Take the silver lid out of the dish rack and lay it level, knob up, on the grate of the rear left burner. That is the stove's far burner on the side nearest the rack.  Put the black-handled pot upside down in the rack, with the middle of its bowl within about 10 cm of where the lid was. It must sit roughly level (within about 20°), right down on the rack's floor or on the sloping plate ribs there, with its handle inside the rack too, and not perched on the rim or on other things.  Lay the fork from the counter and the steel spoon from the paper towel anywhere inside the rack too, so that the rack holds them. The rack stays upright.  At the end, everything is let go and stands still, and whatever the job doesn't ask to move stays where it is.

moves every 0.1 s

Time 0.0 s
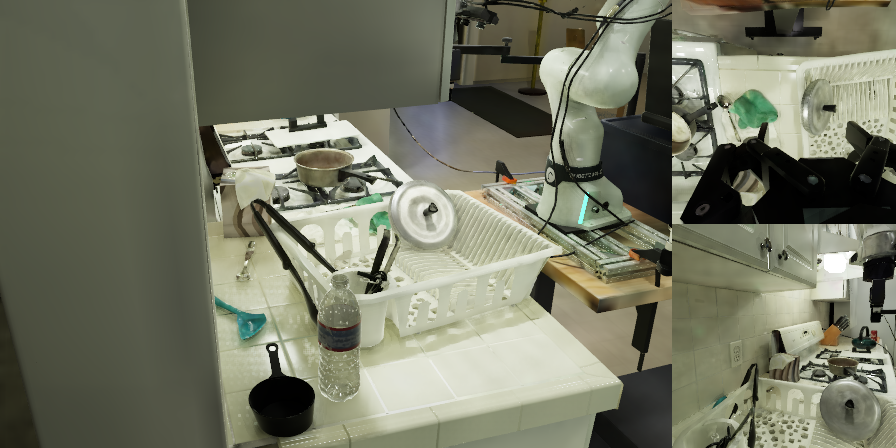C524 R550579572501600499532499405089e662494609

R500511490505497505495
R501522481510495510495
R501522481510495510500
R502527478512495512495
R501528476513494515495
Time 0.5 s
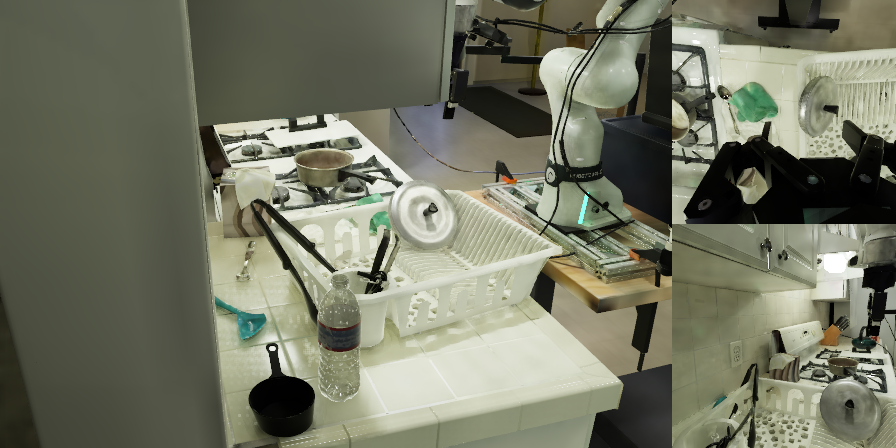C524 R551586565492599509537511408080e663494607

R499522482510495512500
R501525479511495513496
R499527477512494515500
R498522481510495512500
R500525478511495513495
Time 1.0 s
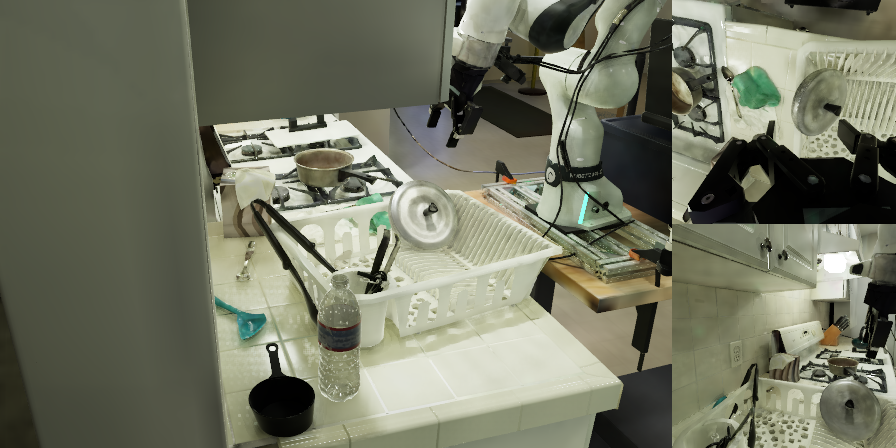C524 R552596556475595521541530414074e663494603

R498527476512494515495
R496521482510496512500
R497526479511495513495
R495527477512494514495
R494522481510495512500
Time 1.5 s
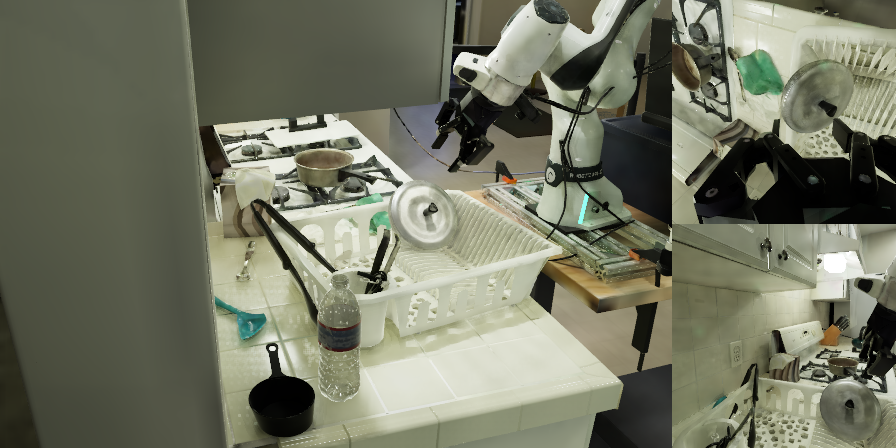C524 R552604549460586531541548422064e660493597

R496525479509495511496
R495523479509496511500
R493521478508496511500
R493515481505497508500
R493511483505498506495
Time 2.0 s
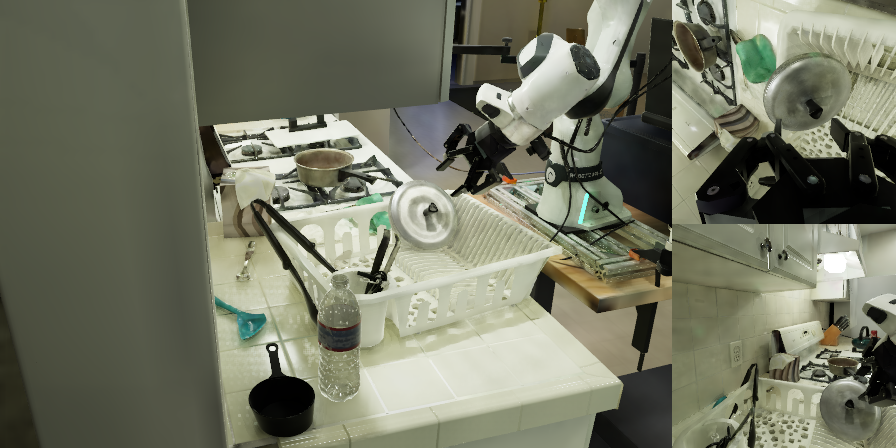C524 R553613543446575537539562432060e652492588

R492508485505499506495
R493507486505499506500
R494507487504499505500
R494506488504500505500
R494505490504500505500
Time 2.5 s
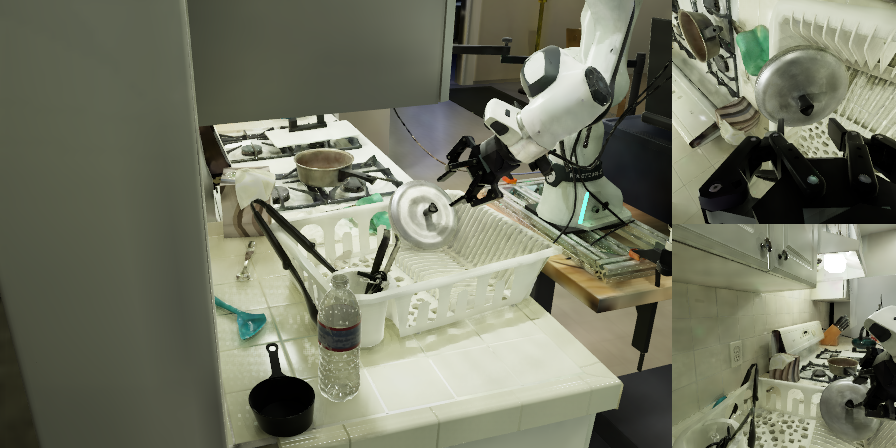C524 R553617539440569540537569437054e643492584

R494504490503500505500
R494505489503500504500
R494503491502500503500
R494501493
R494499495
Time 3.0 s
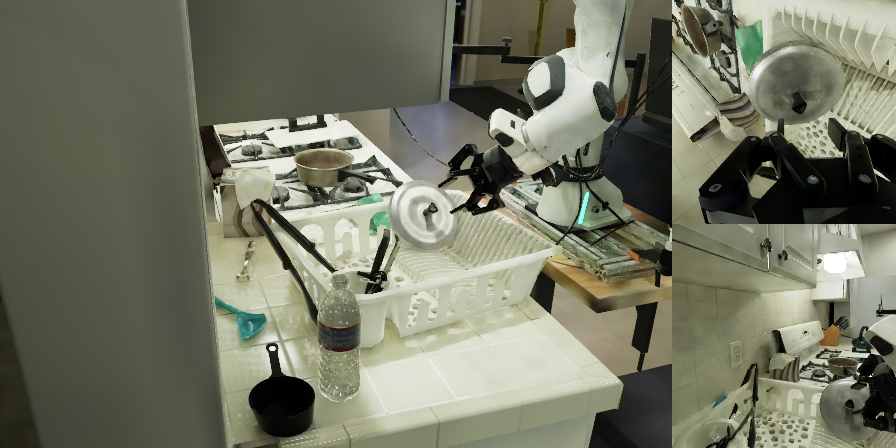C524 R553620536438567541536571440054e635492583

R494497497
R494496497
R494495498
R495496498
R497498499
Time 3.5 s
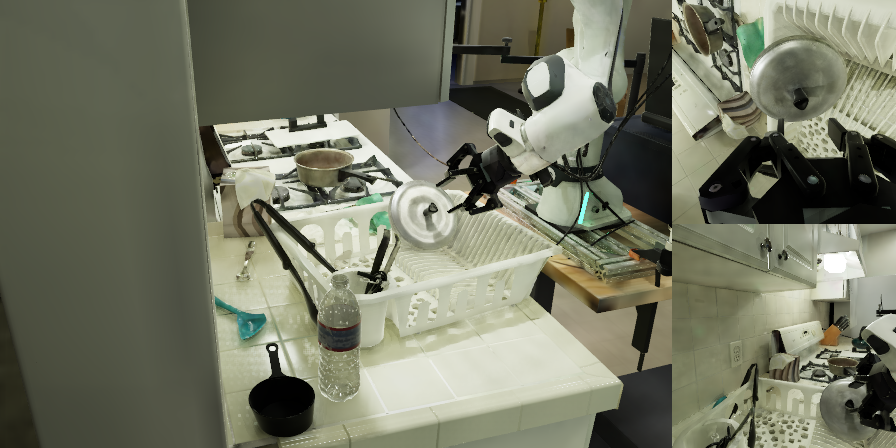C524 R552619536437566542535572440054e633492583

hold
hold
hold
hold
hold
R496509508
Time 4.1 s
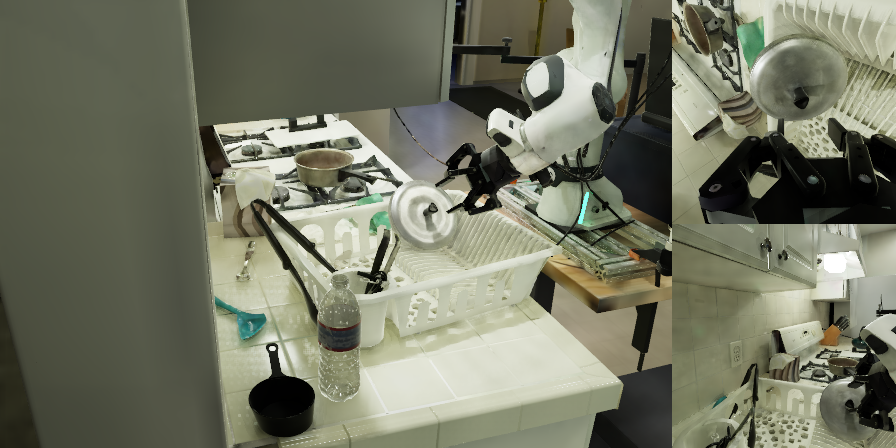C524 R552619535437565542535572440054e632492583

R492516515
R490522520
R492525521
R496521516500502498500
R498518513
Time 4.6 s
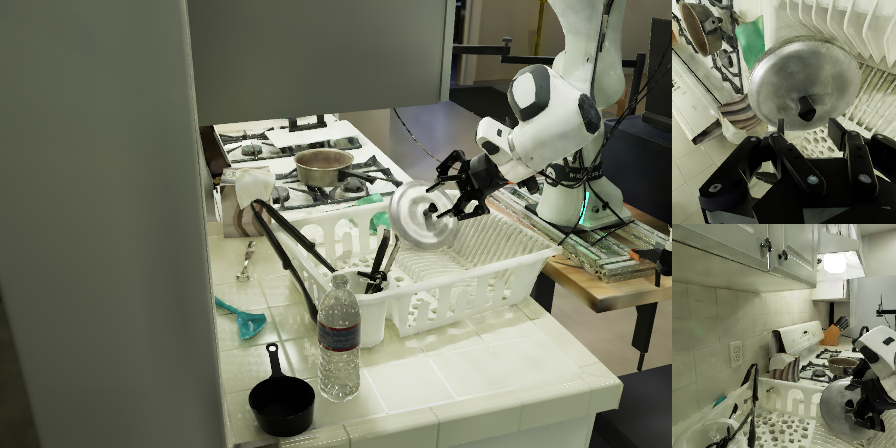C524 R547624541436565542534572440054e625493584

R498515511
R498513510
R498512510
R498511511
R498511511
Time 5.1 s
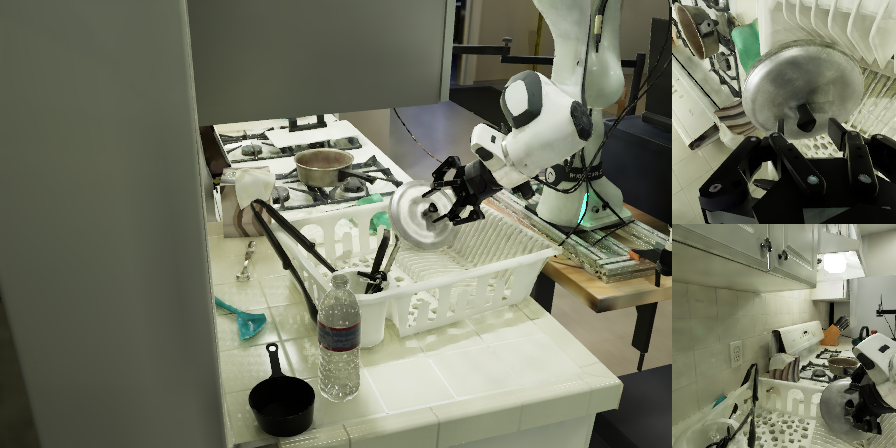C524 R546628543437565542534572439054e619494584

R499510511
R500509510
R502507509500500499460
R502506507500500500460
R503504507500500500460
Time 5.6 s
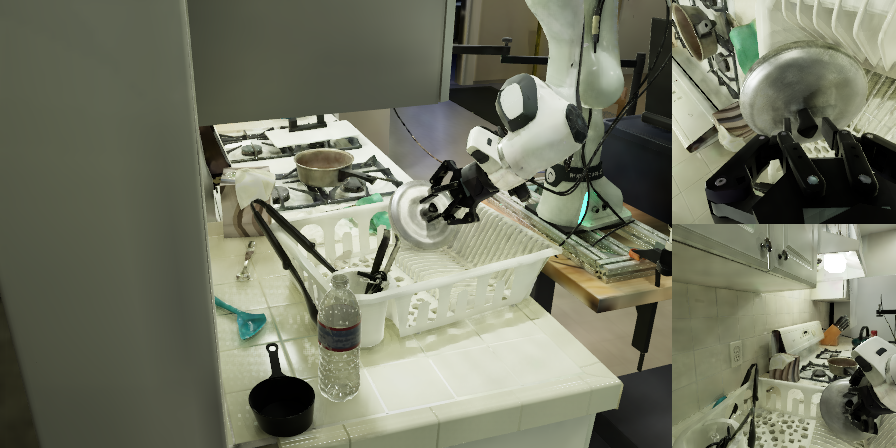C524 R545629544437565542533572439041e617494585

R503504506501500500460
R503504507501500499469
R504504505500499499477
R504504505500499499477
R504504505500500499477
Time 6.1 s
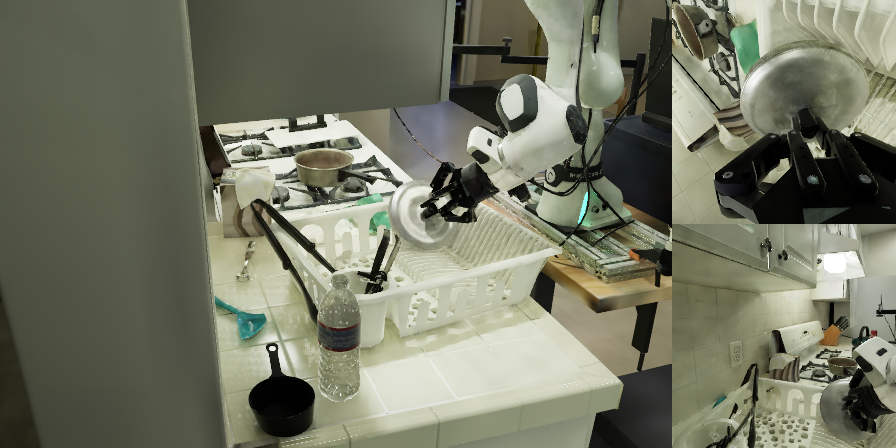C524 R545629544436565542533572439022e617494585

R504504505
R504504505
R504504505
R504504505
R504504505
R504504505
R504504505
R504504505
R504504505
R504504505
R504504505
R504504505
R500482503
R496461502
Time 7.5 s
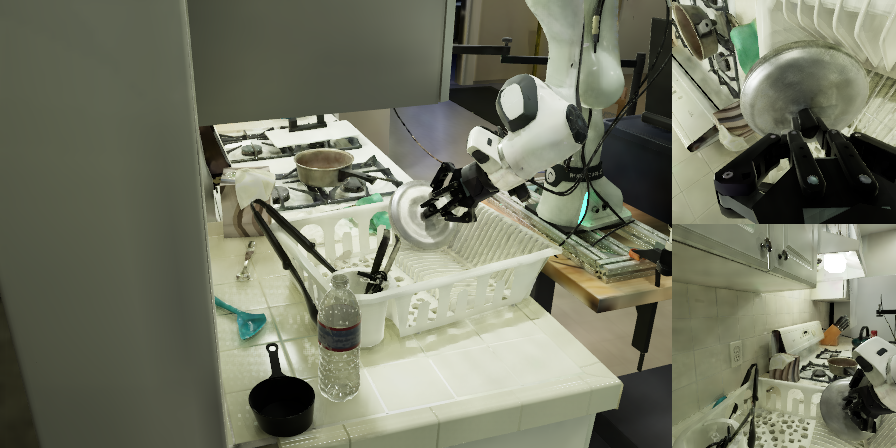C524 R545629544437565542534572439022e619494585

R496456501493500495490
R494452499487499494490
R494453498483498494490
R495455498481497494490
R497458497479497493490
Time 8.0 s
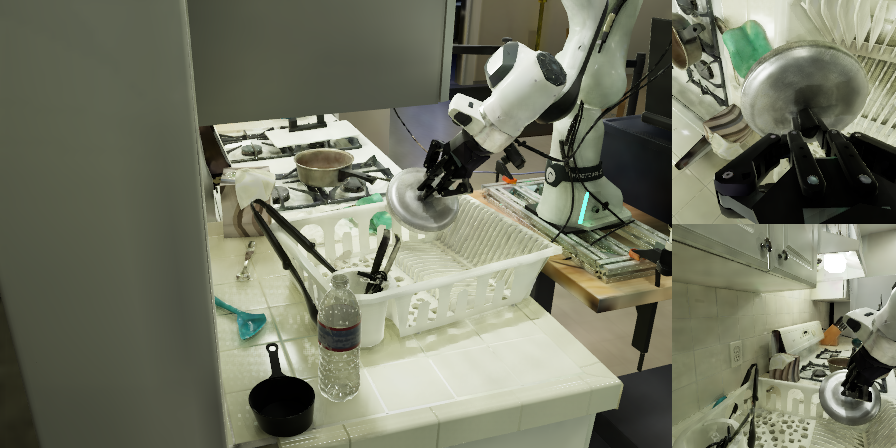C524 R543619545448580530540554426022e640491587

R499461495478497492490
R500463494478497491490
R500464493477497491490
R500465492477497491490
R500466492477496491490
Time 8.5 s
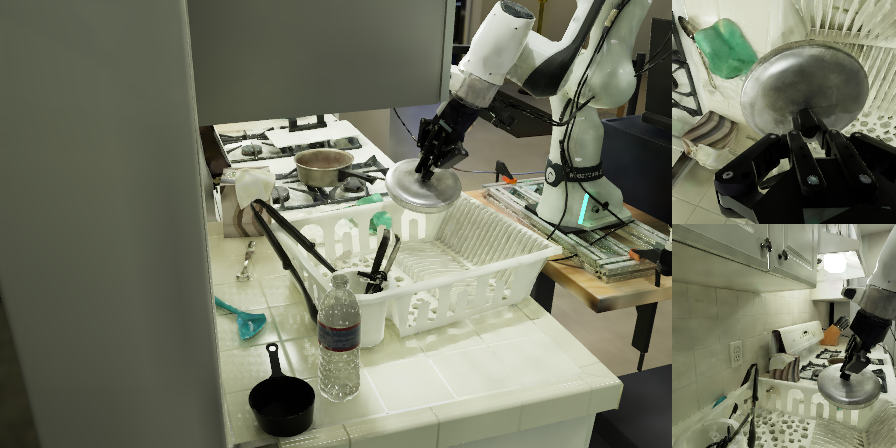C524 R542609544461592507545525414022e649491597

R501467491476496491490
R501467490476496490490
R502474491482496494490
R503480492489497497490
R504486492495497499490
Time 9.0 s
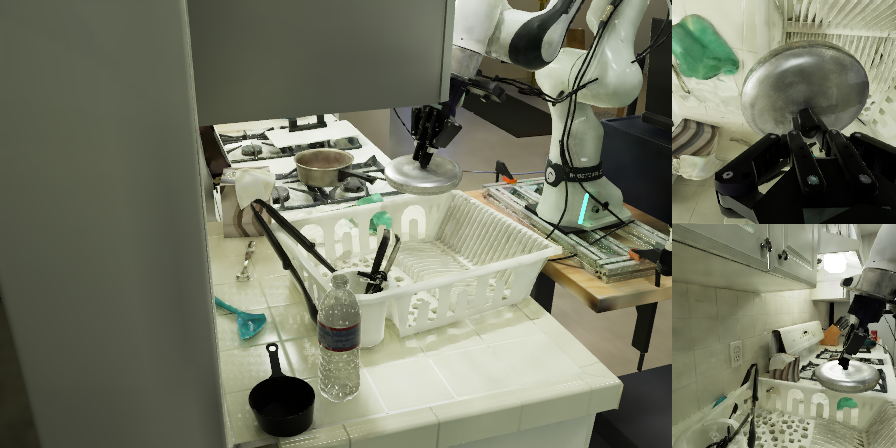C524 R541602544470594486547502412022e650491608

R505489492497497500490
R505489493498497500490
R504489494498497500490
R503490495498498500490
R502492497
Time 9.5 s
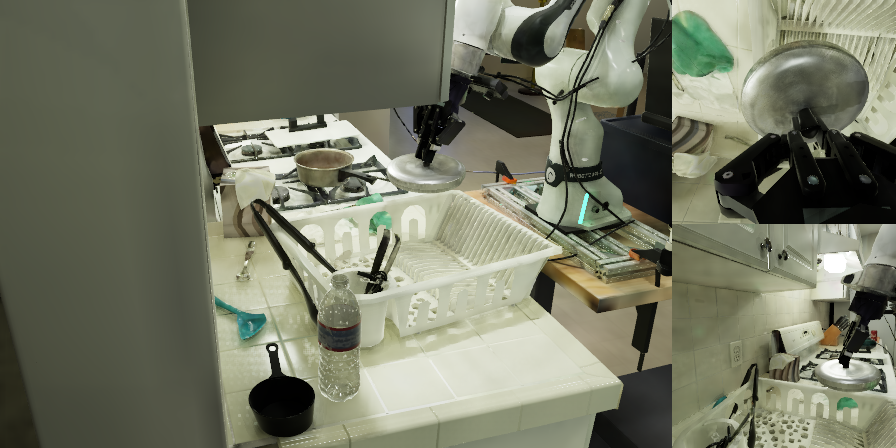C524 R542600542470594484549500413022e651491609

R501495499
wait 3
R499502500
R499502500
R499502500
R499502500
R499502500
R499502500
R499502500
hold
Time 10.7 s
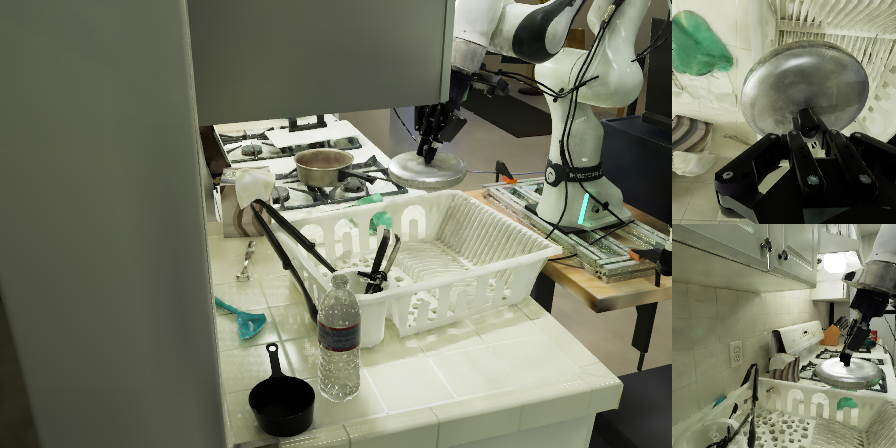C524 R542599542471594483549500413022e652492610

hold
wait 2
R498499499
R498499499
R492501513
R487503527500502501490
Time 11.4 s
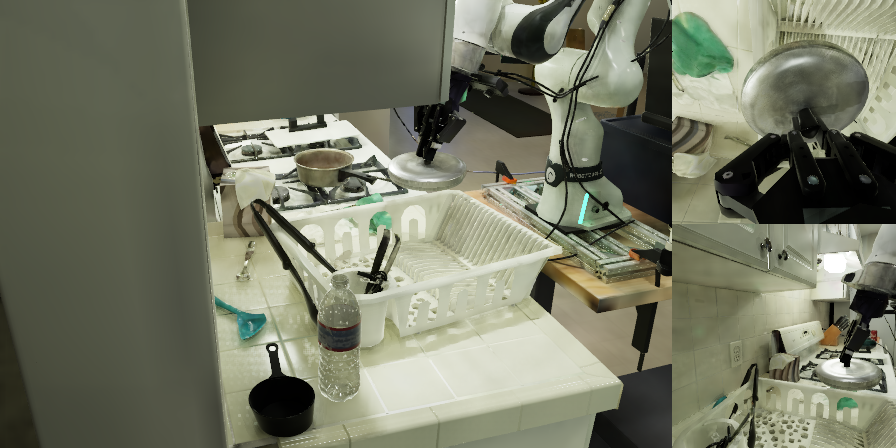C524 R542600543471594483548500413022e652492610

R482505539500503501490
R485505533
R485506536501502501490
R484507537501502502490
R481508543501502502490
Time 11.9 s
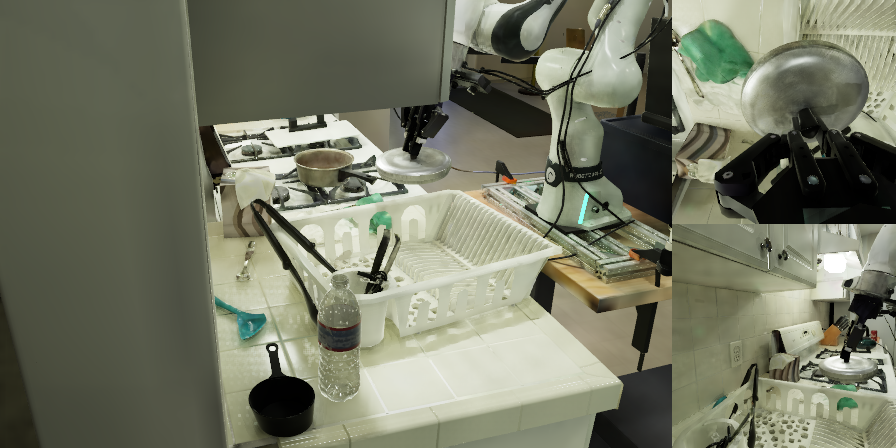C524 R536601556472595484545498410022e651492611

R485507534
R485507536501502502490
R484507537501502502490
R481508543501502503490
R484506535502501503490
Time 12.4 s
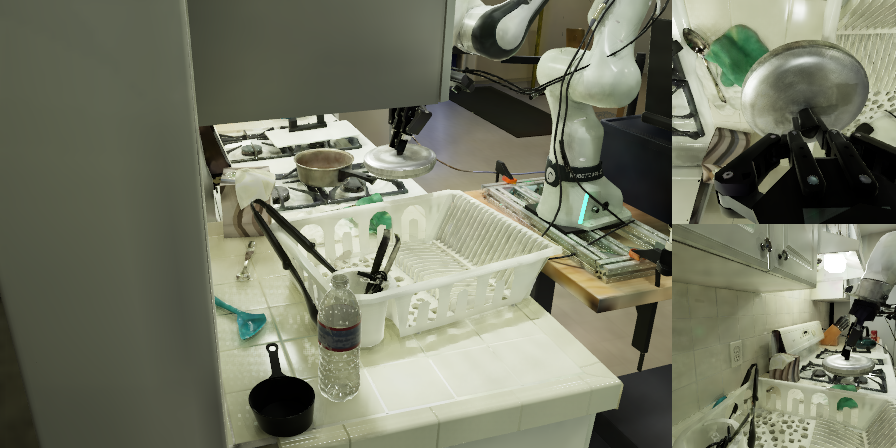C524 R530604570471594485541498409022e649491611

R483506536502502502490
R482506537502502502490
R479506542502502502490
R481504534502501502490
R480504536502502502490
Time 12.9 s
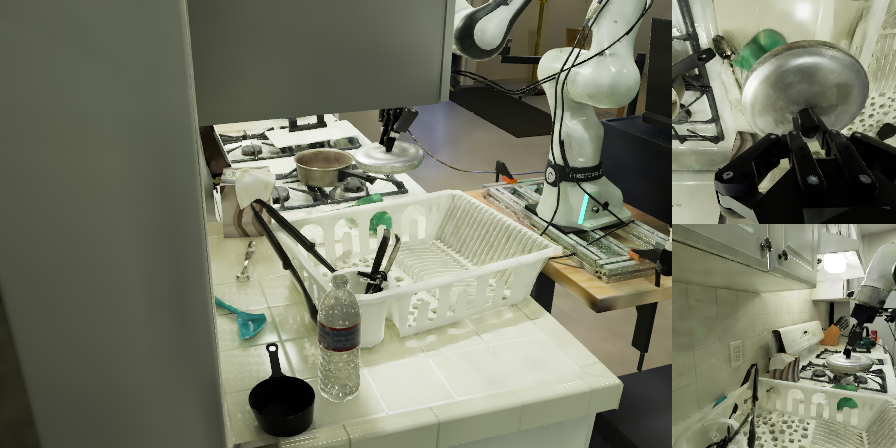C524 R525606583470594486538498407022e646491612

R478504537502502502490
R476505542502502502490
R480504534
R480505535501502502490
R479505536501502502490
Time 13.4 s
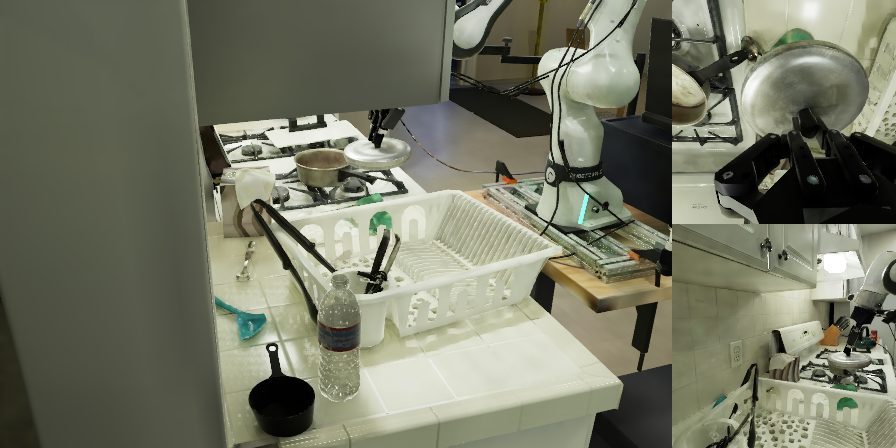C524 R520608596469594487535499406022e641491612

R476506542501503501490
R480504533
R478504533502502501490
R478505534502502501490
R476506539501502502490
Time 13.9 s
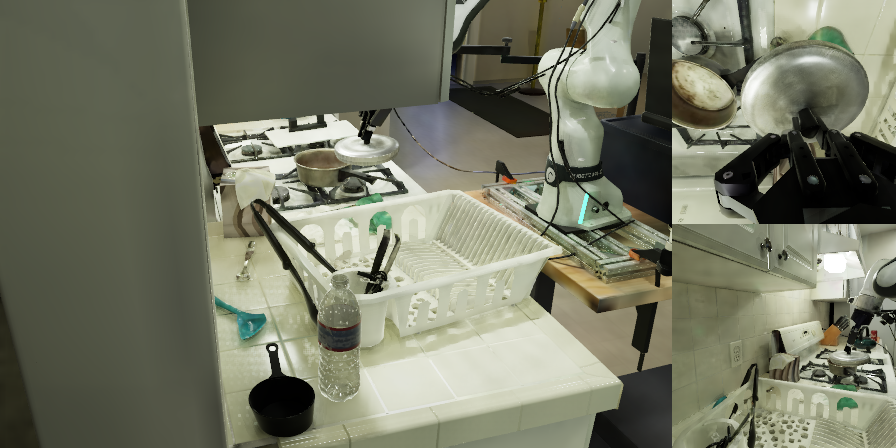C524 R514610610469594489531499405022e634491611

R479504531
R478505532501502501490
R477505533
R475506538502502501490
R479505530
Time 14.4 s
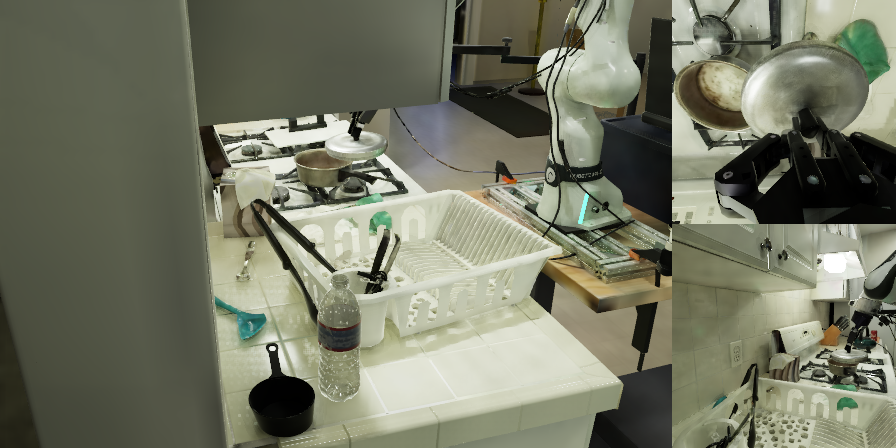C524 R509612622468594489528498404022e627491610

R479505531502502500490
R478505533
R476506538501502500490
R480505531
R479506532501502499490
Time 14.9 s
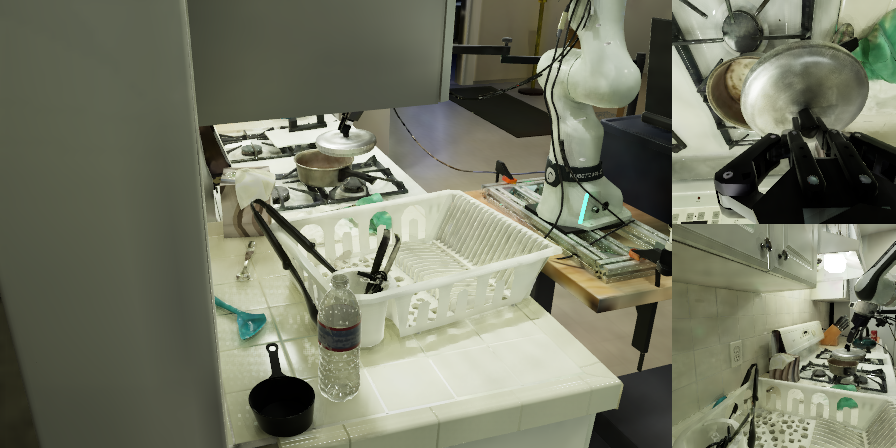C524 R502614636466594491523499403022e617493607

R478506534
R477507540501502499490
R482506534
R479507535501502498490
R474507535501502498490
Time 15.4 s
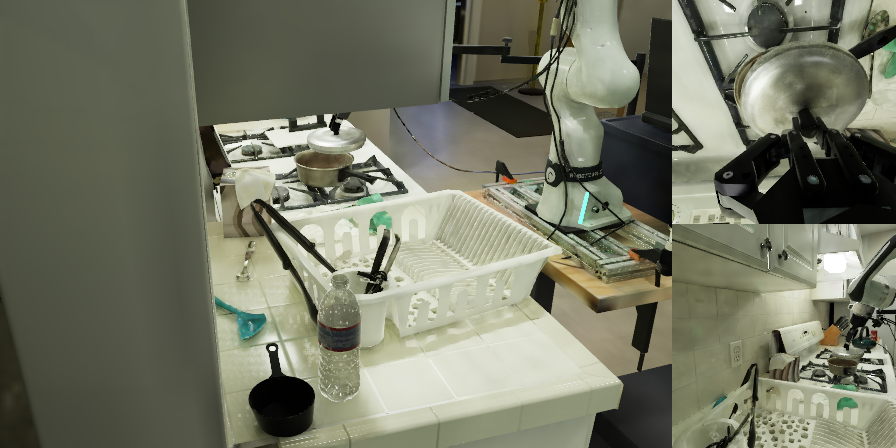C524 R496616648466594493520500402022e606496604

R469508539500503499490
R474507531
R470509529
R466509527
R459508528
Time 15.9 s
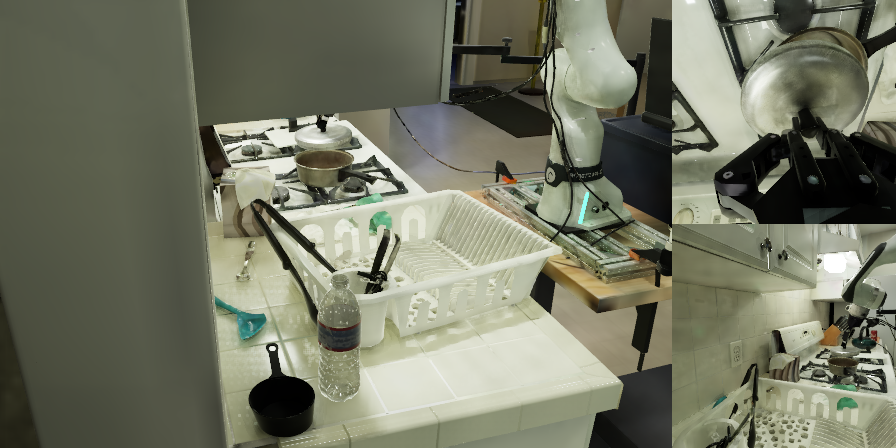C524 R486617658466594494517500402022e595502603

R467508523
R463509521
R459509519
R453508520
R462507517
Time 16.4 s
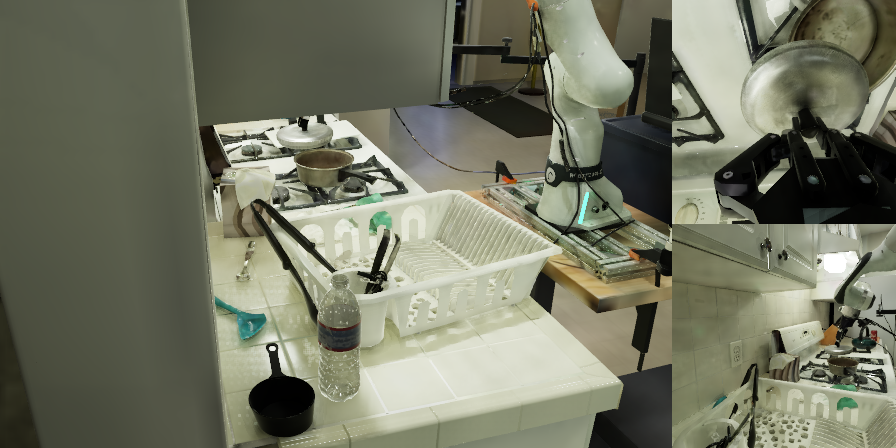C524 R475618664466594494518501402022e584510604

R460508517
R458508517
R452507517
R461507515499503499490
R459510515499503499490
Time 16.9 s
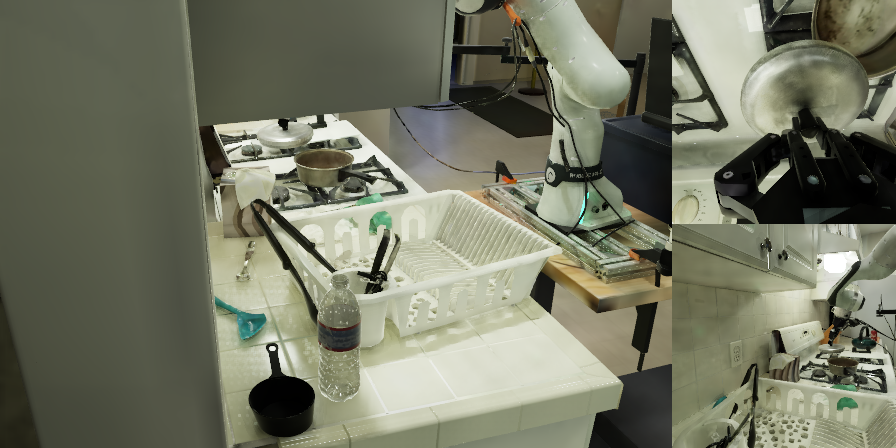C524 R460619669466594495520502402022e574521607

R456513514499503499490
R451514515498503499490
R462512514498503499490
R470523507499503499490
R478534499499503499490
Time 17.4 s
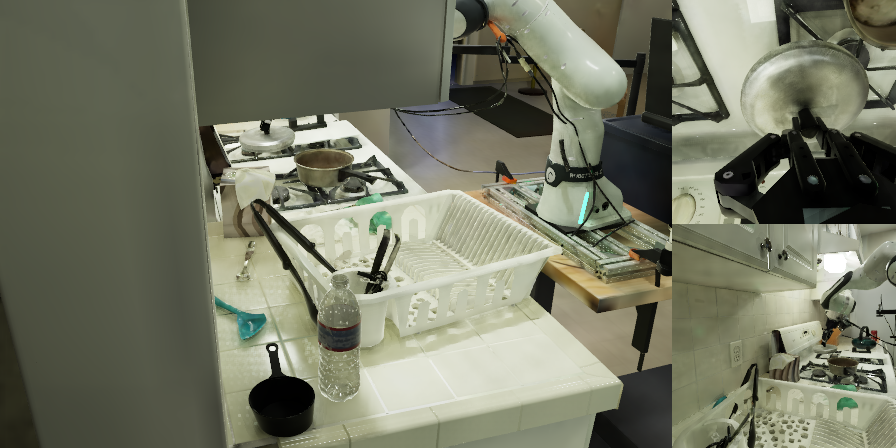C524 R448624671467594495520501402022e567532611

R482535494498503499490
R486537487498503500490
R489537484499504501490
R492530487499504502490
R500521479500504501490
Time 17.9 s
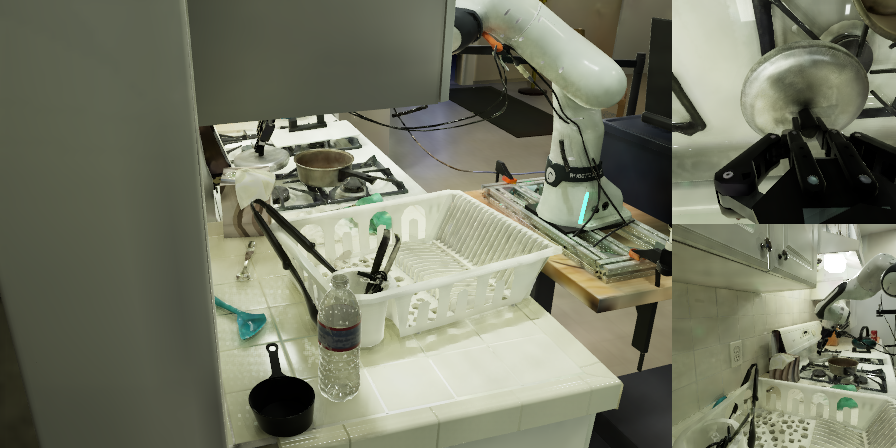C524 R444637663468594493521500402022e563539610

R507513472500504501490
R509506476500504501490
R513502473500504501490
R516498474499504501490
R518496476498505501490
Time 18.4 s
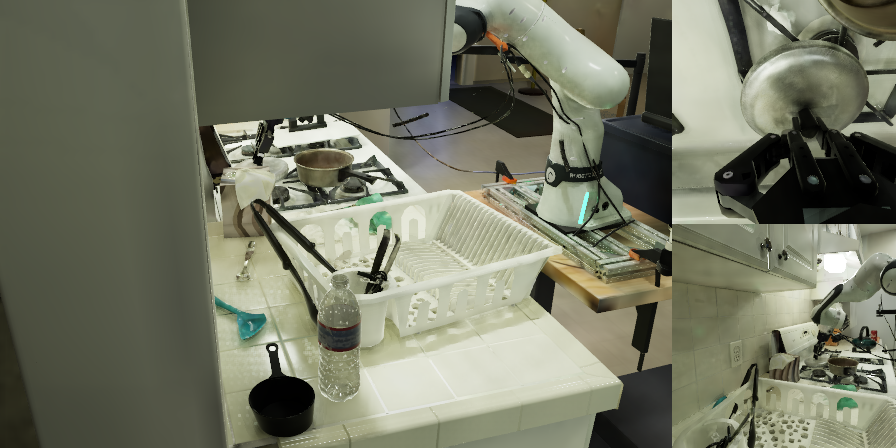C524 R445641654467594494521502402022e563538605

R518495478498505500490
R516495485498504500490
R515498489498504500490
R514501492499504501490
R513504493499504501490
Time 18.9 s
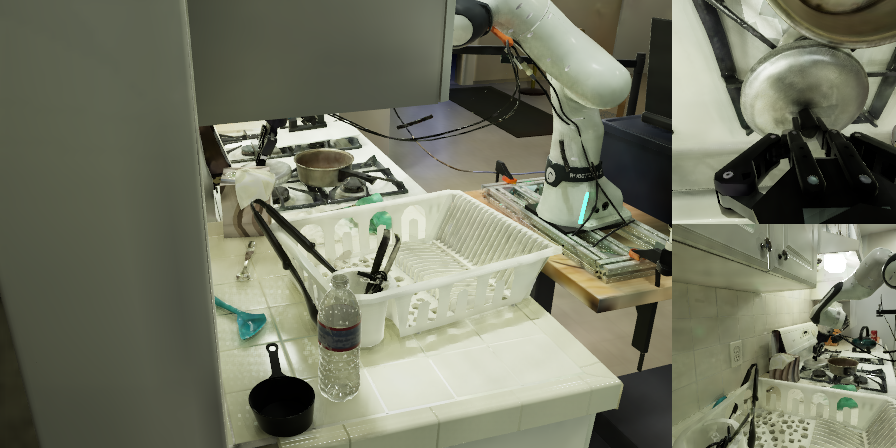C524 R447641649468594494521501402022e565534602

R512504492499504501490
R512504491499503501490
R512504491499503500490
R512505491
R511504493
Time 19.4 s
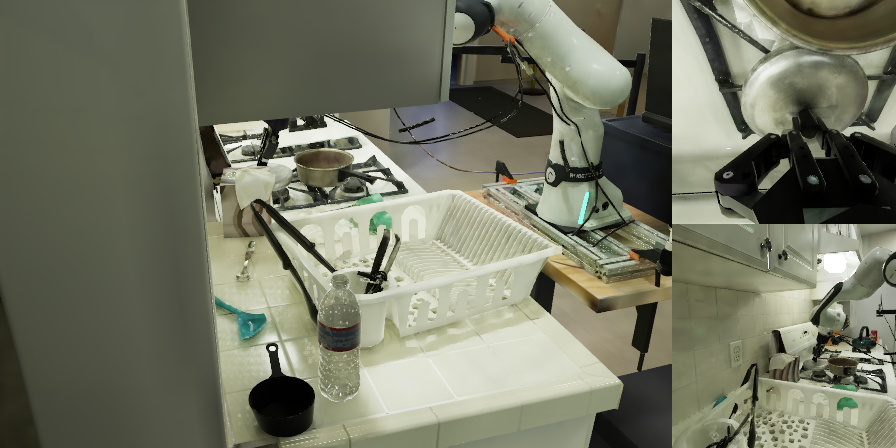C524 R448642648467594494520501402022e565534601

R511504494
R511504495
R510504495
R510504495
R510504495
R510504496
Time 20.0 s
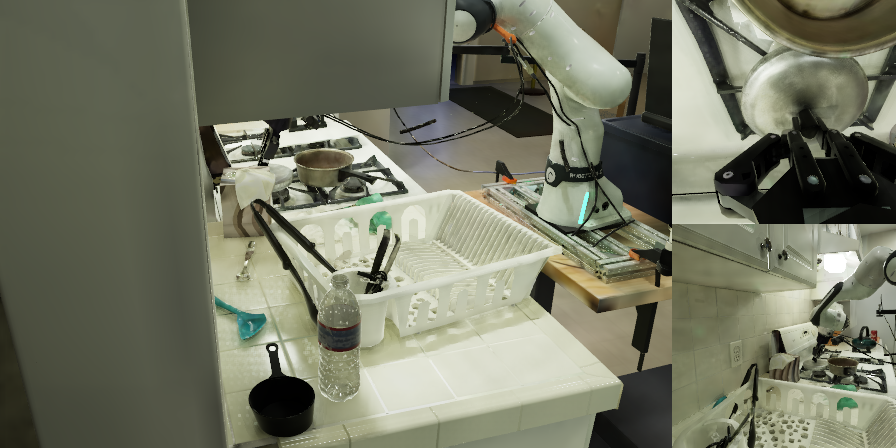C524 R449642647466594495519501402022e566533601

R509504497
R508504497
R507504497
R505504498
R503503500
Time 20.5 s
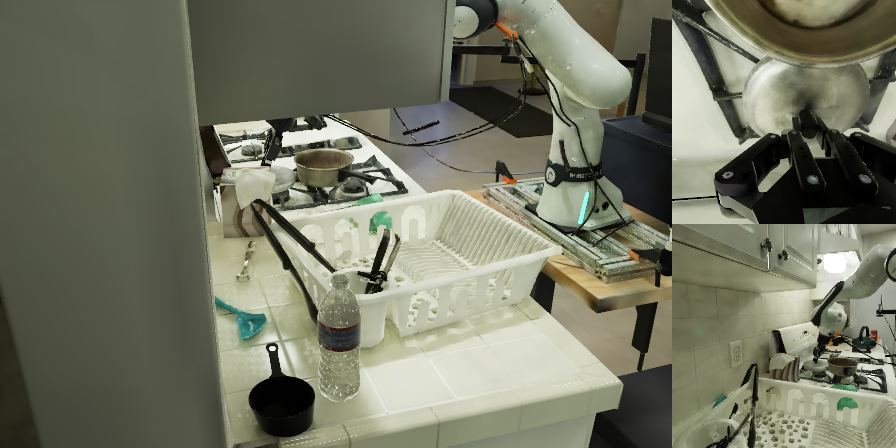C524 R451643646467594494517500401022e566531601

R501502501
R500501502
R499501503
R499501503
R499501503
R499501503501499500517
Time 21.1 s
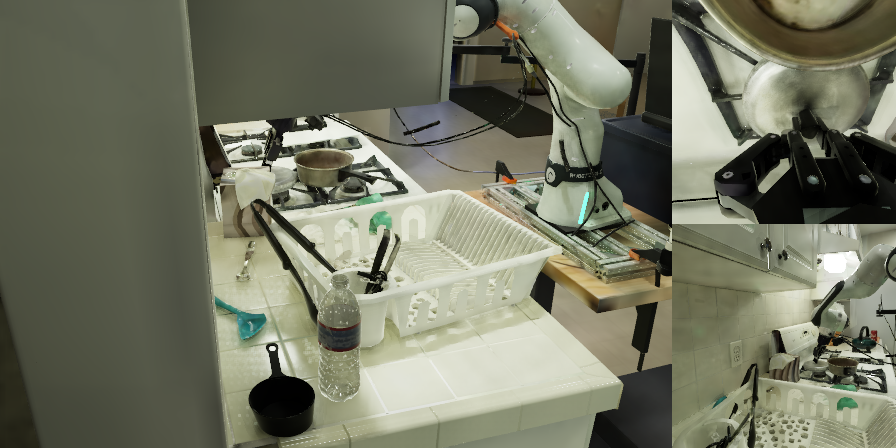C524 R451643646467594494517499401022e566531601

R499501503501499500517
R499501503501499500517
R497499503501499500509
R495497503
R495497503
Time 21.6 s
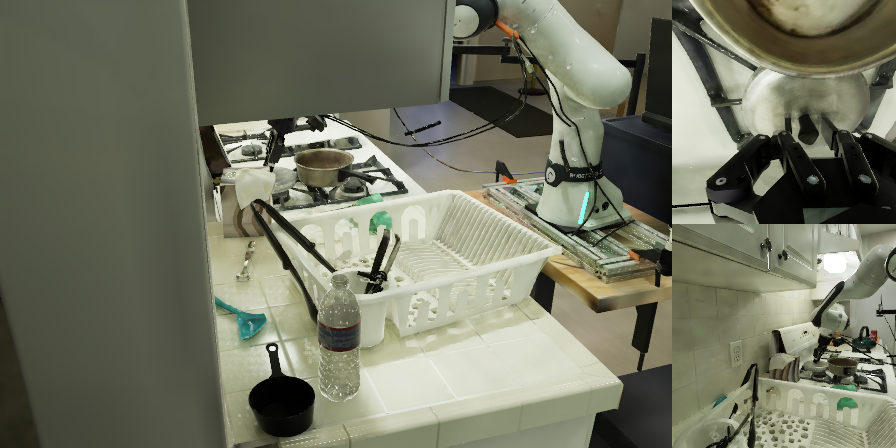C524 R452644646468594494517499402039e566531601

R494496503
R495497503
R496498503
R497499503
R499501503
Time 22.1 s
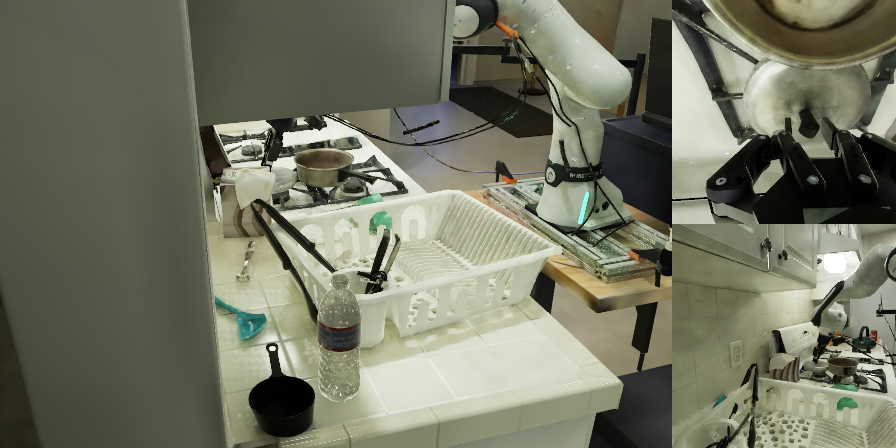C524 R451643646467594494518500402039e567530601

R516486507
R533472510
R551461503
R567454491
R558463483
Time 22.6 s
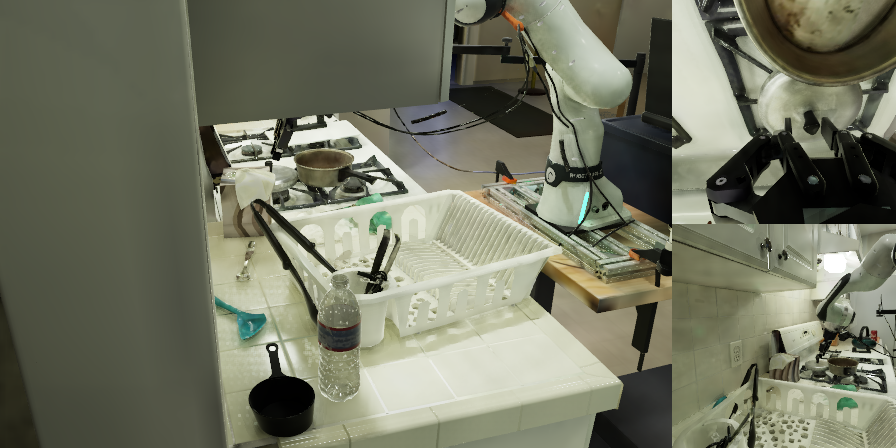C524 R457636652467594496518502402039e571524601

R557471471
R556480465
R558484463
R547489470
R544494466499498498500
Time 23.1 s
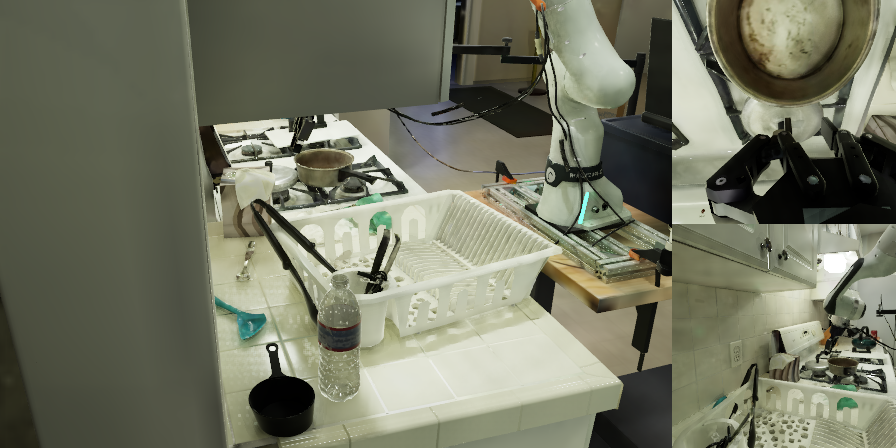C524 R472628643467594495519502402039e583510598

R542498461500495496500
R543502457501493494500
R539507452501493493495
R536510450501493492495
R532513450501492492500
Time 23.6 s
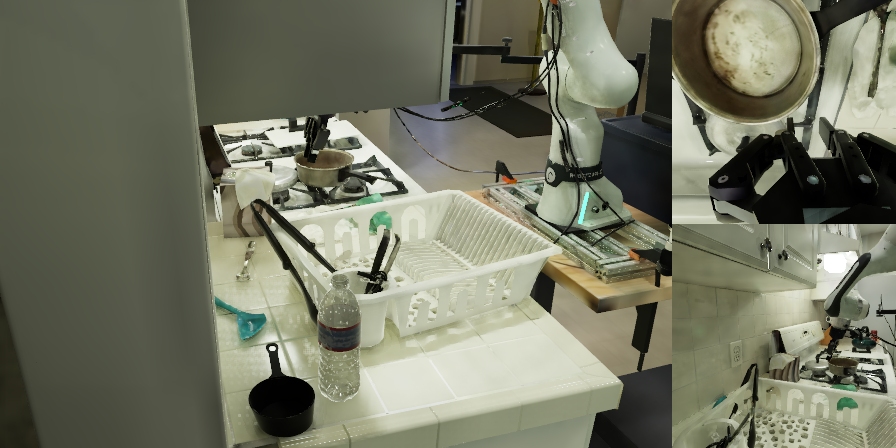C524 R482632630476597495531503405034e589506595

R526509463500495494500
R525510464500495494500
R526511462501494493500
R527513459501494492500
R524511463500496493500
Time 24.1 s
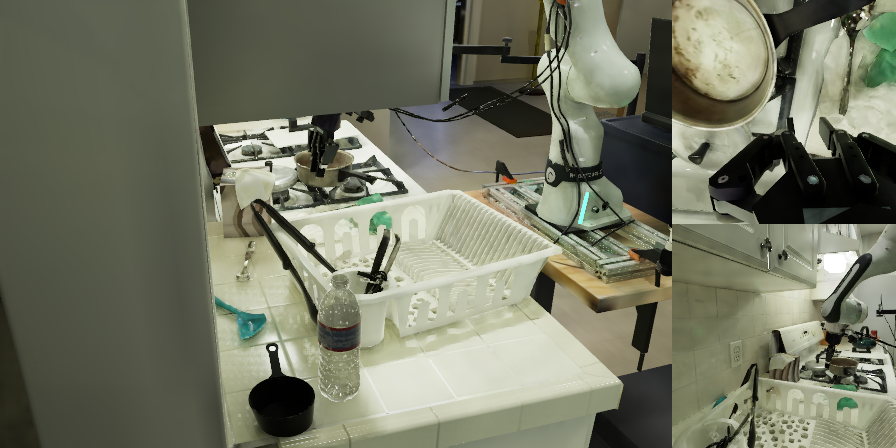C524 R487637618483599497542504409034e589506591

R522510465499496493495
R521510471499497494495
R520509474499497494500
R519509477500498494500
R517508479500499494500
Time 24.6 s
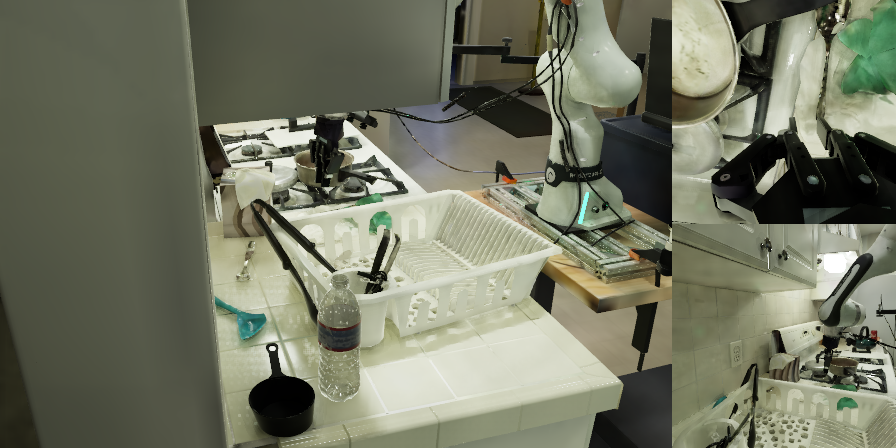C524 R490640609489599497549503413029e590506589

R516507481500500495500
R515507483499500496500
R514506484499501496500
R515506485499501496500
R515505485500500496500
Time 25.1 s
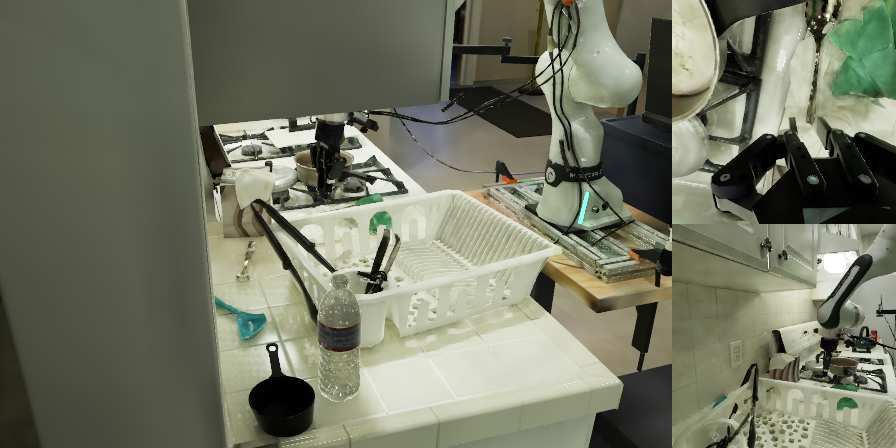C524 R492642606491600497551502414029e589507587

R514504486499501496500
R513503488499502496500
R512502491499502497500
R511501493499502497500
R511501493499503497500
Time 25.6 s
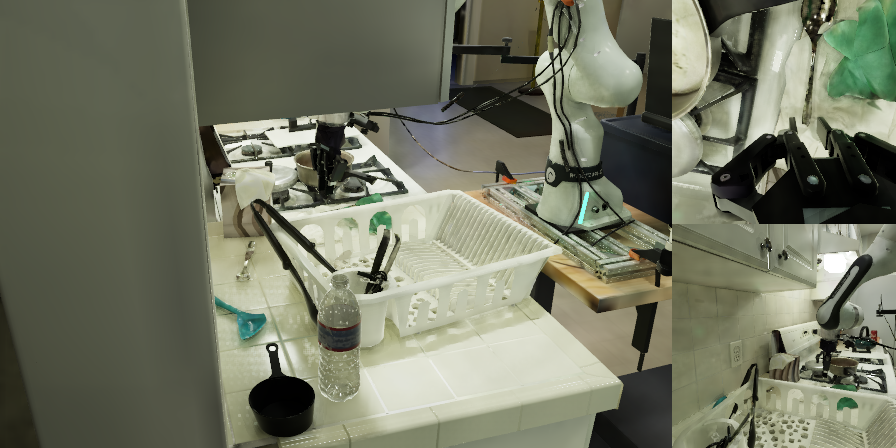C524 R493642604492600498552502415029e589507587

R511501493499503497500
R509500493499502498500
R507500495
R506499497
R504498499
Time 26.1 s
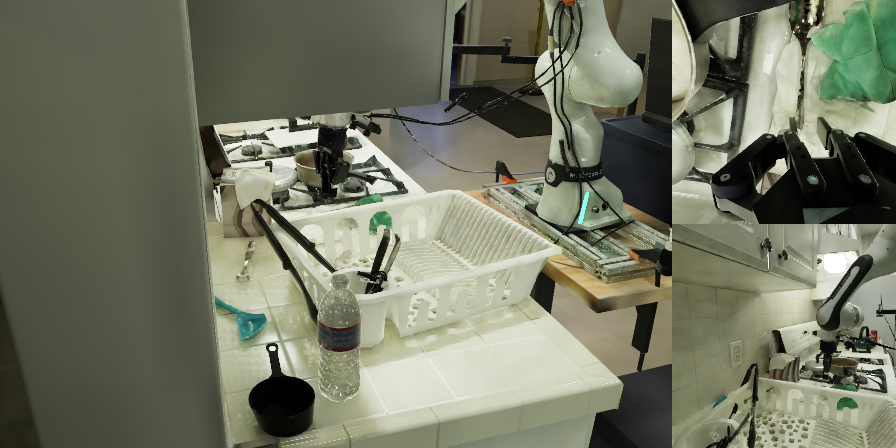C524 R495643603495600497550500414029e589507586

R502497500
R501496500
R501496500
R501497501
hold
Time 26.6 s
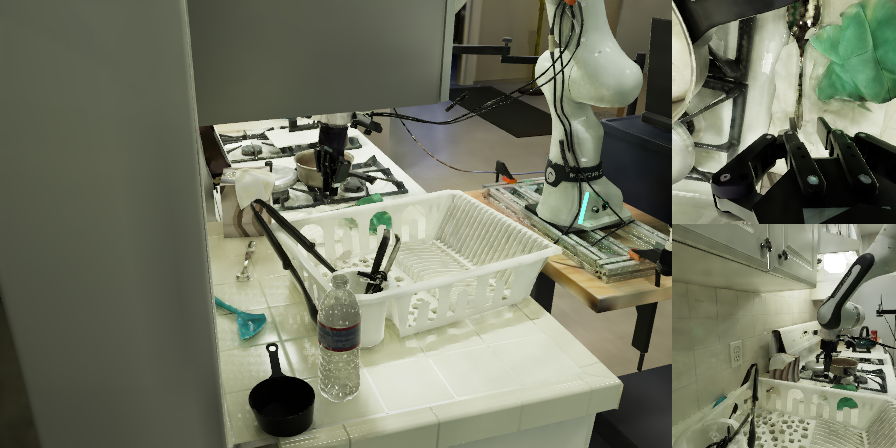C524 R495643602494600497550500414029e590506587

hold
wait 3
R502513502501499499500
R505523503
R506530504502499498500
R503533504502498498500
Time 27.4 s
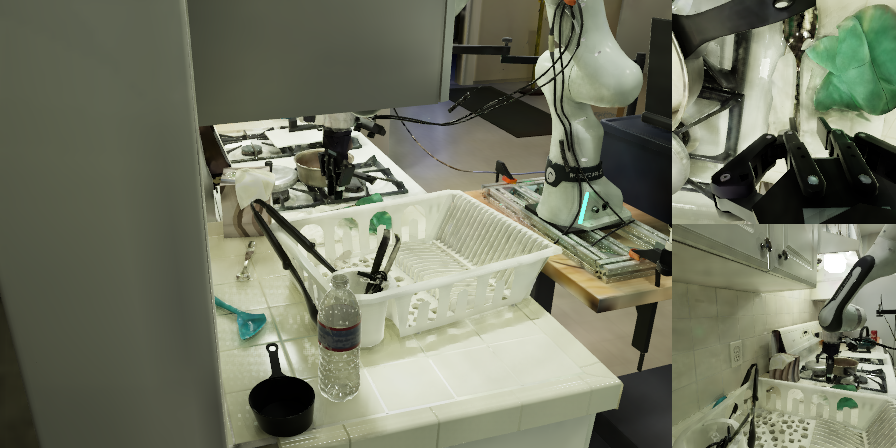C524 R499646603498600497550499413029e590507586

R498527504
R493525504
R490522503
R489521503
R488520502
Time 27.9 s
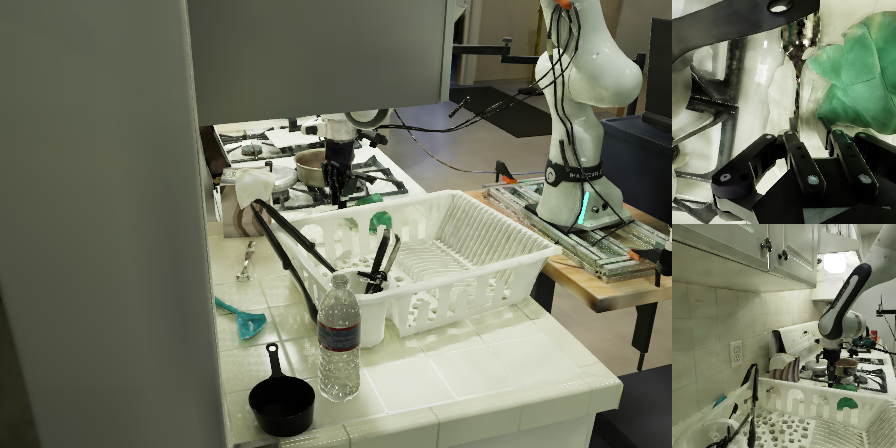C524 R501652603500600499551500414029e587509585

R488520502499500503500
R487519502499500503500
R487519501499499503500
R486517501499499503500
R486515501499499503500
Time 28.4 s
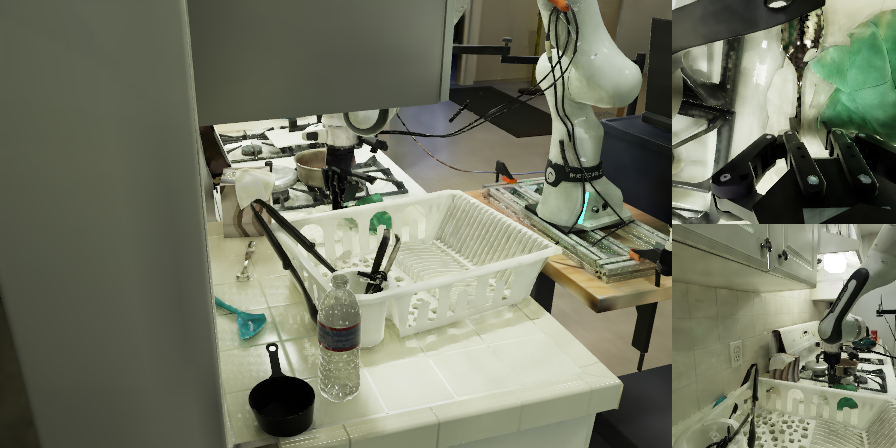C524 R501655604500600500551500414029e585511585

R486512501499500503500
R486511501499500503500
R486510501499500503500
R486510501499500503470
R489510502499499502470
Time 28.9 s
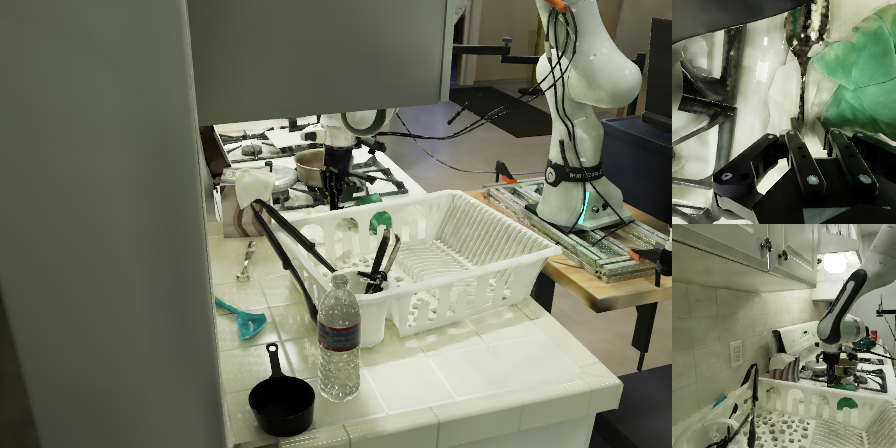C524 R499656604498600499551500414021e584512585

R493510502500499501474
R496511500500500501484
R498511500500500500490
R499511500501500500490
R499511500501500500490
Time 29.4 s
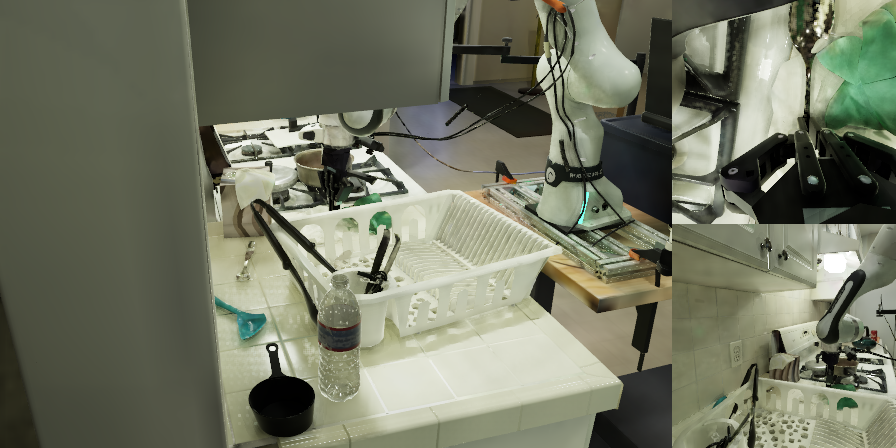C524 R498656604497600498551500414010e583512585

R499511500
R499511500
R499511500
R499510500
R499510500
R499510500
R500511500
R500511500
R500510500
R500510500
R500511500
R500510500
R495501505
R491492510
R478489505
R467486499
R473489497
R474487490501502498490
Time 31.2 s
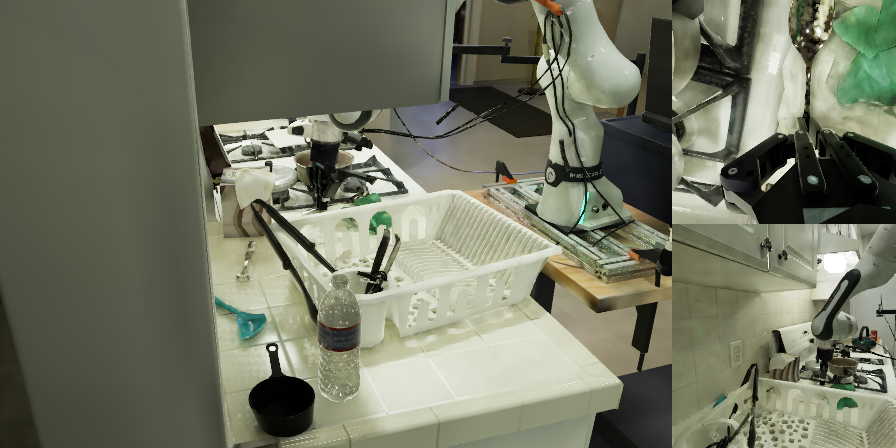C524 R489653603495600497552500414010e582514585

R476487484501504497490
R491480479500512497490
R506474476500518498490
R522469475499523498490
R534463476499525498490
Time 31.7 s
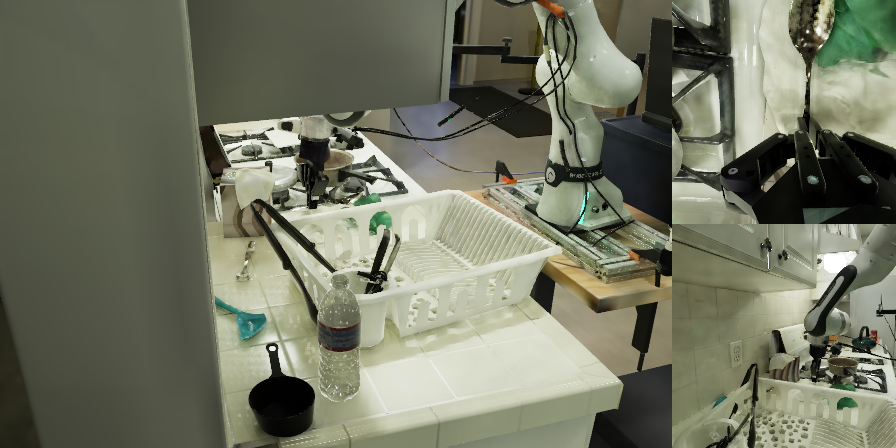C524 R485648595494600496537499407010e583513583

R548452477498525498490
R557443479497524499490
R563437480497523499490
R553451485496516499490
R556451485496516499490
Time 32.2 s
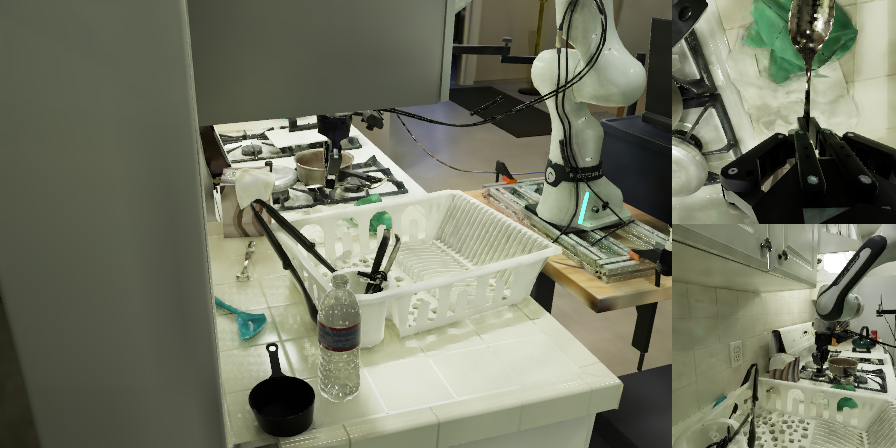C524 R496632588491600497512498401010e599501586

R558451486496518499490
R563446484496520498490
R554458484495515498490
R542472488495509498490
R531486494496505498490
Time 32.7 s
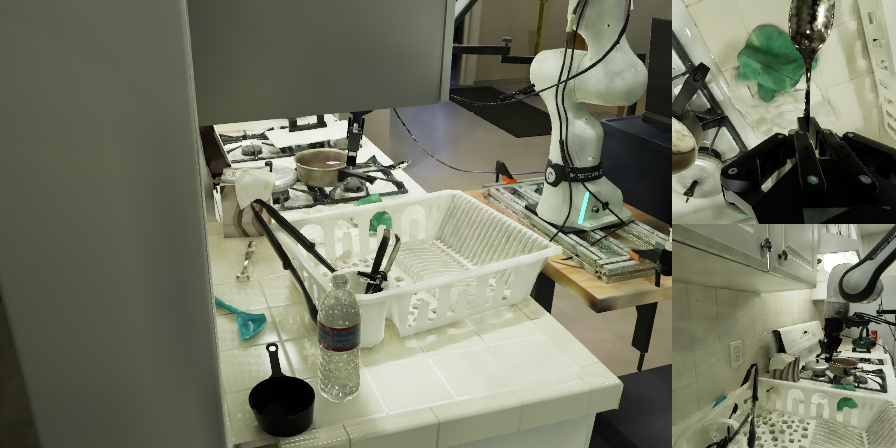C524 R508618584489599496495495400010e615493598

R523495498498503497490
R518499499499502497490
R515499499500502497490
R513497499
R509496499
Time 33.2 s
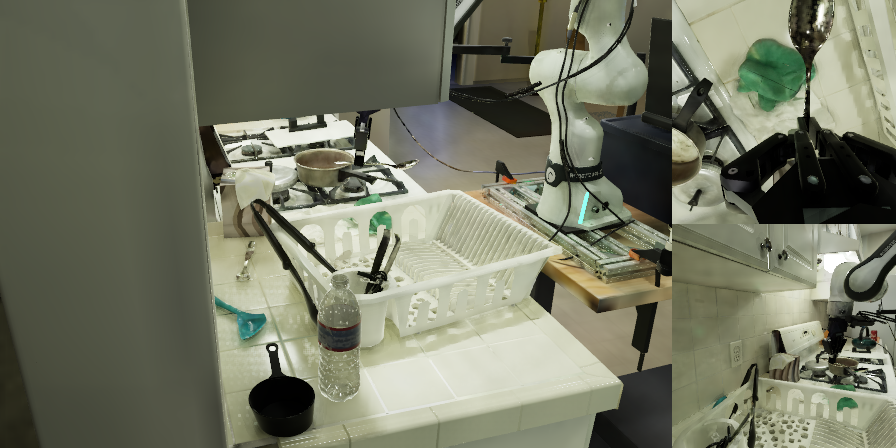C524 R512618584492600495493495400010e618492601

R505496499
R502497500
hold
hold
R498502500
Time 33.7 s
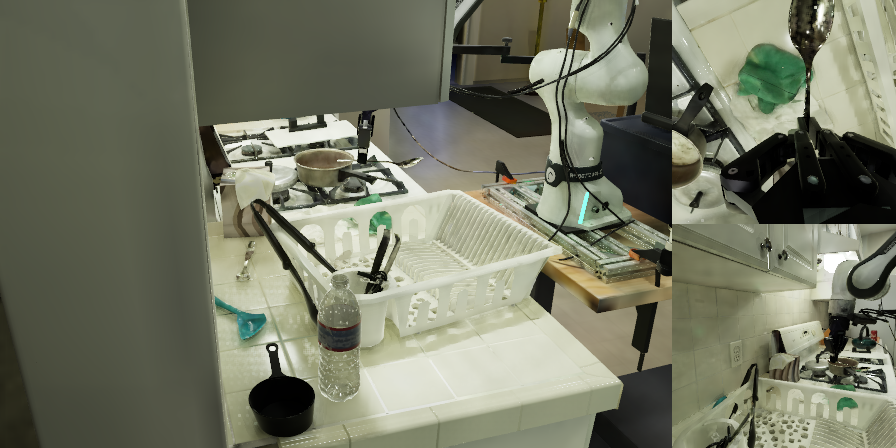C524 R513616584492600494492494401010e620492603

R498502500
R498502500
R498502500
R498502501
R498502501
R498502501
R498502501
R498501500
R498500500
R497499500
R497499500
R497499500
R503499486499506501490
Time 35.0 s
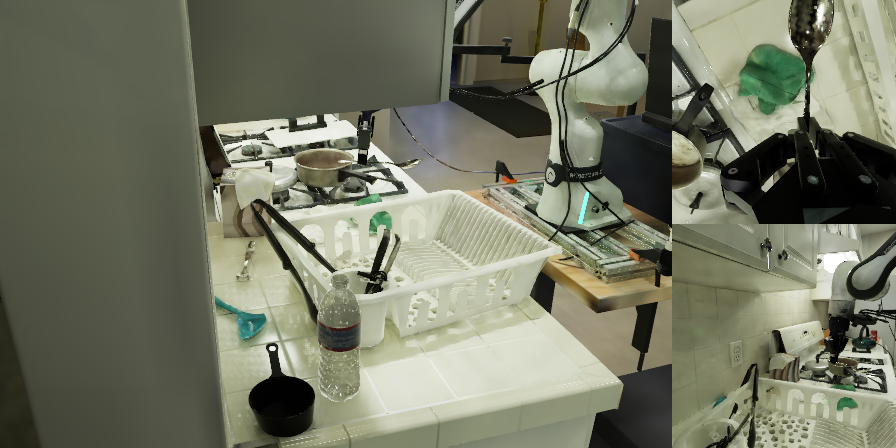C524 R514617584492600495492494401010e619492602

R508499472499512501490
R511499465498514502490
R516500458498516502490
R520500457497518502490
R521500461497517502490
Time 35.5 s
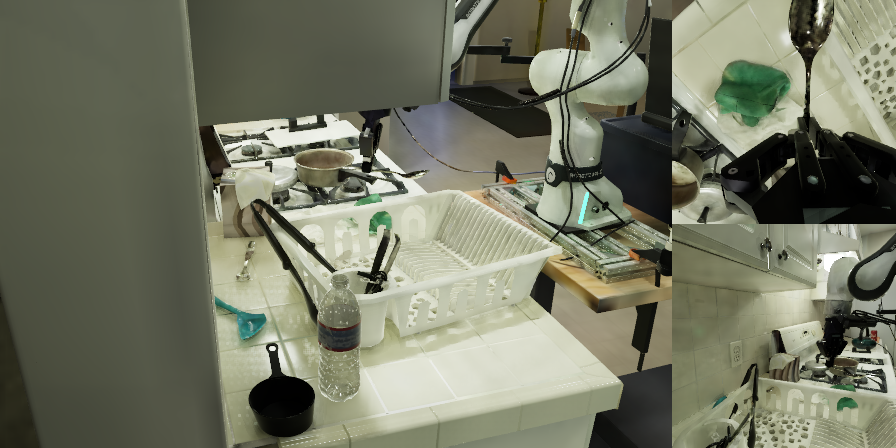C524 R516617572491600496475494403010e620492601

R522498461496517503490
R523497460496518503490
R522496463496517503490
R523496461496518503490
R523496460496519502490
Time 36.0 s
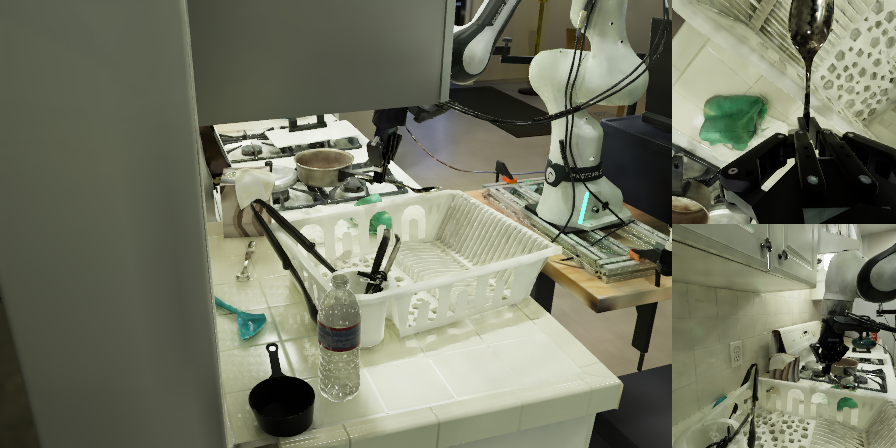C524 R522618555488599496452491413010e621491599

R522497464496517502490
R522497462496518502490
R522497461496519503490
R521497465496517502490
R521500463496518502490
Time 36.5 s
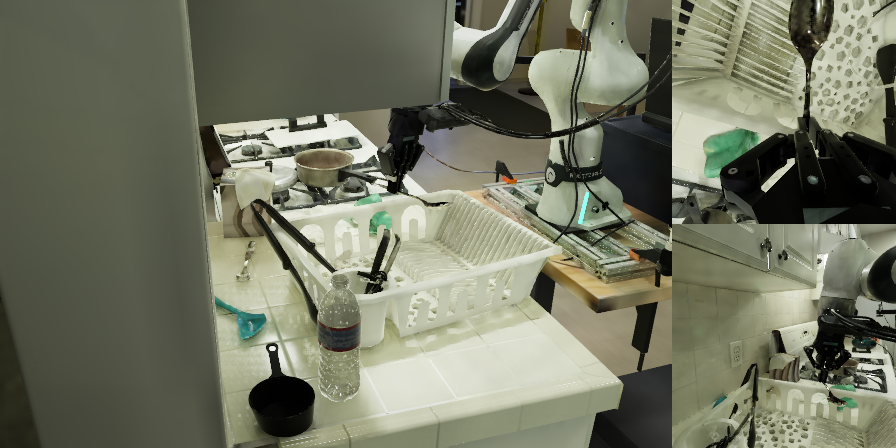C524 R529617540486599496434487426010e622491596

R520502462496520502490
R516503468497518502490
R512510466498516502490
R507516464498515502490
R503517469498512502490
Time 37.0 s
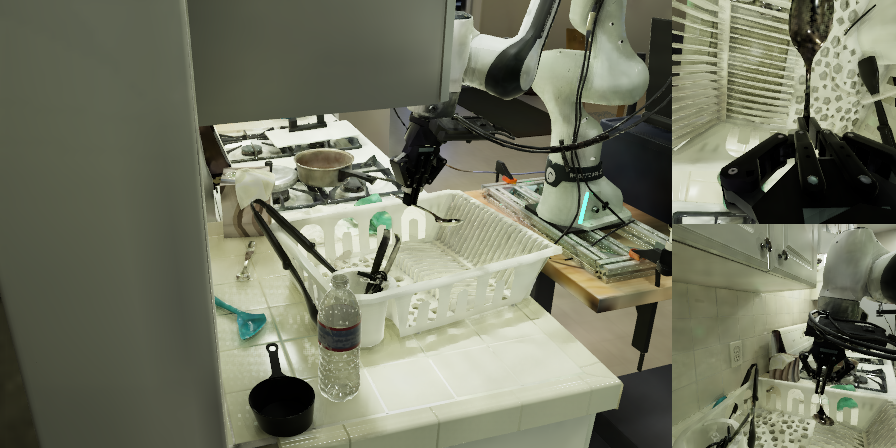C524 R535619526483598496420484442010e622492592

R496525470499508501490
R491532472500504501490
R487538472
R489531478
R488534480
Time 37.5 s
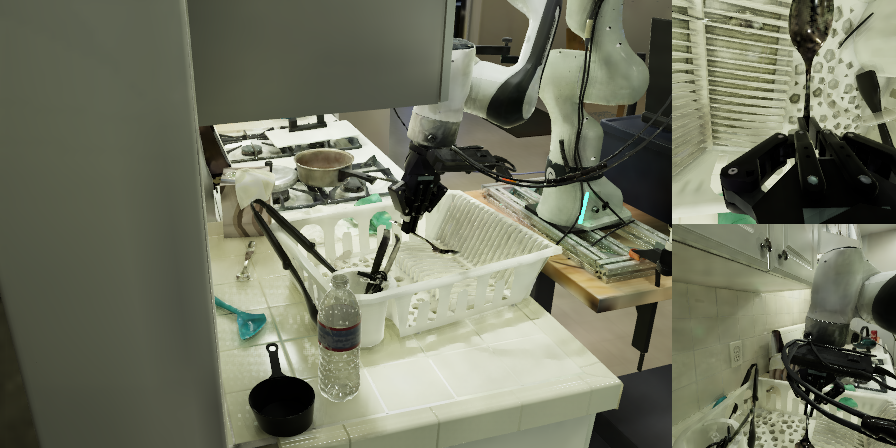C524 R533630518482598497418484445010e615496581

R488535481
R488535482
R491530484
R492528488
R494524491498502500490
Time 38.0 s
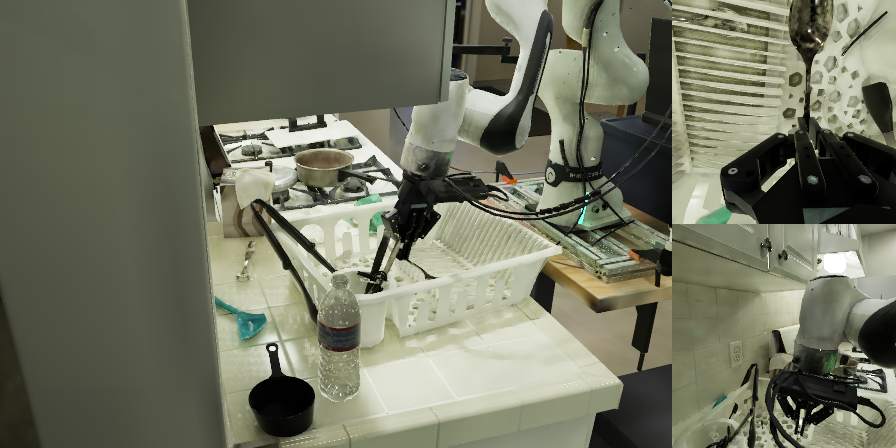C524 R530641513482598498418484445010e608501571

R495521493498502500490
R496518494498502500490
R496514495498502499490
R497512495497502499490
R497510496497502499490
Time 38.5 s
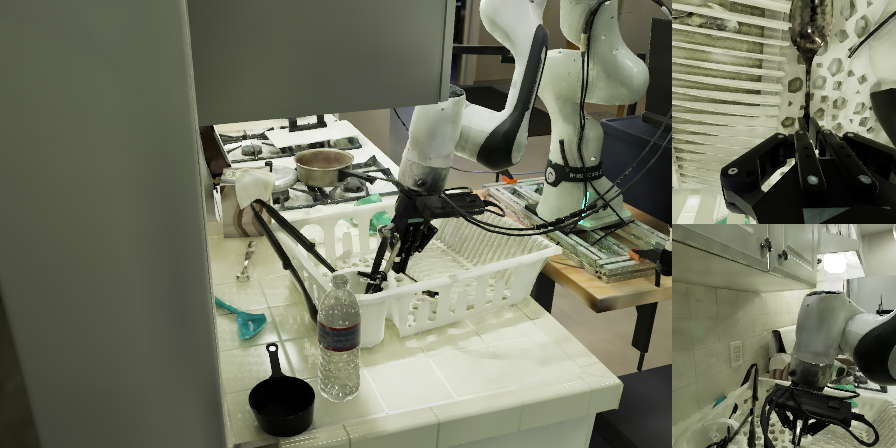C524 R529647512482598498418484445010e605504567

R497510496497502500490
R497510498
R497508498
R497506499
R497503499
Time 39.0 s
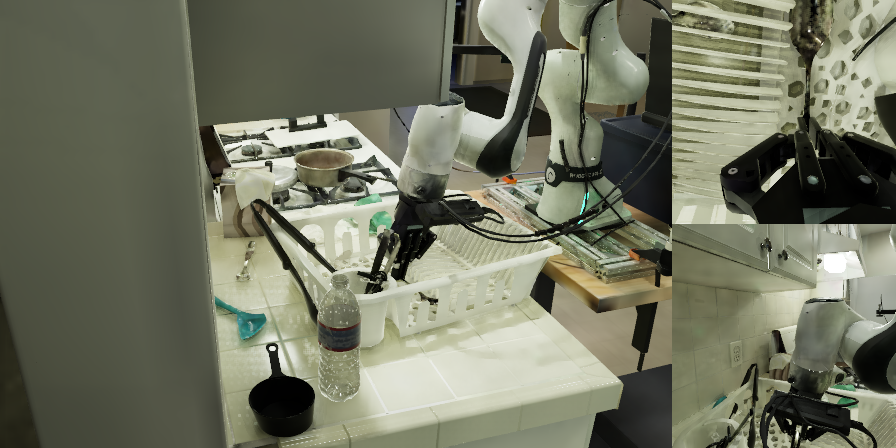C524 R529650512481598498418483445010e604506565

R498501499
R498500499
R498500499
hold
hold
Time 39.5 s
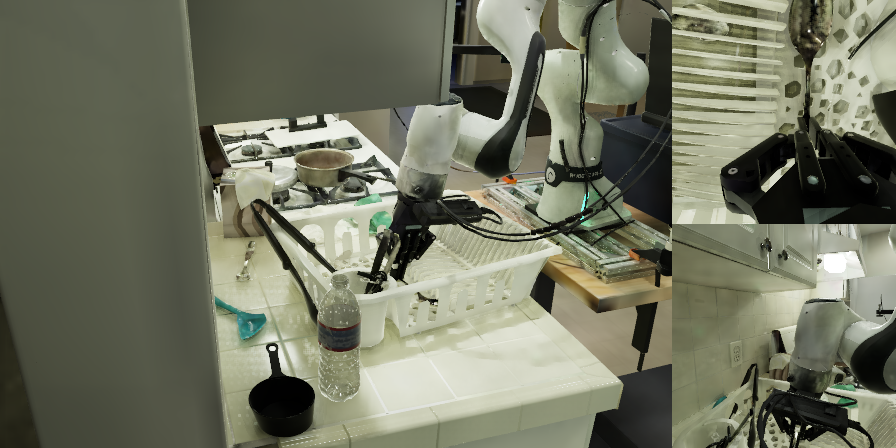C524 R528650511481598497417482447010e603506565

hold
hold
hold
hold
hold
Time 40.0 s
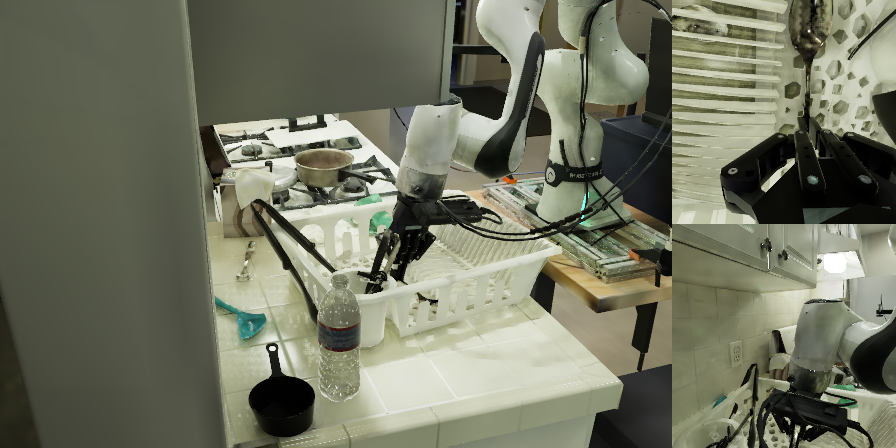C524 R528650511482598496417482447010e603506565

hold
R500500501501499500514
R500500501500499500512
R500500501500500500512
hold
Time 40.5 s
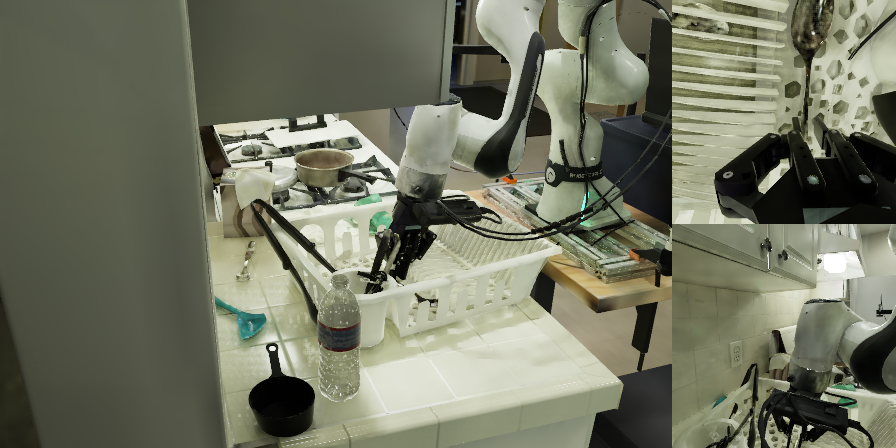C524 R528650511482598496417482447022e603506566

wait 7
R505477503
R508454505
R515435515
R522422526
R523438527502499499507
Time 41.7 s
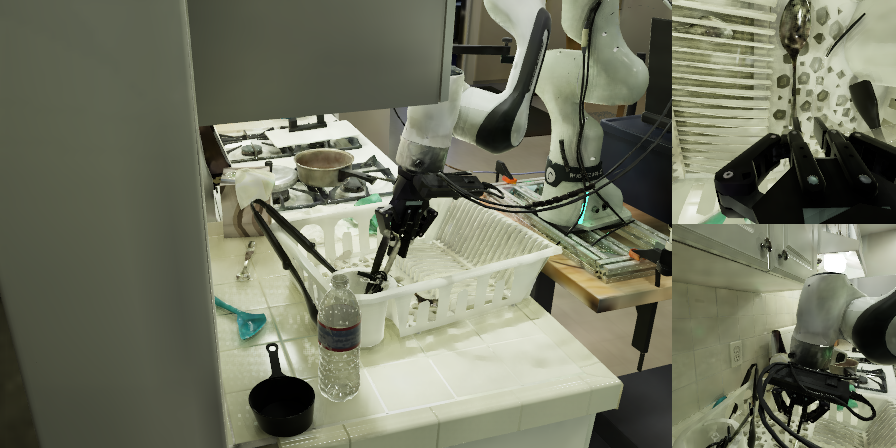C524 R528636512481598494417481448023e609500574

R525443538503498499507
R525448548503498499505
R521460548504491499500
R517469545505484498500
R513480541505478498500
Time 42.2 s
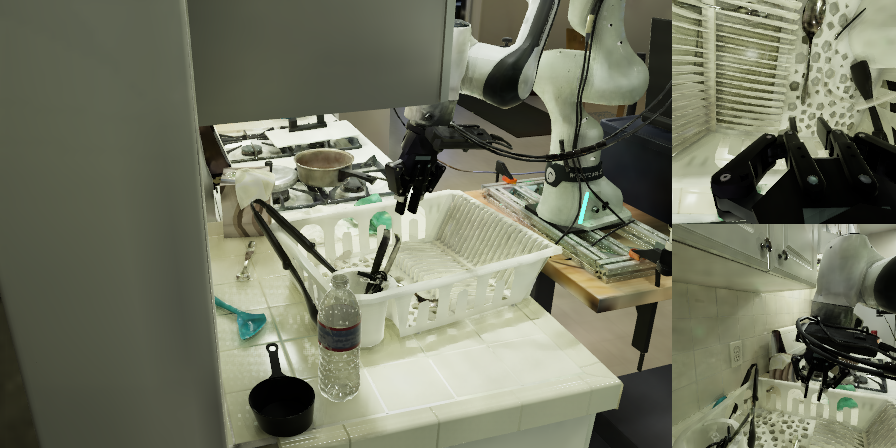C524 R533620524483598494421483441029e620493589

R509487537506475497500
R506492536506473497500
R505493535506473496500
R504495534505473496500
R504495535505473495500
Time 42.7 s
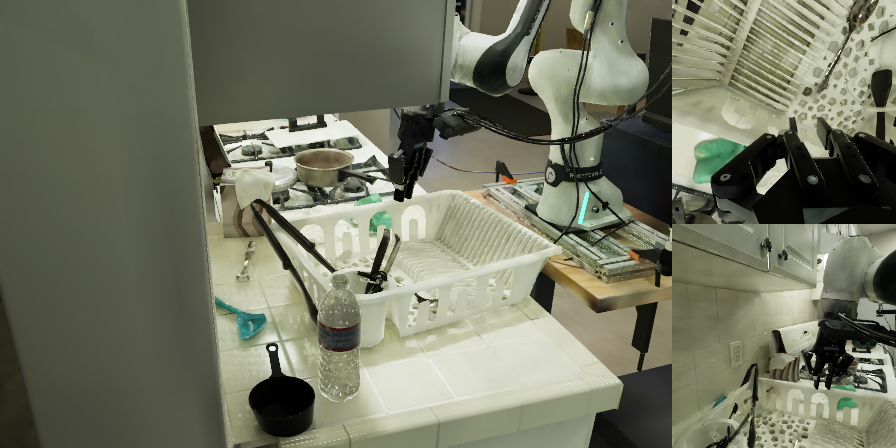C524 R532619536486599496445489417029e622491595

R503496535505473495500
R503496535505473495500
R503496535504473496500
R503496534504473496500
R504496534504473495500
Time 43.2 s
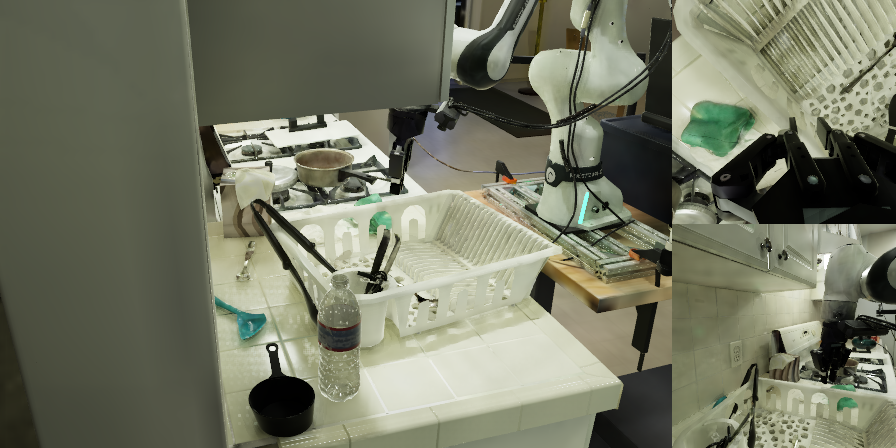C524 R530619547490599498473496404029e622491597

R504496534504473495500
R503497533504473495500
R502497531504473495500
R501499529504473495500
R499499528505473496500
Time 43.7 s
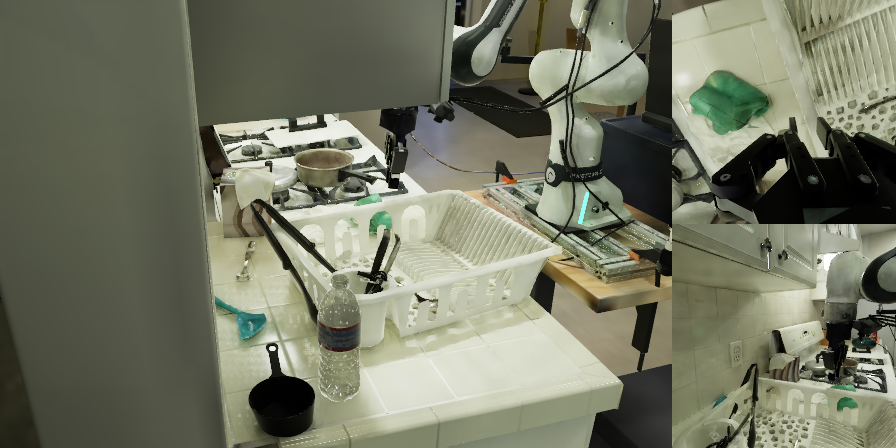C524 R528620558495600501511501401029e622491599

R497501526505473496500
R495503525505473496500
R492506524506472497500
R489509524507472498500
R486512522508473500500
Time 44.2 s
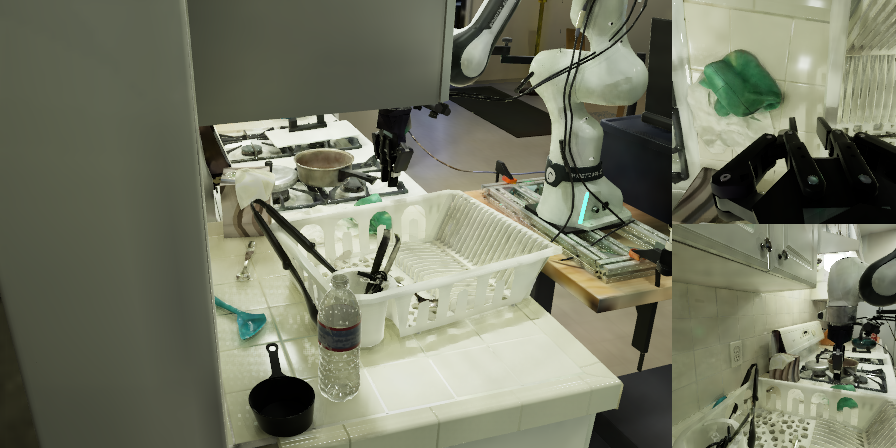C524 R527622565497600503544504410029e621492599

R483514521508473502500
R479517518508472504500
R478519517508472505500
R478522514508472505500
R479524512508472505500
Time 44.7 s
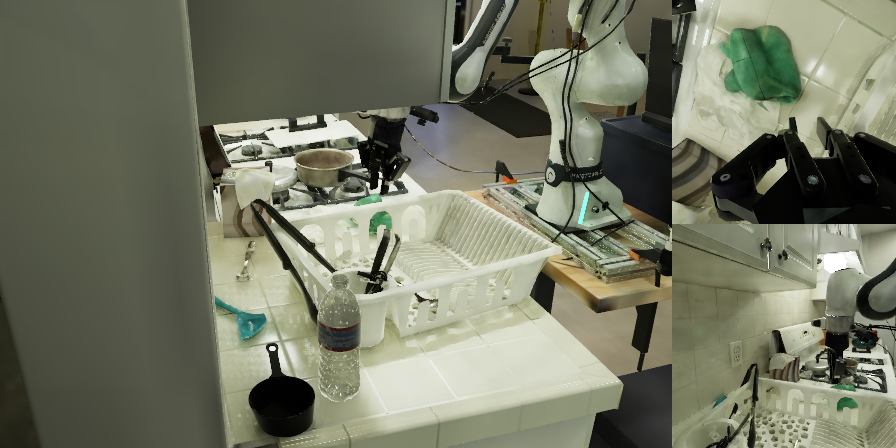C524 R522628569492599507569510428029e616493595

R479525510508472504500
R478525508508472504500
R477523506508472504500
R475521504507472505500
R472519501507472505500
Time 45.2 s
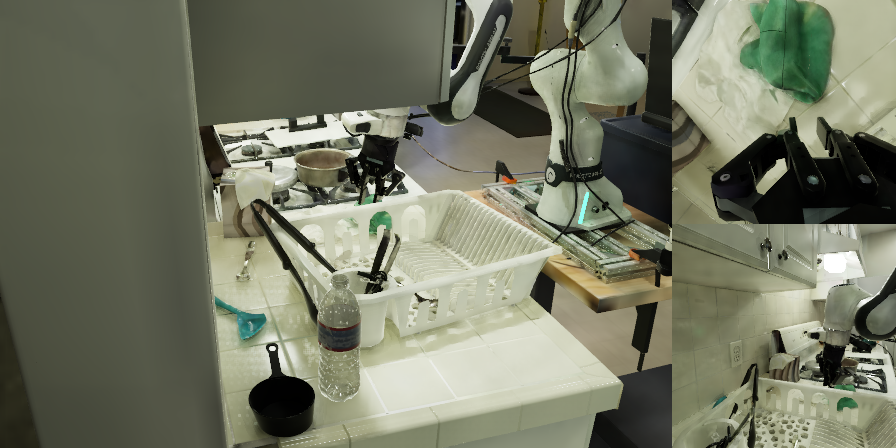C524 R516638571484598509589518459029e608496587

R470518499507472504500
R462518494506476502500
R456518489504481500500
R450519485503485498500
R459515487502490498500
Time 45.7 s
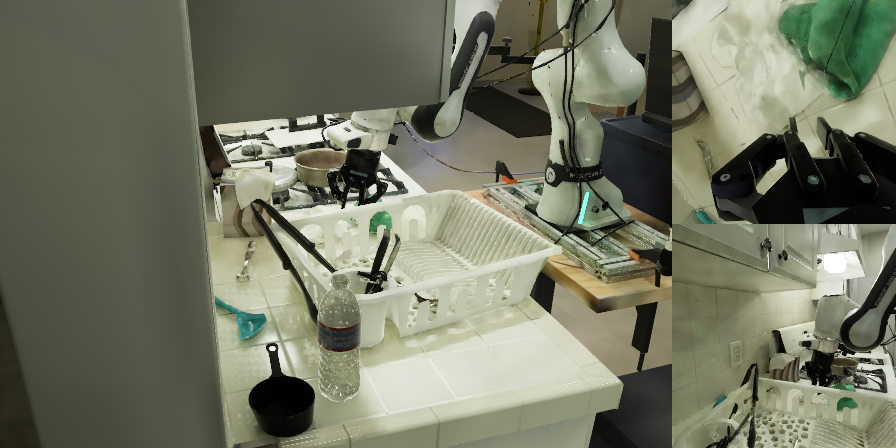C524 R504643568480598508596521484029e599502582

R459514485502491497500
R459512483502491496500
R454509479502490496500
R462507484501492496500
R461507484501492496500
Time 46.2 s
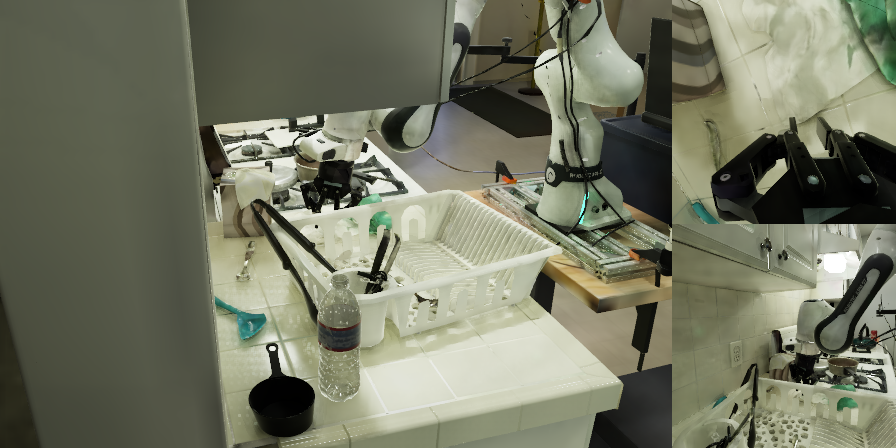C524 R491647562482598507598519494029e589510578

R459508484501491495500
R453508482502490495500
R461507485502493496500
R458507487501495495500
R456507488501497494500
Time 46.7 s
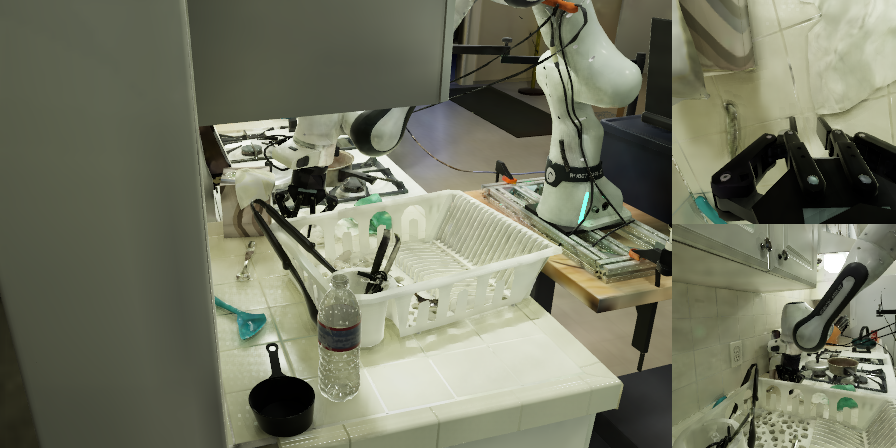C524 R478649556485599506599514503029e581518577

R461505490501498495500
R457504492501499495500
R459504493501499494500
R460504494501499494500
R468503495501499496500
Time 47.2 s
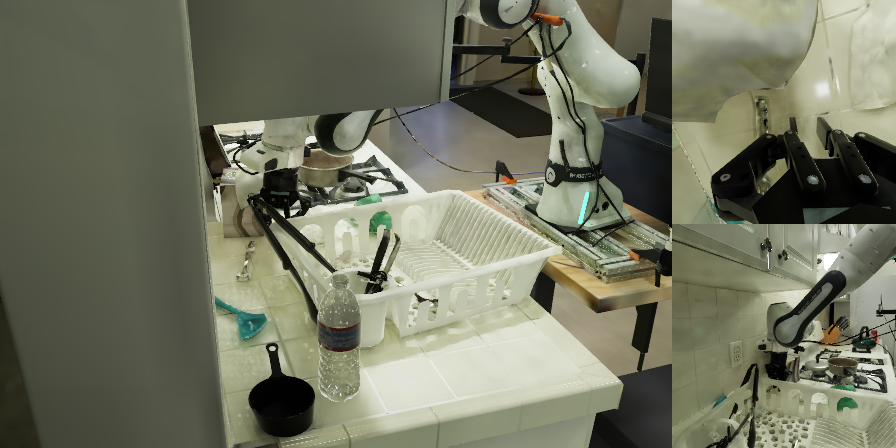C524 R466649554491599506600509504029e573527576

R472504496501499497500
R476503496501500497500
R478502496501500496500
R480501496501500497500
R482501497500499497500
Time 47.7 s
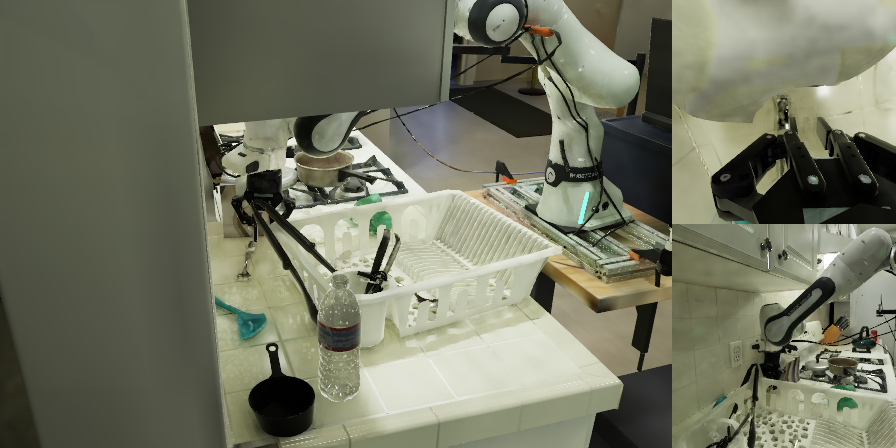C524 R459650554493600507600506504029e569535576

R484501497
R485501498
R485500498501500497500
R487500498
R490500498
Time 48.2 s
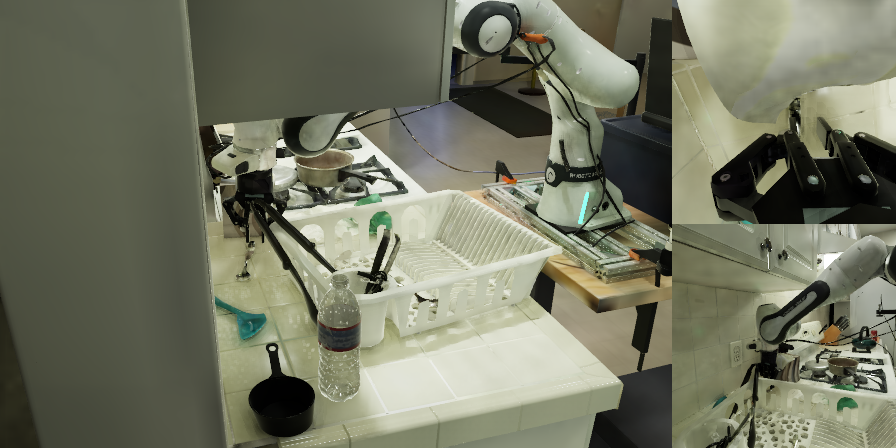C524 R455650553495600506600504504029e566540577

R493500498
R495500499
R497499499
R497499499
R498499499
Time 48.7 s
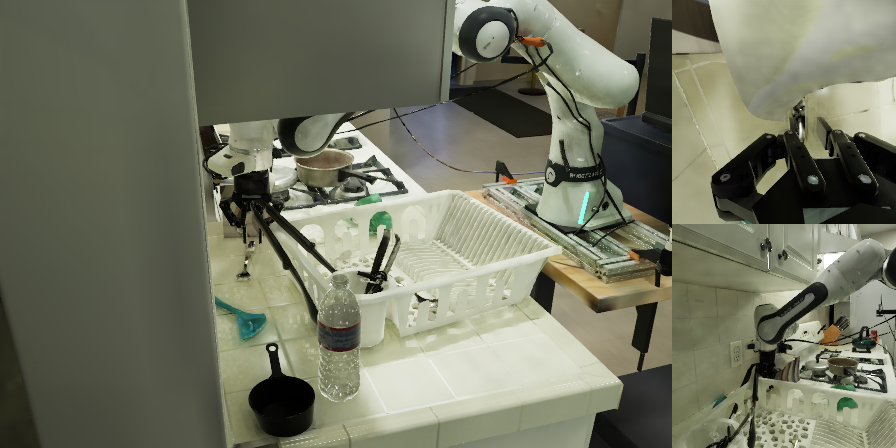C524 R454651553496600507600503504029e565542576

hold
hold
hold
hold
hold
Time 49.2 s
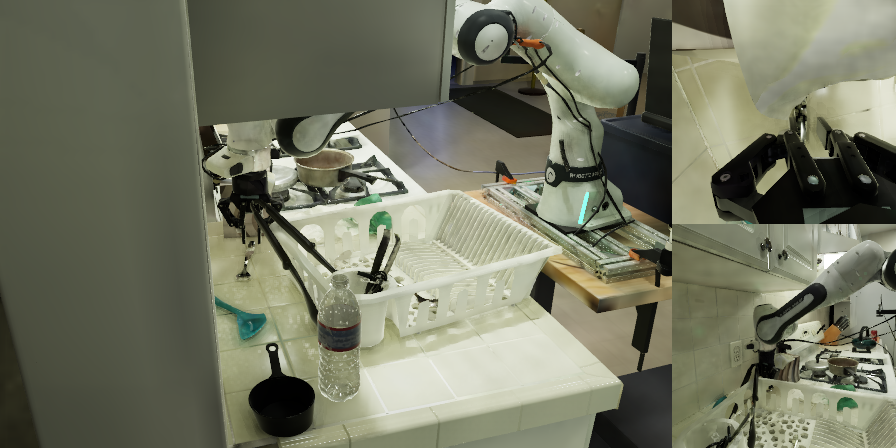C524 R453651553497600507600503504029e565543576

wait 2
R499505500
R499510500500501499500
R498514500
R497515500500501498500
R496514499
R496512498500502499500
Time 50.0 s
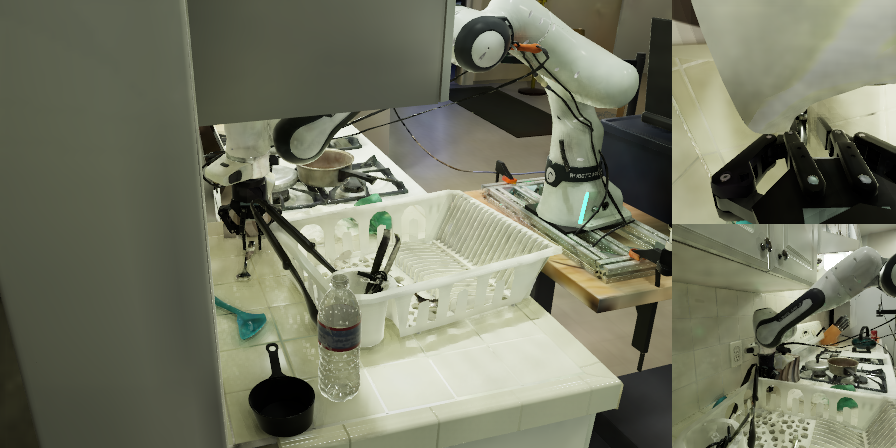C524 R454655553499600507600501504029e563547576

R495511498
R496510497500502499500
R496508497
R500500500500500500500
hold
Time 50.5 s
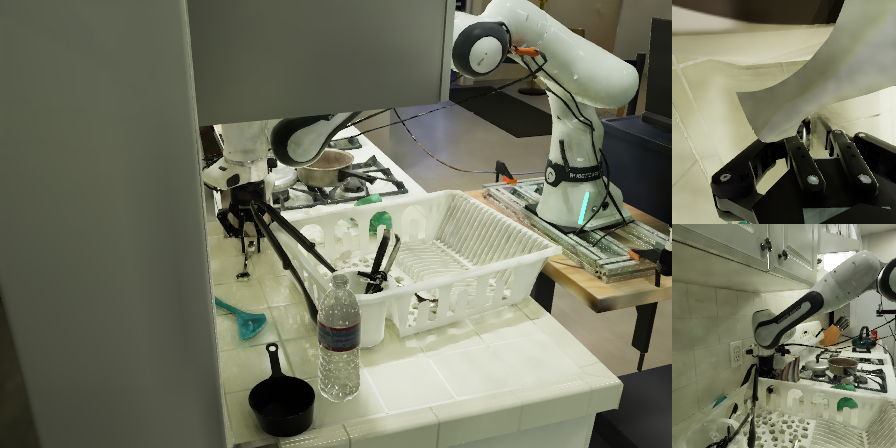C524 R453656553500600508600500504029e563549576

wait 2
R501501500
R501502500
R501502500500500500471
R501502500500500500471
R501502500500500500474
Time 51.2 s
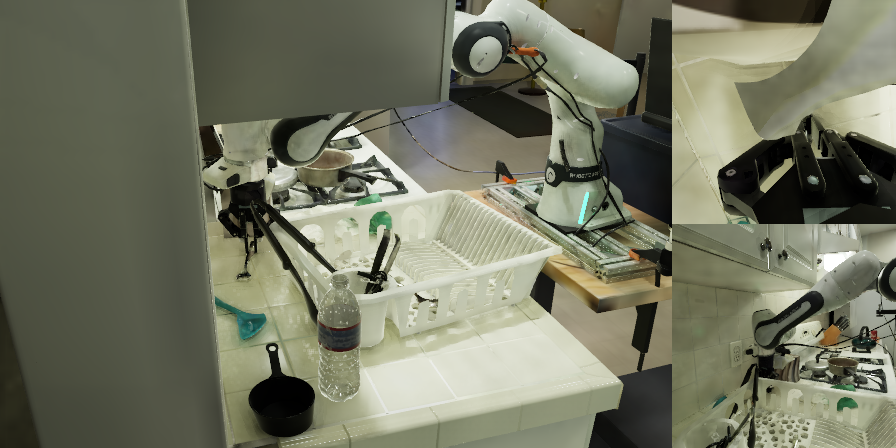C524 R453656553500600507600500504015e563549576

R501503501500500500485
R501503501500500500485
R501503501500500500485
R501503501
R501503501
R501503501
R501503501
R500502501
R500502501
R500502501
R500502501
R500502501
R501502501
R501502501
R500502501
R508491501500501502490
R515480501500503503490
R529478502499510507490
R542477502499517509490
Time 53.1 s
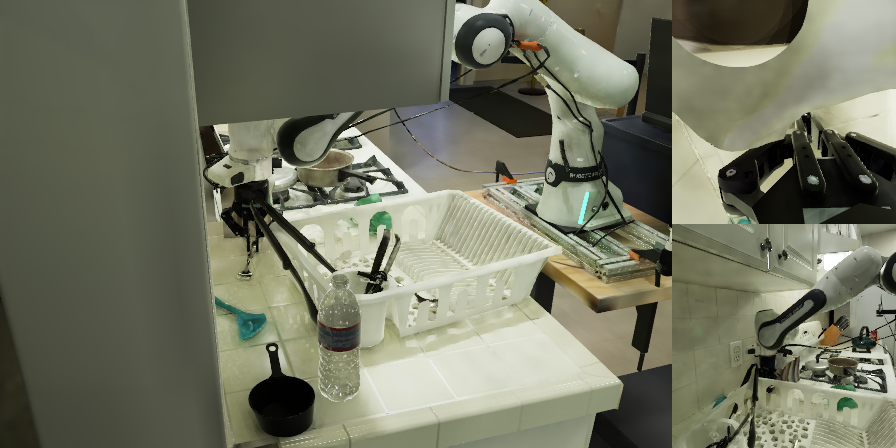C524 R455656553496600506600504500015e565543577

R551475505499523510490
R557474509499526510490
R555474514498528509490
R552474518497529507490
R547475520496529506490
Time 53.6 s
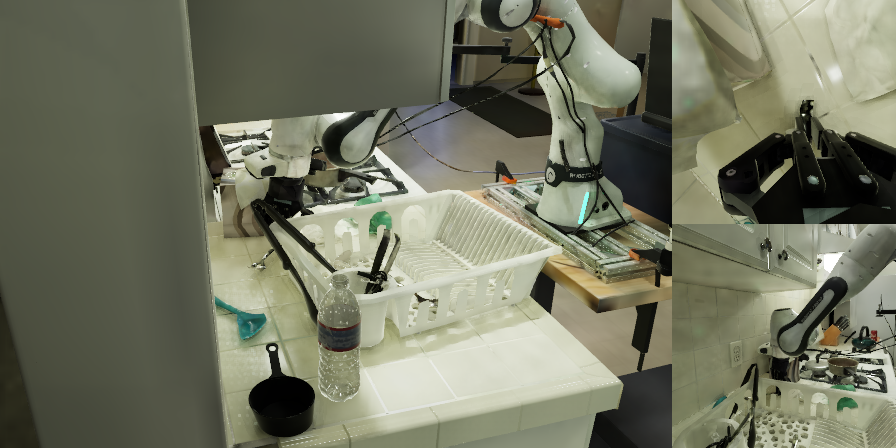C524 R470654556487599506595515472015e575526575

R543475521495529506490
R540475522495529506490
R540475522494528506490
R541473524495522504490
R542472526496516503490
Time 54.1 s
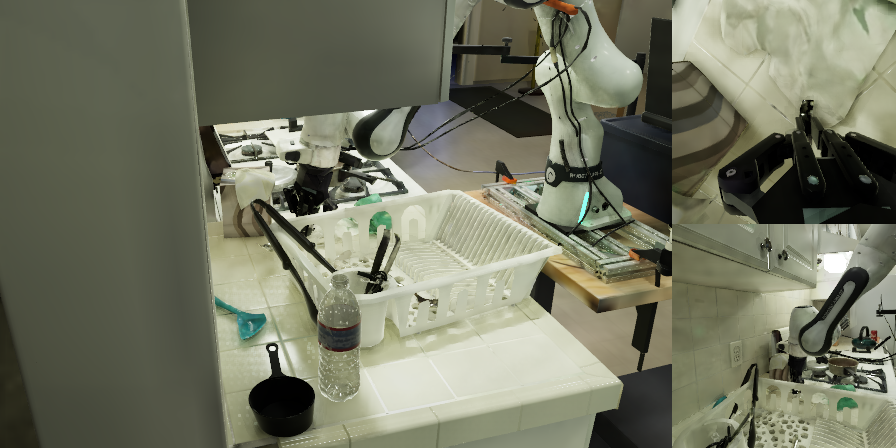C524 R483651566483598506582518445015e583515577

R542470528497512501490
R532472520497509501490
R532470517497508501490
R533467516497508501490
R537465519497509500490
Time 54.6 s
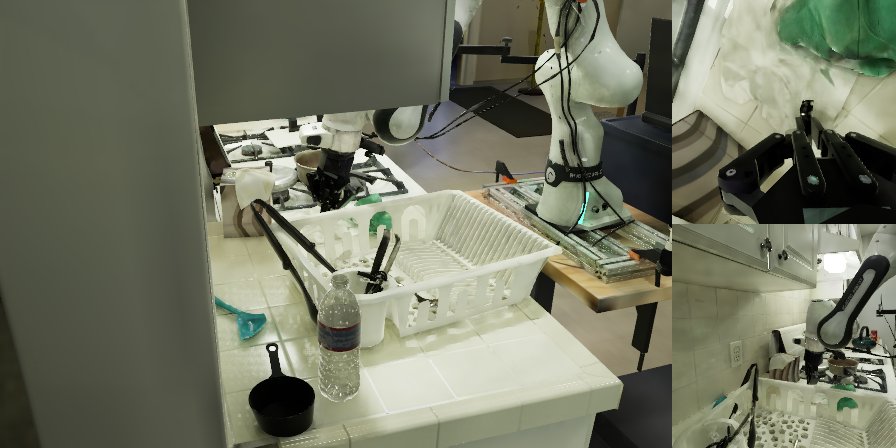C524 R494646575485599506577516438015e591507582

R529469513498507501490
R535461511497513501490
R542454509496519500490
R551444507495525499490
R558437505494527498490
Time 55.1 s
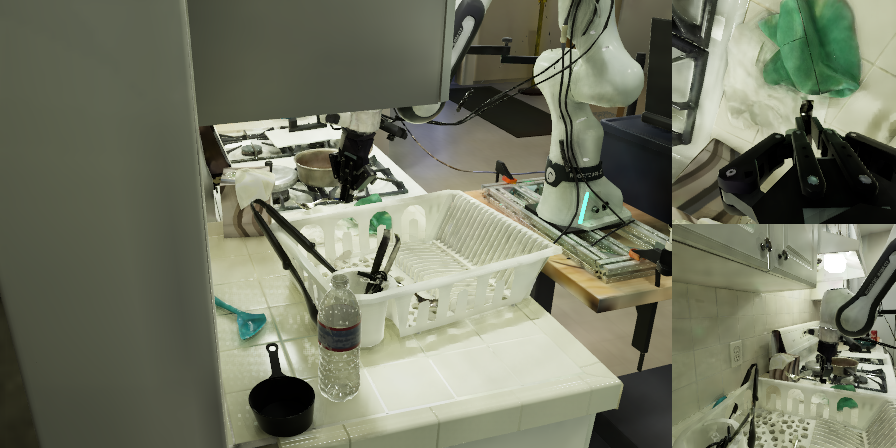C524 R506636581486599506564513424015e604498589

R562433504494528498490
R548447502495521499490
R549447503494521499490
R535463502496515499490
R524473502498511499490
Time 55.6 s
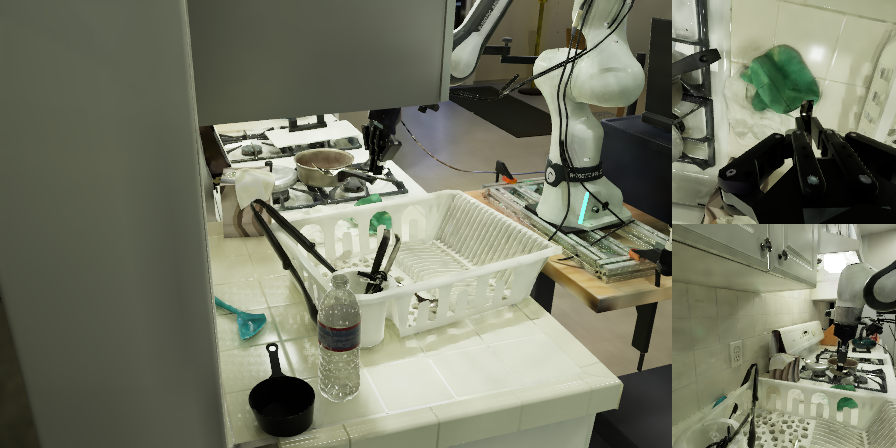C524 R522621582489599503545508411015e623491603

R513482503499507500490
R507488503500505500490
R504490504500504500490
R502490504501503500490
R501490503
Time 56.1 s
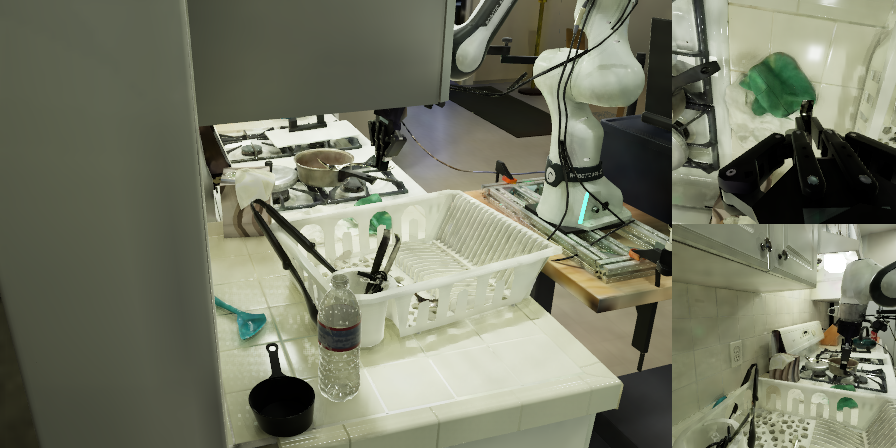C524 R524619582489599503541507409015e627491605

R501491501
R500494500
R500497499
R499500498
R499502498
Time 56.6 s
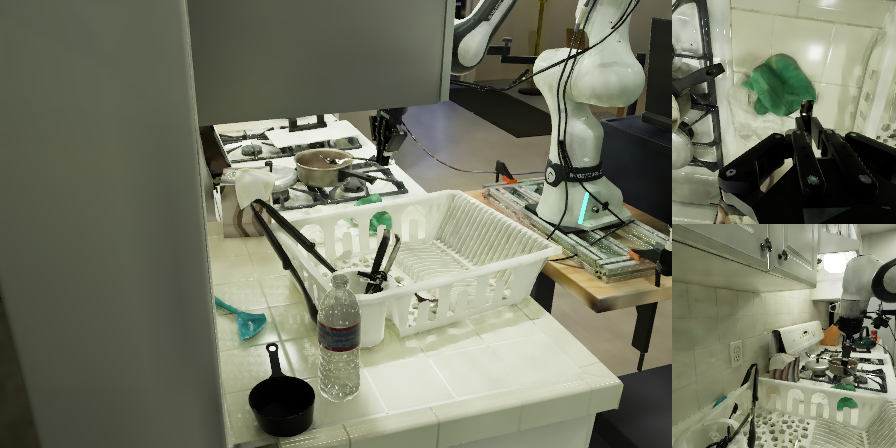C524 R525617583489599503540507409015e629491607

R499502499
R499502500
R498502500
R498502501
R498502500
R498502500
R498502500
R498501500
R498501500
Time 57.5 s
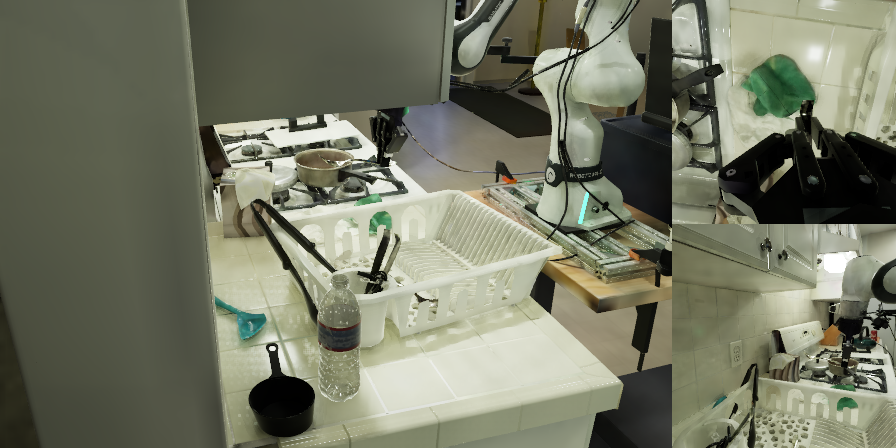C524 R525617583489599503540507409015e629491607

R498500500
R497499500
R498499500
hold
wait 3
R506500486498504498490
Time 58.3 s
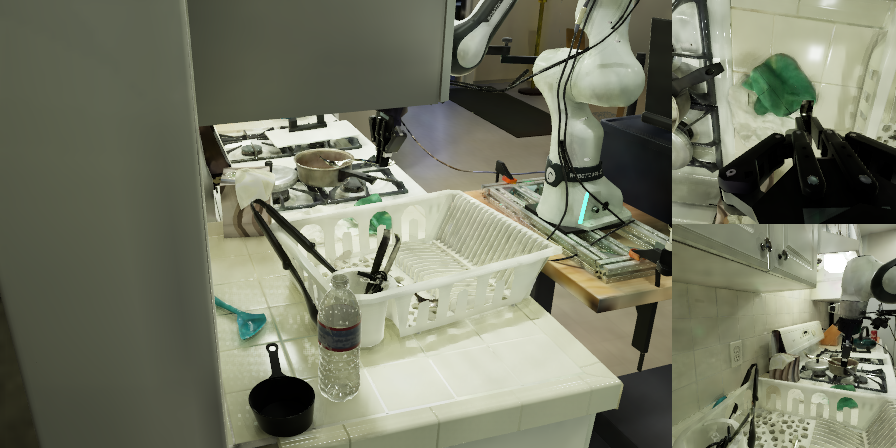C524 R524617582489599503540507409014e628491606

R513500472497507497490
R519500459496511495490
R519500463496509495490
R520500461496510494490
R521500461496512494490
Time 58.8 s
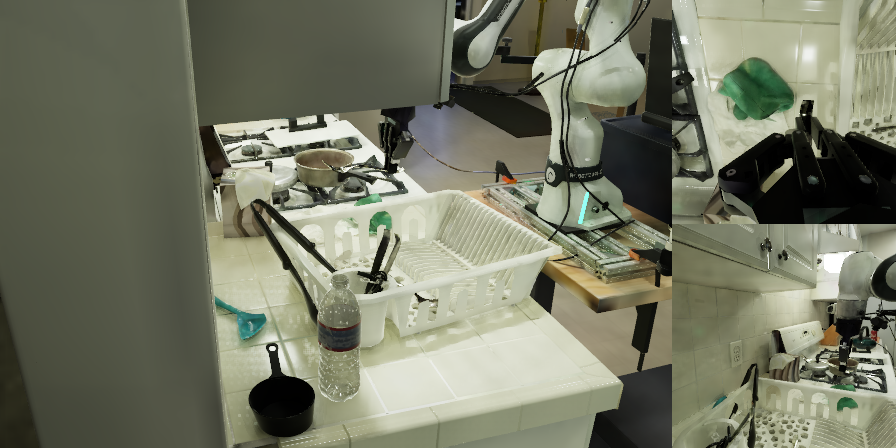C524 R529617571492600501532503405014e628490605

R523499457495513493490
R520499465496511494490
R520499464496511494490
R521499462496512494490
R523500457495513493490
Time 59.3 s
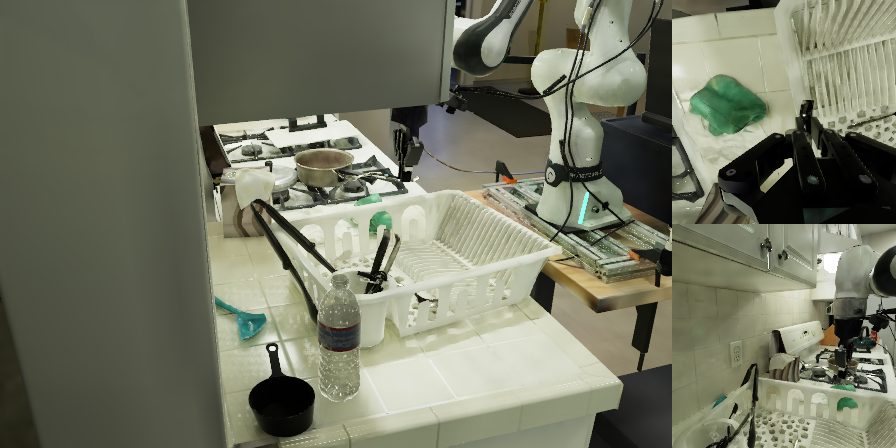C524 R536617557497600497519498402014e628490603

R520500464496511494490
R520500463496511494490
R521500462496512493490
R523499457496513492490
R519499465497511493490
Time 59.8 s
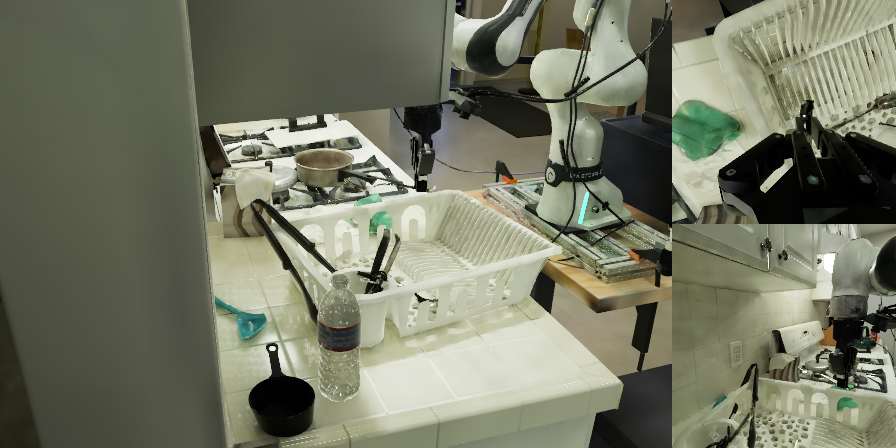C524 R542617543502600493506493400014e628490600

R519499463496511493490
R520500461496512493490
R523500457496513493490
R520500465497511494490
R521500464496511493490
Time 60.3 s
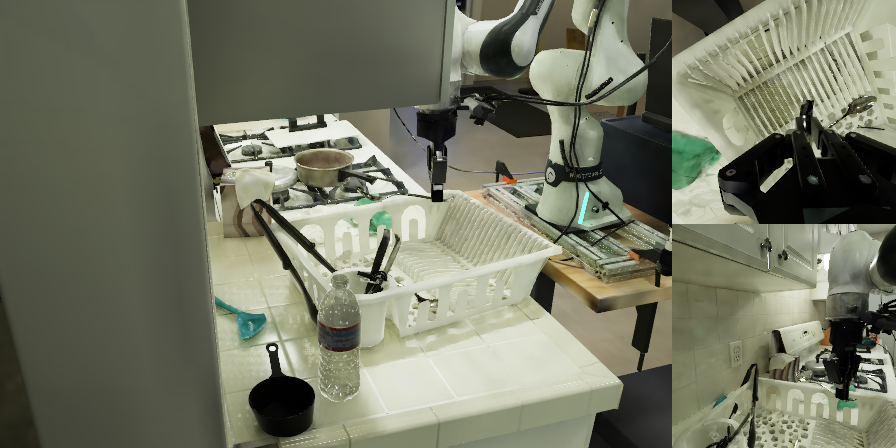C524 R549617529506599488493489401014e627491597

R521500462496512493490
R522499457495513493490
R518499464496511494490
R518502463496512494490
R518505461495514493490
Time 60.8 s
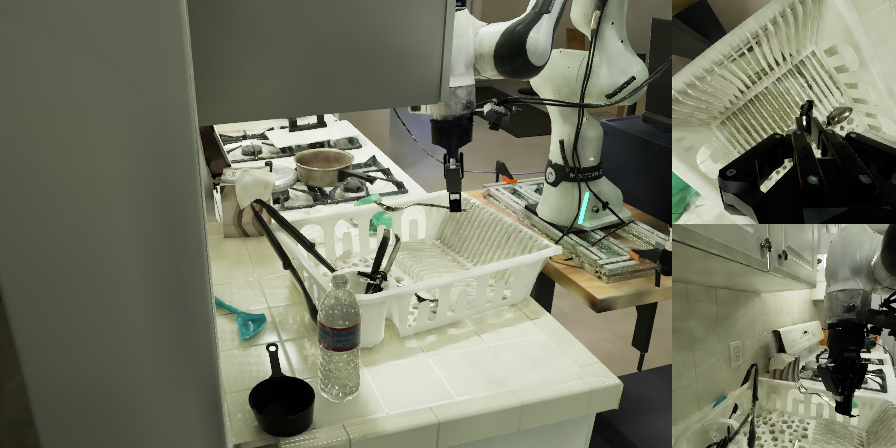C524 R556617516510598483479485403014e626491593

R519507456495516493490
R514507465496512495490
R512516467497509496490
R510525468497506497490
R511532466498505498490
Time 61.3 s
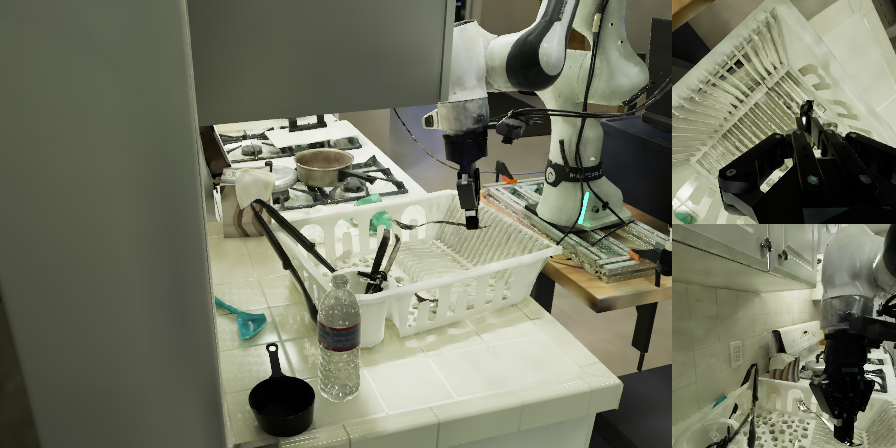C524 R562621504513597479469484406014e623492587

R508527473498504499490
R505532478499504499490
R502534482499503499490
R500536485498503499490
R500531487498502499490
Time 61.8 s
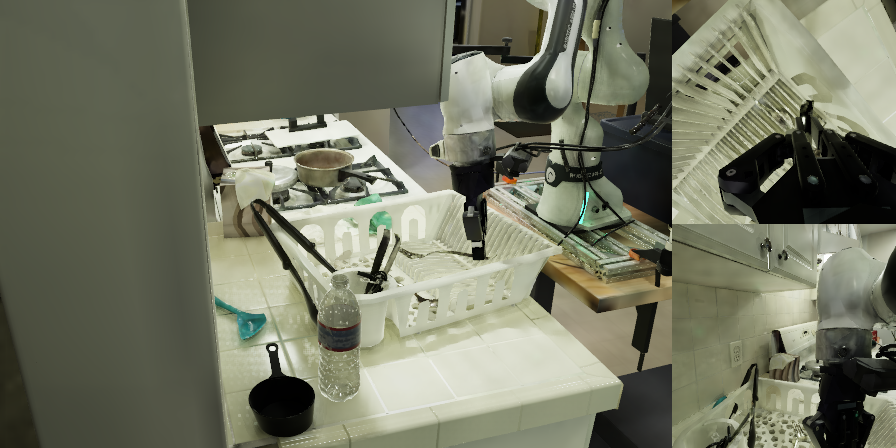C524 R564633498514597479466484407014e617496578

R499528490
R498523492
R497519494
R498516495
R498514496
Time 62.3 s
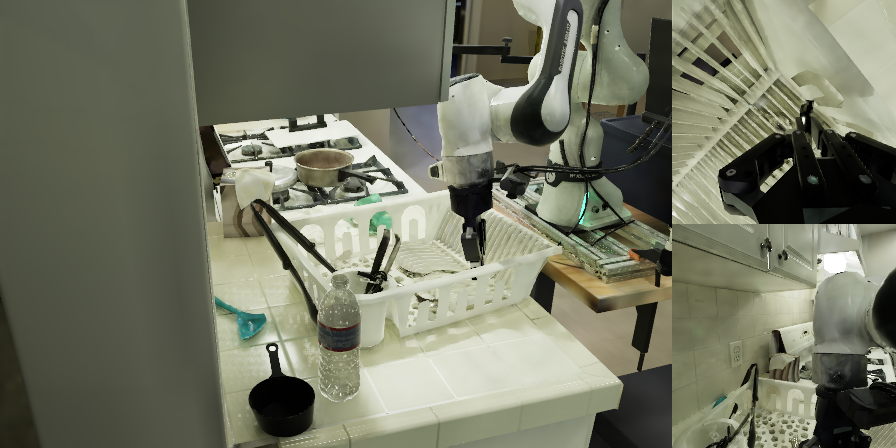C524 R564642496514597479466485407014e613499571

R498512497
R498511497
R498511498
R498510498
R498508498
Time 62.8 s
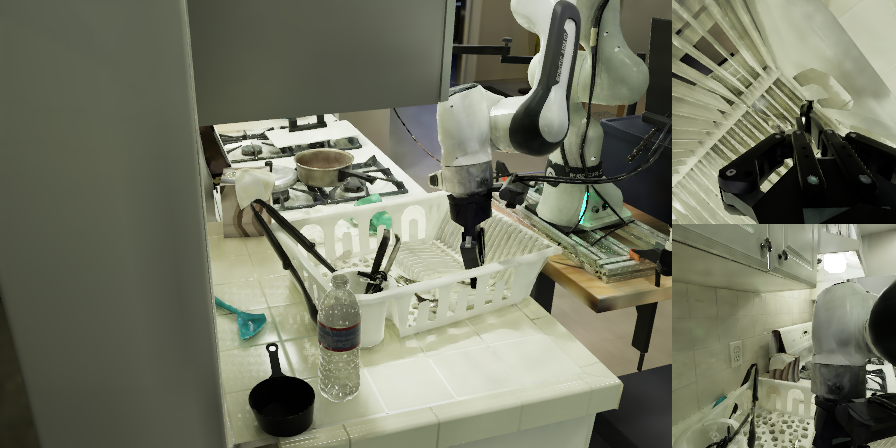C524 R564645496514597479466485407014e612501569

R498505498
R498502499
R498501499
hold
hold
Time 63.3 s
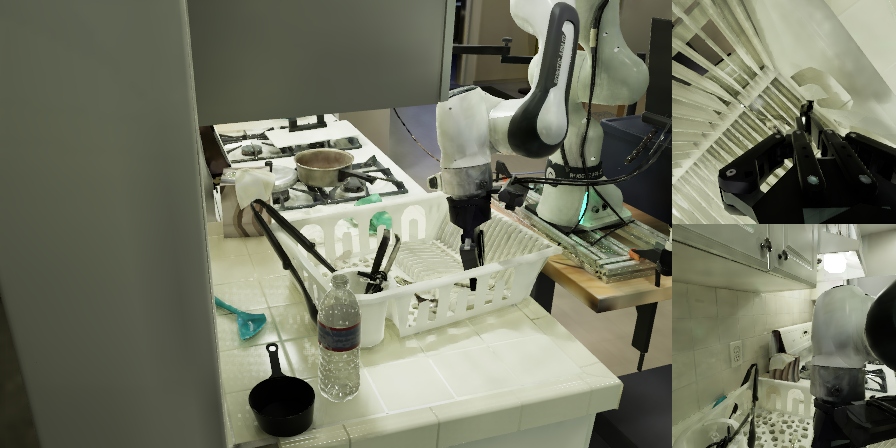C524 R563646495514596478466484407014e611501568

hold
hold
hold
hold
hold
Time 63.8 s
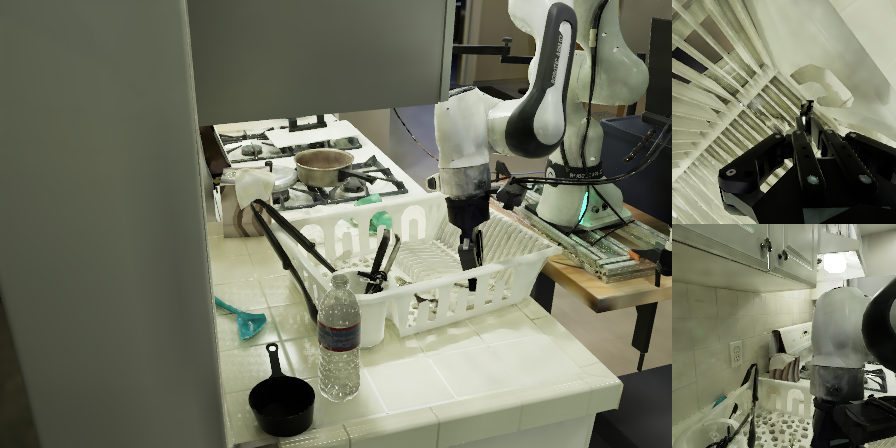C524 R563646495514596477466483408014e610501568

R501500501500500500514
R501500501500500500512
R501500501500500500512
hold
hold
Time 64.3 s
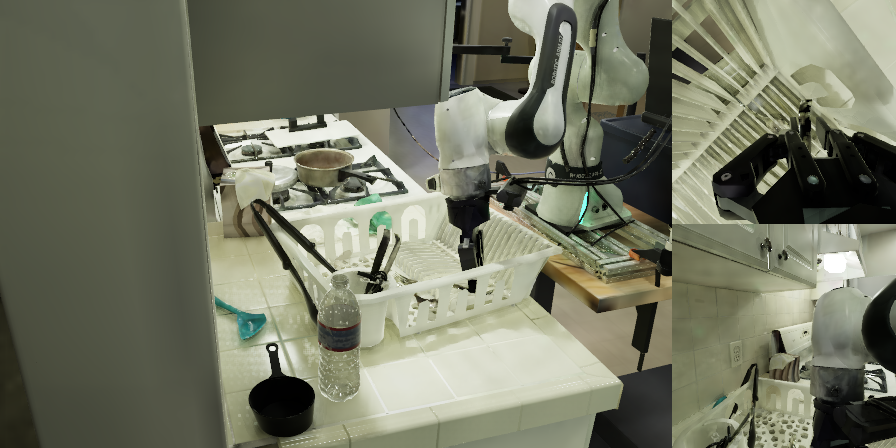C524 R563646495514596477466483408027e610501568

hold
hold
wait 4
R502475502
R503452504
R501431513
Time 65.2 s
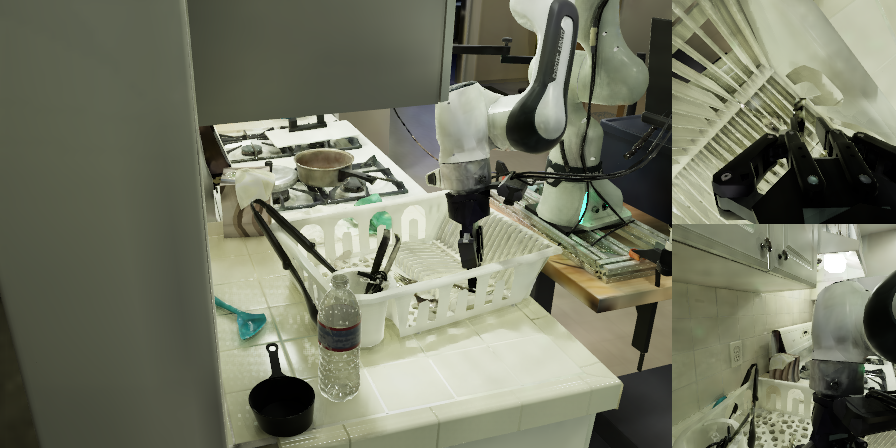C524 R562642494513596475467481408027e612500571

R501419525
R498430539503502500504
R496447549505504501500
R495464555507505501500
R499480543506504500500
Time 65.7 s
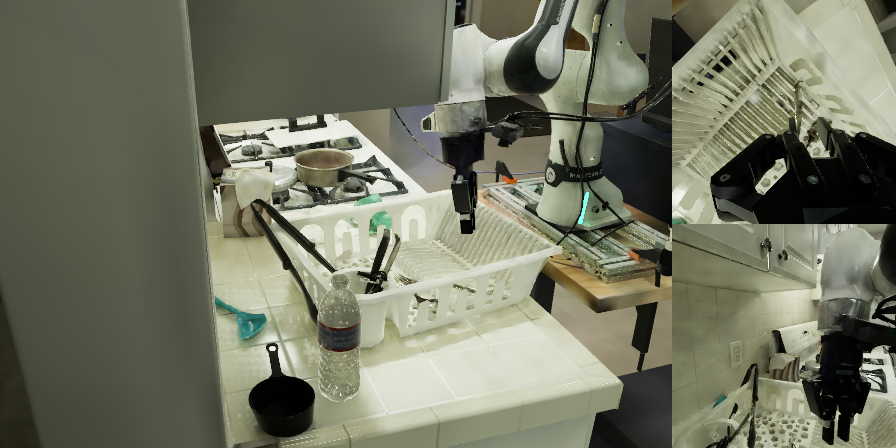C524 R559621505511596475466480408031e623492587

R497489543507505501500
R494495546508506502500
R491498552509507503500
R493497543508506503500
R491497543507506503505
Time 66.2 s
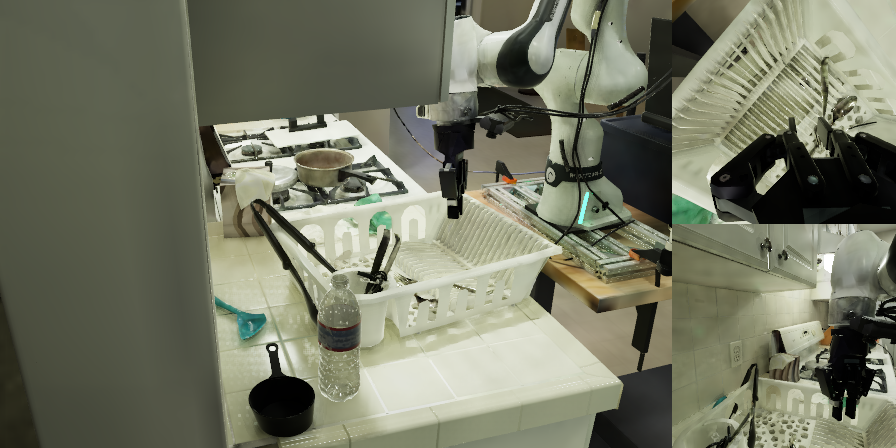C524 R555620519507598481462485409031e626491594

R490497545507506504505
R487499550508507505500
R490498541506506505500
R489498541506506505500
R488498543506507505500
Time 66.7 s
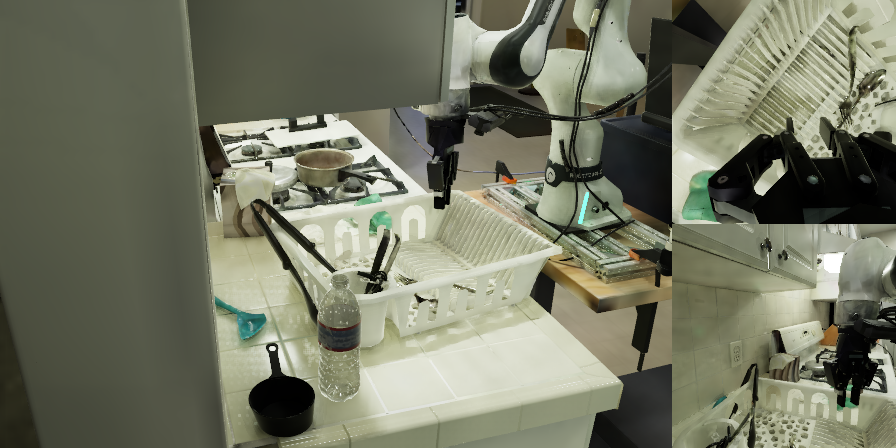C524 R551621533502599487458489410036e629490598

R486499548507507506500
R488498540506506505500
R488499541506506505505
R487499543506507506505
R485499548507507507500
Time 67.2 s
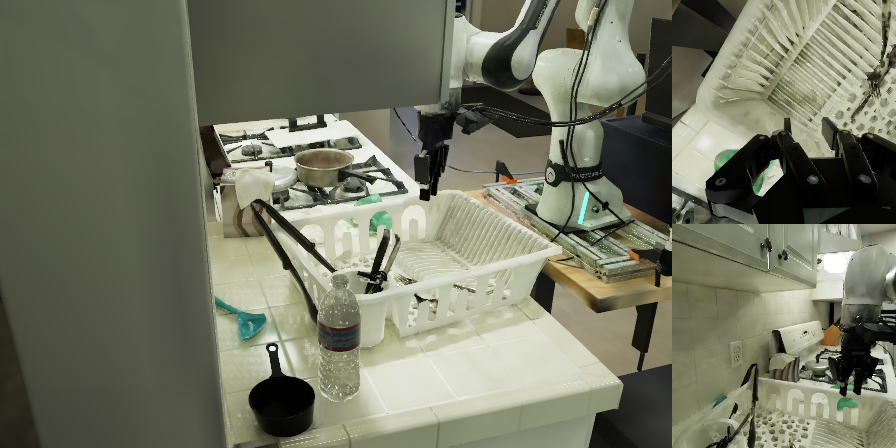C524 R546622547496600494453492412041e631490600

R489498539506506506500
R489498540506506505500
R488498542506507506500
R485499547506507506500
R488499539505506505500
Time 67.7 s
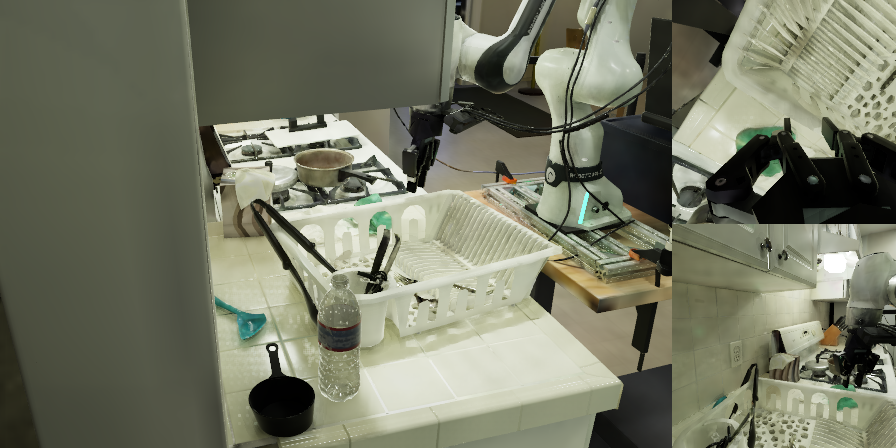C524 R541624562490600500448495415041e633490602

R488499540505506505504
R487499542506507506500
R485499547507507507500
R488499539505506506500
R488499540505506506500
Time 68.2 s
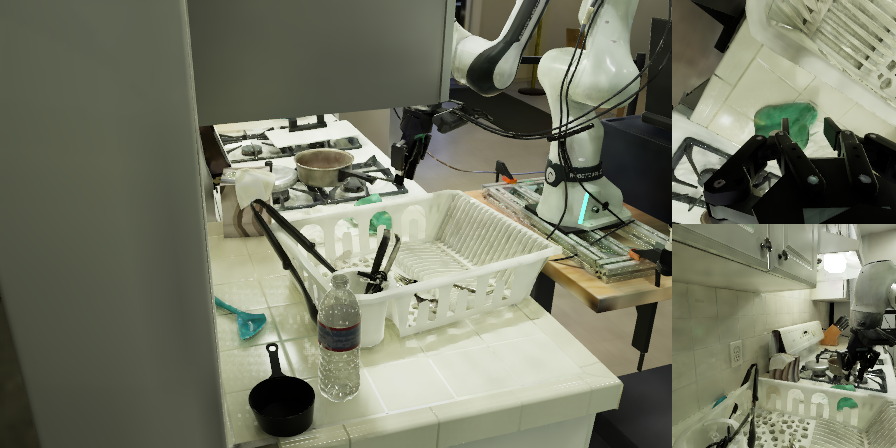C524 R536625576485599506444497417045e633490603

R487499541506506506500
R484500547507507506500
R487500538505506505500
R486501539505506505505
R485503541506506505505
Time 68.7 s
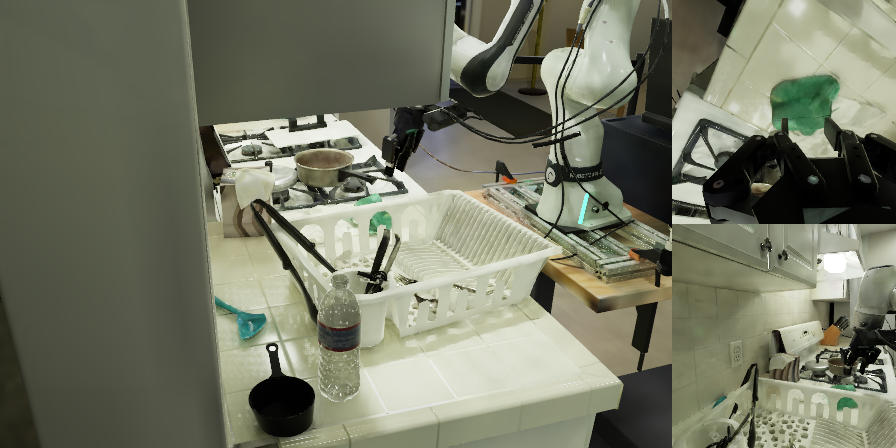C524 R532625590480597513439498421048e633490603

R483505546507507506500
R485505538506506504500
R484505539505506504500
R481505541506506505500
R478504546507507506500
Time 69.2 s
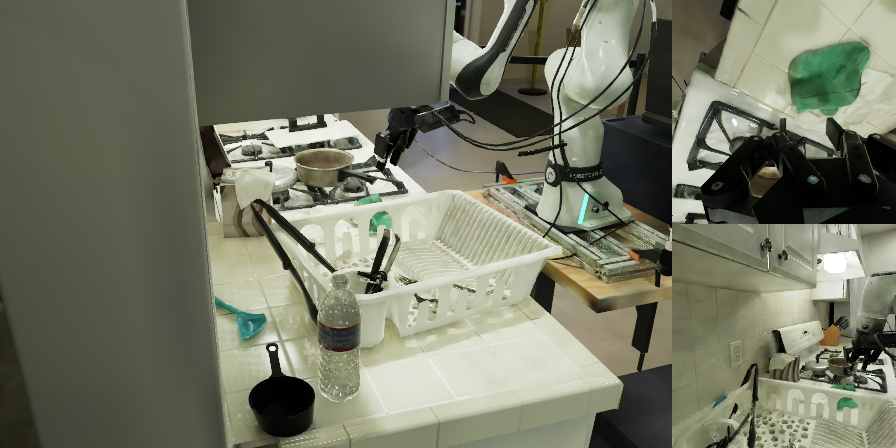C524 R528626604476595520435499424050e630490604

R480504540506506505500
R481504536505505504500
R481503531505505504500
R482502529505504504500
R483502526504504503500
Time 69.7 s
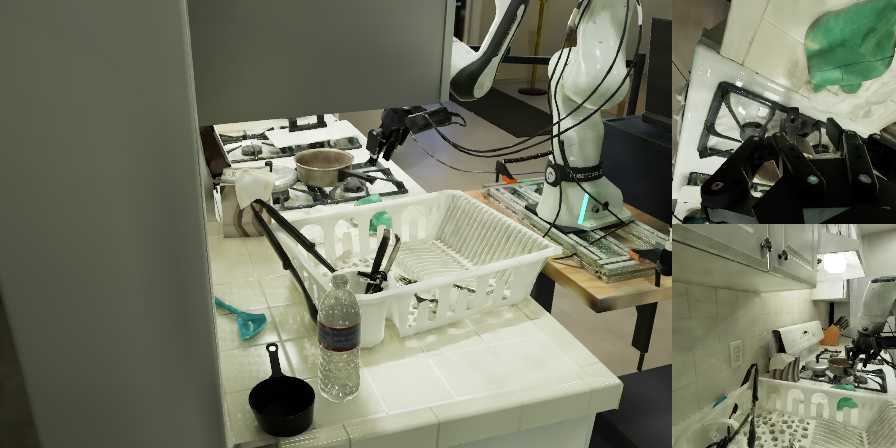C524 R524627615473593525431500427050e626491604

R485502523503504503500
R486502520503503503500
R487502518503503503500
R488502518503502502500
R488501517503502502500
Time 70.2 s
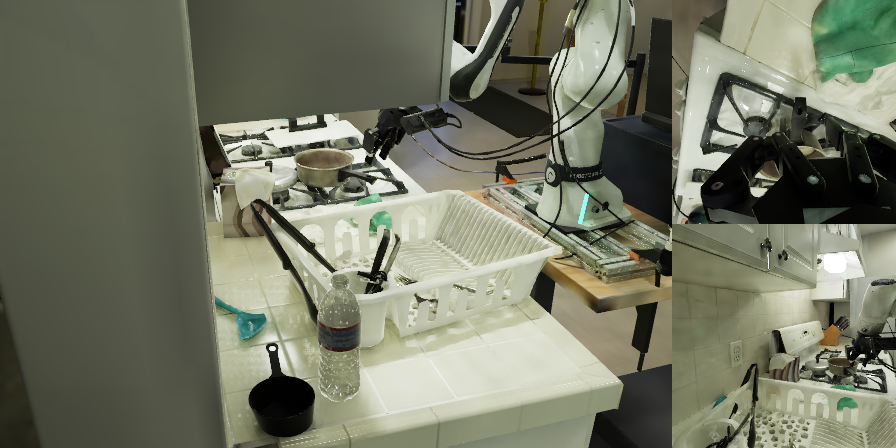C524 R522628619472592527430500429050e624491605

R488501518503502503500
R489501515503502503500
R490501513503502502500
R491500510502502501500
R491500509502502501500
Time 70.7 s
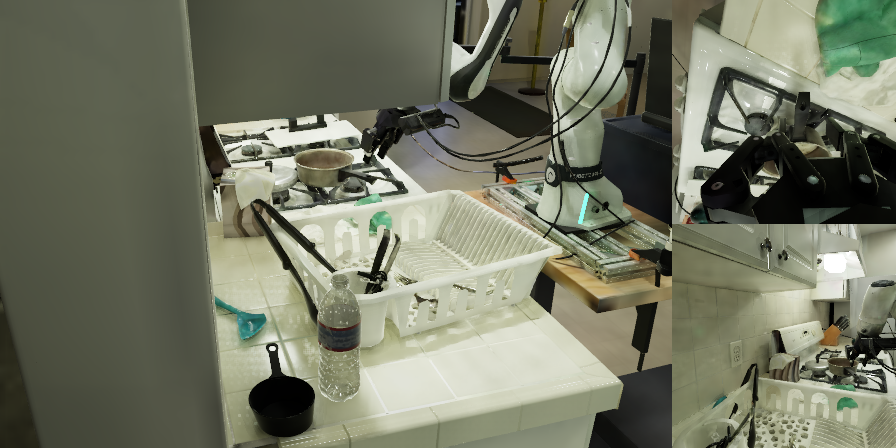C524 R522628621472592528429500429050e622491605

R492500508
R493500508
R494500507
R496500505
R497500503
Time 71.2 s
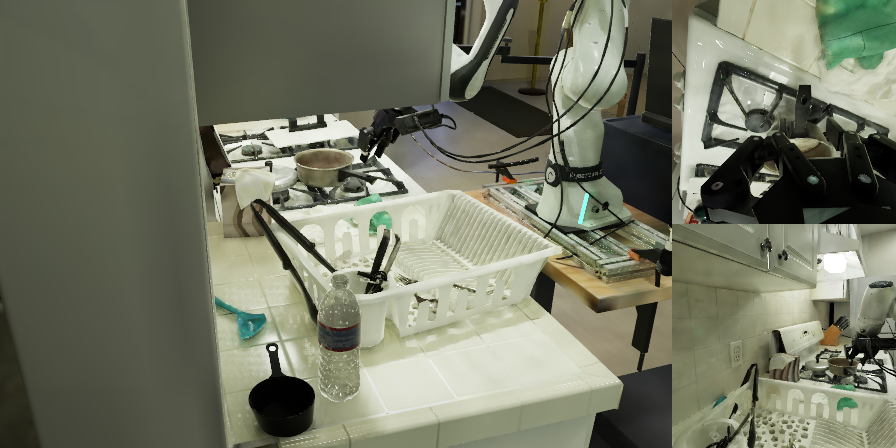C524 R520628623471591530428500430050e621492605

hold
hold
hold
R502499499
R502499499
R502499499
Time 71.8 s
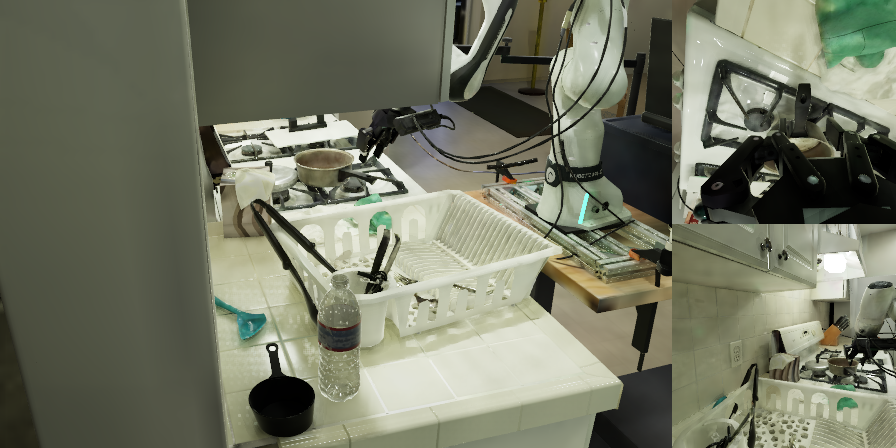C524 R519628623471591530428500430050e620492605

hold
hold
hold
hold
hold
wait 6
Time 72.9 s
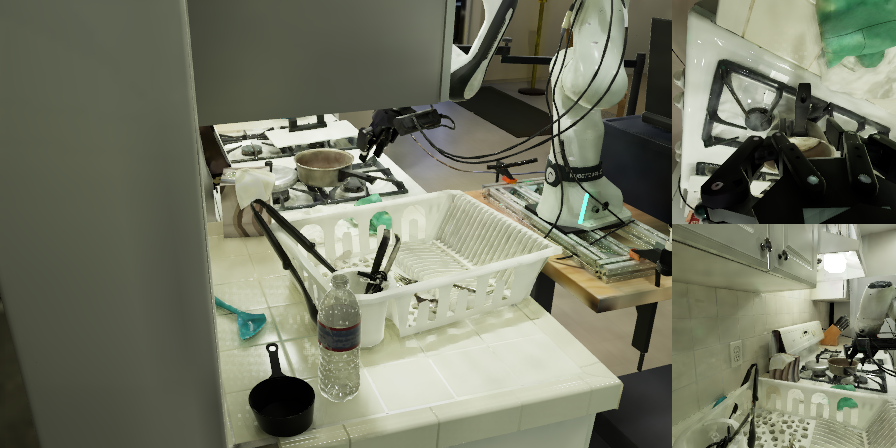C524 R519628623471591531428501430050e620492605

hold
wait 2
R499513502503500503500
R496523504505501505500
R494530505506501506500
R492528505503501504500
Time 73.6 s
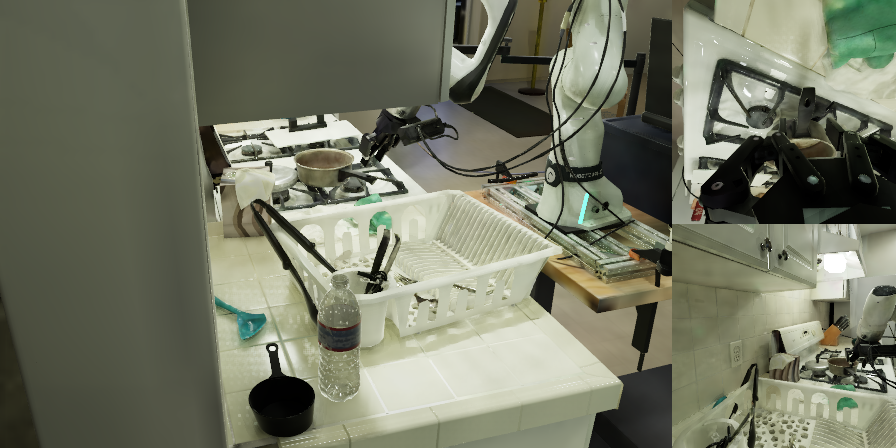C524 R520631624467587536428501431050e618492605

R488527505502501503500
R486525505502501503500
R486524504502501503500
R488523503
R489521501501500502500
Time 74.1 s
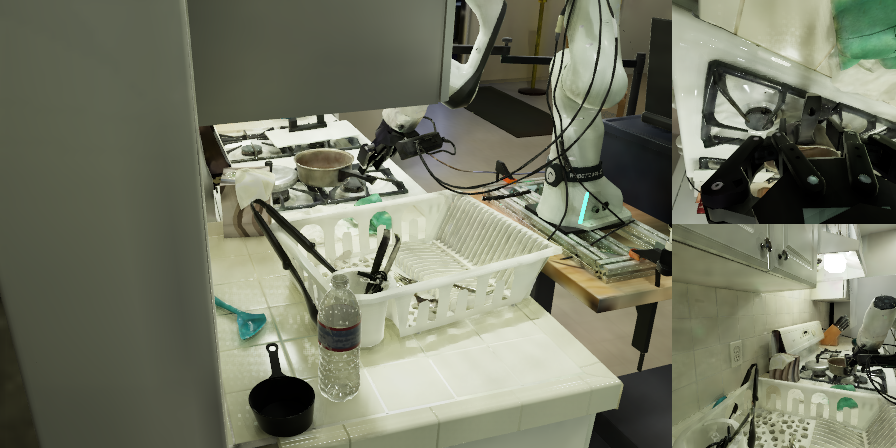C524 R519637626463584540427500432050e611494605

R490520500502500501500
R490520499502500501500
R490520498502500501500
R491518497
R492516497
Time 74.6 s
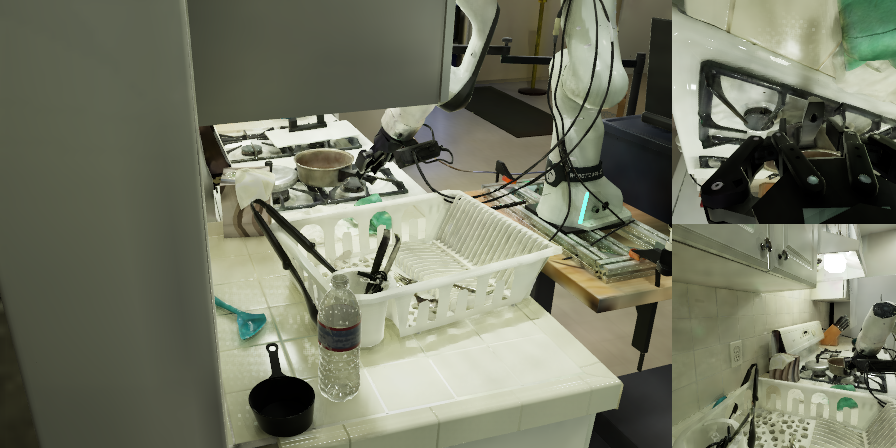C524 R517640627461582543426501433050e607496604

R494514497
R494512496499499499460
R495511496499499499460
R495511496499499499460
R496511496499499499463
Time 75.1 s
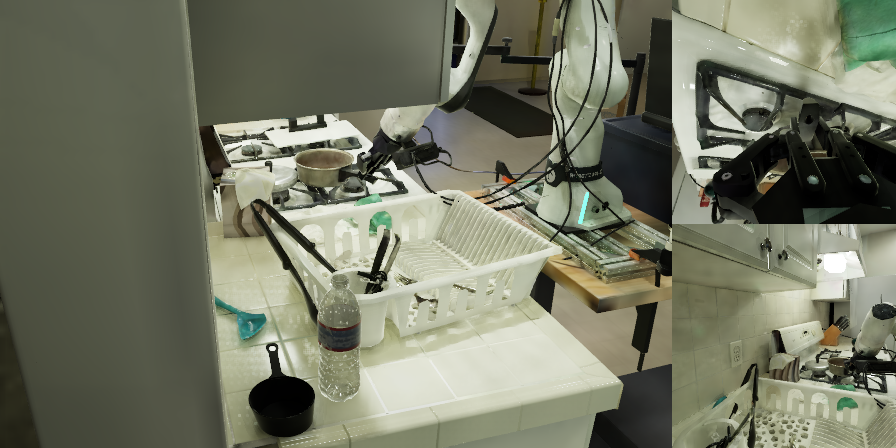C524 R516640627461581543426500433024e605496604

R497510497499499499474
R498509497499499499477
R499508498499499499477
R499507498499499499477
R500506498
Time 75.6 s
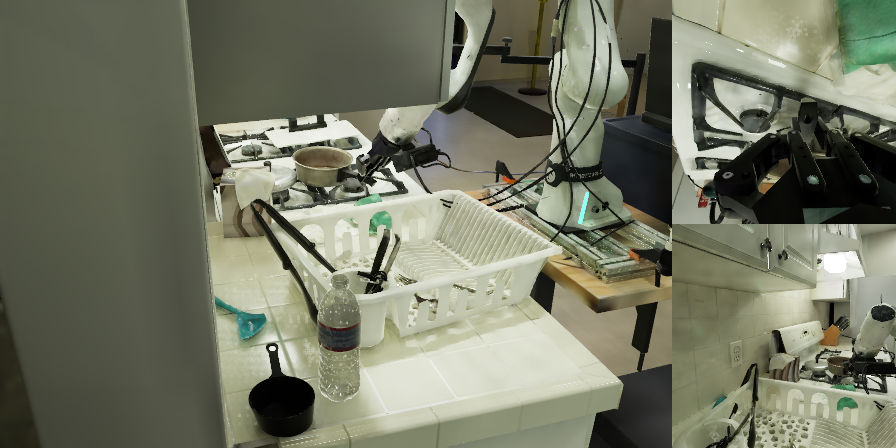C524 R516642626461581543427500432023e604497604

R500505499
R500504499
R500502500
hold
hold
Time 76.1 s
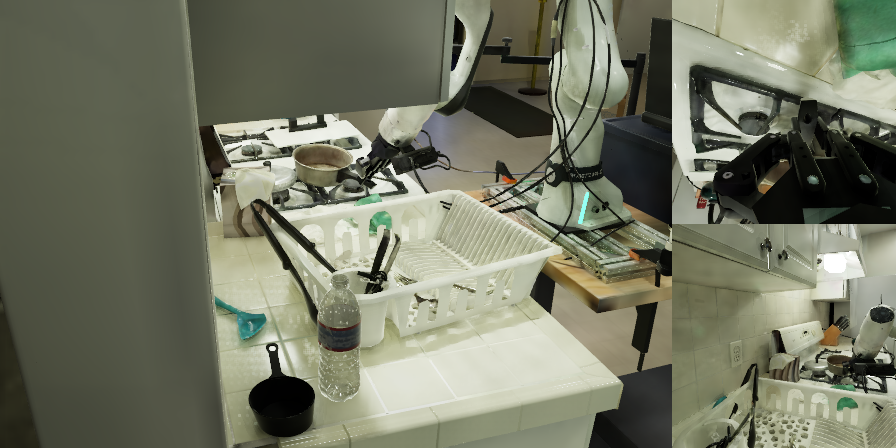C524 R516643626461581543427501432023e603498604

hold
hold
hold
hold
hold
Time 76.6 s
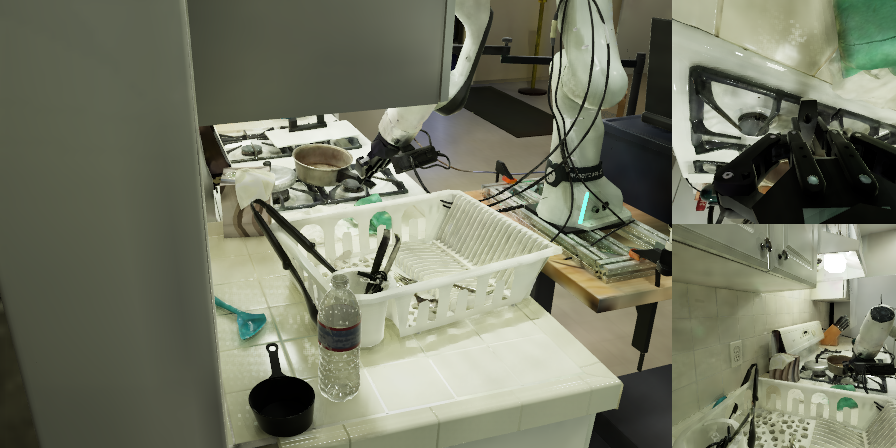C524 R516643626461582542427500432023e603498604

hold
hold
R500481503505500505490
R499462506511499510490
R499444509516499515490
R500429509519499519490
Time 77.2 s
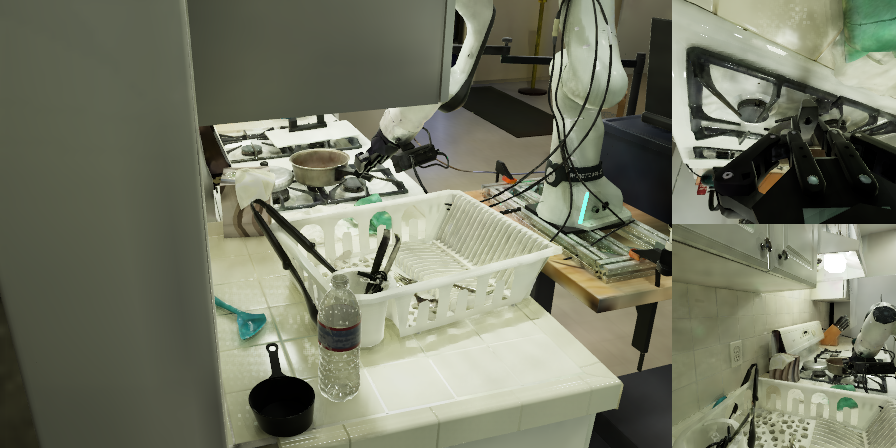C524 R514637628455576548428501431023e606496604

R504421507520499521490
R507417506521499522490
R509416500520498521490
R511416494519498520490
R513416481513497515490
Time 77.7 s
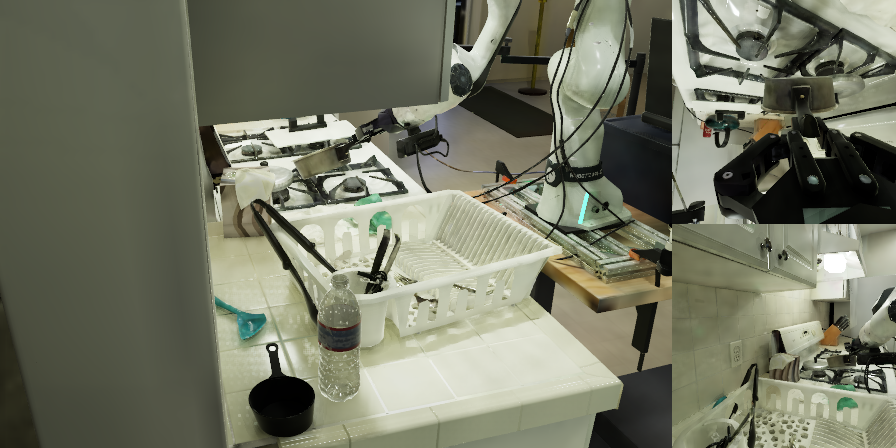C524 R512614630440552560430501429023e624491602

R514416469508496510490
R515435475505497506490
R518435472504498504490
R520436469504498502490
R520431462504498501490
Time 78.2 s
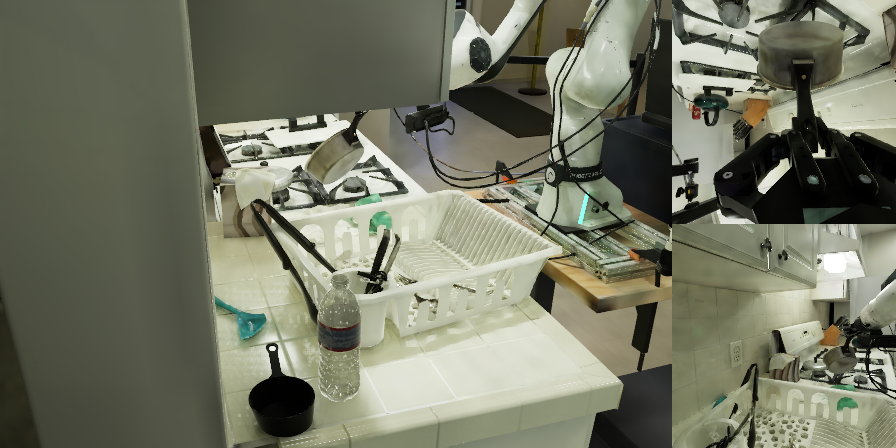C524 R512593618433547558434499425023e643490603

R520426457504497501490
R519443471503498501490
R518462486503499501490
R517480500
R516490505503502499490
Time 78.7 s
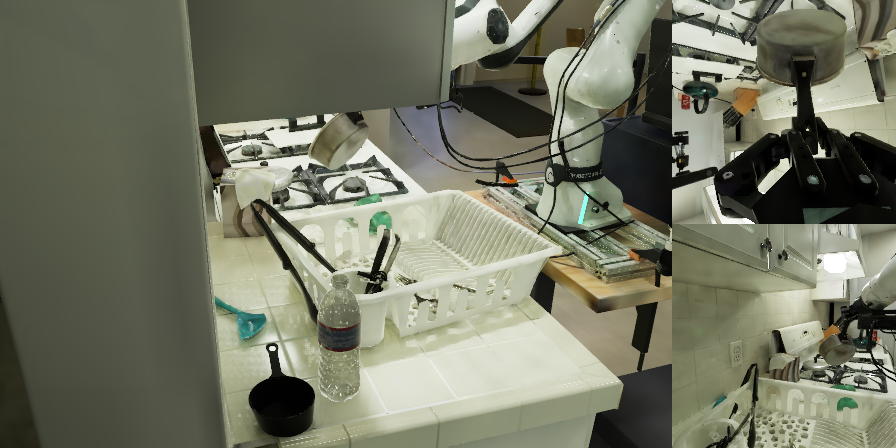C524 R514579607430544555438498422023e656492605

R514493505502503499490
R512492504502503499490
R510491502
R507493500
R505495500
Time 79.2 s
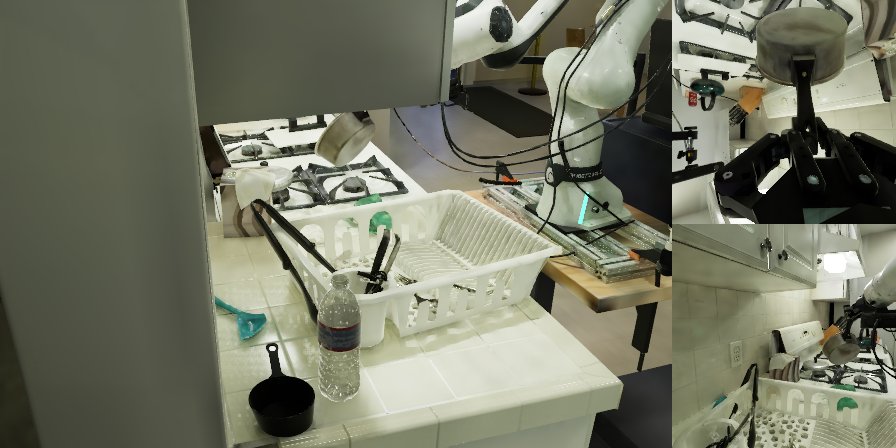C524 R517577608431544558436500423023e659493606

R502499501
hold
R498502501
R498501500
R497501499
R497501499
R497501499
R497501499
R497501499
R497501499
R497501499
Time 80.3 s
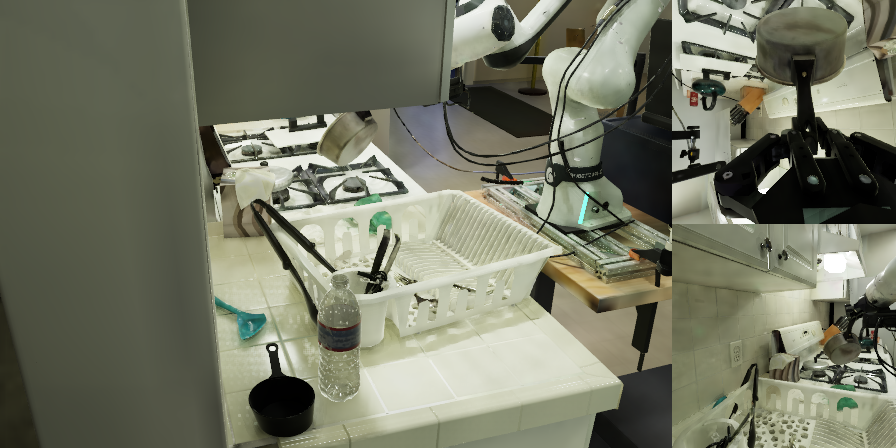C524 R518577609432544558435500424023e660493606

R497500499
R497499499
R498499499
R498499499
hold
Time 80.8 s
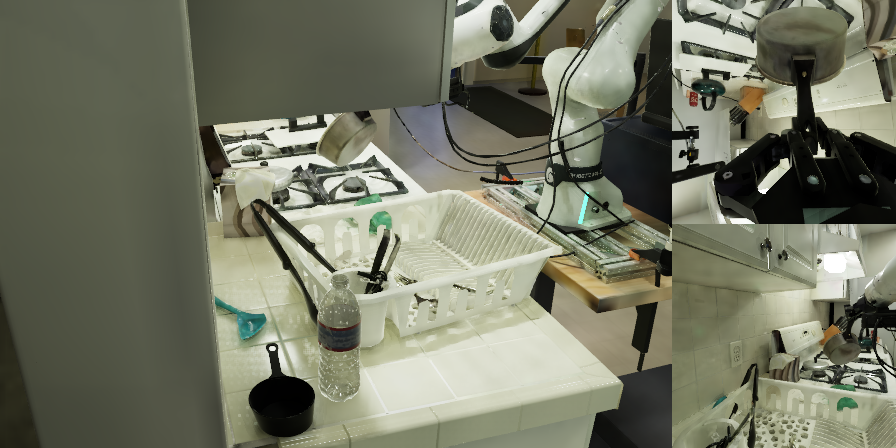C524 R517577609432544558435500424023e660493606

hold
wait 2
R505496486497497495490
R510492472493495490490
R512489466492494488490
R514484461490493487490
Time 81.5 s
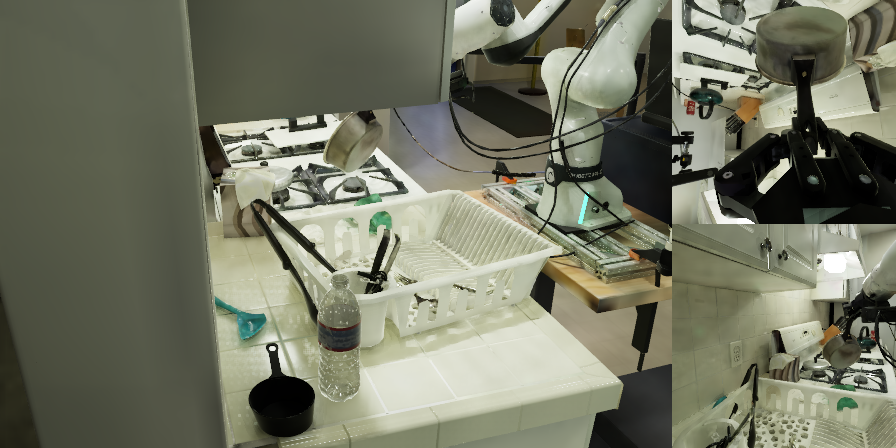C524 R519576601435553554438502422023e660494608

R516483460490492486490
R516485465490492487490
R517485464490492486490
R519485464491493485490
R518486468492494486490
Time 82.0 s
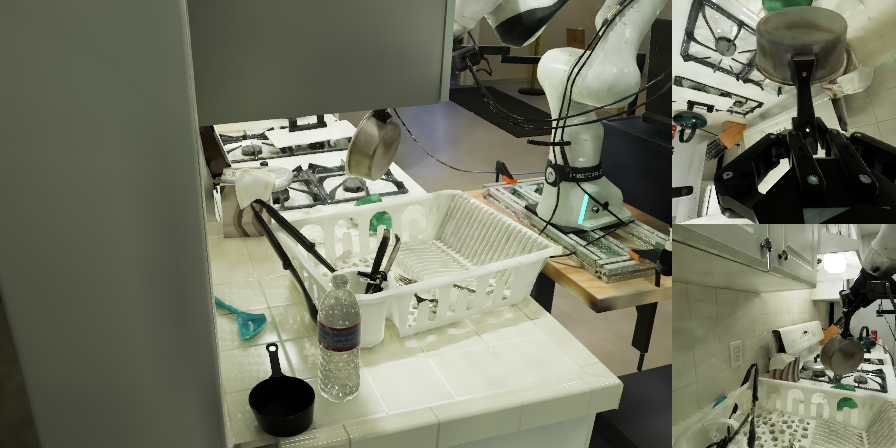C524 R523571586441570539446502416023e663495614

R517485465491494486490
R516486463490493485490
R514488467491494486490
R513489464492492485490
R512491461492491484490
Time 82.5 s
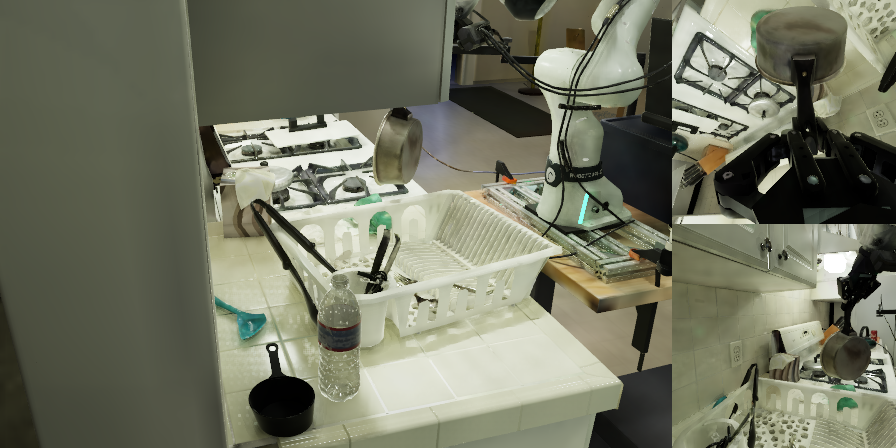C524 R529567571451583526454500411023e661495618

R509494466494492486490
R507495464496488487490
R506496462498483488490
R505497457498479488490
R505498455499477489490
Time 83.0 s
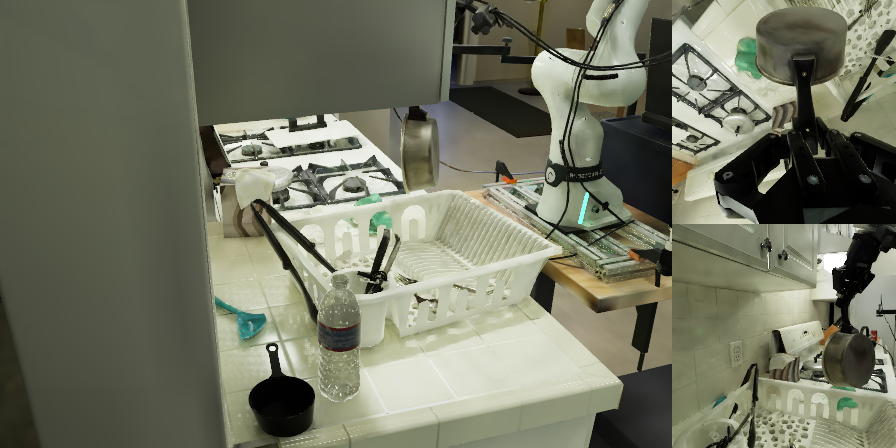C524 R532565556459590513474501404023e654494619

R504499453499476489490
R503500453499475489490
R502501453499475488490
R501503454499475489490
R499512459499478489490
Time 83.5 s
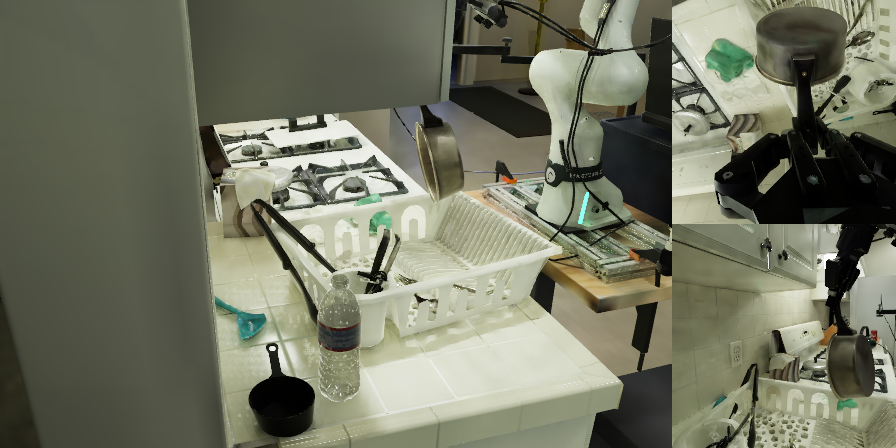C524 R535566538469595500506502400023e645492616

R498522462499481489490
R496534474499488491490
R493542483499493493490
R491547490499497495490
R493536494499499496490
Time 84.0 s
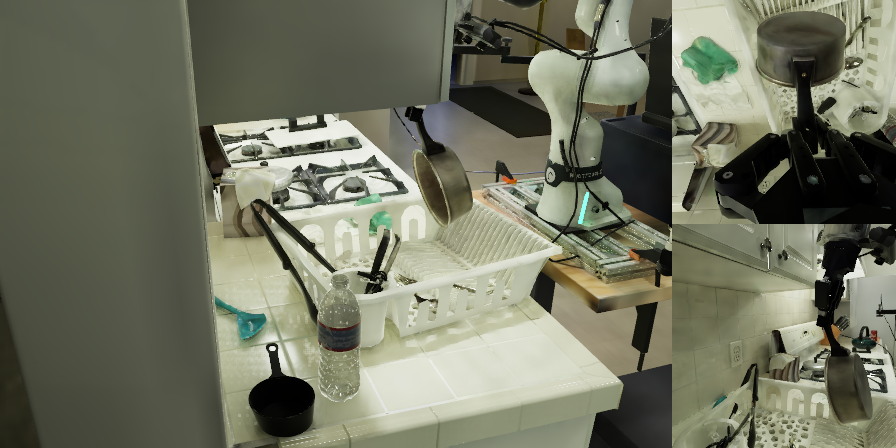C524 R534579530478598498521503402023e637490609

R497537497498500497490
R499538498498500498490
R501539499497501498490
R501539501497501499490
R489536499497501500490
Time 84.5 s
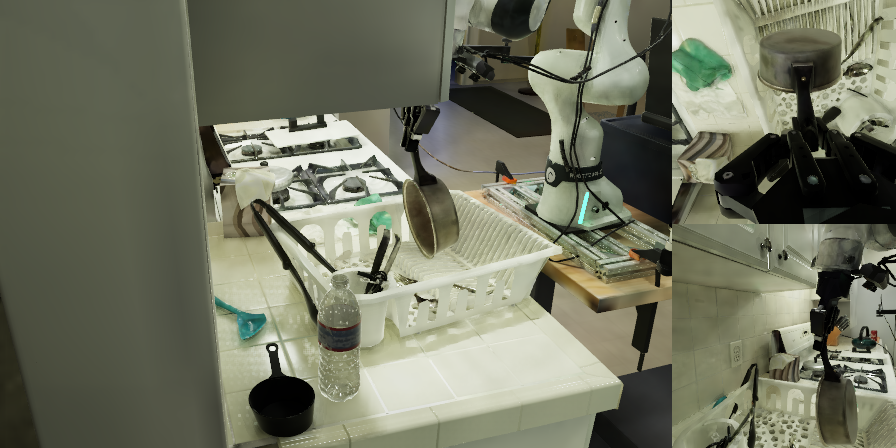C524 R532592529480598498522503402023e632490603

R477533497496501502490
R481528499
R478537499499502500490
R476544499500502500490
R480544501
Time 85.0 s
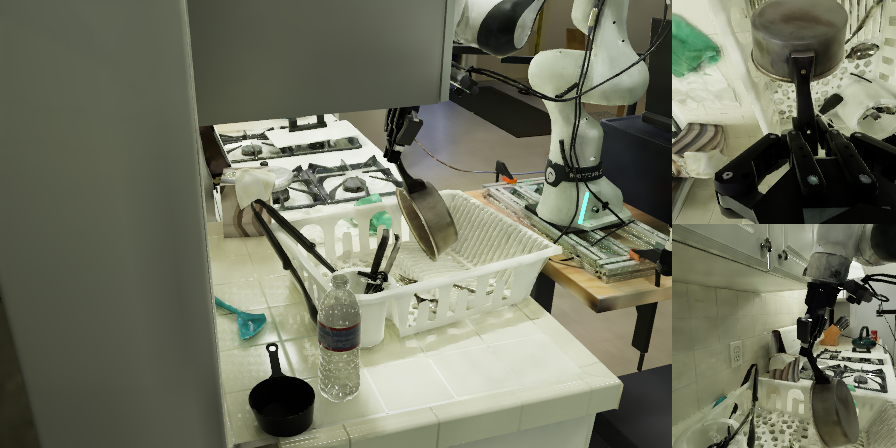C524 R524598527475597495522501402023e626491598

R477548500500502500490
R472546499499502502490
R475535500498501502490
R474537500498501503490
R473538500498501503490
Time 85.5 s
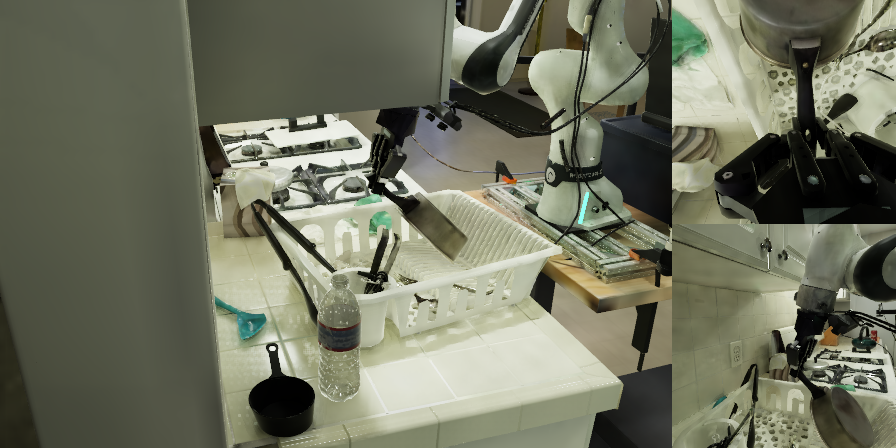C524 R517612525473596495522502402023e617493588

R478532500498502502490
R478537501498502502490
R478541501498502503490
R481535502498502503490
R483538502498502502490
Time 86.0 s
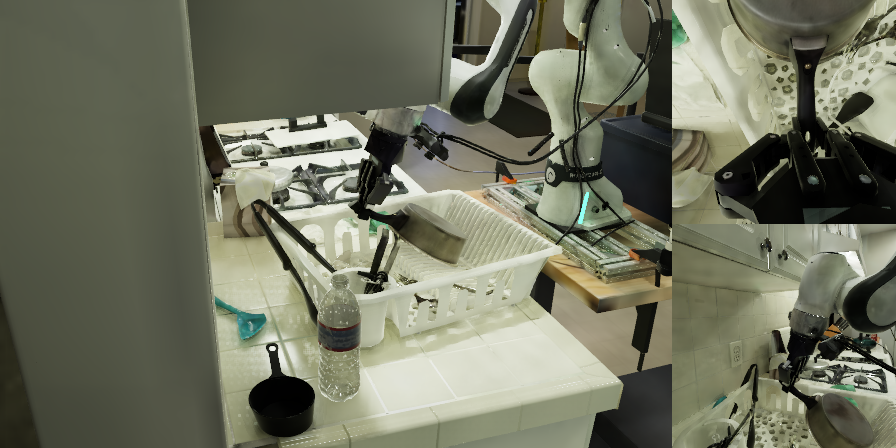C524 R511624524470595495522502403023e610498580

R485537503498502502490
R486535503498502503490
R489527504498503502490
R492525505498503501490
R494521505498503501490
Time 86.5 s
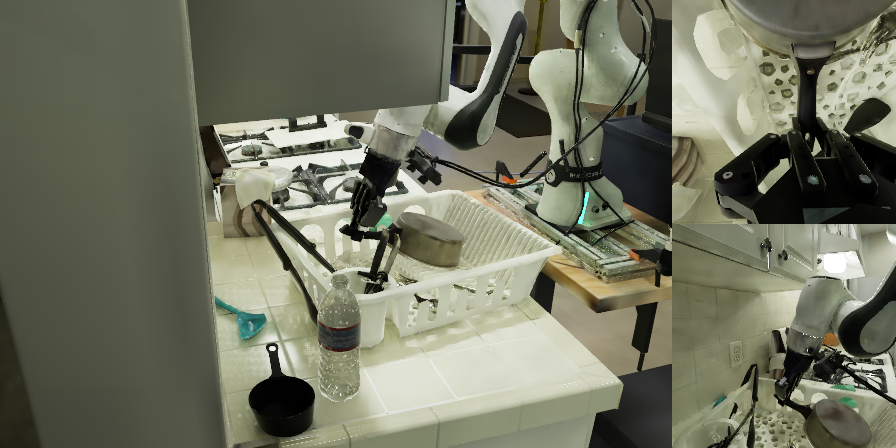C524 R508634523467594494524502403023e604502573

R495519506498504501490
R495518507498504501490
R496516507498504501490
R496515507498504501490
R496514507498504501490
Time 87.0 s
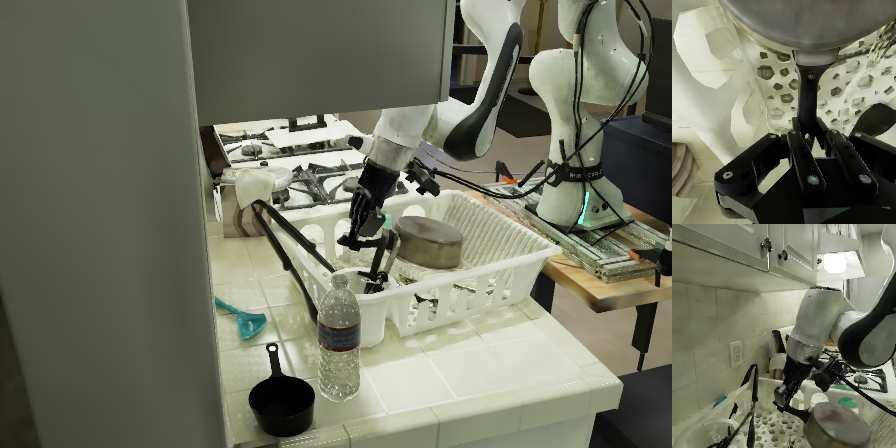C524 R507639523467594493524501403023e601504571

R497514507498504501490
R497513507499504501490
R497511507499504501490
R498508506499503501490
R498506506499503501490
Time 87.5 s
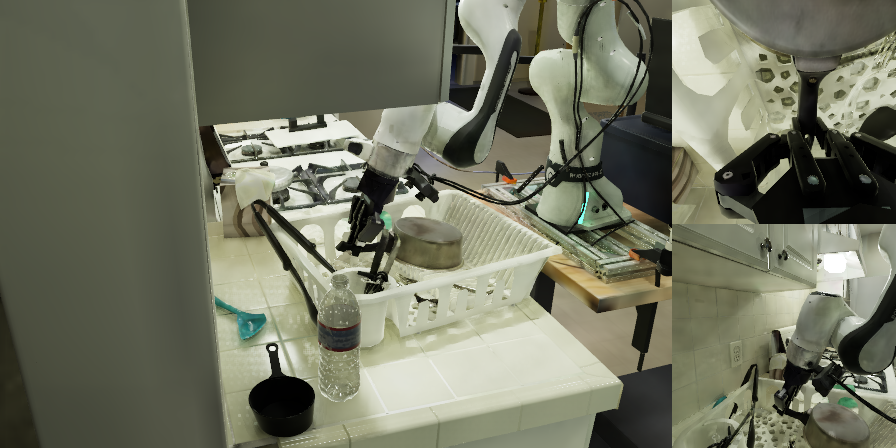C524 R507642523466594493523501403023e600506569

R498505506499503501490
R498504506499503501490
R498504506499503501490
R499504505499503501490
R500503504
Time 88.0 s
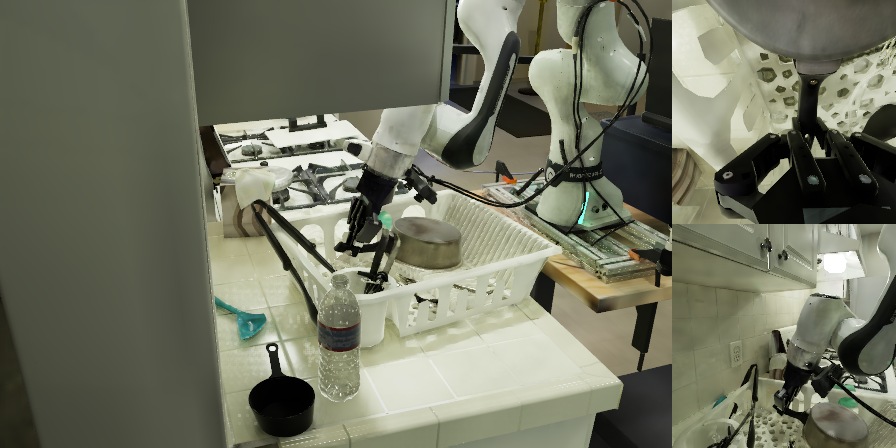C524 R506642523465594493521501402023e600506569

R502502503
R503501502
R503500502
R503500502
R503500502
R503500502
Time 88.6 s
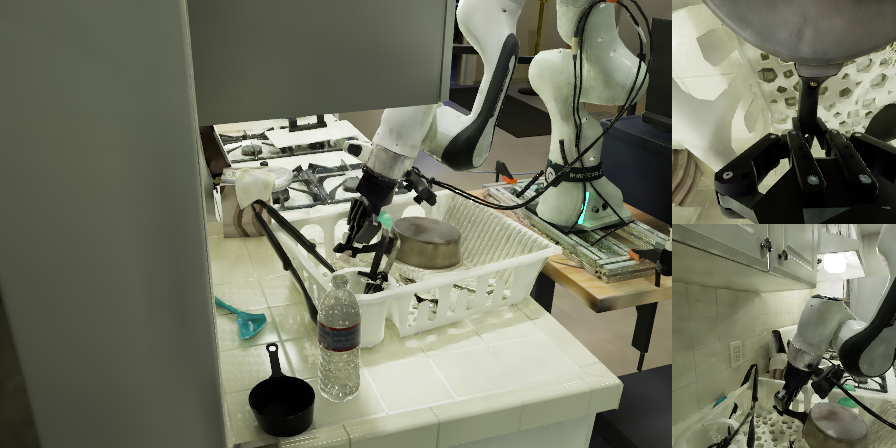C524 R506643524464593493520501402023e600507568

R503500501
R502499501
R502498500
R501498500
R501498500
R501498500
R501498500
R501498500
R501498500
R501498500
R500498500
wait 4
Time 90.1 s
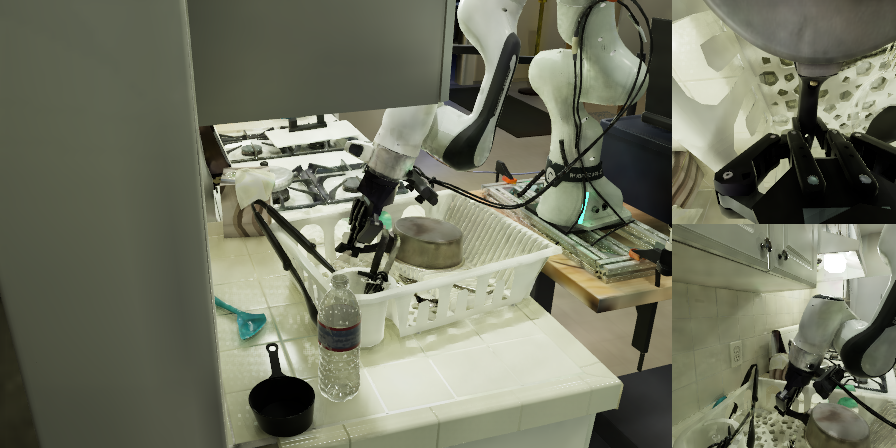C524 R506643524465593493520500402023e600506569

R499499499500500500514
R499499499500500500511
R499499499500500500511
R500500500
hold
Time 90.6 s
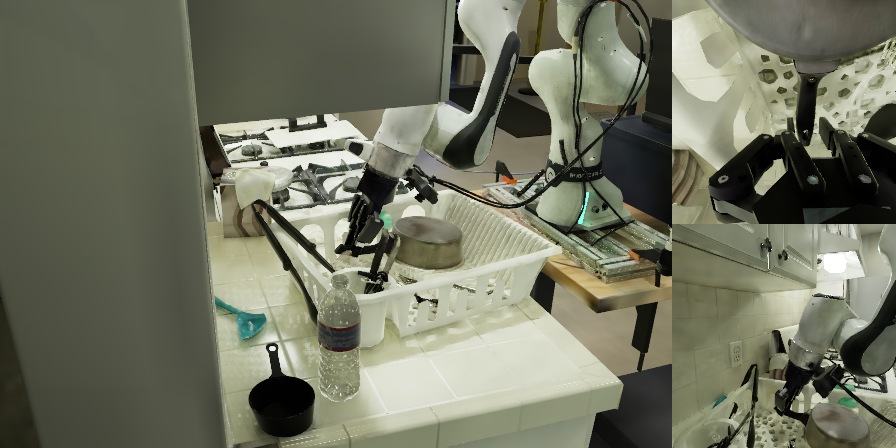C524 R506642524464593493520500402034e600506569

R501502501
R501502501
R501502501
R500502501
R500502500
hold
R507483501
R514463503
R525447505500500499500
R535437508
R547439511499501496500
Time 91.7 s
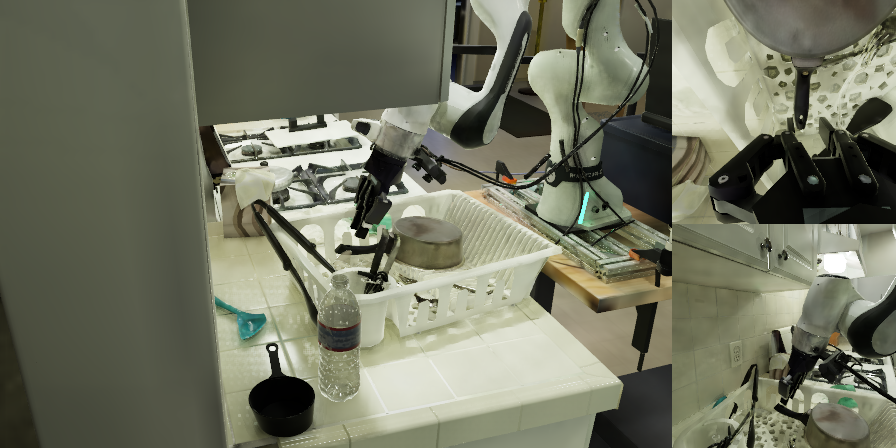C524 R511630525465594494521502402034e608500576

R555444514499501494500
R560450516499501493507
R561453517499501493507
R562455516499501493510
R562455515499501493505
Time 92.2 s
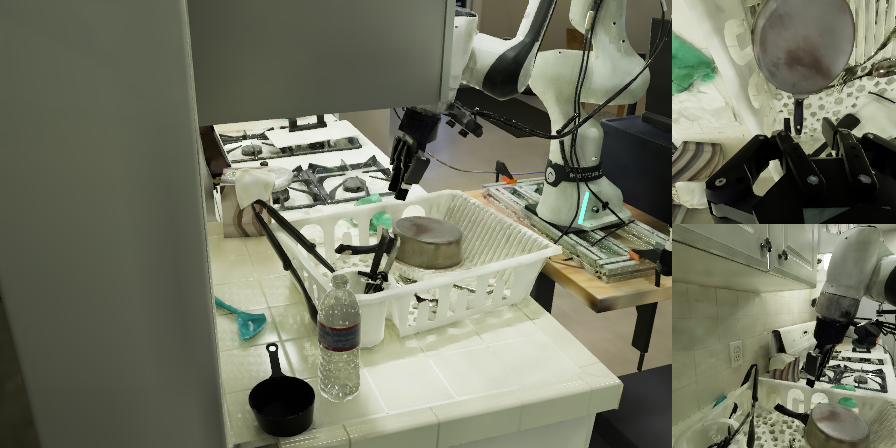C524 R530613531474597496521502402043e623491596

R545467509499501496500
R528478505
R513490501
R505497499
R502499498
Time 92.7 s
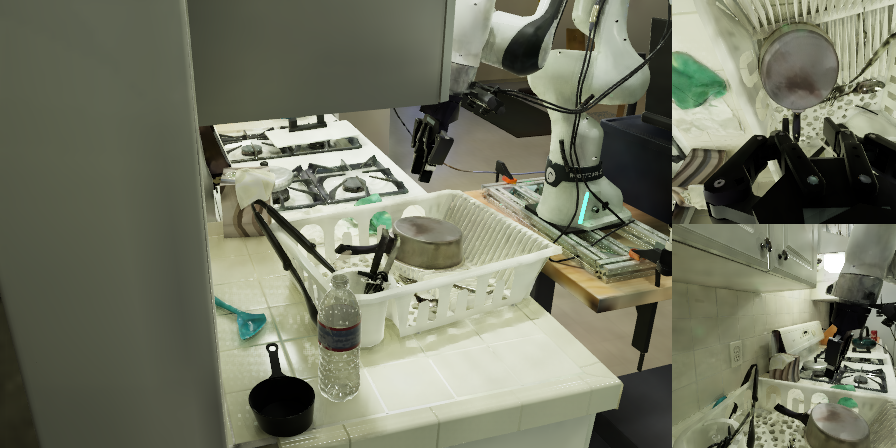C524 R539607533477597495522501402044e631490607

R500498497
R499497497
R499497498
R499497498
R498498499
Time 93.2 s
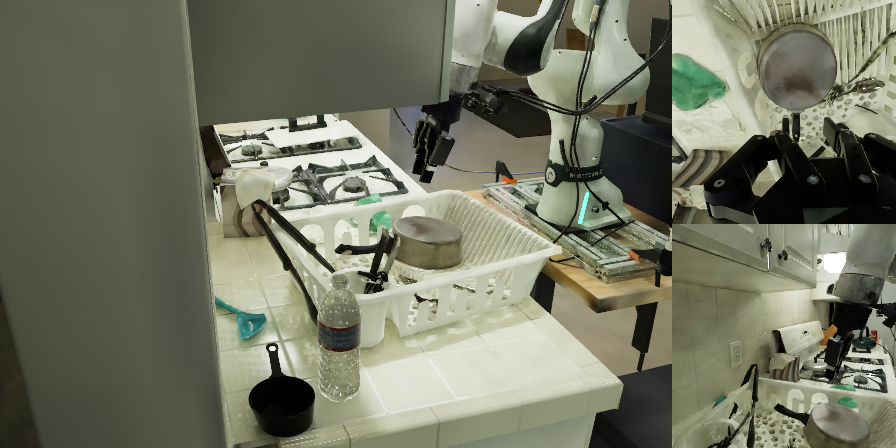C524 R540607533477597496521501402044e631490607

R498498499
R498498500
R498499500
hold
hold
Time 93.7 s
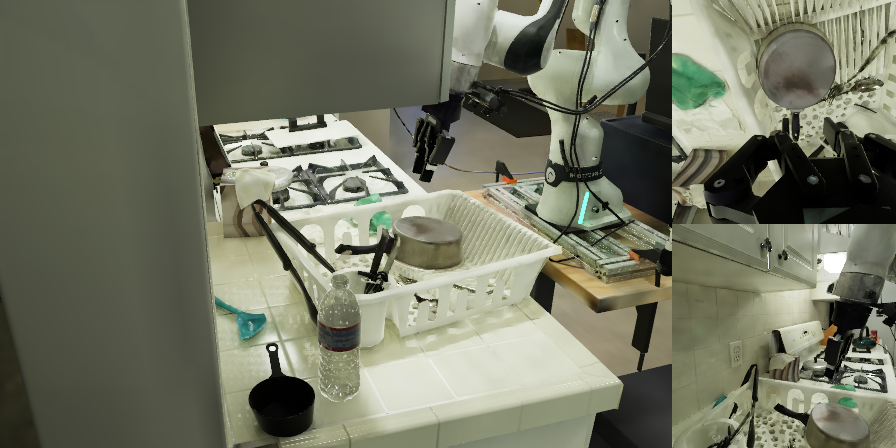C524 R540607533477597495520500402044e632490607

hold
hold
hold
hold
hold
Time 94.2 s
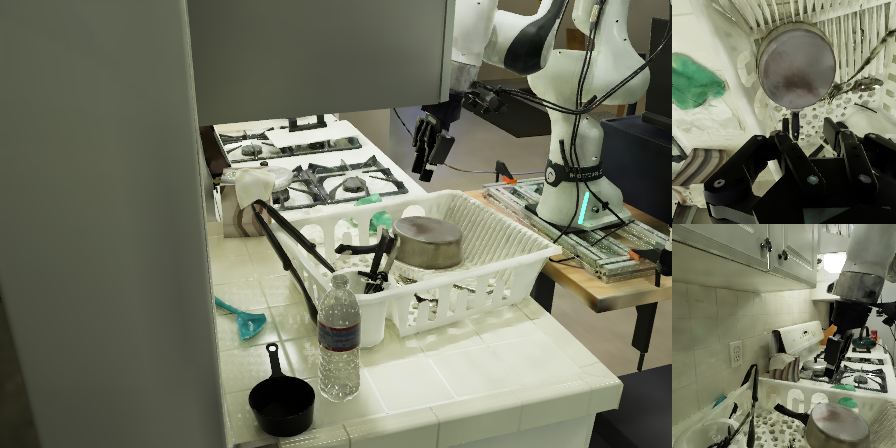C524 R540606533477597495520500402044e632490607

hold
hold
hold
hold
hold
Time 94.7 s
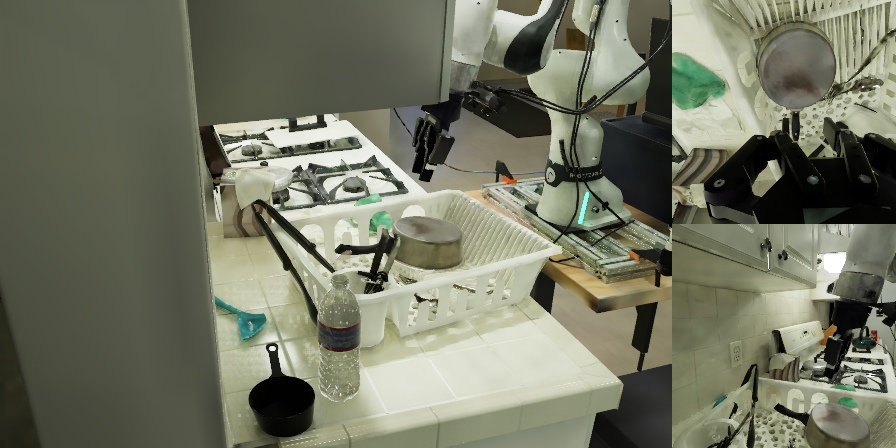C524 R540606533476597495520500402044e632490607

done
